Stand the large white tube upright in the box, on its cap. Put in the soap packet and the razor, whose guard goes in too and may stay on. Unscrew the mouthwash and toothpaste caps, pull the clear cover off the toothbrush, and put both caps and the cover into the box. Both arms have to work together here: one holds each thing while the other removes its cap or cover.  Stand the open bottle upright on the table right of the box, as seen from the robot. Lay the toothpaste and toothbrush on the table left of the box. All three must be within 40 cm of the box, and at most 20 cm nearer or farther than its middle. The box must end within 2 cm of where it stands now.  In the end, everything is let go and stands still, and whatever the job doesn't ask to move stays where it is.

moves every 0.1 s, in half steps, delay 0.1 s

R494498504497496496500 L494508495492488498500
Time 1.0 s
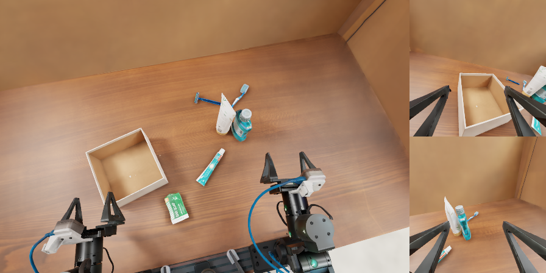C571 R554644288494501600599512506095 L429648260482506598595476519094

R487496509492492494500 L488516492483474499500
R473494520481482484495 L511510485473468501495
R463476527475474477495 L525498479465464503495
R450458536468464469490 L552492474454468505490
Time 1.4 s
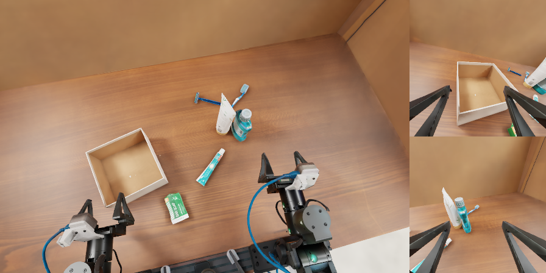C571 R552650290490514598599508509091 L437656259482524596595480522091

R440456542462454464490 L566490472450466503490
R433452548458446462490 L589498476448470493490
R430444551459440465490 L610504483451472477490
R429432557464436472490 L626520495454474463493
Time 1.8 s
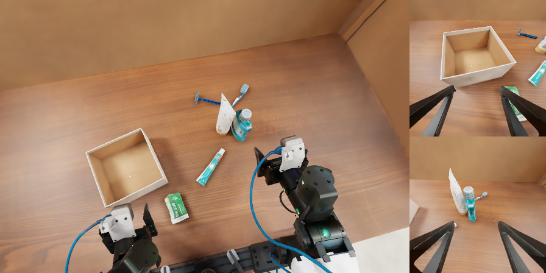C571 R544650295475548584596498529076 L452664252475561575596506527077

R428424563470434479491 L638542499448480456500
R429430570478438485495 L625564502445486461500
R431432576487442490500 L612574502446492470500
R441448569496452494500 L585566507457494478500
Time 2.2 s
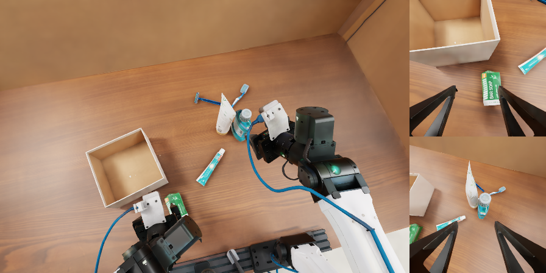C571 R535644304462573557583500556066 L470673251477584550594505534072

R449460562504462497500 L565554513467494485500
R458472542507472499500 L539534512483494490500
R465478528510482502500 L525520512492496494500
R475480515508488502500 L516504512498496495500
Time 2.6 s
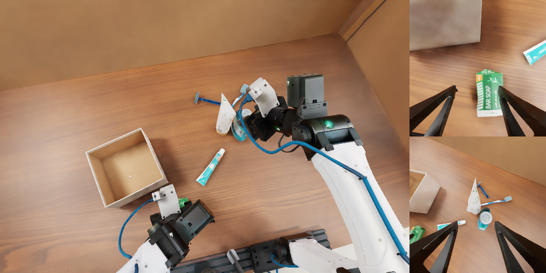C571 R530642313456576547574501568066 L477683251480592533593508535072

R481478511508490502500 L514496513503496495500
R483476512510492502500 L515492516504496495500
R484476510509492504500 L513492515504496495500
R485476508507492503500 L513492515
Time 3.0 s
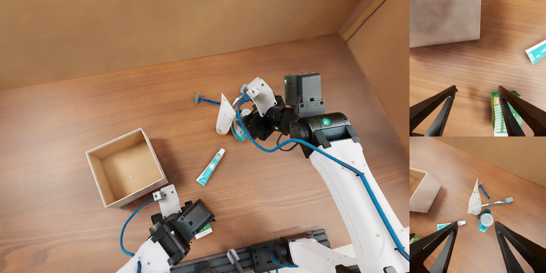C571 R529642313455576546573501569066 L478684251480593532593508536072

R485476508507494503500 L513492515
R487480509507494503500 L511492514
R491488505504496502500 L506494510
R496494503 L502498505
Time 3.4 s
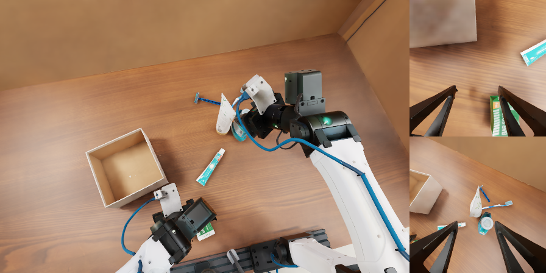C571 R528640314453575547571500571066 L479684252481593533593506537072

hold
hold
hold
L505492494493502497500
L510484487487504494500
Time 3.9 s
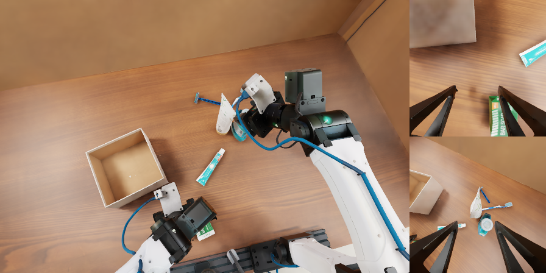C571 R527639314452574548570499571066 L480683252481593533593505537072

L535474472476508489500
L557470458470510484500
L582478448467512480500
L596492437465512481500
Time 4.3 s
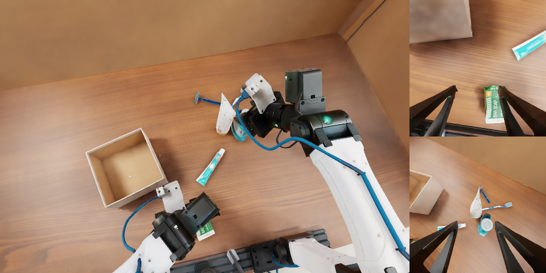C571 R527639314452574548570499571066 L484679250486596524593505536072

L585516436467510486500
L570528445473506492500
L540530457481502498500
L522526468487502500500
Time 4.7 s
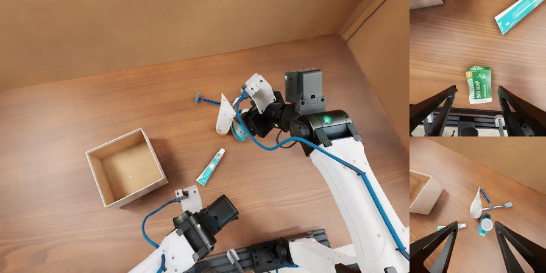C571 R527639314452574548570499571066 L496680244492599511595504531072

L511514481494502499500
L509506485
L508504484
L505504485
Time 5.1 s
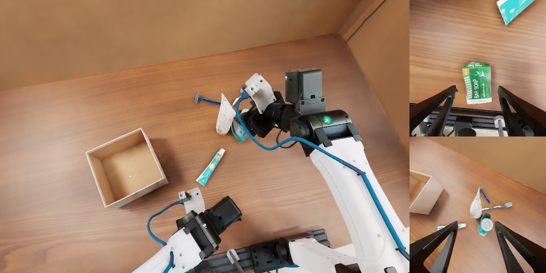C571 R527639314452574548570499571066 L498683242492599508595505532072

L505504485
L505504485
L502504486
L500502491
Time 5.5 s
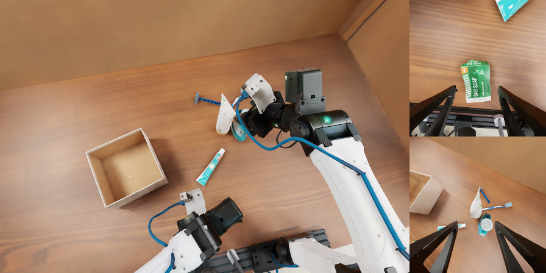C571 R527639314452574548570499571066 L498683242492599508595505531072

L498502495
L495502496
L495502496
L495502496
L495502496
L495502497
L495502497
L496502498
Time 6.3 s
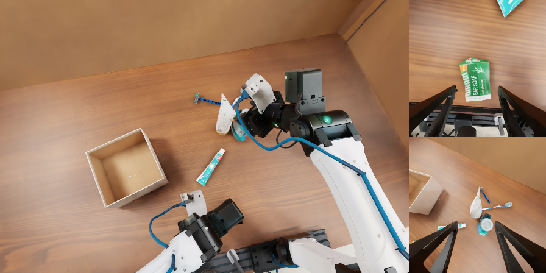C571 R527639314452574547570499571066 L499683241493599507595505530072

hold
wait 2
L502506505510494502500
L504514511522490504500
L504528511526488506500
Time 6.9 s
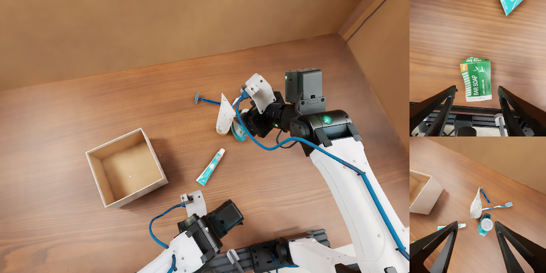C571 R527639314452574547570499571066 L499684240493599508595504531072

L496538509526484510500
L488538506516486512500
L481534502507490512500
L486520507506494507500
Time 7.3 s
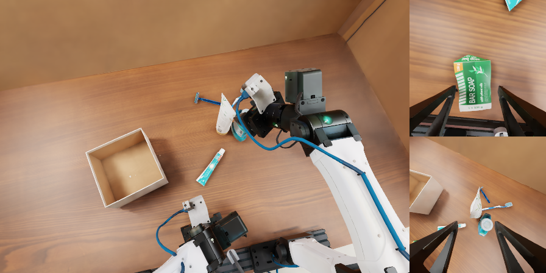C571 R527639314452574547570499571066 L500689239490598516593504535072

L491510509506496505500
L495504511506498505495
L496504509505498504495
L496504509505500504495
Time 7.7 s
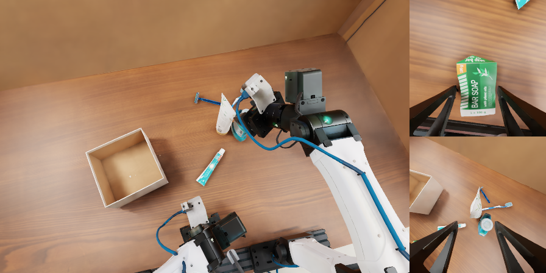C571 R527639314452574547570499571066 L499690239489598517593504537069

L496504509505500504495
L497502507505500504495
L499500506504500502495
L502500505502500501495
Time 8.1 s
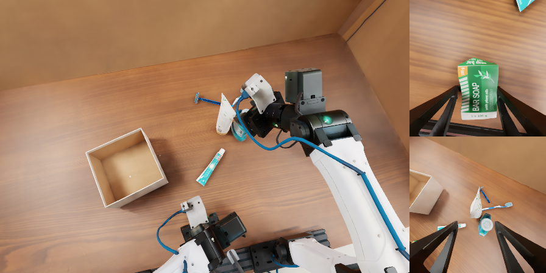C571 R527639314452574547570499571066 L498691240487597518593506537062

L504500502500500500495
L504500502500500500495
L504496502501500498495
L504496502501500498495
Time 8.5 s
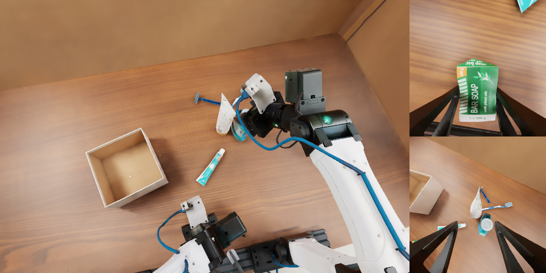C571 R527639314452574547570499571066 L498691240486597518593507537055

L504496502501500498495
L504496502501500498495
L504496502501500498495
L504496502501500498495
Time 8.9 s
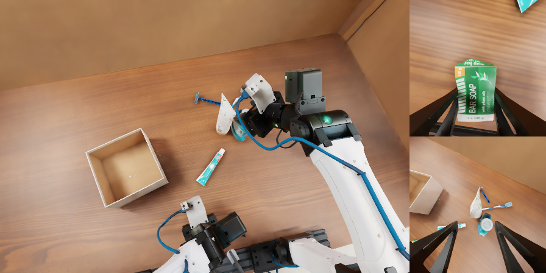C571 R527639314452574547570499571066 L498691240486597518593507537049

L504496502501500498495
L504496502501500498495
L504496502501500498508
L504496502
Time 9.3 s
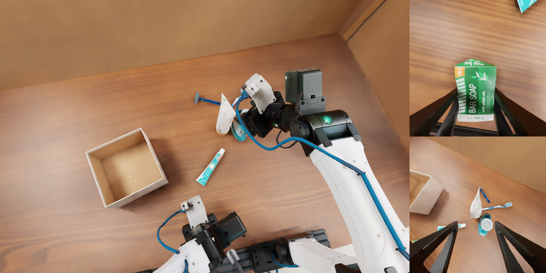C571 R527639314452574547570499571066 L498691240486597518593507537049

L504496502
L504496502
L504496502
L504496502
L504496502
L504498502
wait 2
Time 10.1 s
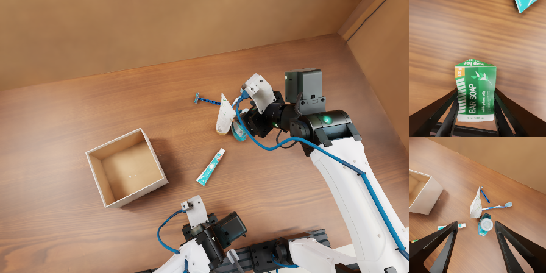C571 R527639314452574547570499571066 L498691240486597519593506537049

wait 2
R495504506502500501500 L496488498499500502500
R490506513504498500500 L490480498498500504500
R479518521504496500500 L485456499496498505500
R472530527502494501500 L479438503496496505500
R470542526 L467414518498482499500
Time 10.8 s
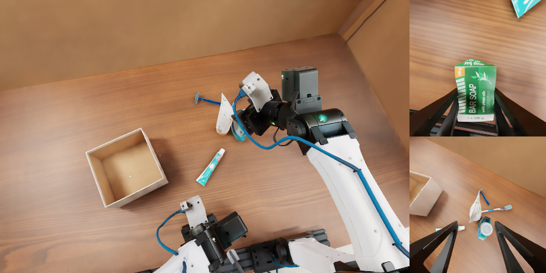C571 R525640317452573549569498572066 L497687240484597517592509537049

R472546522 L458402529497470496500
R474544517 L436400543496450494500
R479550512 L426406549496438489500
R482556509492500498500 L410422555493424488500
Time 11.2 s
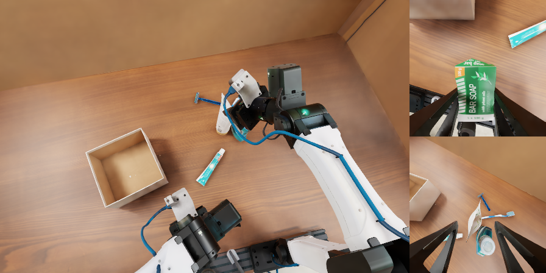C571 R520644322450571549567496574066 L489670245481597513585510552049

R484562506490500498500 L404430559491418487500
R488554501492502498500 L398448562488414488500
R493546497492502498500 L397458564486414487500
R497536492492502498500 L393476567480414486500
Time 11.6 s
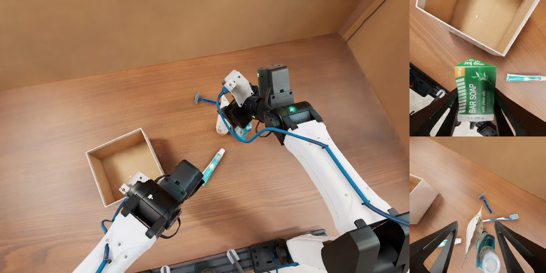C571 R517649325450572548567497574066 L471656257482598503553507584049

R502532492494502499500 L393496571476416486500
R502526492494502499495 L397520573472420485500
R502526490494502499495 L403532574473424483500
R502526490494500499490 L425550566477436483500
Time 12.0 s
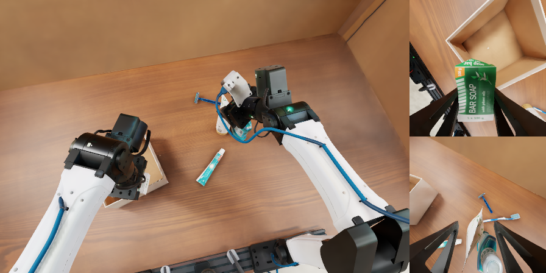C571 R517650325450572548567498574063 L451653271489599488510513599049

R502526490495500497490 L443564559482446483500
R502520492496500498490 L477580540487464485500
R500514496498500499490 L500590529491474487500
R501506498500500500490 L519596507490484489500
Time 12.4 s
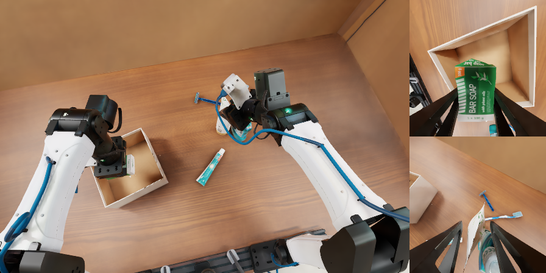C571 R517652324451574546567499574048 L441661283498599483485516597049

R500502500500500500490 L527610484485490491500
R500500500500500500490 L529612472479494492500
R500500500500500500490 L533608467478496494500
R500500500500500500490 L530592464478498494500
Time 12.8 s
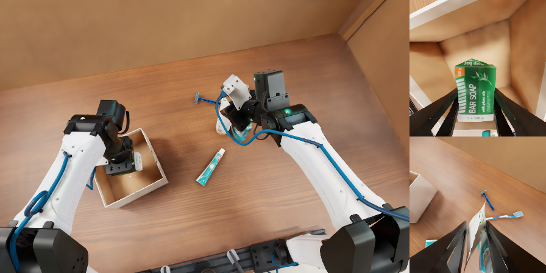C571 R517653323451574546567499574032 L444673286500599485481515597049

R500500500500500500490 L525580461478496494500
R500500500500500500490 L518564462478496494500
R500500500500500500490 L513552462480498495500
R500500500500500500490 L510544465482498496500
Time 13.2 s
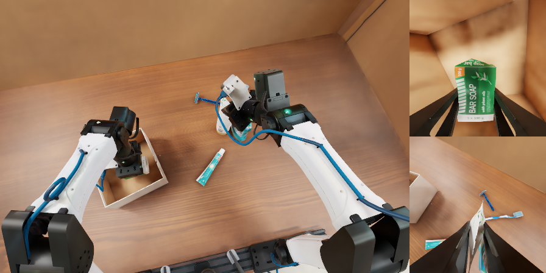C571 R517653323451574546567499574021 L447681285501598482480518596049

R500500500500500500490 L509536467483498494500
R500500500500500500495 L508534469485498495500
R500500500500500500495 L508534469485498495500
R500500500500500500495 L508534469485498495500
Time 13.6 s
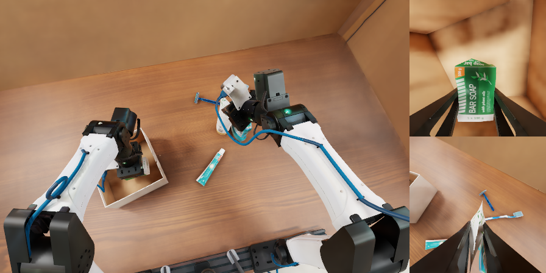C571 R517653323451574546567499574020 L447682284501598481480518596049

R500500500500500500505 L507532470485498495500
L507528477486500496500
L506516487493500497500
L503506493
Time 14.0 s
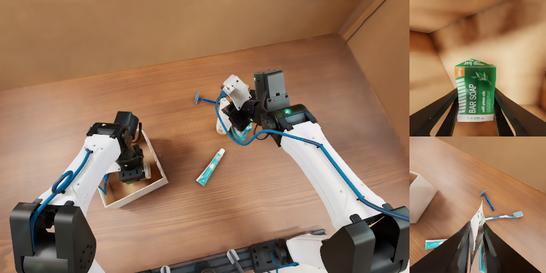C571 R517653323451574546567499574020 L447686281502597476480524595049

hold
hold
hold
hold
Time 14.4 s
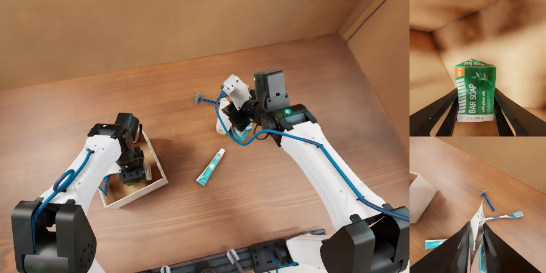C571 R517653323451574546567499574020 L448686281503597475480525595049

R498494495498500499500 L499498502500500500515
R495488491496500498500 L499498502500500500515
R486466487495500497500 L500498504500500500508
R478444485495502497500 L500498504
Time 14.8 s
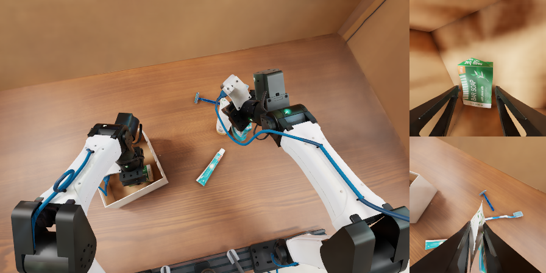C571 R517653323451575545567499574020 L448686281503597475480525595062

R466410488 L497488501
R458376500505502503500 L493480497497500501500
R451350510513502506500 L486454496496500500500
R446346512517504506500 L479432501
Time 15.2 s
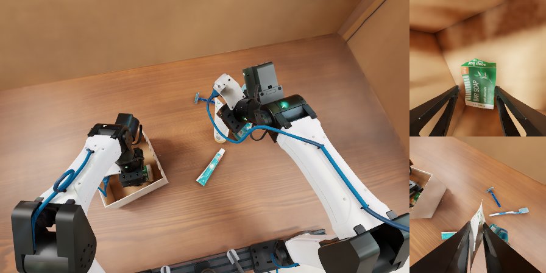C571 R512644317454580538567503574020 L448686279503596471480529594062

R437366503516502508500 L472406518
R427382496514502507500 L464386525509500500500
R413410483513500506500 L452380535520506494500
R404428474513498506500 L444384538531514490500
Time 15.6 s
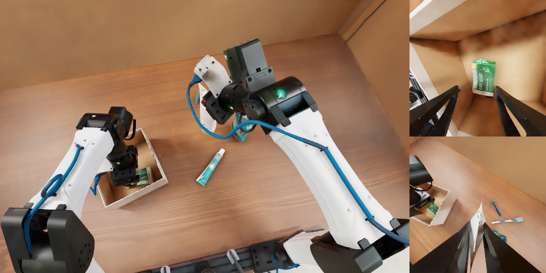C571 R500627316452578541565500576020 L445674278503594466480533592062

R395448459510496507500 L431400525540530486500
R393458454508496506500 L421412513546544482500
R391462451506496507500 L408426498552562483500
R390460452506496507500 L402444478553574485500
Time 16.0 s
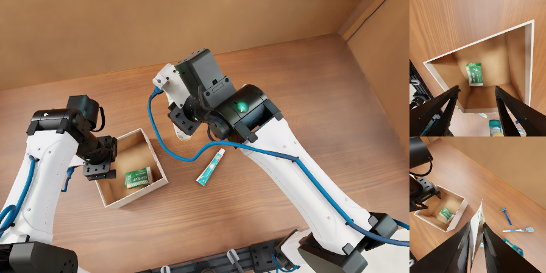C571 R480625307449577538559499580020 L434660282507599485492515598062

R392460451506498507500 L401456462551586495500
R392462451507498508500 L402458458551592504500
R393462454507498508500 L407458458551594518500
R395464455506496510500 L408458461554594526500
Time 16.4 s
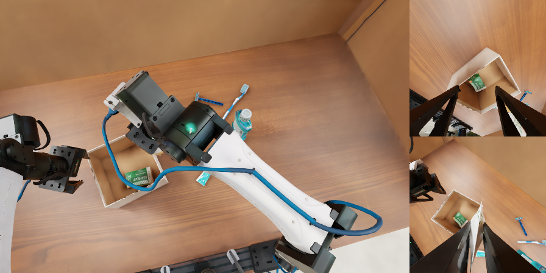C571 R460625297447578534553500584020 L415654278508599511525488596062

R409466468508498511500 L413458459549592536500
R423470479507498512500 L415460460546590544500
R451478497507502512500 L431466463536580546500
R468484507507502512500 L441470466530572543500
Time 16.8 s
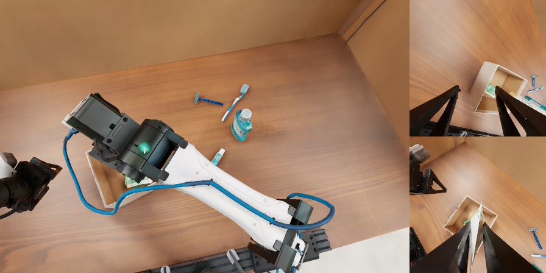C571 R444627289444577531549500587020 L399650271500594534562474574062

R485490517507504512500 L464476474521556534500
R498508519506502507500 L475482477516542527500
R508520515 L491484487509528518500
R511506519506502505500 L496486489507516512500
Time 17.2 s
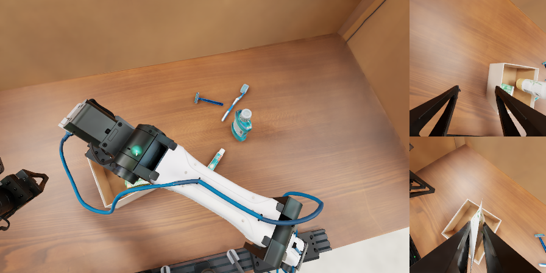C571 R439633290443575532549501587020 L392648267496590543582479554062

R513494519507502508500 L499486493506510507500
R515486520506502510500 L499486493506506505500
R517480521508502511500 L498484495507504503500
R518476524508502511500 L498484495505502503500
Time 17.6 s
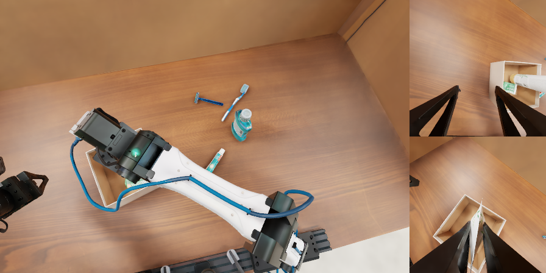C571 R439643292444577531550501587020 L391648267496590544585480549062

R518472524510500511500 L500488496
R514468522510500511500 L501492498
R514468522510498511500 L499496497
R512468521509498513500
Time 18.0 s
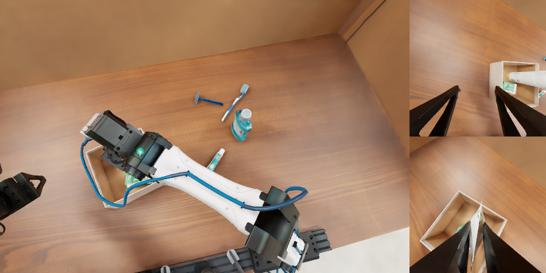C571 R440651294446578532551500586020 L391647267495589546586480548062

R512470521507498512500
R515478520506498510500
R516488518506498505500
R517496519
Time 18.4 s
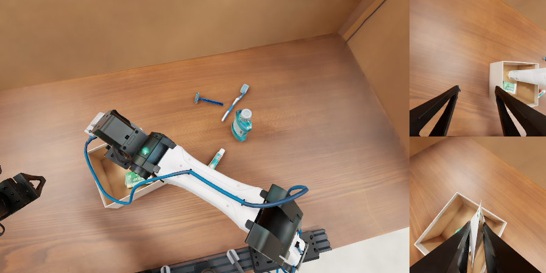C571 R440652296442575533550501587020 L391647266495589546586480548062

R518500517
R519502516
R520502514
R520502514
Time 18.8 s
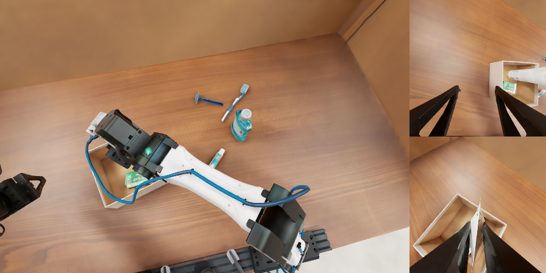C571 R439652296440573533549501587020 L391647266495589546586480548062

R520502514
R520502514
R518502513
R515502511503504495500
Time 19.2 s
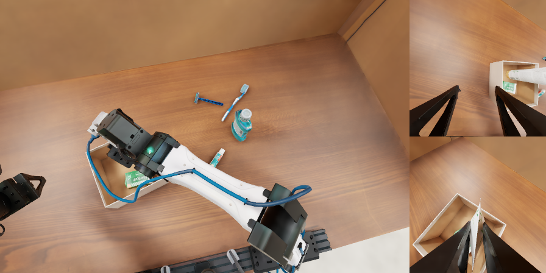C571 R440652297439573532548502587020 L391647266495589546586480548062

R511502510503504495500
R509502509
R509502509
R507500508
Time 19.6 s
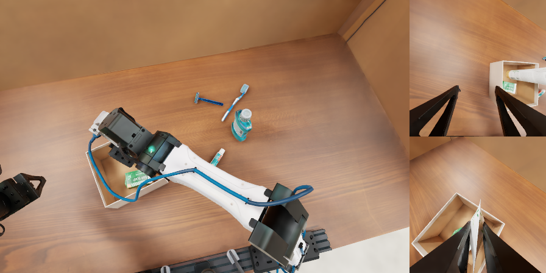C571 R441652297440573532548501588020 L391647266495589546586480548062

R506500507
R504500506
R501498507
R502500505
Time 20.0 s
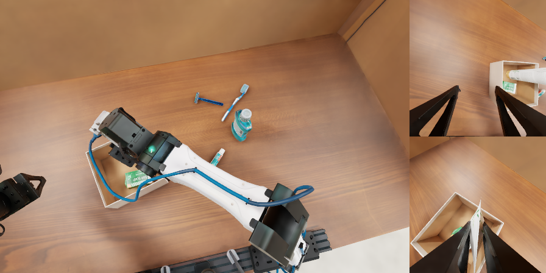C571 R441652297440573533549500587020 L391647266495589546586480548062

R501498507500502500535
R502500505500502500535
R491494500500500504519
R479492488498494508500
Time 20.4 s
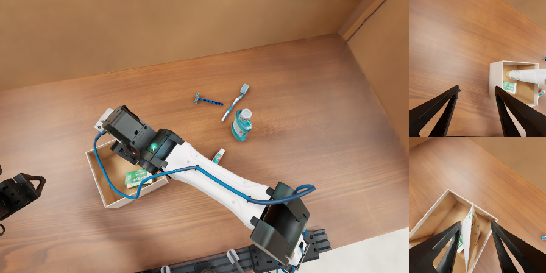C571 R445653300445575536552497585054 L391647266495589546586480548062

R478492485497494507500
R482494487497494507500
R485496489497496505500
R487496490496496505500
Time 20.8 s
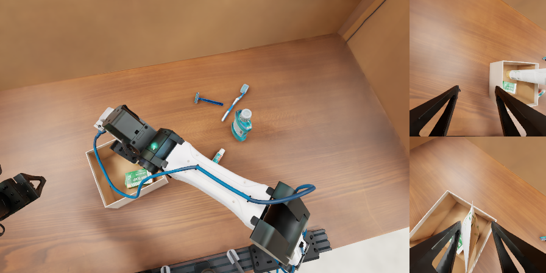C571 R444653300444574537552497585054 L391647266495589546586480548062

R494496488
R499494488
R509484486
R517474484498500499500
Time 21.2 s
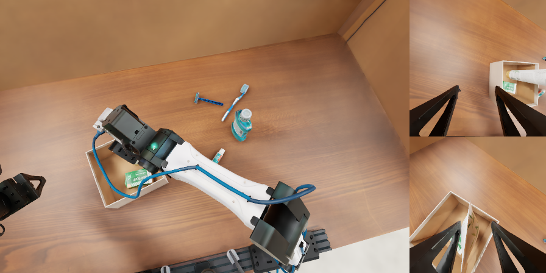C571 R443653299442574535551499586054 L391647266495589546586480548062

R528458478
R534438474
R539416474
R541408473505500504500
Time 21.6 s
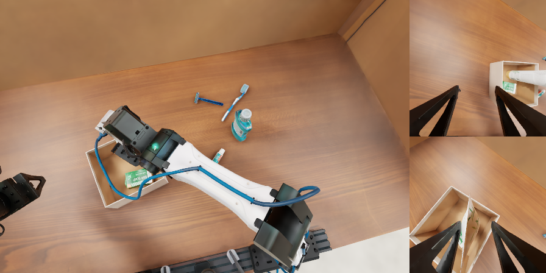C571 R446651297445577532550500586054 L391646266495589546586480548062

R541412473
R539418474
R540420486504498506500
R545416495504494506500
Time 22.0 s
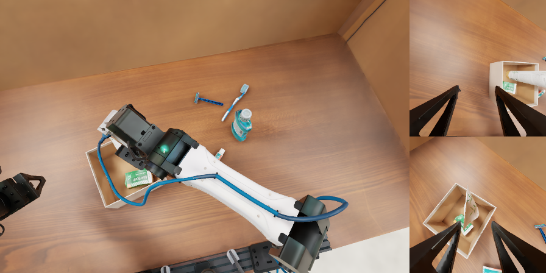C571 R452644293446579531550500587054 L391646266495589546586480548062

R556434518504488502495
R565448540504484500495
R579478571505480498490
R583500586506476496490
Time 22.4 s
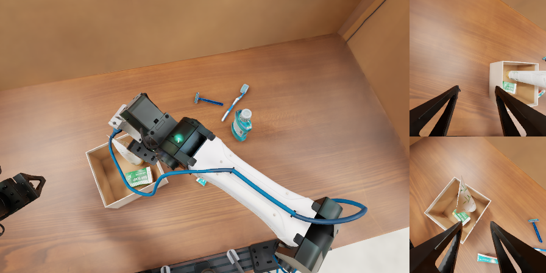C571 R461642296448582526547501588048 L391646266495589546586480548062

R581524596507474494490
R577548598505474489492
R574570597502474487495
R574574597501474489500
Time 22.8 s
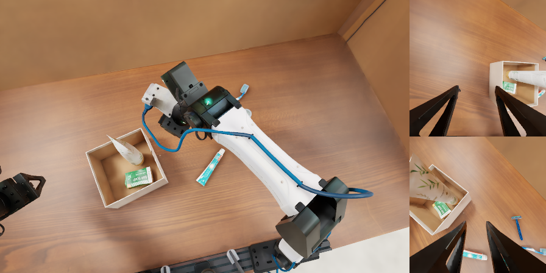C571 R477648313451584523541499591035 L391646266495589546586480548062

R574570597502476492500
R574566597503476493500
R575568595502478492500
R574570597502478492500
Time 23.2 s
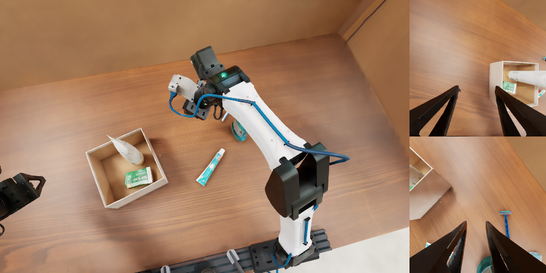C571 R490663329455588517534500594034 L391646266495589546586480548062

R569572592503480495500
R565572588504480495500
R549562570506482496500
R535552556507484499500
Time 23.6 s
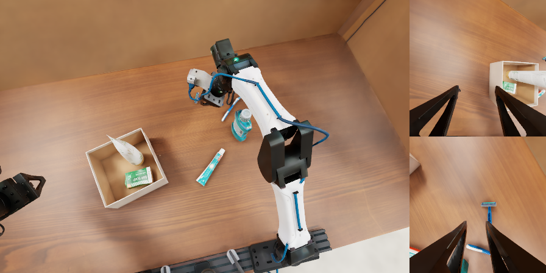C571 R503678345458590513528500596034 L391646266495589546586480548062

R520532534506488501500
R509518518504492502500
R503504508504494502500
R500494509503496504500
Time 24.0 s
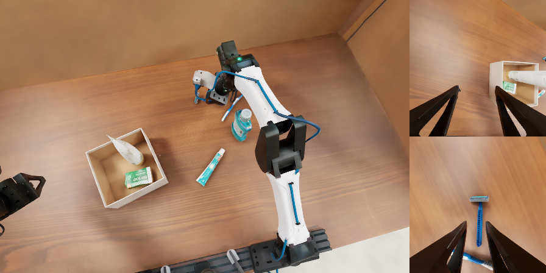C571 R506685349459591511524498597034 L391646266495589546586480548062

R500494509
R501494507
R503496504
R503498504
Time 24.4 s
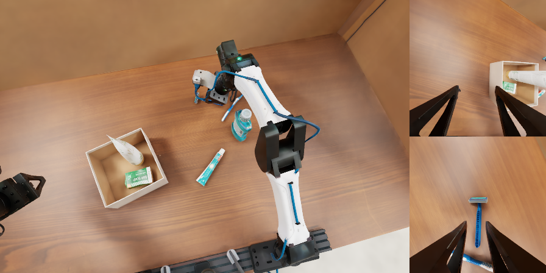C571 R506685350459590512523497597034 L391646266495589546586480548062

R503498504
R504498502
hold
hold
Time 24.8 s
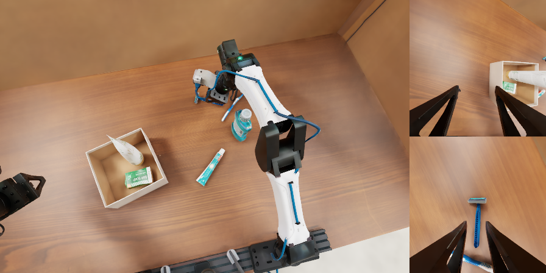C571 R506685351458590512522497598034 L391646266495589546586480548063

hold
hold
R507500503503502504500
R513502506504504506500
R522516501501506507500
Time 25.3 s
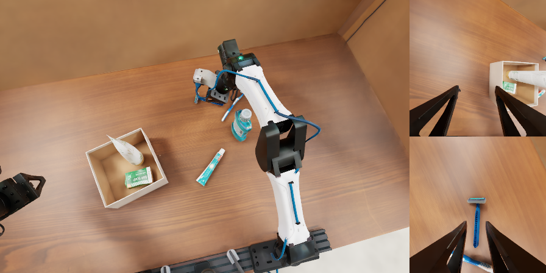C571 R506685351457589513522497597034 L391646266495589546586480548063

R529520494498506508500
R519520492499506506500
R509516491
R500504491502500501500
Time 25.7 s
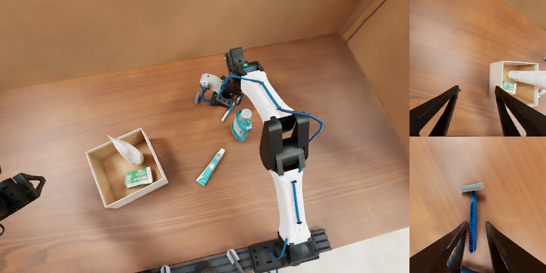C571 R511693352454588513526499597034 L391646266495589546586480548063

R501506485
R502506486
R503506484
R505506485497502496495
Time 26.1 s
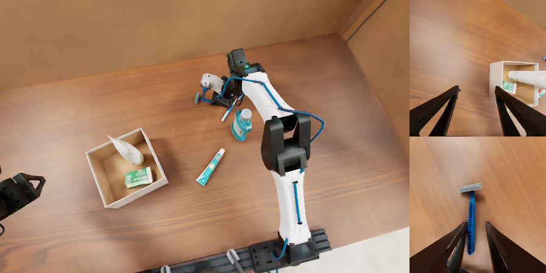C571 R510694352453587514526498597034 L391646266495589546586480548063

R507506486495502496495
R506506487496502494490
R505506489498502495490
R507504490498502495490
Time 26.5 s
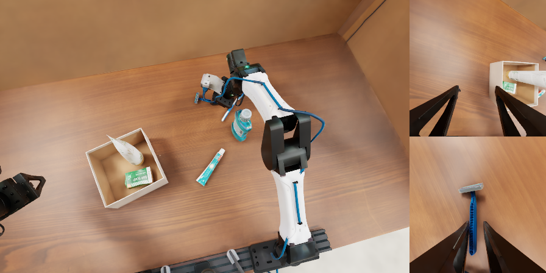C571 R510694352452587514526499597024 L391646266495589546586480548063

R506504492498502495490
R505506494498502495491
R505504494498502495493
R503504495498502495494
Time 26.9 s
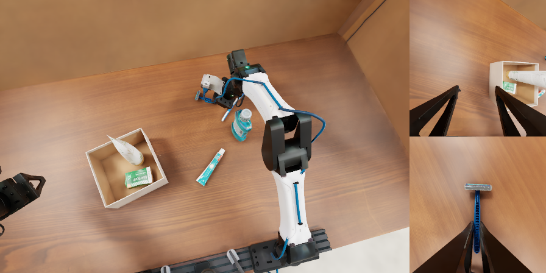C571 R511694351452587513526499597011 L391646266495589546586480548063

R503504495499502497495
R502504496499502497495
R502504496499500497495
R501504498499500497505
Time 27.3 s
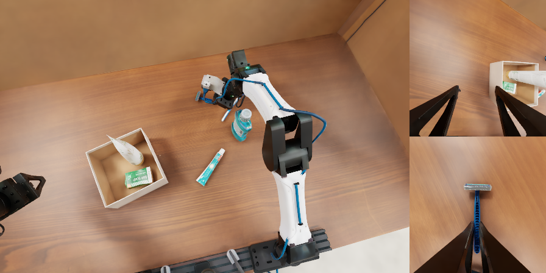C571 R511694351453587514526499597010 L391646266495589546586480548063

hold
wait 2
R498494499
R496486498
R486468496
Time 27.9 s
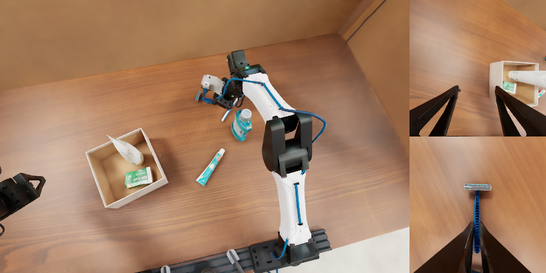C571 R511694351454588514526499596010 L391646266495589546586480548063

R474452494504498500500
R455430483510496502500
R440410467513494502500
R430396434512492499500
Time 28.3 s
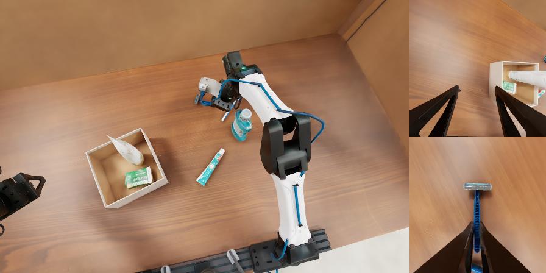C571 R509693346459591511526500597010 L391646266495589546586480548063

R425386416512494497500
R430386396511496492500
R435392385510498489500
R440398379509498486500
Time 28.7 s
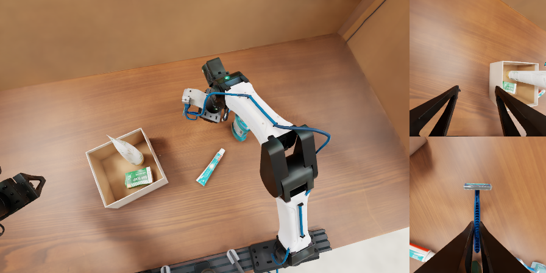C571 R499681329467594510520497598010 L391646266495589546586480548063

R441402377510500487500
R441404381514502489500
R442406380516504490500
R444406380518504491500
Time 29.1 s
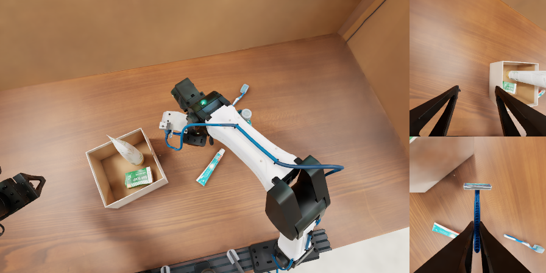C571 R490669305479597511514492599010 L391646266495589546586480548063

R444408380519504493500
R441408381521506497500
R441408381524506500500
R431408394523510508500
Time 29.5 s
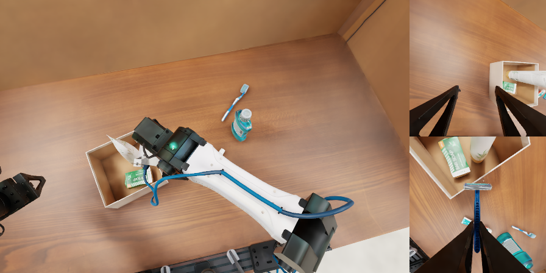C571 R482659281491598518508483598010 L391646266495589546586480548063

R417404408523512517500
R402418440518522526500
R393444460510528529500
R384488498499540530500
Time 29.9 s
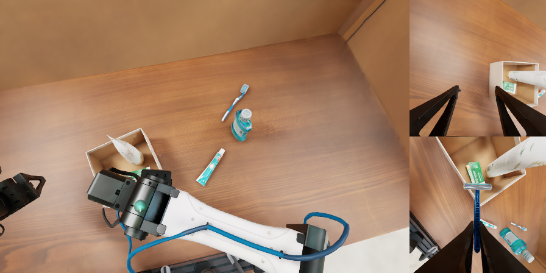C571 R470648265489595529510472596010 L391646266495589546586480548063

R380520521489546528500
R383532538487552532500
R386532544487554536500
R399534545488554539500
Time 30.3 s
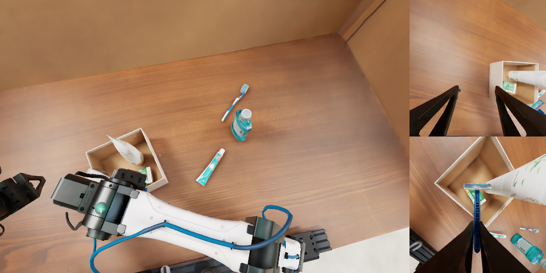C571 R453654267486594531532475591010 L391646266495589546586480548063

R405536546491554542500
R429544544490556540500
R443550542490556535500
R460556534489552528500
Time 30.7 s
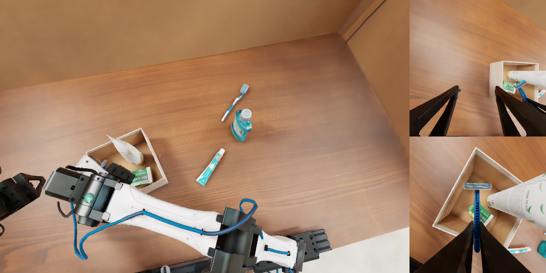C571 R439662272479592534558484580010 L391646266495589546586480548063

R473572529486548520500
R486580520482540509500
R491580514479532501500
R492572507478522499500
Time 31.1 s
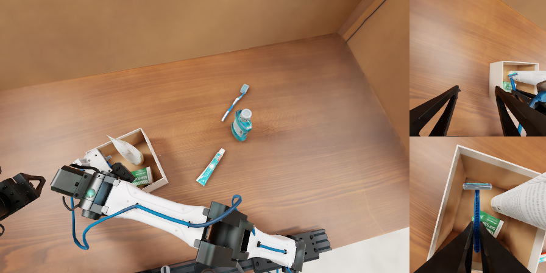C571 R436673275481592535575491565010 L391646266495589546586480548063

R487558505478514499500
R479536503480508504500
R473522505481504507500
R472512507485502508500
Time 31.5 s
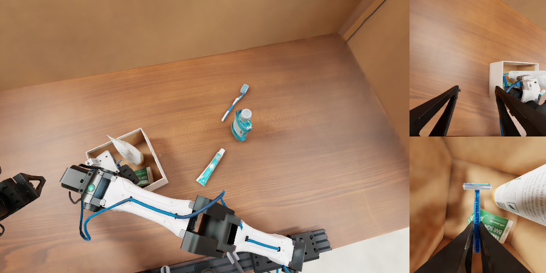C571 R438684275491595528579490560010 L391646266495589546586480548063

R472508509489502510500
R474502508492502512500
R477498507493502510500
R480496506493502510500
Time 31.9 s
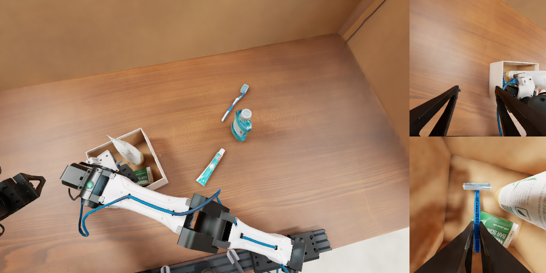C571 R437687275492596526579491560010 L391646266495589546586480548063

R480496506495502511500
R480496506495502511500
R481496507493500510500
R481496507495500511500
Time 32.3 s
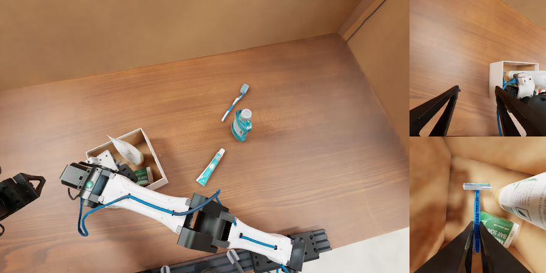C571 R437686275491596525580492560010 L391646266495589546586480548063

R487498505497500507500
R493498501
R496498498
hold
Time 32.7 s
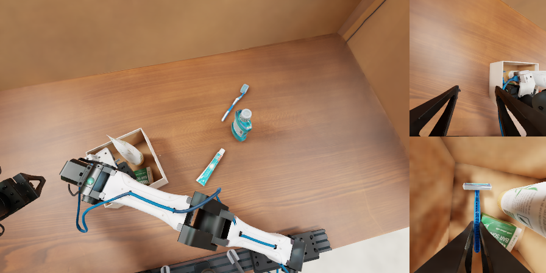C571 R435686276488596523580496560010 L391646266495589546586480548063

hold
hold
R498500499500500500515
R498500499500500500515
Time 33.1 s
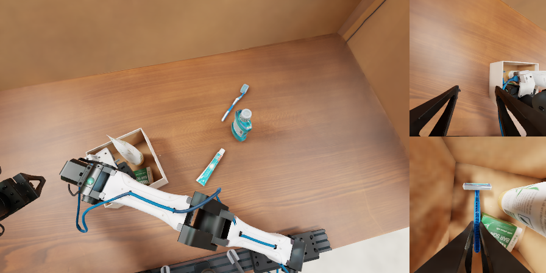C571 R435686276487597523580496560013 L391646266495589546586480548063

R500500500500500500509
hold
R503502499
hold
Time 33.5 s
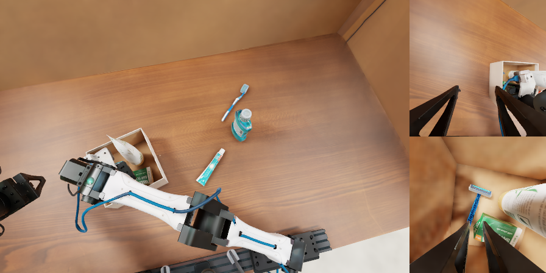C571 R434686276487596523580497560024 L391646266495589546586480548063

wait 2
R504494497
R504486497503500499500
R505464494505500503500
R506442492508500506500
R521414483510498507500 L505498498507502508500
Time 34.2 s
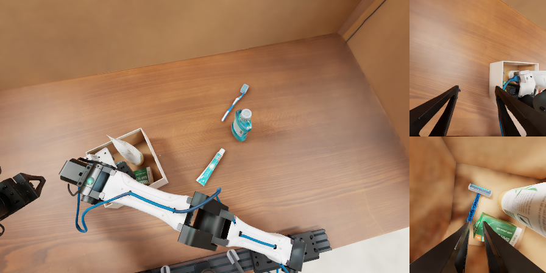C571 R435686276488597523580496560024 L391646266495589546586480548063

R528380473511498510500 L510494498514504513500
R543356461509496513500 L538492480522512524495
R561354451507496514500 L566492463529518532495
R591368448499498511500 L600498452530528534490
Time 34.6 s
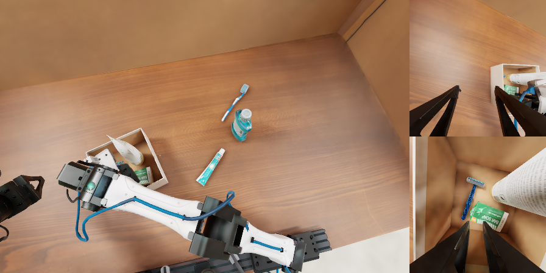C571 R441675271487596524579496561024 L392645265487583554588484546060

R606382448493500510500 L623506454527536533490
R618394452484508515512 L645520478514544522490
R625404455475516519512 L652530497503546512491
R630418455465532523505 L655538522490548502494
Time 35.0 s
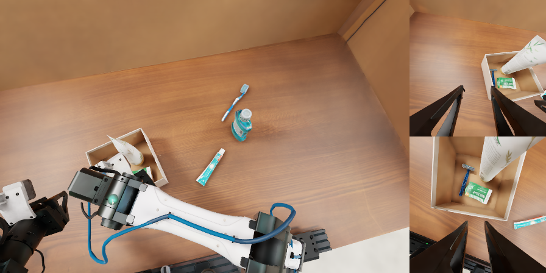C571 R457658263483596520580502560033 L412644260485571569596495527046

R631430458458544524500 L655544533478544494500
R628446454450554525500 L656546540470540493500
R626456449443560526500 L655542547468538494500
R627462447440566529500 L651526551472536498500
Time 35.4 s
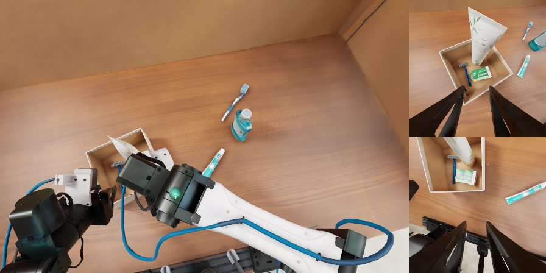C571 R478647259476597506590520538035 L441650266509578561600493494042

R624462444439568531500 L650518553475538501500
R620462442441566532500 L649520555479536508500
R616462442443564533500 L648530552481534511500
R598470451452556532500 L641546549483530516500
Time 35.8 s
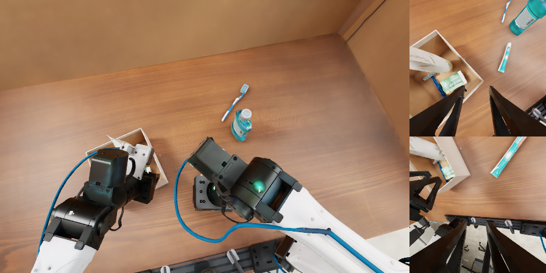C571 R500641254462592491592537492035 L467655276521588544595492471042

R581474459461548530500 L634554548486526520500
R551482471475532526500 L628566547489522524500
R534488480484520519500 L624574546491520524500
R514494484491508514500 L611578541494516522500
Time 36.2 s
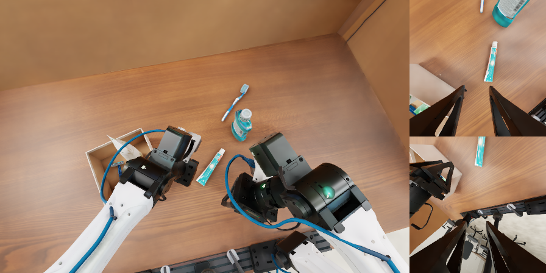C571 R514636252448585488580544459035 L490665284519593531589497455042

R506500483496500509500 L600580536495514520500
R502500481499496506500 L578570528497510516500
R502500481500496504500 L560562522498508513500
R503500484 L533544509498506508500
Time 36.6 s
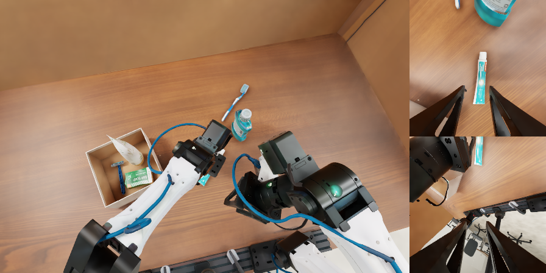C571 R515636252445583488578545456035 L506678291512596526585503448042

R503502484 L517532501
R502502487 L510518498
R502502492 L512510499
R502500496 L508510497
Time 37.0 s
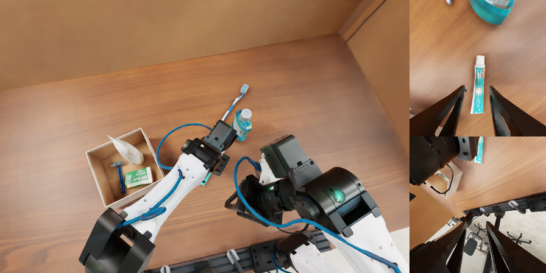C571 R515636250444582487577546457035 L508682292511596525585504447042

L509510495
L509510495
L509510495
L506510496
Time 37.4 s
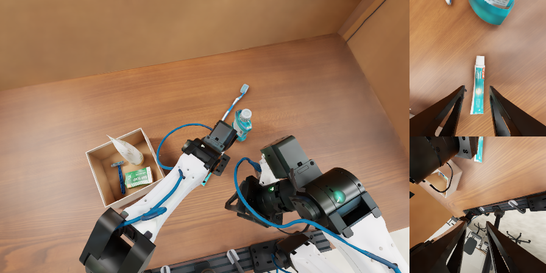C571 R515636249444582487578546457035 L509682292511596525585504447042

L504506497
hold
hold
hold
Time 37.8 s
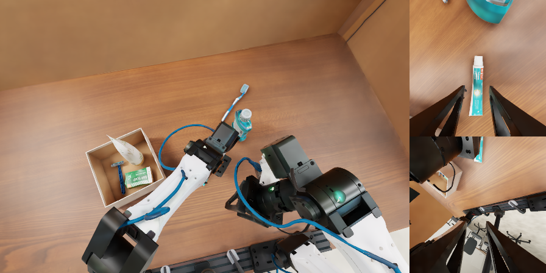C571 R515636250444582487578546457035 L509683291510596525584505446042

L503510504501502498500
L506518507503504499500
L503538504500506500500
L497554496496508503500
L491554487494508504500
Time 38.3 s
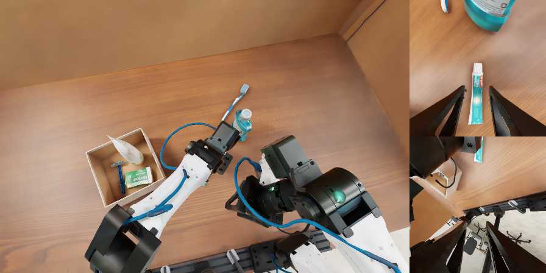C571 R515636250444582487578546457035 L512685294513595529584505446042

L484550477490506506500
L485534480491504505500
L488522483494504504500
L489518486495504502495
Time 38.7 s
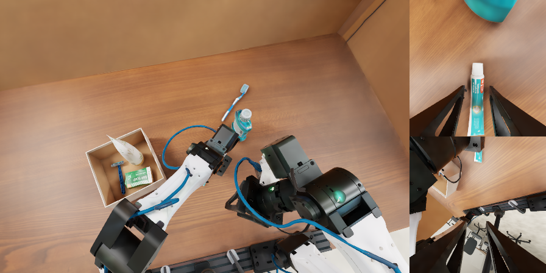C571 R515636250444582487578546457035 L511690294512595527583506445042

L489516486495504502495
L489516486494504504494
L489516486494504504494
L491512487495502502494
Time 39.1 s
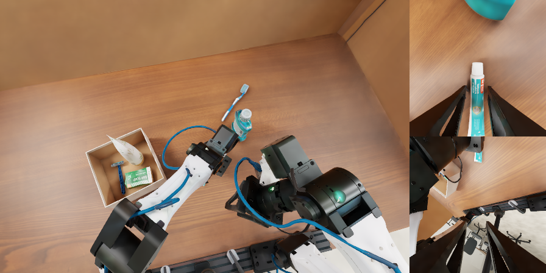C571 R515636250444582487578546457035 L511691293512596527583506444035

L492510489495502502494
L494504495497500501494
L495502497497500501494
L495502497497500501494
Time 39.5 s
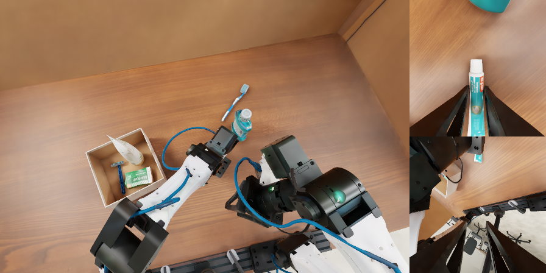C571 R515636250444582487578546457035 L511692292511596526582506443026

L495502497499500502494
L497502496499500502494
L497502496499500502494
L496502498500498500494
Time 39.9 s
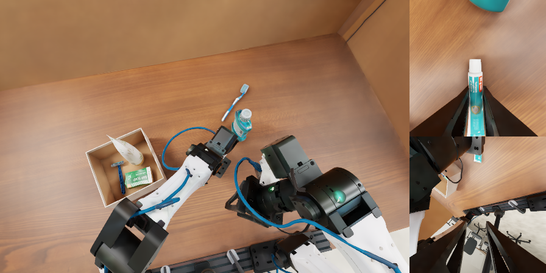C571 R515636250444582487578546457035 L511692292511596526582506443020

L496502498500498500495
L497502496498500499507
L497502496
L497502496
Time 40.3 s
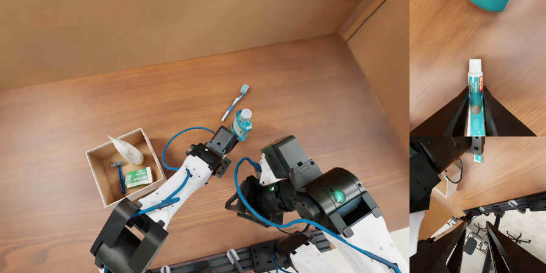C571 R515636250444582487578546457035 L510692292511596525582506443020

L497502496
L497502496
L497502496
L497502496
L497502496
L497502496
L494494495
L490488493497500501500
L484464492502500501500
L481442498507500499500
L471406500523500493500
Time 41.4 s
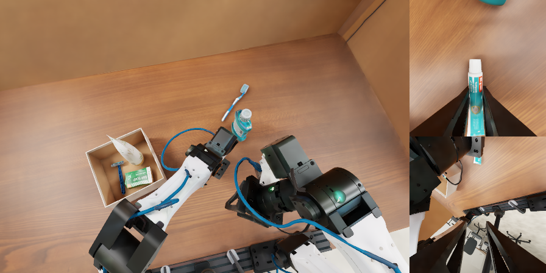C571 R515636250444582487578546457035 L509692290510597523582506442020

L470370508539502487500
L463338504562504481500
L454326498576506479500
R488494506499502502500 L435338469581508483500
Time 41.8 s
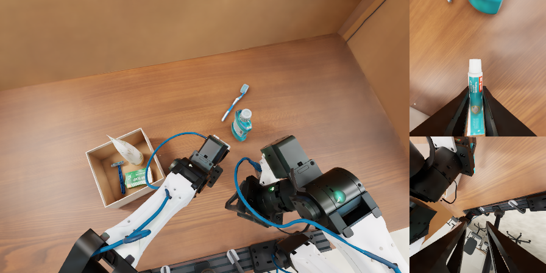C571 R515636250444582487578546457035 L503679286516591539581510442020

R477490511498504504500 L426352452583510488500
R450476525493510506500 L418366439580512494500
R427462534489512508500 L421370434581516496500
R400448543481518508500 L424376435580518500500
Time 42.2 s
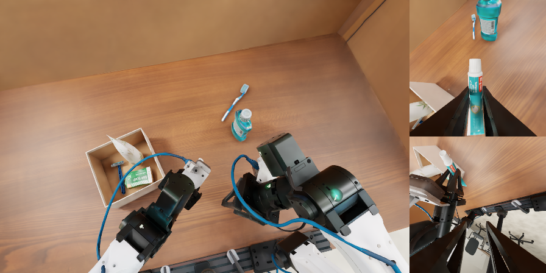C571 R511634252443581488576547455035 L489660276527566571579527445020

R383440546472524509500 L424382435577520501500
R377444546469526510500 L434398449569516504500
R380454538467526509500 L443408457560514504500
R400470524471522506500 L462428473547510504500
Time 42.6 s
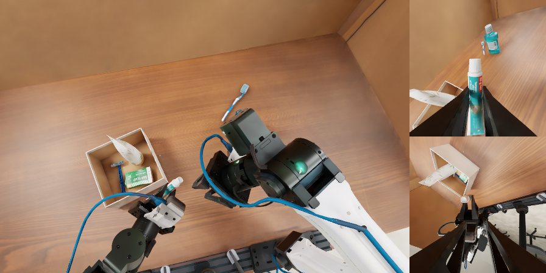C571 R494626260438577485569545444035 L476646265534535587575546452020

R417482516475518506500 L474440481534508503500
R445494505481512502500 L489456490522506501500
R461500497486506502500 L497466496513504500500
R473500496492502503500 L503470499510504498500
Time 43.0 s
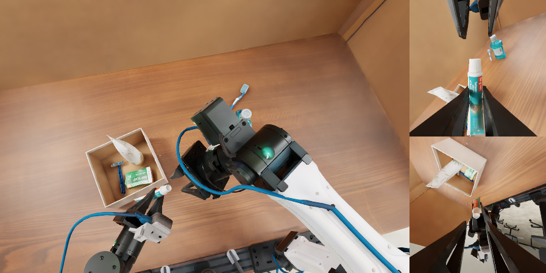C571 R483624264436575483564539433035 L472640262535522591573554458020

R477498498 L503470499509504495500
R481498498 L501470498509502495500
R484500497 L501470498509502495500
R484500497 L501472498509502495500
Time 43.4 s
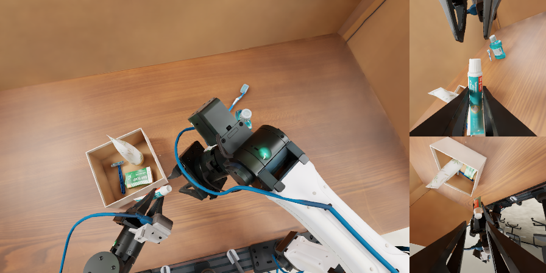C571 R482624263436575483562538432035 L472640262536522591572555458020

R484500497 L502476501507502494500
R486500498 L502480501504500495500
R491498500 L502486501
R495496502 L500486500
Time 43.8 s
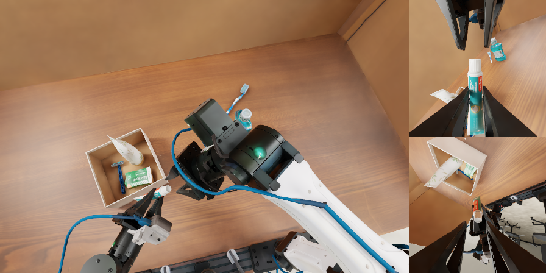C571 R481625263436574481563537432035 L472638262537519591572555459020

R497494501 L500486500
L500488500
L499488502
L499490502
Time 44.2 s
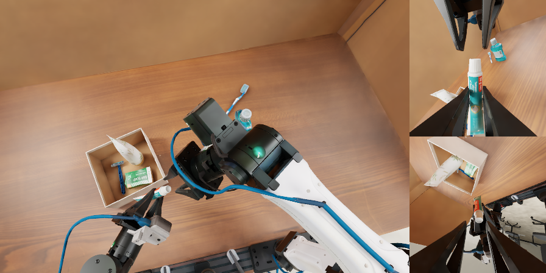C571 R480624263435574481563538432035 L472638262537519591573555459020

L499492502
hold
hold
hold
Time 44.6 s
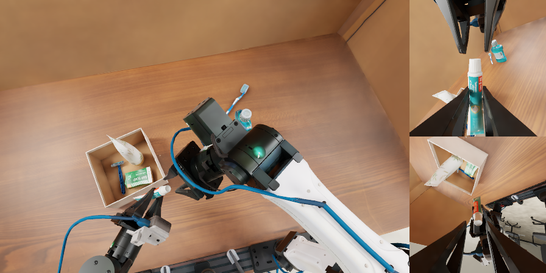C571 R480624263435574481563538432035 L472636262537518591573555460020

hold
R495502497
R490506498504500502500
R484514492
R484528486
R495538482495504491500
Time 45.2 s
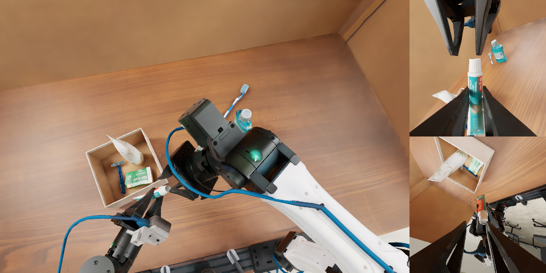C571 R476623263432571482562543434035 L472636262537518591573555460020

R505540485492504489500
R509532485494504490500 L503496499
R510528483493502492500 L503492499
R510526483493500492495 L503492499
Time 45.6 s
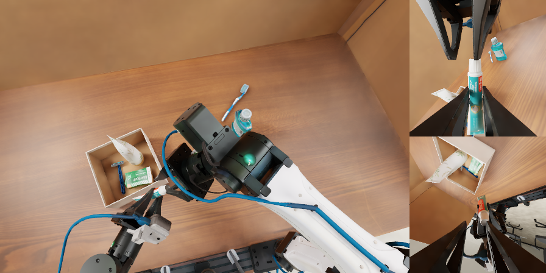C571 R475624263433572484561542433035 L471638262536520591573555459020

R510526483493498492495 L503492499
R509526485494498493492 L503492499
R509526485494498493492 L504494497
R509524486494498493492 L505494498
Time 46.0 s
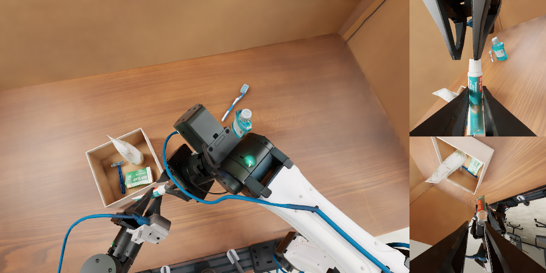C571 R476625262433572484561541433026 L471637262535520592573555460020

R505522489494498493492 L503494499
R503520493496500494492 L503496499
R503520493496500494492 L505496498
R503518493496500494493 L505498498
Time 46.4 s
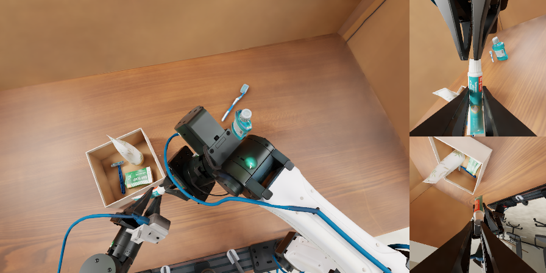C571 R476625262433572483561541432014 L471637262535520592573555461020

R503518495496500494494 L506498496
R502518496496498494495 L506498496
R502520496496498494495 L508500497
R500518496498498495500 L508502497
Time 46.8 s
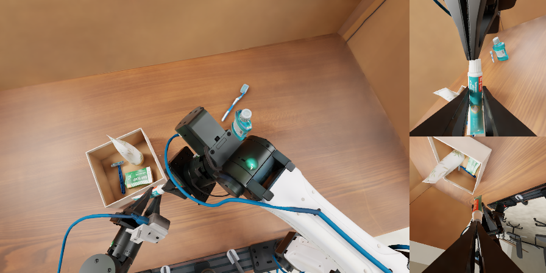C571 R476625261433572483561540432001 L470637262534519592574555461020

R499518497 L508500497
R501518498498498495500 L506500496
R501518498498498495500 L506500496
R499518497508486497500 L506500496
R501518498520474500500 L506502496
R501518498545446508500 L505502498
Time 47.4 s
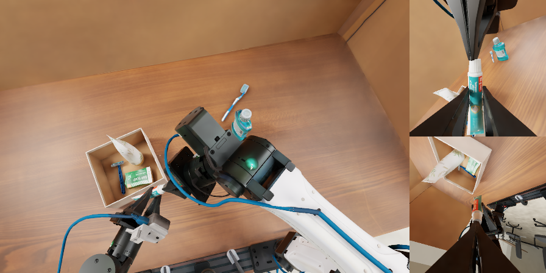C571 R476625261433572483562542434000 L470637262534519592574555461020

R501518498567424514500 L505502498
R501518498584406518500 L506502496
R501518498593396519500 L506500496
R501518498598390522500 L506502496
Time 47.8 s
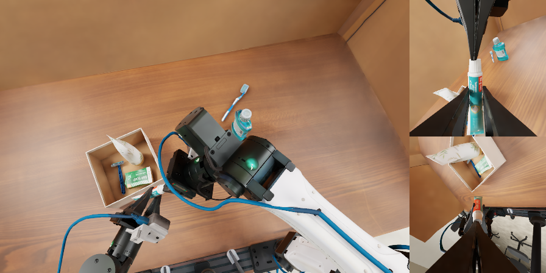C571 R477626260433572483574562473000 L470637262534519592574555461020

R501516498601388521500 L505502498
R501516498602386522500 L505502498
R503514499602386522500 L506502496
R504512497602384524500 L506500496
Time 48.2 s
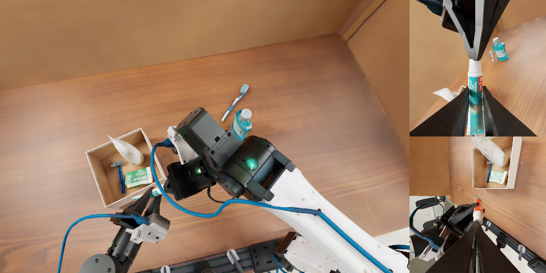C571 R478627260433573483561566543000 L470637262534519592574555461020

R505510498602384524500 L506502496
R508508497595390523500 L505502498
R510504498590396520500 L505502498
R516496503567422516500
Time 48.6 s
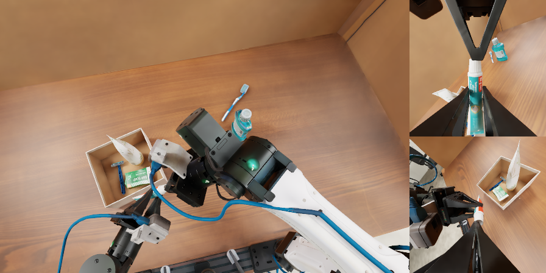C571 R480628260434573482517538591000 L471637262536519591573555460020

R521486508548444511500
R516482512529468509500 L495500502
R511478519521482508500 L489504504
R506482516513492506500 L486508507498492504500
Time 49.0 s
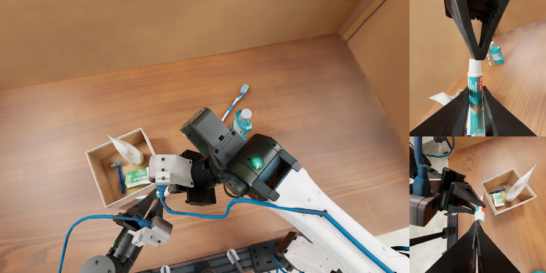C571 R483627259436574480489517598000 L473636261540518590573554458020

R504484515509496504500 L486508507498492504500
R502488514505498504500 L486510507498492504500
R502488514 L486510507498492504500
R502488514 L488510506498494504500
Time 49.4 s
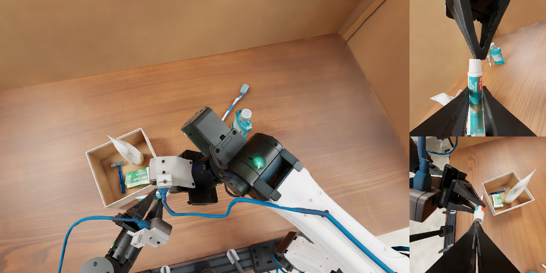C571 R483627259436574480485514598000 L473635261540517590573554458020

R502488514 L491510505498494504500
R501488512 L491508505498494504500
R499492506 L492508503
R499496502 L495508502
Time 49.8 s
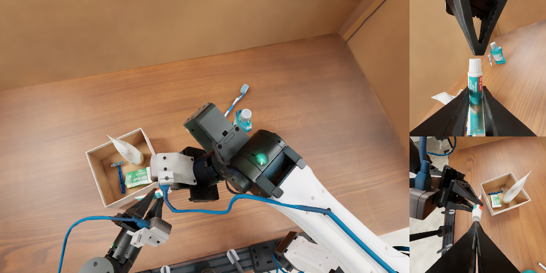C571 R483626261435574481485512598000 L473635261538517591573555459020

L497508501
L500508500
L500508500
L500508500
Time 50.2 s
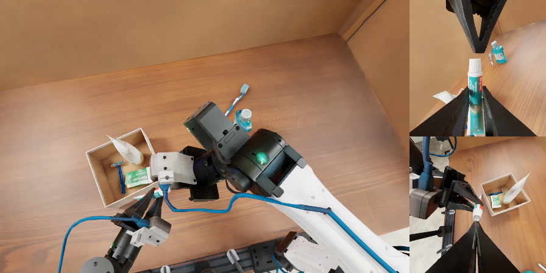C571 R483625261435573481485512598000 L472635262537517591573555460020

L500506500
L500506500
L500504500
L503504499
L503504499
L503504499
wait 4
R500500500488514497536
R500500500477526493536
R499500502451556486519
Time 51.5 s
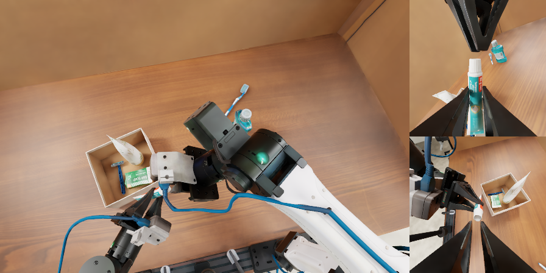C571 R483625261435573481487514598025 L472636262537518591573555460020

R499498502430578480500
R499500502414596475500
R499500502405606473500
R500502500398612472500
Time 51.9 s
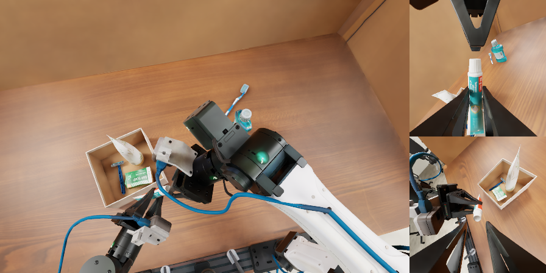C571 R483625261435573481524544587035 L472636262537518591573555460020

R500500500396616471500
R500500500396616471500
R497500501396616471500
R497500501396616471500
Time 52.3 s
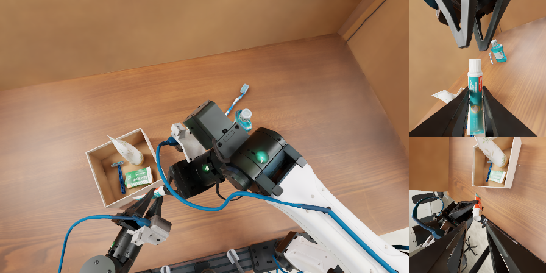C571 R482624260435574481567567532035 L472637262537518591573555460020

R497500501396616471500
R499500502396616471500
R499500502398614472500
R499500502416594476500
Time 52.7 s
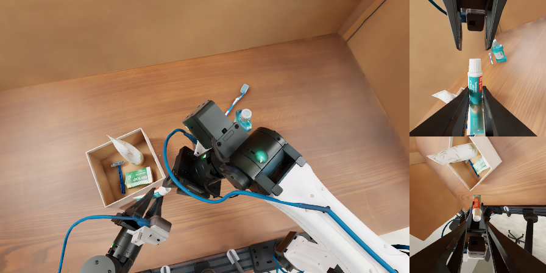C571 R481623261435574481573554458035 L472636262537518591573555460020

R498500504434576480500
R498500504458548487500
R499500502475528493500
R500502500489514495500
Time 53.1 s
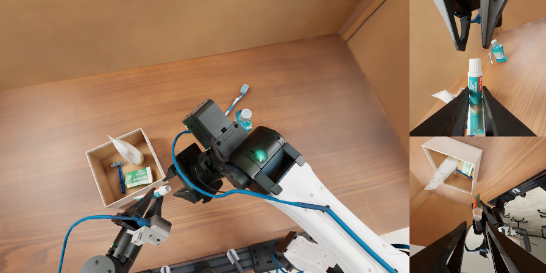C571 R480622262435573480556529422035 L472636262537518591573555460020

R502502501495508497500
R502502501496506498500
hold
hold
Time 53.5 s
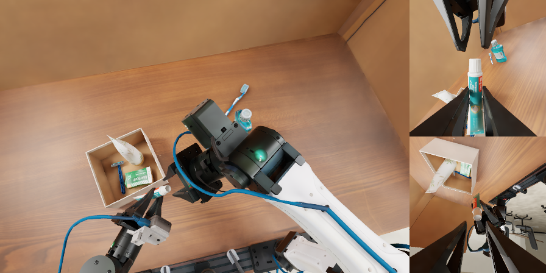C571 R480622262435573480553525419035 L472636262537518591573555460020

hold
hold
R496506503504500500500 L500500500500500500504
R492512503
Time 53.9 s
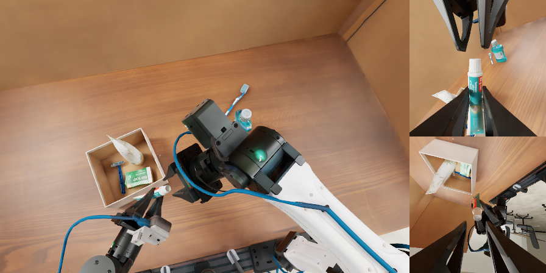C571 R480622262435573480552524418035 L472636262537518591573555460020

R485522499
R483536494
R489538486
R493536481496498494500
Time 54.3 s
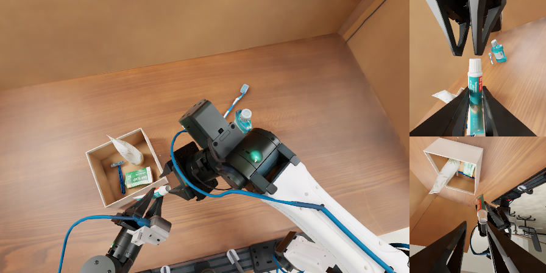C571 R477624263433572483551527418035 L472636262537518591573555460020

R498524486496500494500
R498518486 L500494500
R499514488499498497494 L498492499
R500514491499498497494 L498492499
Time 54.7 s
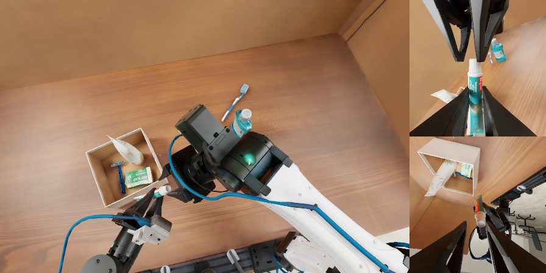C571 R476626263434573482551525417034 L472637262536519591573555459020

R500512491502498496487 L500492500
R500510491501498498487 L500492500
R501508494501498498487 L501492498
R503504499503500499489 L504492497
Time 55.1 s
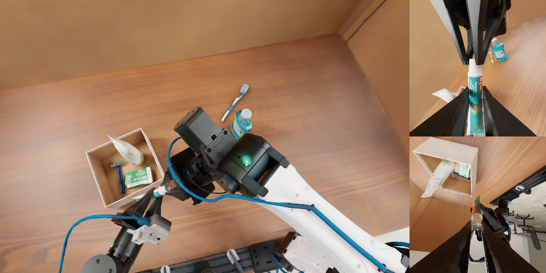C571 R476627261435573481552524418018 L471637262535519592573555460020

R503502499503500499490 L504492497
R503500499503500499491 L504492497
R503500499501500498494 L503492499
R502502501501500498504 L503494499
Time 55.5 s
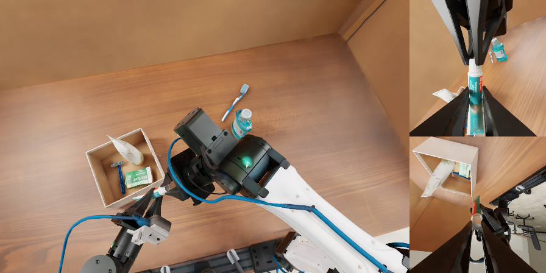C571 R476627261435573481552524418016 L471637262536519592573555460020

L503494499
L503494499
R502502501510490502500 L503494499
R502502501520478505500 L503494499
R502502501541454511500 L503494499
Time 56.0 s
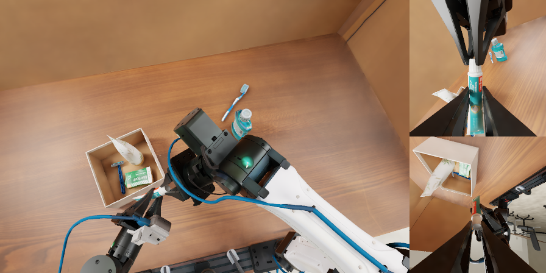C571 R476627261435573481553526419016 L471637262536519591573555460020

R500500500559434515500 L503494499
R500500500575418520500 L503494499
R499500502582410523500 L502494501
R499498502586404523500 L500494500
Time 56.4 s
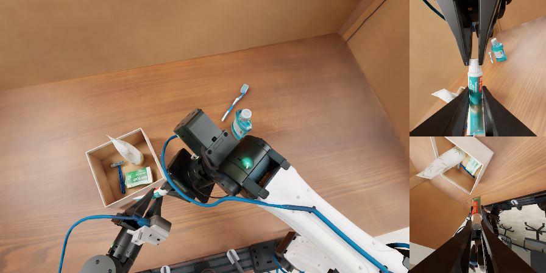C571 R477628260435574481570548448016 L471637262536519591573555460020

R499500502588402524500 L502494501
R499500502588402524500 L502494501
R499498502588402524500 L499494502
R499500502588402524500 L500494500
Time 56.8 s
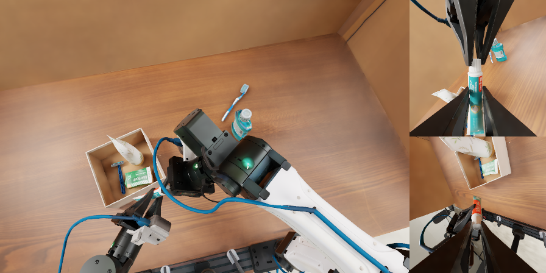C571 R478628259435574482574567507016 L471637262536519591573555460020

R499500502588400524500 L502494501
R500500500588400524500 L502494501
R499502502588400524500 L502494501
R497502501586400523500 L502494501
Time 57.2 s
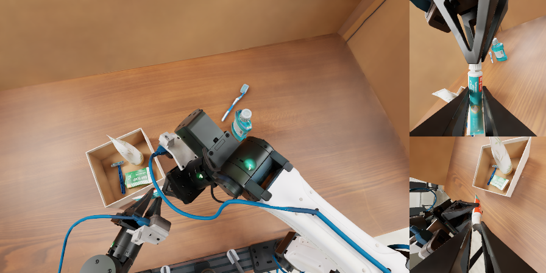C571 R479629260435574483549558565016 L471637262536519592573555460020

R498502499585402522500 L502494501
R498502499568420519500 L502496501
R496502498552436516500 L502496501
R496504498532458511500 L501496498
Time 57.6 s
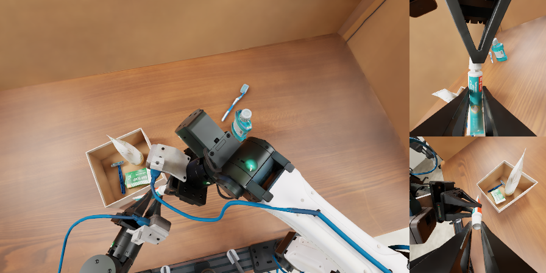C571 R480629261435574484508529595016 L471637262536519591573555460020

R496504498517474506500
R496504498507486503500
R496504498501492503500
R496504498
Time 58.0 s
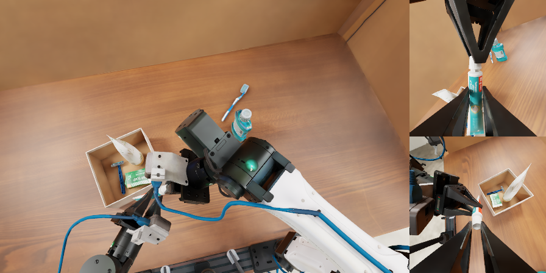C571 R480629261435574484495517598016 L471637262536519591573555460020

R496504498
R496504498
R496504498
R496504498
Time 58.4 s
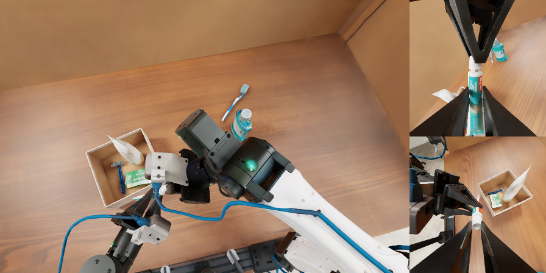C571 R480629261435574484494516598016 L471637262536519591573555460020

R496504498
R496504498
R496506498
R496506498
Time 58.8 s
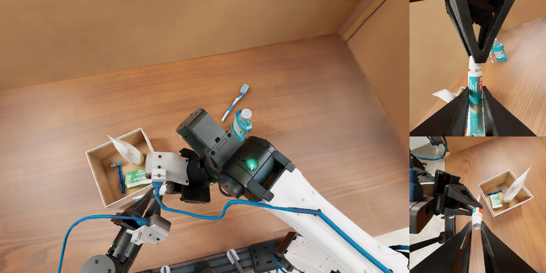C571 R480629261434573483494517598016 L471637262536519592573555460020

R497504496
R499504497
R499504497506490501500
R499504497516478503500
R501502498538456509500
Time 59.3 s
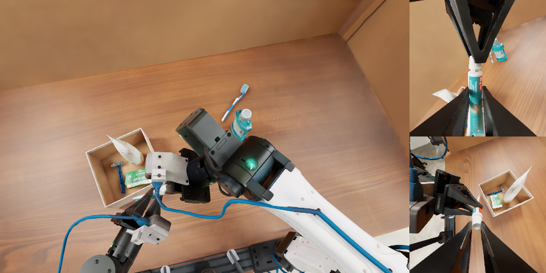C571 R480629261434573483492515598016 L471637262536519592573555460020

R501502498555436515500
R504500497569420517500
R504500497577412519500
R506496496576412518500
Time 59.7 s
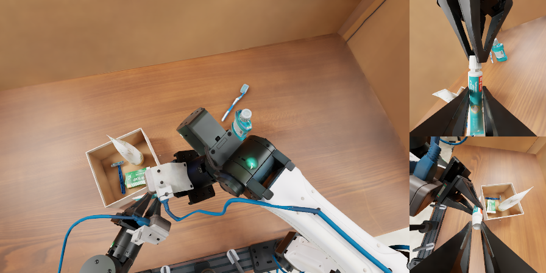C571 R480629262434573482463489592016 L471637262536519591573555460020

R510494498571416518500
R514484502555438515500
R518472504539456512500 L494500504
R517468506525476507500 L493500506
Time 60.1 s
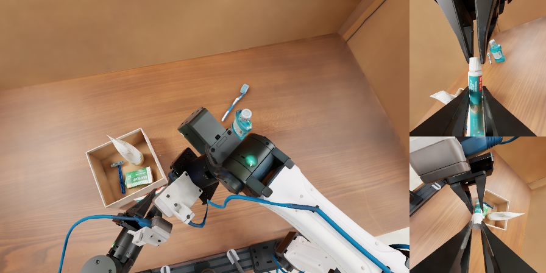C571 R481630262435573480434460564016 L473637261539519590572555458020

R514468509517488506500 L488502506500494500500
R509476509512496503500 L487506505499492502500
R507480508508500502500 L488508506498494504500
R506482510506502501500 L488510506498494504500
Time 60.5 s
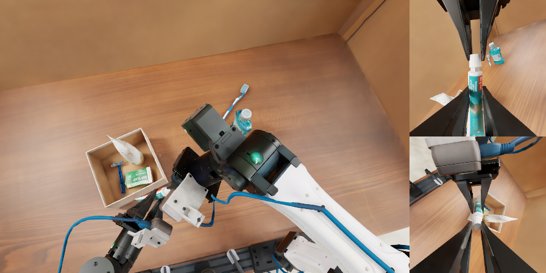C571 R482627262435573479430454555016 L473635261540517590572554458020

R508482511506504501500 L488510506498494504500
R508482511506504501500 L491510505496494503500
R508482511504504500500 L491508505497494501500
R507486508504504500500 L491508505
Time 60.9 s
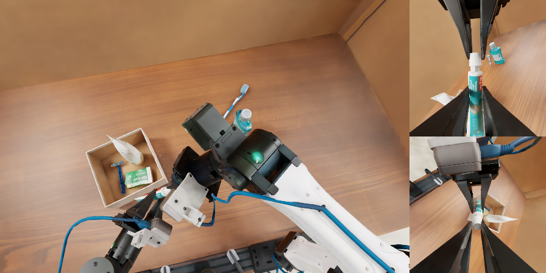C571 R482627263435573479430453554016 L473635261539517590573555458020

R504490506 L494508504
R501494503 L497508501
R501496498 L503508499
R501494498 L505508498
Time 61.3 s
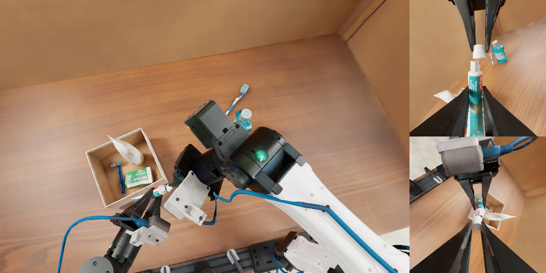C571 R483626264435574481431453555016 L471635262536517592574555461020

R499494497 L506508496
R499494497 L506508496
R499494497 L506508496
R498494499 L505506498
R498494499 L505508498
R498494499 L505506498
R500494500 L504506497
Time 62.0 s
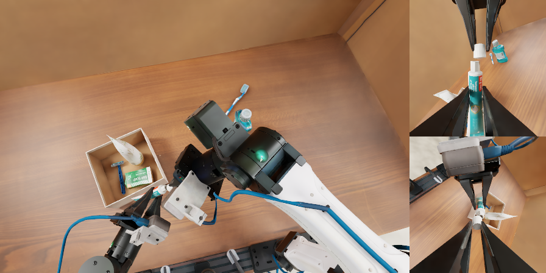C571 R483626264435574481431454555016 L471636262536517592574555461020

R500494500 L501504498
R499496497 L501504498
R499496497 L503504499
L503504499
L501504498
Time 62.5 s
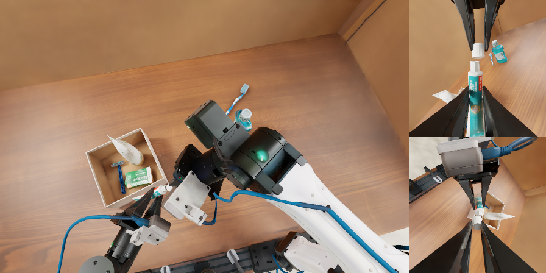C571 R483626264435574481431453555016 L472636262536517591574555460020

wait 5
R504498500500500500506 L494510499496498503506
R509496500 L487516500494498504500
R511492501 L460518505488488506500
R514490504501500498500 L437516512486478507500
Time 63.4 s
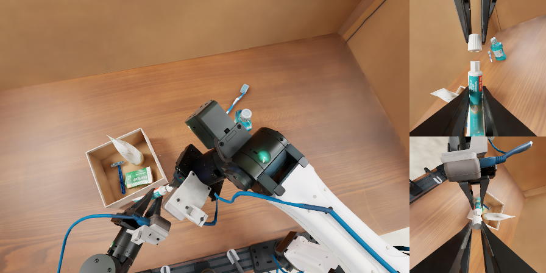C571 R484625263435573481431453555016 L470639262535522591573555459020

R501500507505498494500 L406504522481464507500
R488514512508494488500 L384484529478456505500
R463544513513490477500 L370472536473452501500
R438576515514486467500 L368478540468454498500
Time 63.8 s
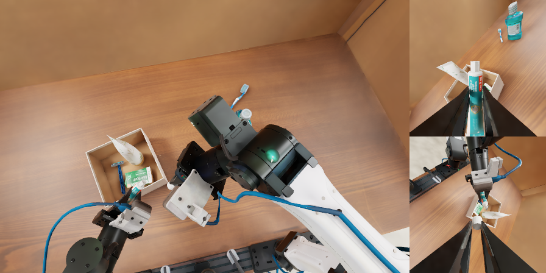C571 R483622264435574483431451553016 L453645264512541590579552466020

R416604514517484459500 L370492536460460492500
R408614521521484455500 L371502534455464488500
R405614524529486458500 L371504534454468480500
R408612527531488462500 L371506534456468477500
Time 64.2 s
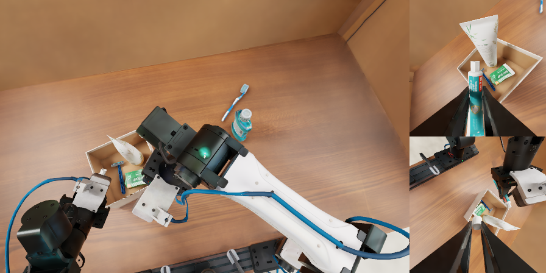C571 R469634265450584482418460542016 L428649267490568573590538478020

R412612527536492466500 L370506536459468470500
R413610530537494469500 L368506540463468465500
R421610527534496470500 L377512550472478471500
R425612527533496472500 L386524554478490476500
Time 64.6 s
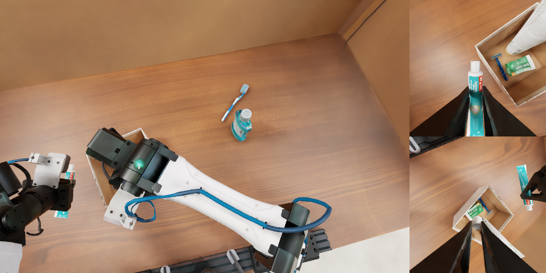C571 R453648267463592492411466529016 L406655271492589545599513492020

R439610531525500474500 L411542557484518488500
R449608533517502477500 L425554560488538497500
R465604541507506481500 L449570562492564507500
R478602543499510484500 L462578562495582511500
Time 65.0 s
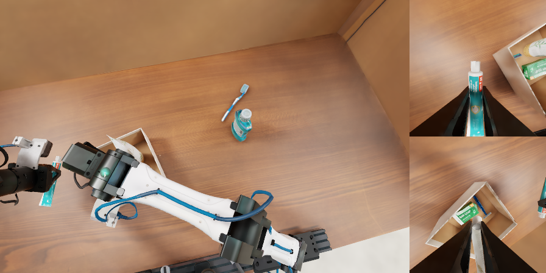C571 R442661270471596501407471525016 L392665279502595531599502487020

R488598539495510487500 L472582555498582513500
R492594536494510488500 L476582551503578512500
R494584531494510490500 L481574540504560511500
R494576522495506491500 L486566535506546507500
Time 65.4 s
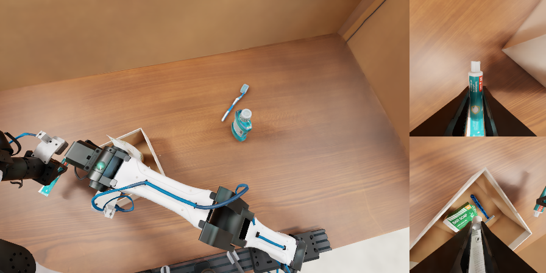C571 R439672275474597500407475528016 L387681285509596525589503454020

R495564511497504492500 L493550525506530505500
R497556505497502492500 L496538518505520503500
R503546504497502492500 L501524512504514502500
R503542504499502493500 L507524503501510498500
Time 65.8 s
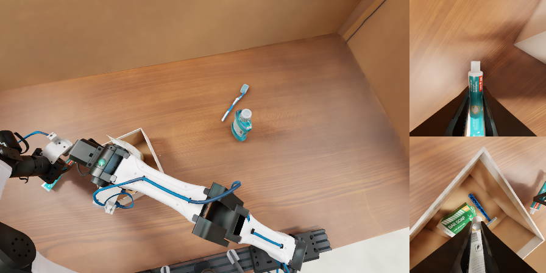C571 R438677276475597500408476530016 L384688288510596525582507443020

R503540504499502493500 L508522502499508497500
R505542503498502490500 L509520500499508497500
R508542502498500490500 L512520499497506496500
R508542502498500490500 L512518499499506497500
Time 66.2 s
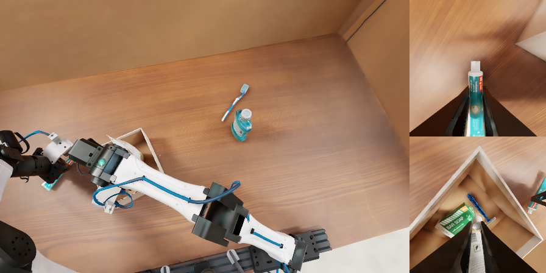C571 R437677277474597500408475531016 L384689289509596525581508442020

R511538501498500490500 L509518500499506497500
R508526502499500493500 L510516498497506496500
R506514501 L509512500499506497500
R505506503 L508508502
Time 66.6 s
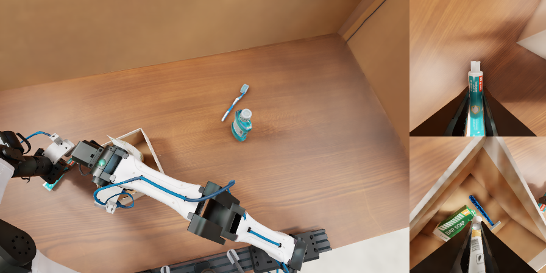C571 R437681276477597499407478531016 L384690288510596525580507441020

R505502503 L506502501
R505502503
R504502502
R504502502
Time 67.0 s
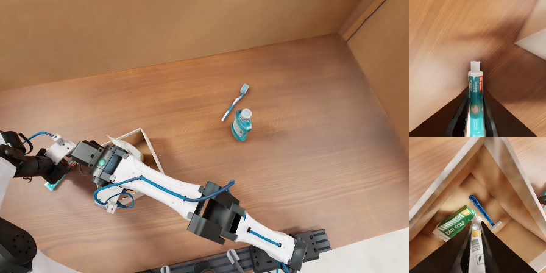C571 R437681277477597499407479531016 L385691288511596525579506439020

hold
hold
hold
hold
R500502500500500500514
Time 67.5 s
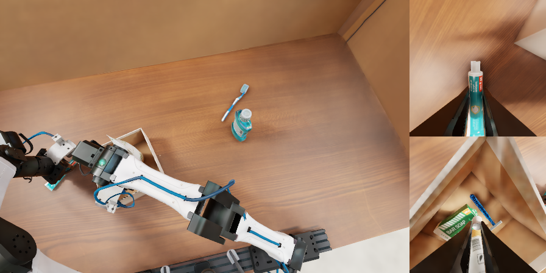C571 R438682277478597499407479531016 L385691288511596525579506439020

R500502500500500500511
R500502500500500500505
hold
hold
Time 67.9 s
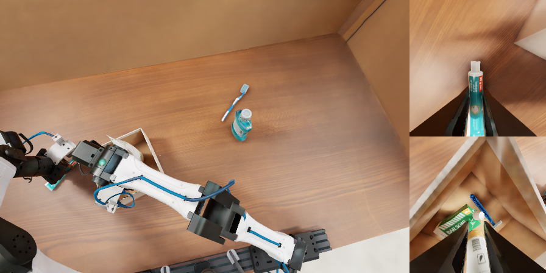C571 R438682277478597499407479531027 L385691288511596525579506439020

hold
hold
hold
R502494501502502501500 L499500502500500500520
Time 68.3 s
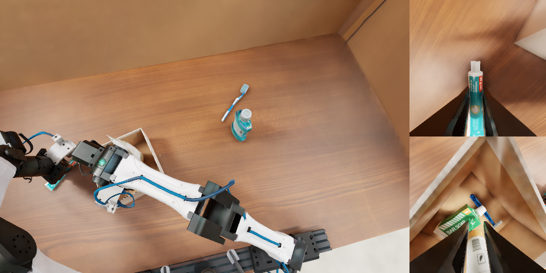C571 R438682277478597499407479531027 L385691288511596525579506439020

R502488501506502501500 L499500502500500500520
R504468497510502502500 L499500502500500500511
R503442493514502507500
R506406483518502513500 L501490498
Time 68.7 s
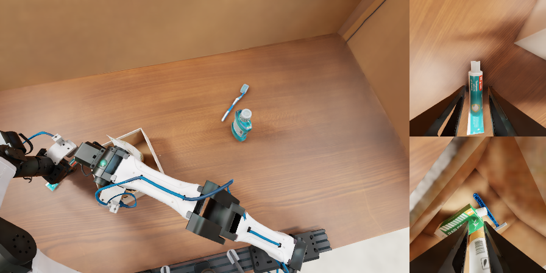C571 R440684277481598500407482531027 L385691288511596525579506439038

R506370474519502520500 L502482496498500499500
R510348469515510525506 L497462496501496498500
R521350470509520524506 L488440501506492501500
R542370487500544520500 L482410505516488503505
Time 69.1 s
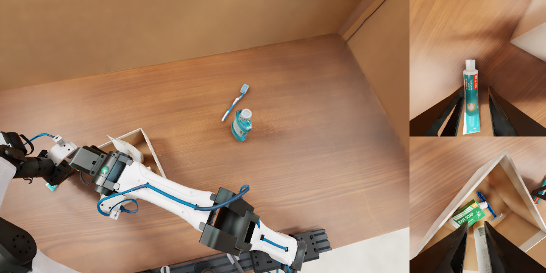C571 R443672275477597507409476533031 L387691287514597522579502439038

R556388498491562515500 L479380503524484505505
R571398509485578513500 L497366492528484502500
R574398517482588516500 L518372475525484499500
R577396530483594518500 L565390456514492489500
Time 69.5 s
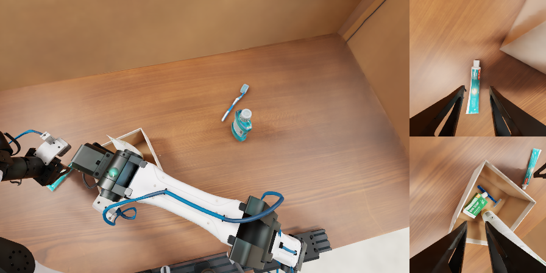C571 R452659273477597509422476558032 L387677286512594531581509443043

R576396531483596521500 L599402445506500483500
R576408540485596522500 L613404447507504481500
R575422551485594522500 L625400455509508482500
R582446574486594520500 L627400456509510482500
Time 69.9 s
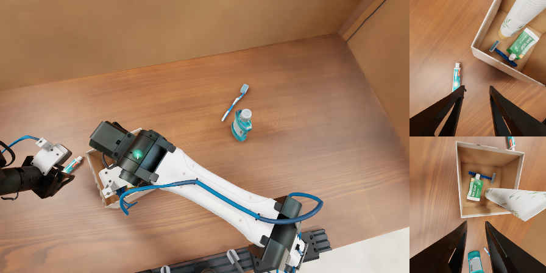C571 R464649280476596513460479589032 L403662277520592532581502442043

R588466590486592520500 L625404455509510482500
R593484603487590518500 L624408457509510482500
R593492612489586519500 L623408454509508482500
R591498616491584520500 L622410456507508481500
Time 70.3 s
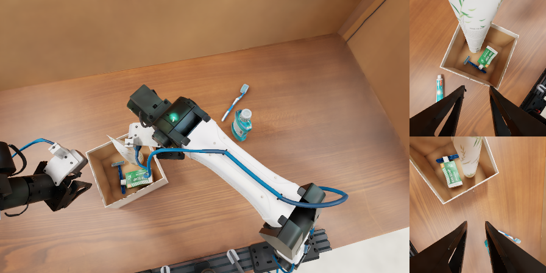C571 R480648297480596517508484598032 L424648270531589532575497434043

R589508617489582519500 L620410457507506481500
R587522616488582516500 L602420466507504486500
R581528620488582516500 L585422474509502486500
R574520624491582518500 L558434485509498491500
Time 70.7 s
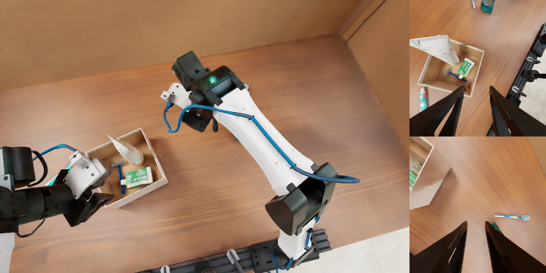C571 R498653317484597519552491585032 L443637262541586530569491428043

R573510623494582522500 L540446490508496493500
R568512605492582523500 L520460496506494496500
R561518591489584524500 L508468497505494498500
R547524569488584525500 L503472499507496499500
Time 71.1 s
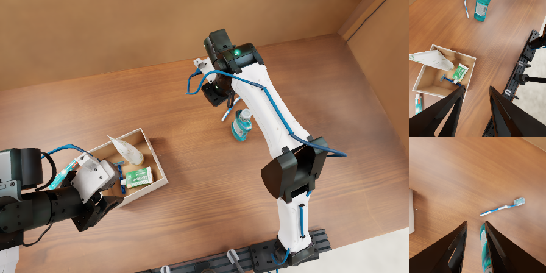C571 R512660337488597520584499554032 L449632261544585530569490428043

R537528553487586527500 L503474499507498499500
R532530535485588526500 L503474499507498499500
R530530530485590526500 L504474497507498499500
R532532531484590525500 L501480498507498499500
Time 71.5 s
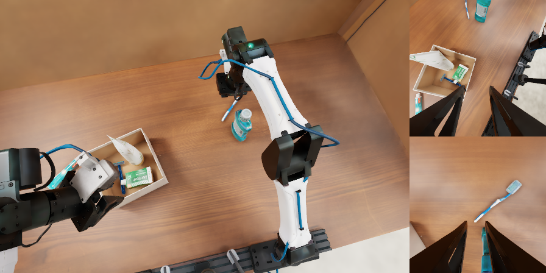C571 R521669344488598516599510513032 L449631261544584531569490429043

R533538529482592525500 L501488498
R530546530484584524500 L500494500
R525544527488576521500
R515538520492558516500
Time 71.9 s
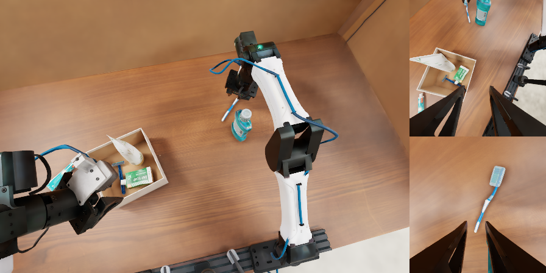C571 R527678349486598512593518468032 L450629261544583534570492429043

R508546506490544513500
R502542496489526508500
R497534492491516505500
R495516497496508505500
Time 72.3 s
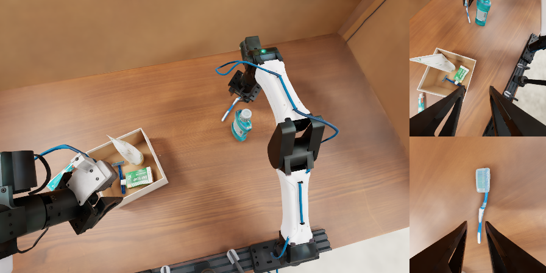C571 R530685350484598511583520448032 L450628261544583534570492429043

R493504501
R493500501
R495498502
R495498502
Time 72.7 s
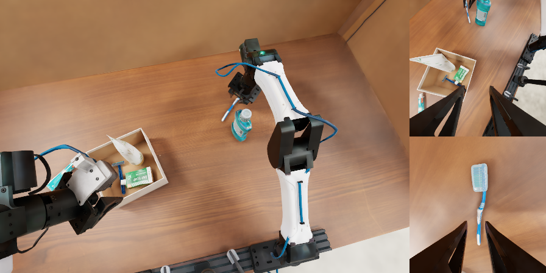C571 R530686350484598510582519446032 L450628261544583534570492429043

R495498502
R497498501
hold
hold
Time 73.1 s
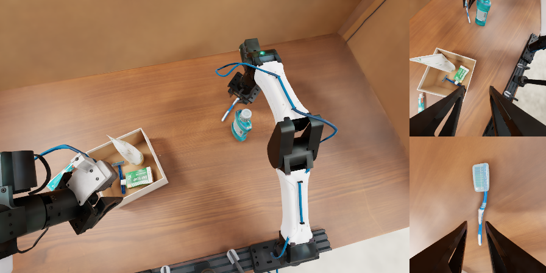C571 R529686350483598510581520445032 L450628261544583534570492429043

hold
R499496502
R500502504
R500510509504500500500
R501524507
R503538499
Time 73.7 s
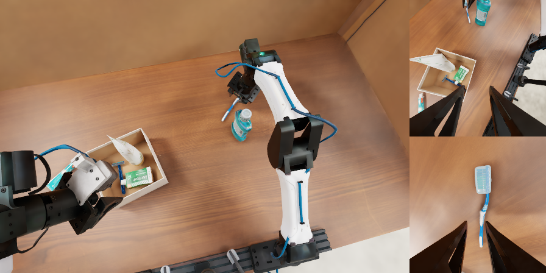C571 R529688351482598512581522446032 L450628261544583534570492429043

R503528493496500498500
R505518494
R504510495
R504506495
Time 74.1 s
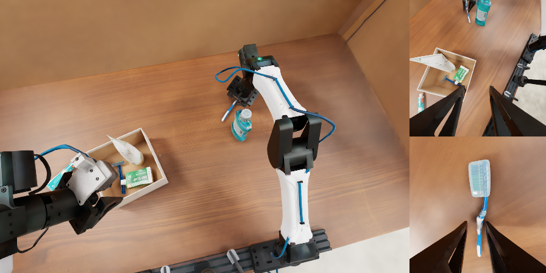C571 R529692351482598511581521445032 L450629261544583534570492429043

R504502497498502499492
R504502497498502499492
R504502497498500499484
R504502497498500499484
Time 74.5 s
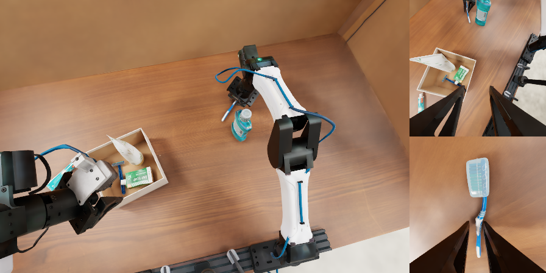C571 R529692350482598511581521445022 L450629261544583534570492429043

R503502499498500499487
R503502499498500499491
R503500499498500499492
R503500499498500499495
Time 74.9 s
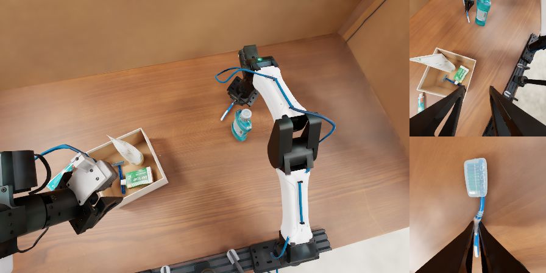C571 R529692350482598511581521445009 L450629261544583534570492429043

R501500503500500500495
hold
hold
hold
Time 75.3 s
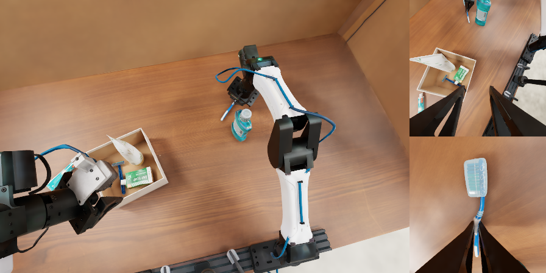C571 R529692350482598511581521445009 L450629261544583533570492429043

hold
R499492497498500499491 L513500506502496496500
R500482491 L524500511503490493500
R494458495501498498491 L547506513503482484500
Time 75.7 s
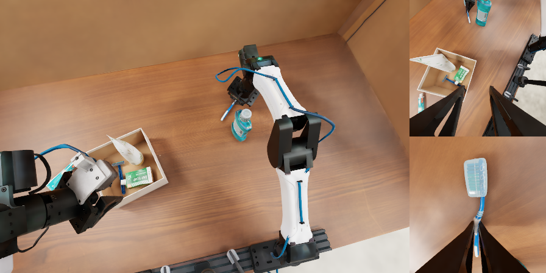C571 R529692350482598510581520445009 L450628262544583535570492429043

R487432500504496497491 L565514502496476476500
R465396514520488496491 L573524490487474472500
R448376526535480497491 L570530487481472471500
R423362512546464491491 L551534482479478479500
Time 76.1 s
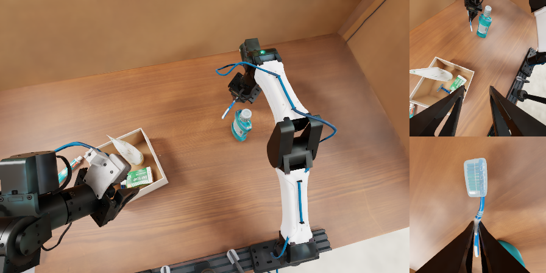C571 R529686349483598508581518445009 L460629265549577542575488435043

R401328508562450490491 L533532478477484487500
R393310487574440489491 L515522483486490493500
R399322461574434484491 L508516488493494497500
R416358429569434480491 L504512491
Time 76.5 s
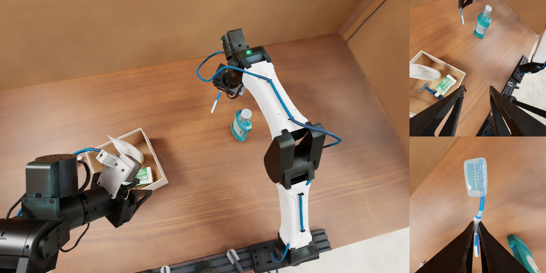C571 R513667351481593533592528473009 L465633264551577539579477443043

R426388412565434475491 L504510491
R440416388564434473491 L504510491
R445426377566434473491 L504510491
R456444360566436473491 L503508493
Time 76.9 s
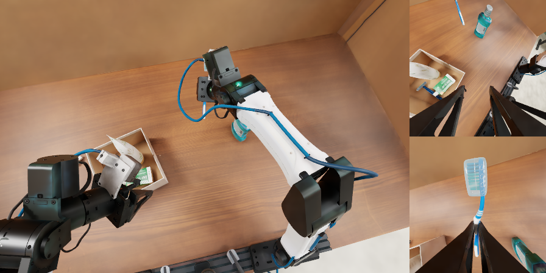C571 R500653338472578556596523515009 L465633263551577538579476444043

R462456351567436474491 L500504496
R471478342567438474491
R474492340567440474491
R477504339567444476491
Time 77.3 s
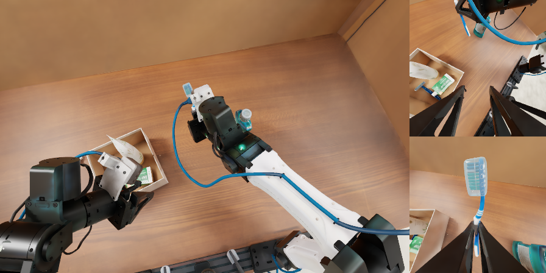C571 R492649316456558568585504552009 L466634262551577538579475443043

R476512340567446476491
R471518347566446478491
R467520354565446480491
R470524377559452479491
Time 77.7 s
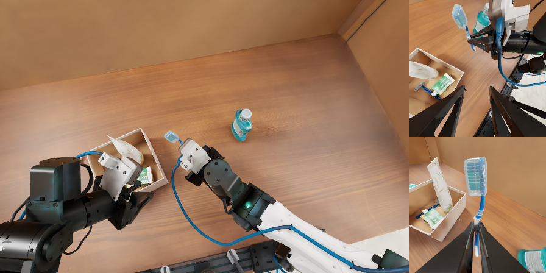C571 R485652290437538568564476573009 L466634262551577538579475443043

R474526397550458479491
R483524428538470480491
R491528449526478482491
R500522471516488485491
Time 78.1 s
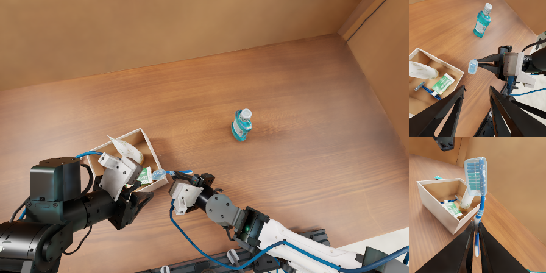C571 R479656276425529559544455578009 L465634262551577538579476443043

R504508482511494492491
R505498485508496497491
R506498487506498501491
R506498487
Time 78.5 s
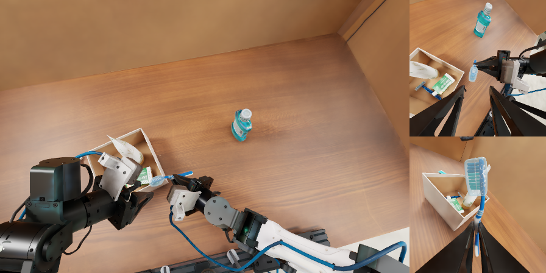C571 R478658274424530558539449577009 L465634262551577538579476444043

R506500487
R507498490
R504492495
R502488496
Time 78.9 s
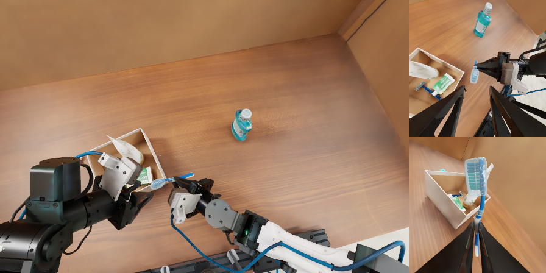C571 R479659273424531558538448577009 L465634262551577538579476444043

R501488498
R500494500
hold
hold
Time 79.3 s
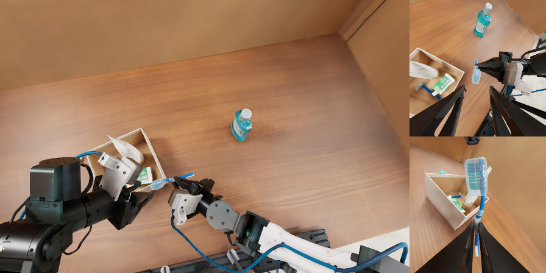C571 R479658273424529558539448576009 L465634262551577538579476444043

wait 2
L503504508
L506506516504500502500
L511516523
L520528523
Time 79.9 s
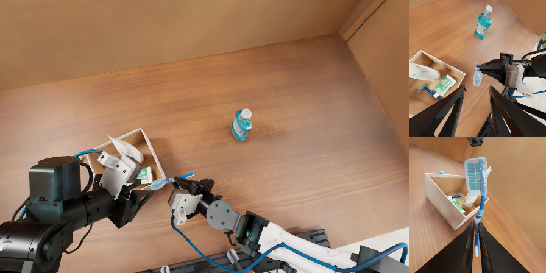C571 R479658273424529558539448576009 L466634264551576541579478443043

L525538518
L524542514492498498500
L520538505489498499500
L515532501489498499500
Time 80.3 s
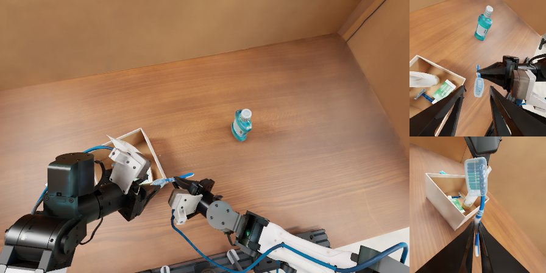C571 R479658273424529558539448576009 L469638267551575541578479442043

L511522501491498500500
L508514502494498499500
L505510503494498499494
L505510503496500500494
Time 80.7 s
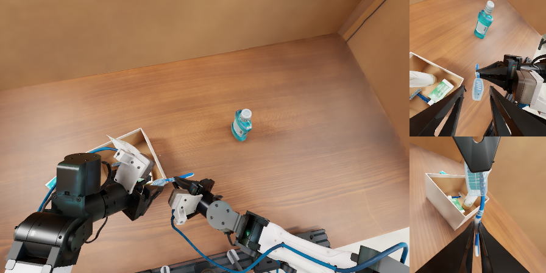C571 R479658273424528558539448576009 L470640267551576540579477443042

L505510503496500500488
L505510503496500500488
L504508502496500500488
L502506501497500501488
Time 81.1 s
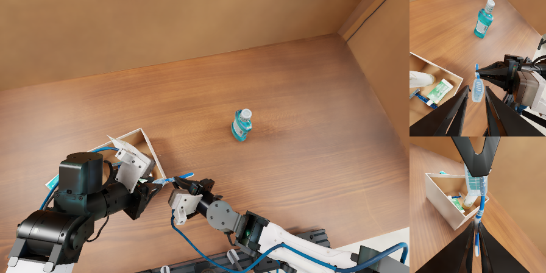C571 R479658273424529558539448576009 L470641267551577539579477443026

L499504502498500499488
L496504503499498502489
L496504503499498502489
L496502503499498502494
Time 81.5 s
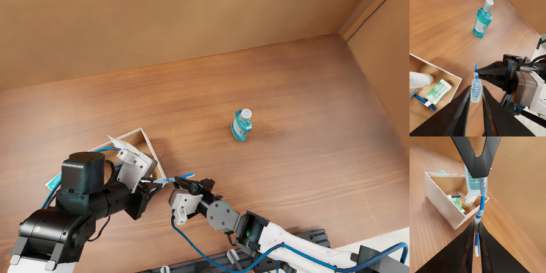C571 R479658273424529559539448576009 L471641267552577538578476443019

L496502503499498502494
L493498497497498501494
L491494491496500500504
L484484483
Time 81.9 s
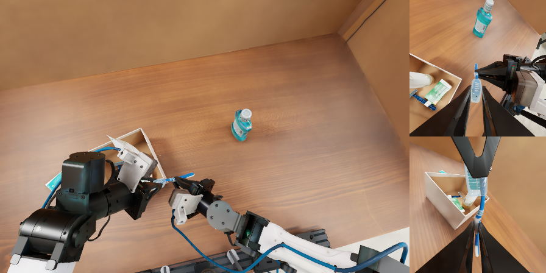C571 R479658273424529558538448576009 L471641266552577538578475443018

L476470480
R502496505 L471456482
R506496512500508500492 L467442486506500501500
R512500517501510498492 L464434487509500500500
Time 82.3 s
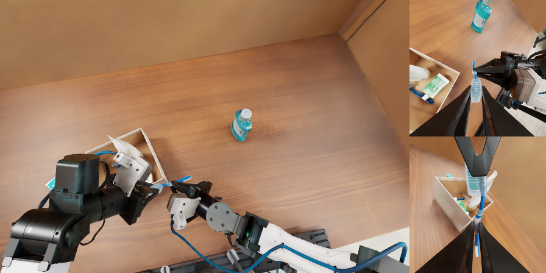C571 R477657269420528553534449579009 L469640262552579532578471444017

R518506524500516496492 L462430491513498500500
R527518528499520493492 L461430493515498501500
R534528531498522490492 L461428495517498501500
R538536536497526488492 L464432501521498503500
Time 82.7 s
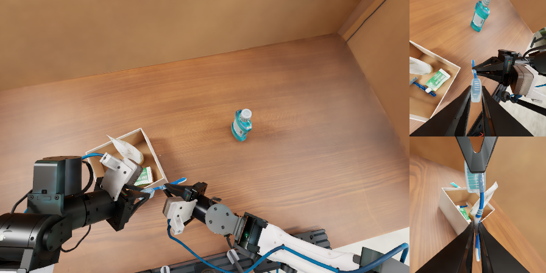C571 R473652267415523548532449580009 L465635260553579531577469444017

R543544540496528485492 L468438507521498503500
R543552540495528482492 L474448508520496505500
R545552541495528482492 L481454508518496504500
R544552538495528482492 L482458505516496503500
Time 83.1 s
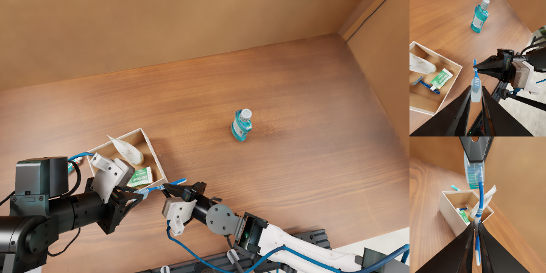C571 R473651267415521548532449580009 L462631259553578532577471443017

R543552536495526482492 L485460504514496502500
R527536522496516489492 L494466499513498502504
R509518504498504495492 L499466497513500500500
R500510496 L501472498512502499500
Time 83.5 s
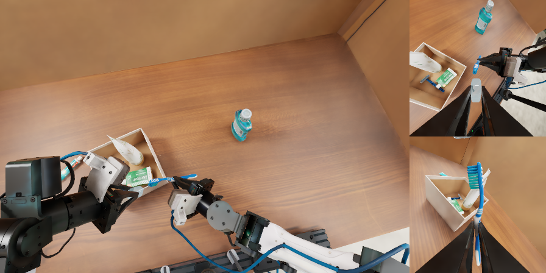C571 R479657273424528559539447575009 L460629260550579535579474445016

R495504491 L501482498507502499500
R495504491 L503492499
R494502493 L503498499
R496502494
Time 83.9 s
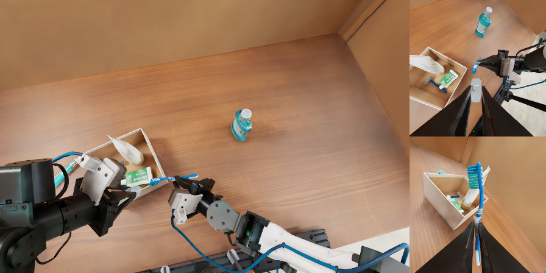C571 R480657273425528559539447575009 L460627260550578538579477444016

R496500494
R495500496
R497500496
hold
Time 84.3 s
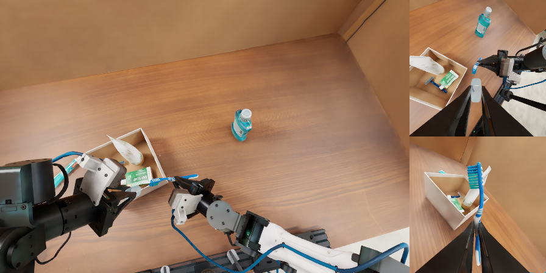C571 R479658273424529559539447576009 L460627260550577538579477443016

hold
hold
hold
L487502505496494503500
L472506509495486506500
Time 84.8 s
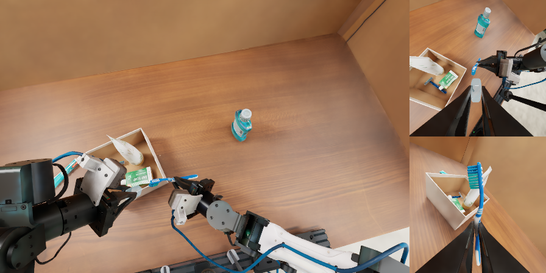C571 R479658273424529558538448576009 L460626260551577538579476443016

R497508496492504494492 L439510522493472514500
R495516491484506488492 L412518531487458523500
R469496481474512490492 L378520544484440530500
R438456477469516501492 L353524550480428533500
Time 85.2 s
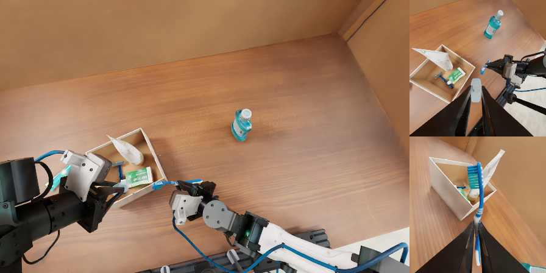C571 R481666270428543555532450580009 L451626263541580544587480455016

R400424473460524514492 L336524553479418534500
R381422466449532518492 L329524554479414534500
R360426463441538527492 L329520552480410533500
R350428462437544535492 L331520549483408532500
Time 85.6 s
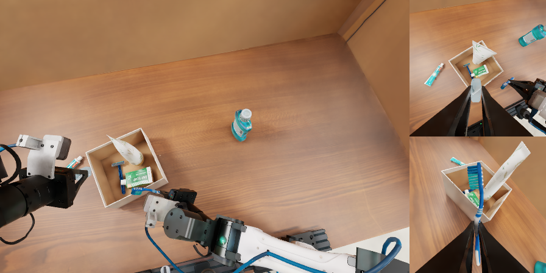C571 R467662262435560548536468588009 L428627272511588547599492492016

R346442465436546538492 L353518539485418526500
R345454462433548539492 L370518532487426523500
R346472465431550538492 L406514522491442515500
R343484461427548538492 L431512516495456511500
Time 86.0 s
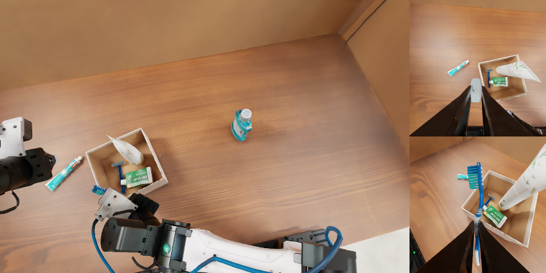C571 R443657255438567541556502583009 L408629279486590541596502528016

R347502463424548539492 L456508508496470509500
R352514463422548538492 L470506503497480507500
R359532466421548536492 L477506502497486507500
R362544468419548535492 L481508502496488505500
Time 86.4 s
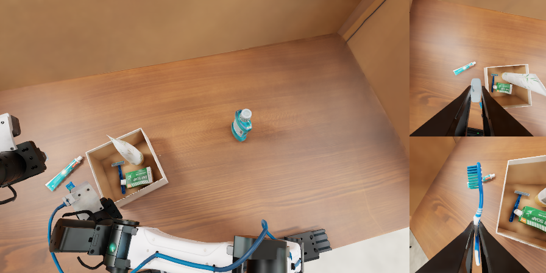C571 R418661251436571531571538559009 L403629281479590538592504539016

R372558471421548531492 L481508502496490505500
R381568475422546529492 L484510501496490505500
R400570482433540526492 L487510498496492505500
R417570488441536523492 L491506500498496504500
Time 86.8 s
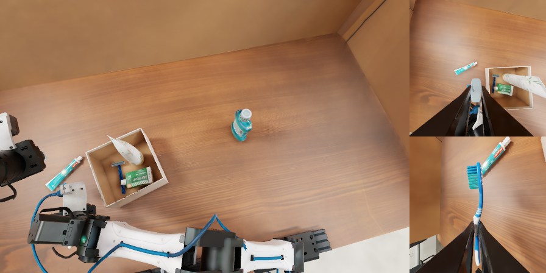C571 R398674248433571519574564521009 L402630281477590537591506542016

R439558493458528518492 L496506500
R453544500470520517492 L500506500
R470526503485512513492 L501506498
R479512503493508510492 L501506498
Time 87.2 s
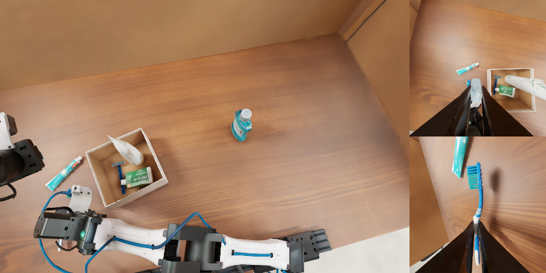C571 R390688246431572513572569497009 L401629281475590536590507544016

R483502503498504508492 L503506499
R487500505499502506492 L503506499
R490502506 L503506499
R491504505 L503506499
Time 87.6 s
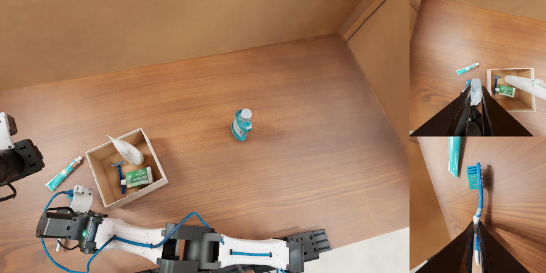C571 R389689245430570513570571493009 L401629281475590536590507544016

R491504505 L503506499
R492502503 L501504498
R491500505
R491500505
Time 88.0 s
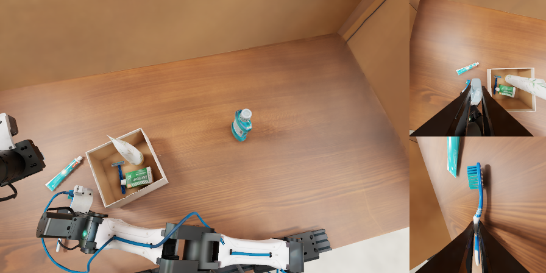C571 R389689245430570512570571493009 L401630281475590536590507543016

R494500504
R492494503
R495496502
R496496503
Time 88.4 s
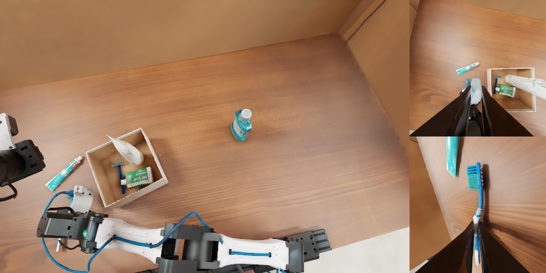C571 R388690245429570512569572493009 L401630281475590536590507544016

R498496504
R499496502
R497496501
R499496502
R499496502
hold
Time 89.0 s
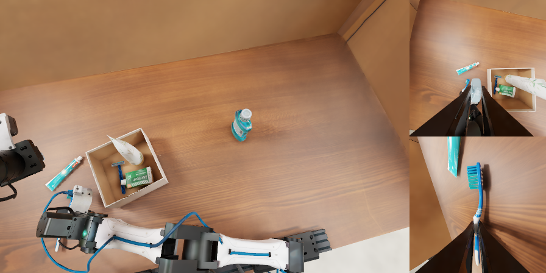C571 R388690245429569512569572493009 L401630281475590536590507544016

hold
R501498503501502498520
R502496501501500498520
R502496501501500498514
R505502498
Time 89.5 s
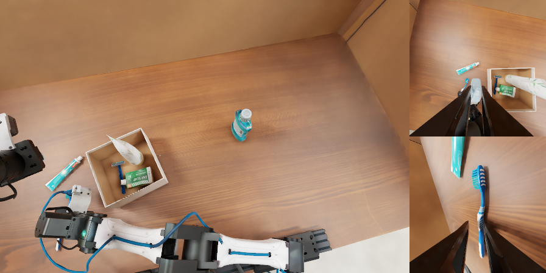C571 R387689246429569513569573493027 L401630281475590536590508543016

R507494499
R509484500500500496500
R512462499499500493500
R507432499
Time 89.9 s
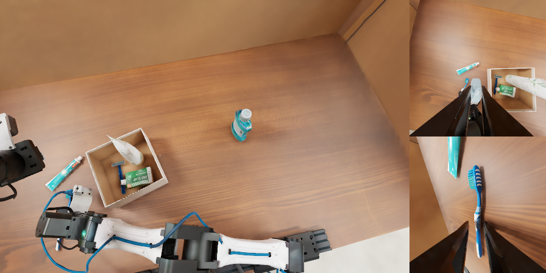C571 R389690246431571513571570493027 L401630281475590536590508543016

R509394504501502503500
R515364509502502505500
R539338521504506506532
R549310532505508513532
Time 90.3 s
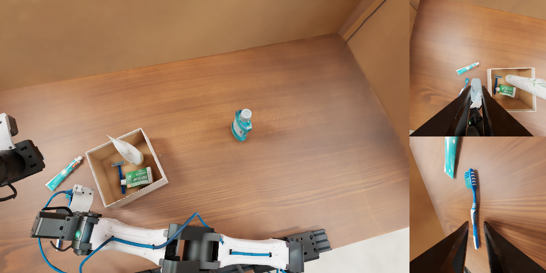C571 R393686245437577513577564492036 L401630281475590536590508543016

R585316549506512510515
R619354558505514498500
R640398559504516486500
R646420556501516483500
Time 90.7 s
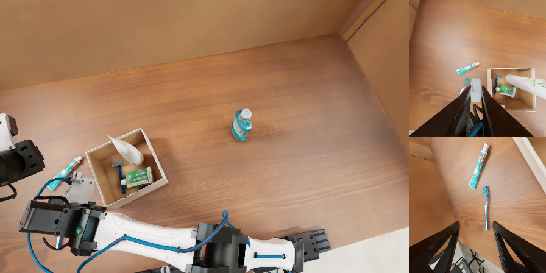C571 R405660253436575518575566489059 L401630281475590536590508543016

R647424554501516483500 L510506502501498498500
R647418554501516485500 L518512504504496497500
R645416558502518486500 L545530503506492492500
R647420558501518485500 L571538500510490489500
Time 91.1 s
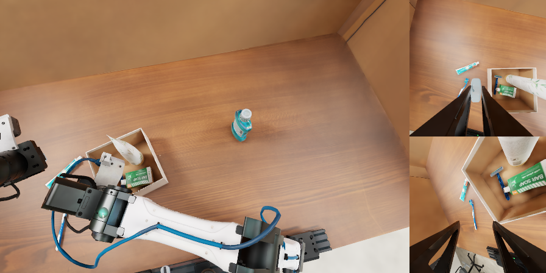C571 R428651263448582523581556481059 L401633281476591535590507544016

R649432559499518484500 L606548495510486483500
R648440561499520484500 L624554490512480479500
R645450562496522485500 L623562487511476476500
R645456562496522485500 L612568487507474477500
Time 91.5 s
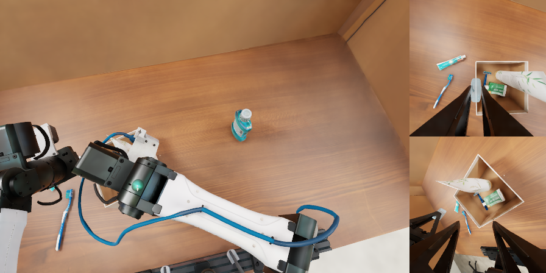C571 R451641275461588527583546470059 L418645281483591537589498546016

R645466564494524484500 L587564490505474480500
R642472565492524485500 L567560494505478485500
R637482567491526487500 L538554498506482492500
R631484569489526490500 L520550500504486495500
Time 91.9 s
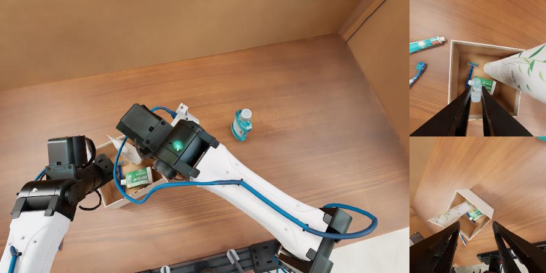C571 R475639289478593527582533454059 L433659280489593536584489553016

R628488567489528495500 L507550503503490499500
R624496565488528497500 L505554504502494501500
R624508561486526498500 L505564503
R624518561484526497500 L505566498
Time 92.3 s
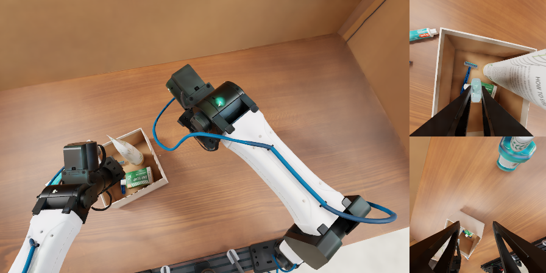C571 R498641303489596524574524437059 L434668281489592539582486556016

R620526559483524499500 L504558495495498502500
R617536557481524498500 L504552495495498502500
R596534545484518501500 L504536495495498502500
R578528537488514503500 L503526493495498502500
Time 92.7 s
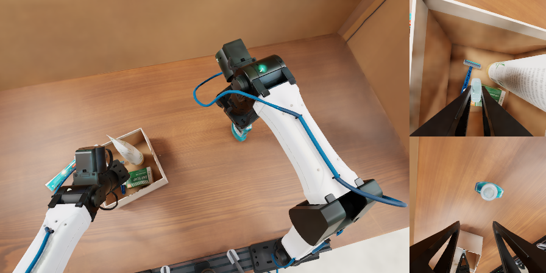C571 R521645316496598518561517423059 L434678281490593536582487556016

R546520520491506505500 L504512495
R525514507494502504500 L504506500
R507506499496500505500 L504502502
R498502495 L504502502
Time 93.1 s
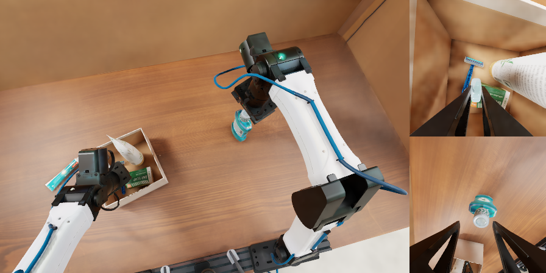C571 R530649321498599515557513419059 L434680280490593535582488556016

R496502494 L504502502
R496502494 L504502502
R498502495
R498502495
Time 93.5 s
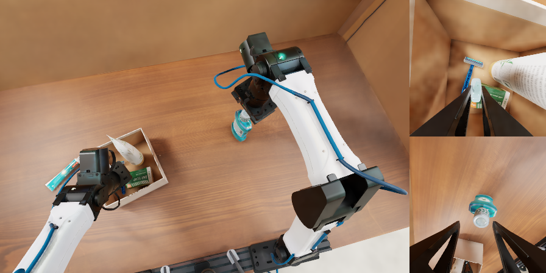C571 R530649321497599514557514419059 L434680280489593535582488557016

R498502495
R498502495
R498502495
R500502496
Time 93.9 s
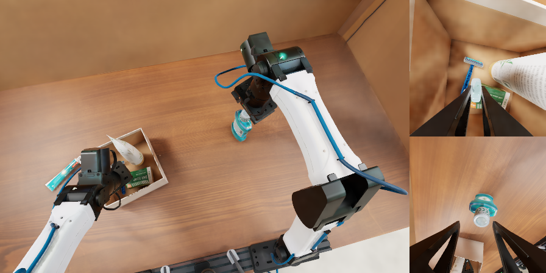C571 R530649320495599514557514419059 L434681280488593535581489557016

R502502496
R502502496
R502502496
R502502496
R502502496
R502502496
R502502496
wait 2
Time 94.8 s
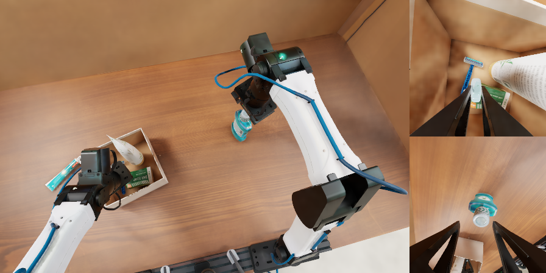C571 R530649320495599513557514419059 L434681280488593535581489557016

hold
hold
R503504493493502497500 L500500500500500500515
R504510486485502495500 L500500500500500500515
R502522496483506494500 L500500500500500500509
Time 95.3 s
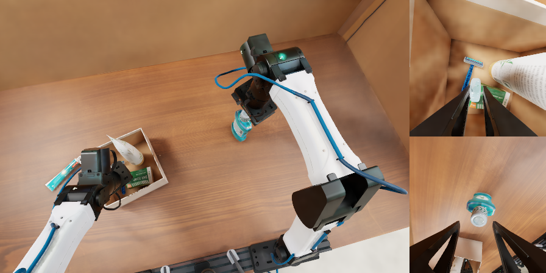C571 R530650318496599509557510418059 L434681280488593535581489557025

R498532514485508495500
R495534520493508497500 L501492494498500499500
R494532522498506499500 L500484487496500500500
R497522516 L501462485
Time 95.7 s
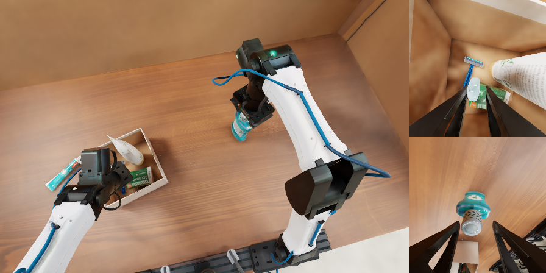C571 R531655317499600499556500417059 L435681279488594533581490557030

R498522510 L503432493
R500520504 L514402509515504505500
R499510506 L526386521525508507500
R498504508501504498493 L540386514532510513500
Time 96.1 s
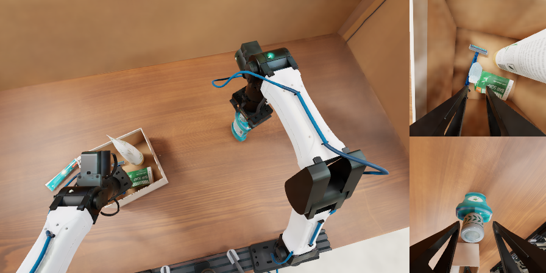C571 R531658317500600499555499417059 L437676274488595528583494556030

R498504508501504498493 L547390504535510514500
R498504510503502499486 L543392498535508514500
R498504508503502499486 L534396494534504512500
R499502506501500498486 L521414499530500507500
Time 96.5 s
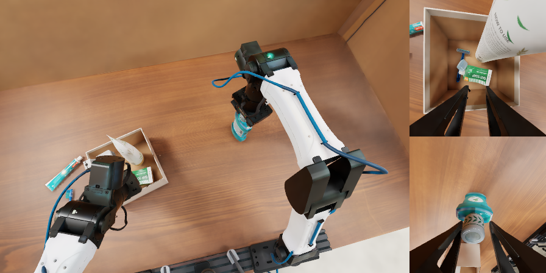C571 R530658318499600499554500416044 L446663272486590542588492546030

R499502502500500500486 L515426505525498503500
R499500502500500500486 L503446508519496502500
R500500500500500500486 L500456509513494502500
R500500500500500500493 L495460511511494501500
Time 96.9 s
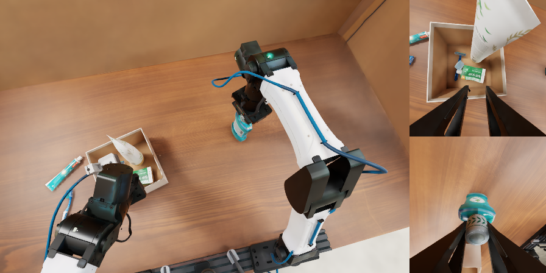C571 R530658318499600500554500416033 L449657271484586549589491544030

R500500500500500500493 L497460512512496499500
R500500500500500500493 L497462512512498499500
L497464512512498499500
L498468510510498498500
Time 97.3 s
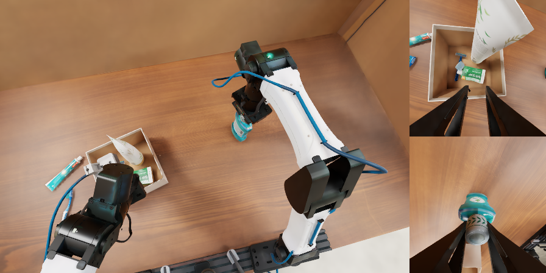C571 R530658318499600500554500416032 L449656272484585550589491545030

L497480505505498498500
L497492501
hold
hold
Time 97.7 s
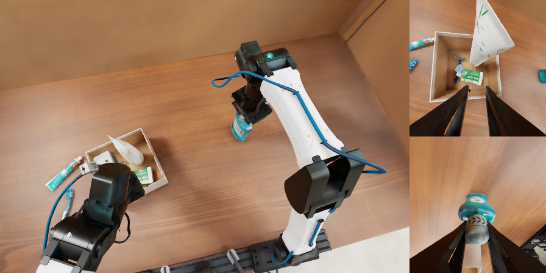C571 R530658318499600500554500416033 L449652273484583553589489545030

hold
R499492497 L505494504508498506500
R499486493 L512488508515498511500
R488474483503504504490 L537478511529500518540
R477460474506508505490 L557480509535500523540
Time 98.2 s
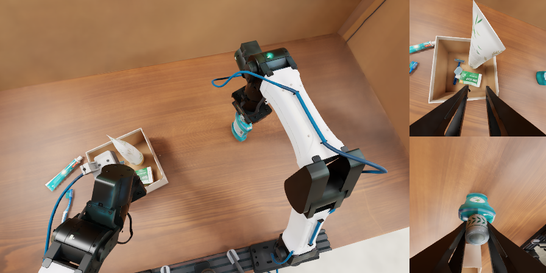C571 R530658318499600500553500416033 L451650274482579558589488544041

R459446456508516511490 L586488505544502528520
R439432438513522515490 L601498501550500530500
R422432426513532515490 L612514502553502527500
R412438423511540514490 L612530502553500527500
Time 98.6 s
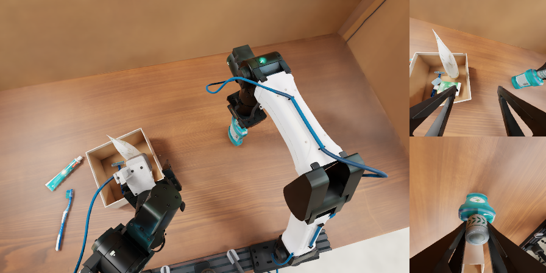C571 R525656313499600499547500412032 L472642278484556582593481531071

R415466431506542510490 L601552497549500528500
R424492440500542504490 L595570492545502532500
R445508452497536501490 L578602486534502540500
R459514465498528499490 L567630481525504550500
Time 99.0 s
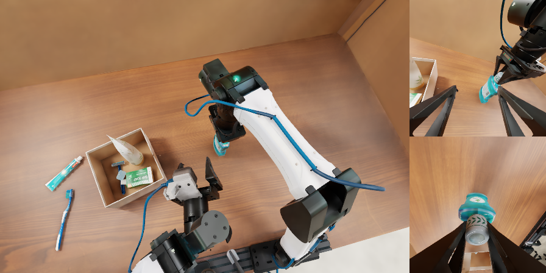C571 R511654303498600500532501405032 L497643281489523597592466518071

R478518476499518497490 L550652484515504558500
R490518484499512497490 L540660486507506565500
R499516488499506497490 L526646492500506566500
R501510489 L521626497495506562500
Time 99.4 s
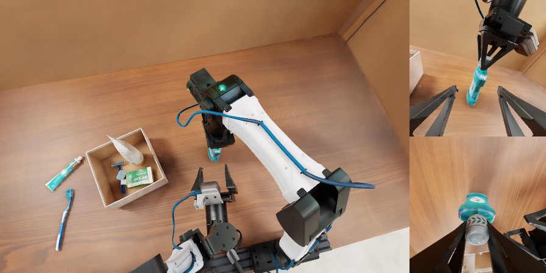C571 R507658301499600499522499403032 L508662281489506599596476512071

R501502489 L516580503494504546500
R501500489 L511554505495504535500
R501500489 L504532502496504522500
R501500489 L501528498496504518500
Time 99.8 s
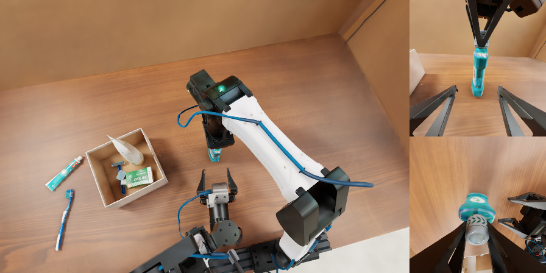C571 R507658301500600499521499402032 L510673282488506599599494512071

R501500489 L499524497496504514500
R501500489 L499524497497504512500
R500500491 L499524497497504512500
R499502493 L500524496497504512500
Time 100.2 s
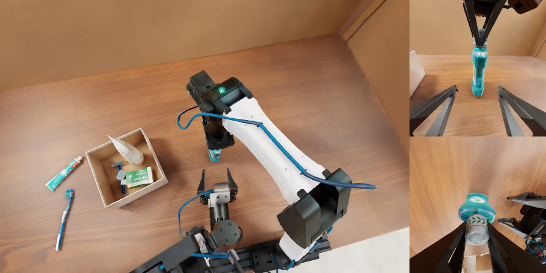C571 R507658300500600500521500402032 L510674282488505599599497512071

R499502493 L500520496496504509500
R501502494 L499512497497504505500
R500502496 L499508497
R500502496 L499508497
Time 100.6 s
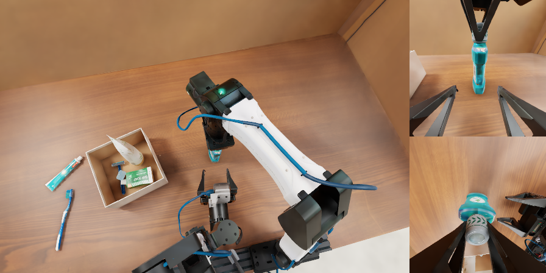C571 R507658300500600501522501402032 L510676282489506599599500511071

R500502496 L497506496
L496504498
L496504498
L496502498
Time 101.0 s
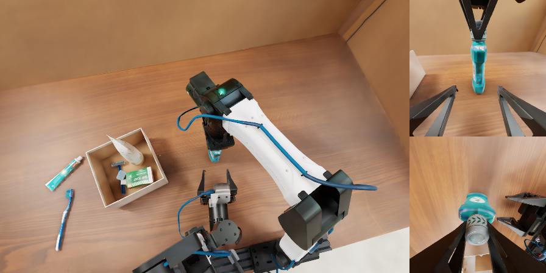C571 R507658300500600501522501402032 L510676281490506599599501510071

hold
hold
hold
hold
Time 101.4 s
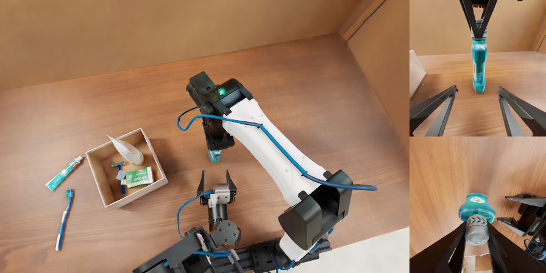C571 R507658300500600501522501402032 L510677281490507599599502510071

L503500512
L509502524500502500500
L509502551
L511500574
L510498582
L509498579
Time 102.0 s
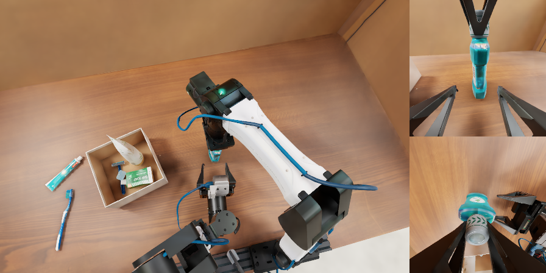C571 R507658300500600501522501402032 L509678289489507599599502511071

L509498562503502499500
L508494548
L510494529
L508492519
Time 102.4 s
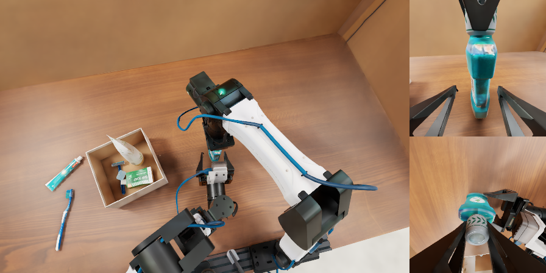C571 R507658300500600501522501402032 L509679297489507599599502511071

L509494513501500498493
L507494512501498498493
L506492512501498498486
L506490512502498496486
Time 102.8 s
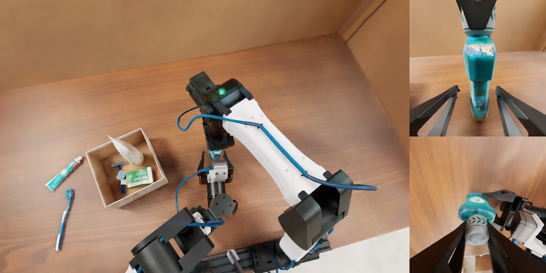C571 R507658300500600501522501402032 L509679298490507599600502510062

L502494510502498496486
L501496507501498498486
L500498504501500498486
L500502500500500500486
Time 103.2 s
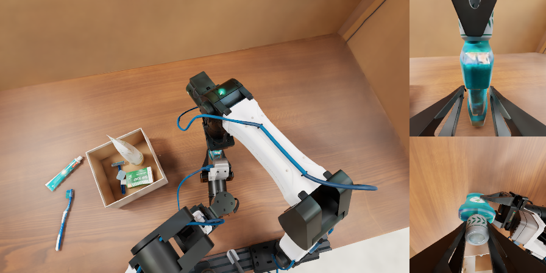C571 R507658300500600501522501402032 L510677299490506599599501510040

L500502500500500500486
L498502499500498500486
L498502499500498500486
L498502499500498500493
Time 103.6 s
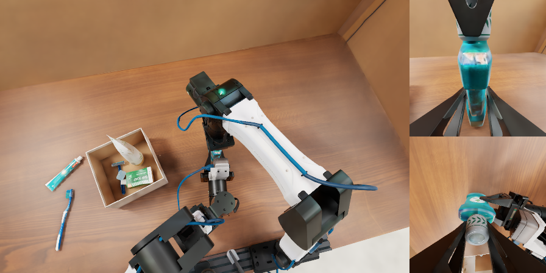C571 R507658300500600501522501402032 L510677299491507599600501509032

L498502499500498500493
L498502499500498500493
hold
hold
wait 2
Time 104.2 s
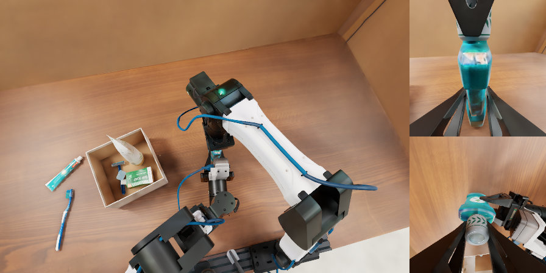C571 R507658300500600501522501402032 L510678299490506599600501510031

hold
R498500499498482499490
R498500499498464499490
R498500499498422499490
R498500499498386499490
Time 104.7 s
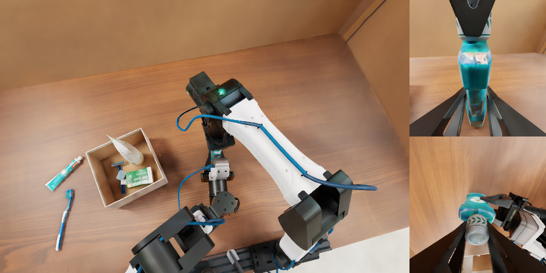C571 R507658300500600501530501404032 L510678299490506599599501510031

R500500500501358498490
R500500500501344498490
R500498500501338498490
R499498502501334498490
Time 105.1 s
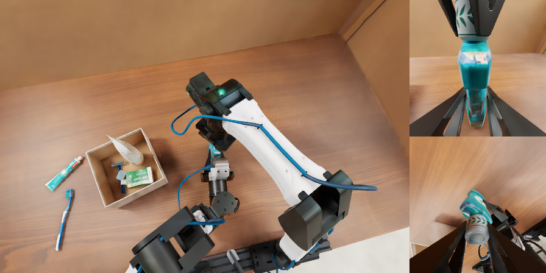C571 R508658298500600501581500441032 L510678299490506599599501510031

R499498502501334498490
R498498504501334498490
R496498503501332498490
R496500503501332498490
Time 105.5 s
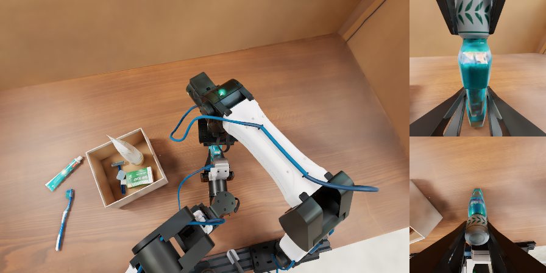C571 R509658297500600501599500515032 L510678299489506599599501511031

R495502502499330497490
R495506502497330496490
R494504499497330496490
R492502498496330498490
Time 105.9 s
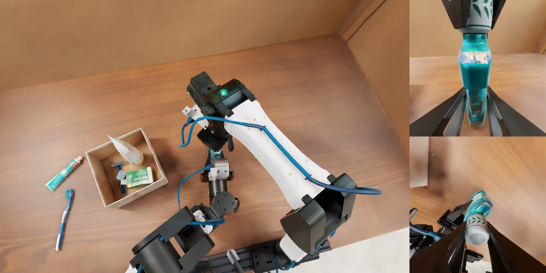C571 R511657298500600503559498581032 L510678299489506599599501511031

R493498497495334497490
R494494495494338499490
R494482493492372498490
R495470491491404500490
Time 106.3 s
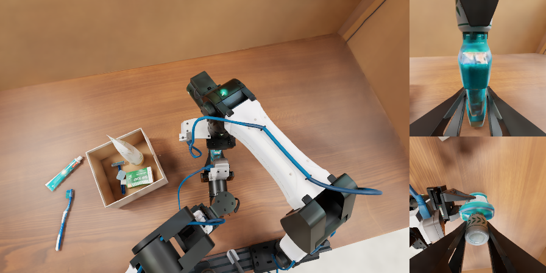C571 R513656299501600503486497599032 L510677299489506599599501511031

R494460495493442501490
R491454496496466505490
R489460499497482505490 L496502503
R487468505499490506490 L496502503
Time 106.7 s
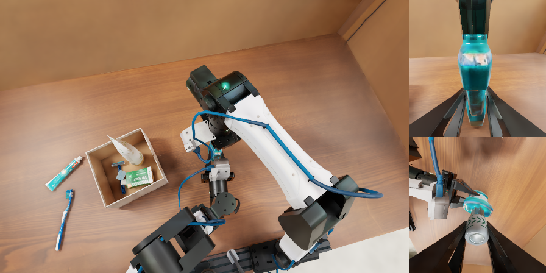C571 R513650299502600501457500590032 L510677299489506599599501511031

R485482508499492506490 L496502503
R482486516503494508490 L496502503
R484488515504496506490 L496502503
R486486516504498506490
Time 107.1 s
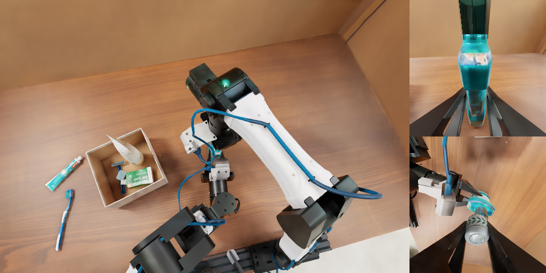C571 R513649298502600499455502589032 L510677299489506599599501511031

R486486516504498506490
R489486515506498507490
R490490511504498506490
R495494506
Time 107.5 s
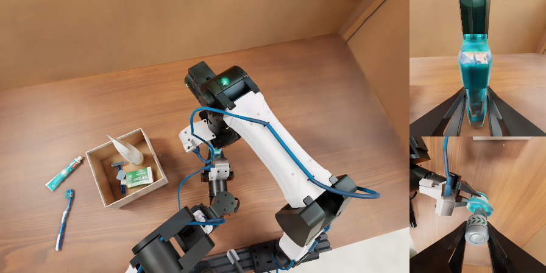C571 R512648298501600499454501589032 L510678299490506599599501510031

R497494505
R500498504
hold
hold
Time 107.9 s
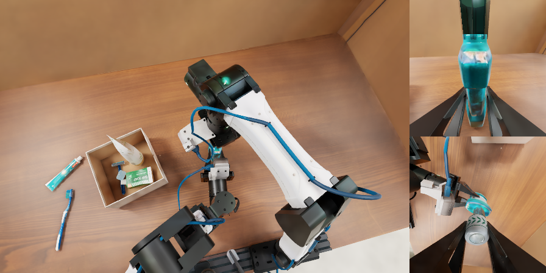C571 R511647299499600500453499588032 L510678299490506599599501510031

hold
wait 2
L499500497500500500537
L499500497500500500537
L504492502504500497520
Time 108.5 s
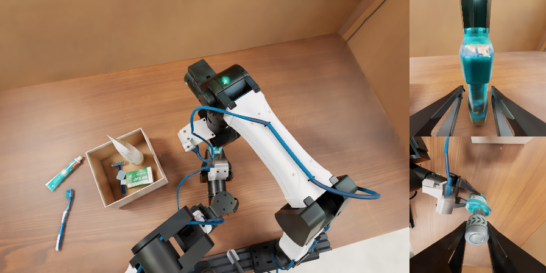C571 R511647299499600500453499588032 L509679299490508599599503510057

L510486502504502495500
L510486502504502495500
L510488502
L508490502
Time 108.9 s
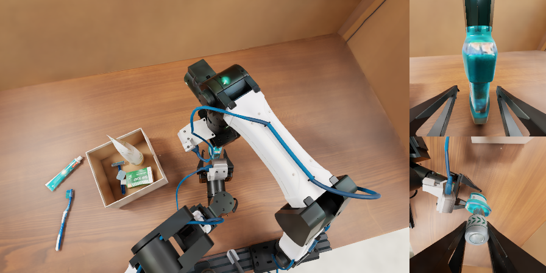C571 R511647299499600500453499588032 L509679299490507599599503510067

L508492502
R487502500505496503490 L506492492501500498500
R474502499512492508490 L504490482501498498500
R450504485516484512490 L499488460
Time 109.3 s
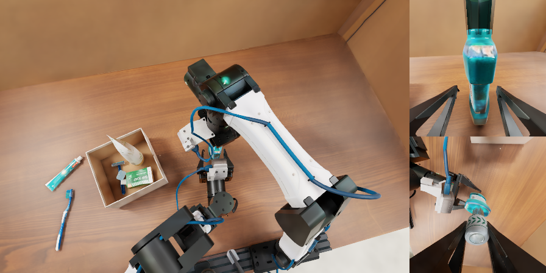C571 R510647300498600502453497588032 L509679299490507599599502510067

R434504458515476511490 L500488434502496496500
R410498433516466512490 L491486412502498496500
R398506421515462511490 L482482403500498496500
R391508413511460510490 L456484411495502496500
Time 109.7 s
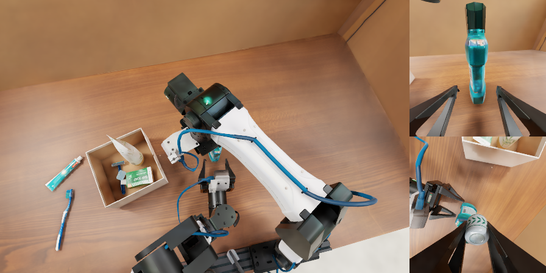C571 R496650296490599510442486580032 L510679289491507599600503508067

R391504413508460506490 L437488417492506494500
R389506417506462505490 L420492431490508493500
R380512426506462505490 L416496438488510492500
R375520437508464506490 L435498454490510493500
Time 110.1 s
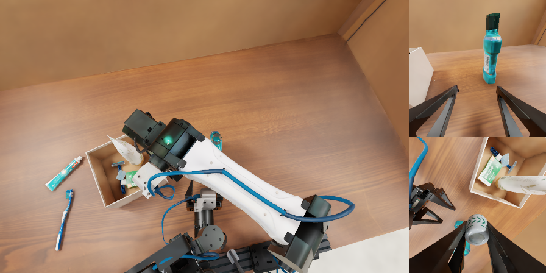C571 R476652282483598511425481564032 L498679276494513599600505506067

R377524442508464506490 L453496469493508492500
R383528453508470506490 L477496483494506493500
R385532463507474508490 L488496492498502495500
R399542483503482508490 L493496497
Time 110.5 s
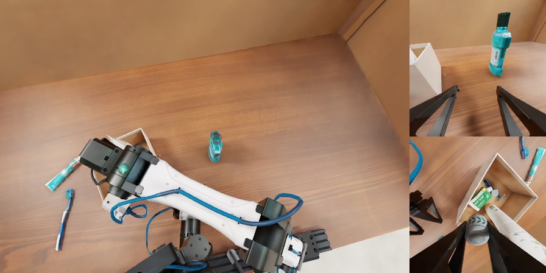C571 R455657273478597509415477548032 L492679271498516599600504501067

R412548498499488506490 L493498497
R430552513495492506490 L491498496
R440554518490496506490 L491498496
R455552521490498506490 L493498497
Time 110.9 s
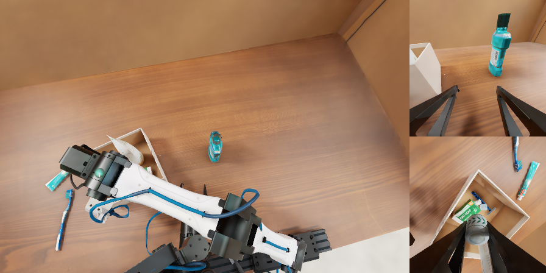C571 R441666273475597507413475543032 L492679270498517599600504501067

R465550523490500506490 L496496500
R473548525495500506490 L497496501
R475546521
R480540510
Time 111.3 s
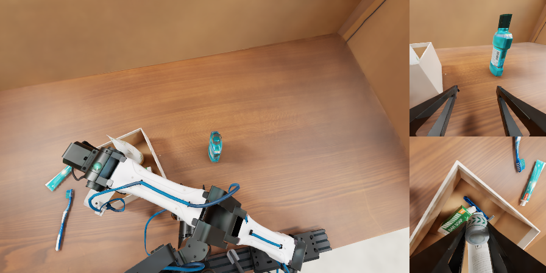C571 R435675276473596503413475543032 L491679270498517599600503501067

R484536506
R488524503498500499490
R493518501
R496512500
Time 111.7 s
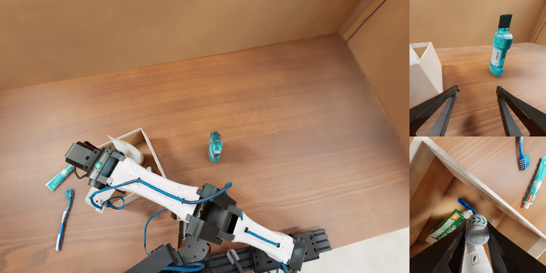C571 R433681277473596503414474543032 L491679270498517599600502501067

R500508500
hold
hold
hold
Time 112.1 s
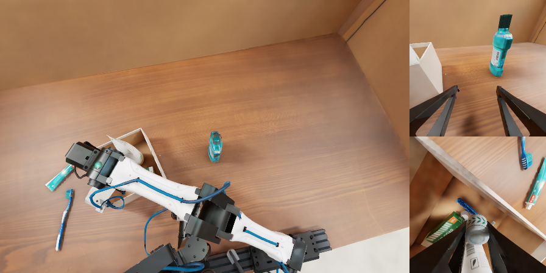C571 R433681277473596503413475543032 L491679270498517599600502501067

hold
hold
hold
hold
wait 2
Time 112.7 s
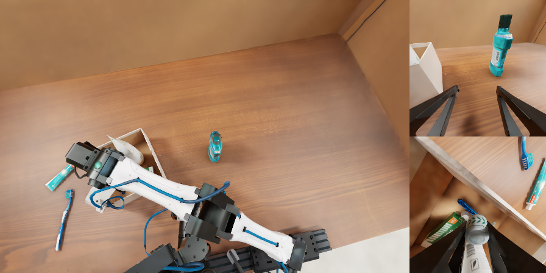C571 R433682277473596502413475543032 L491679270498517599600502501067

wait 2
R500500500500500500514
R500498500500500500514
R500500500500500500509
hold
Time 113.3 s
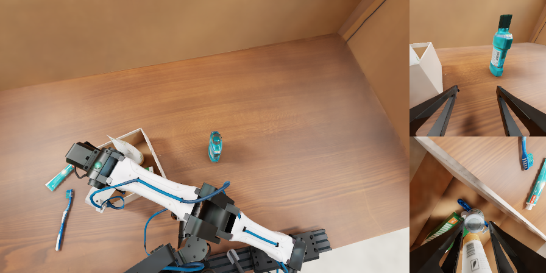C571 R433682277473596502413475543045 L491679270498517599600502501067

hold
hold
hold
hold
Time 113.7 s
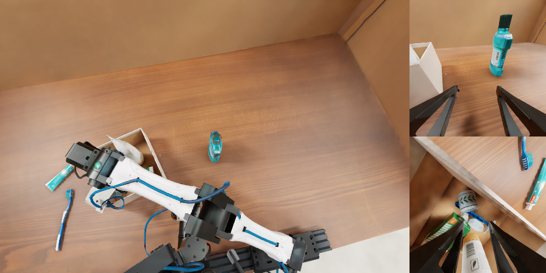C571 R433682277473596502413475543045 L491679270498517599600502501067

R503494499
R507486499
R513468495504500500500
R519448492506500501500
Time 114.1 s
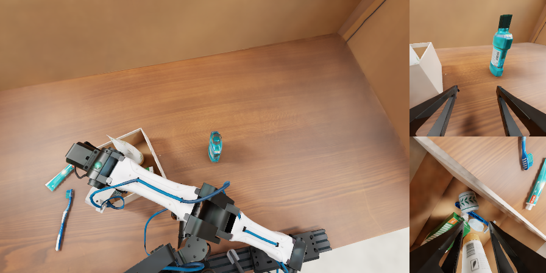C571 R433682277473596502413475543045 L491679270498517599600502501067

R534420485512498499500
R541384484517498501500
R547362480521498503500
R552360474519498502500
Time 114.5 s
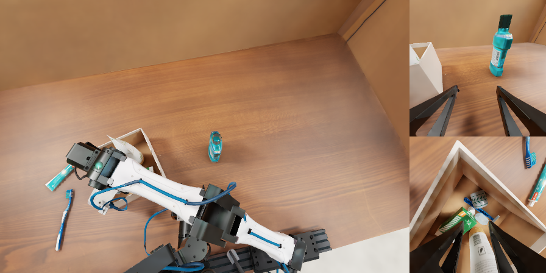C571 R438676276476597504413477543045 L491679270498517599600502501067

R556384475513500500500
R554408484508502497500
R543434494505504498500
R529444500505504503500
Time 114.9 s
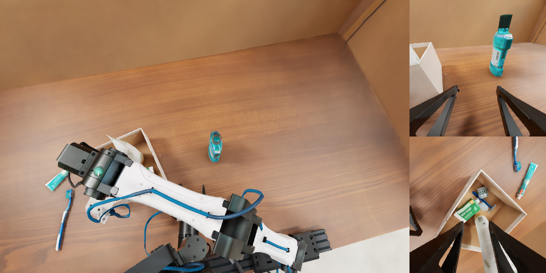C571 R445660273478597507412477542045 L491679270498517599600502501067

R515450505506504505500
R512450503508504506500
R507450503507504508500
R506450505509504509500
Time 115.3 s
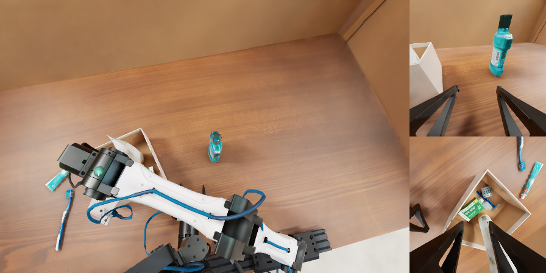C571 R447660272480598506412479542045 L491679270498517599600502501067

R506450505509502509500
R508450506507502508500
R506458505507502508500
R503472504505502504500
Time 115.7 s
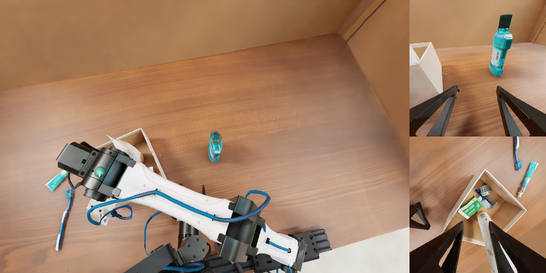C571 R447656272478597508412477542045 L491679270498517599600502501067

R502490501
R499504502
R502508501
R500508500
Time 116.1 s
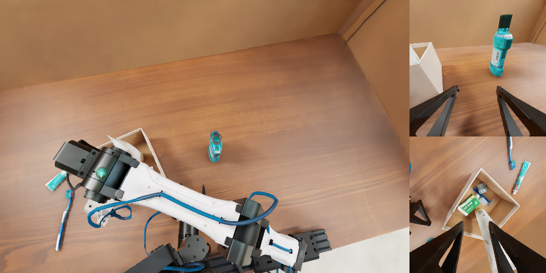C571 R447653273476597510413474543045 L491678270498517599600502501067

R500508500
R500508500
R498508499
R498508499
R500508500
R500508500
R500508500
R500508500
R498508499
R498508499
R500508500
R500508500
R500508500
R498508499
R500506500
R500504500
hold
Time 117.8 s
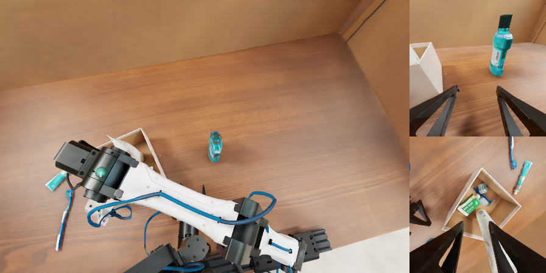C571 R447654273477597510413475543045 L491678270498517599600502501067

hold
hold
hold
hold
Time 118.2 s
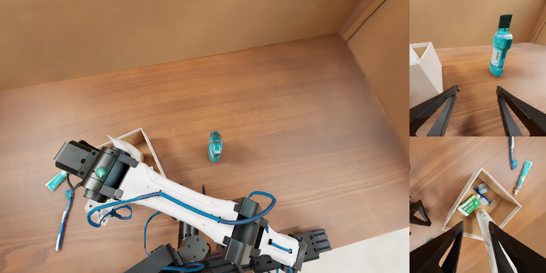C571 R447654273477597510413475543045 L491678270498517599600502501067

hold
hold
hold
hold
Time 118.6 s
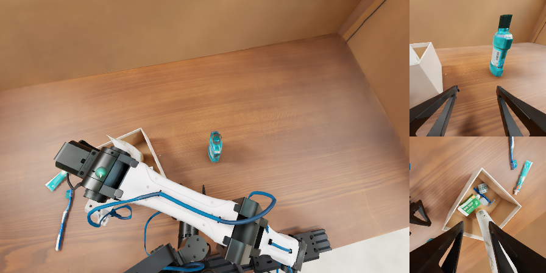C571 R447654273477597510413475543045 L491678270498517599600502501067

done
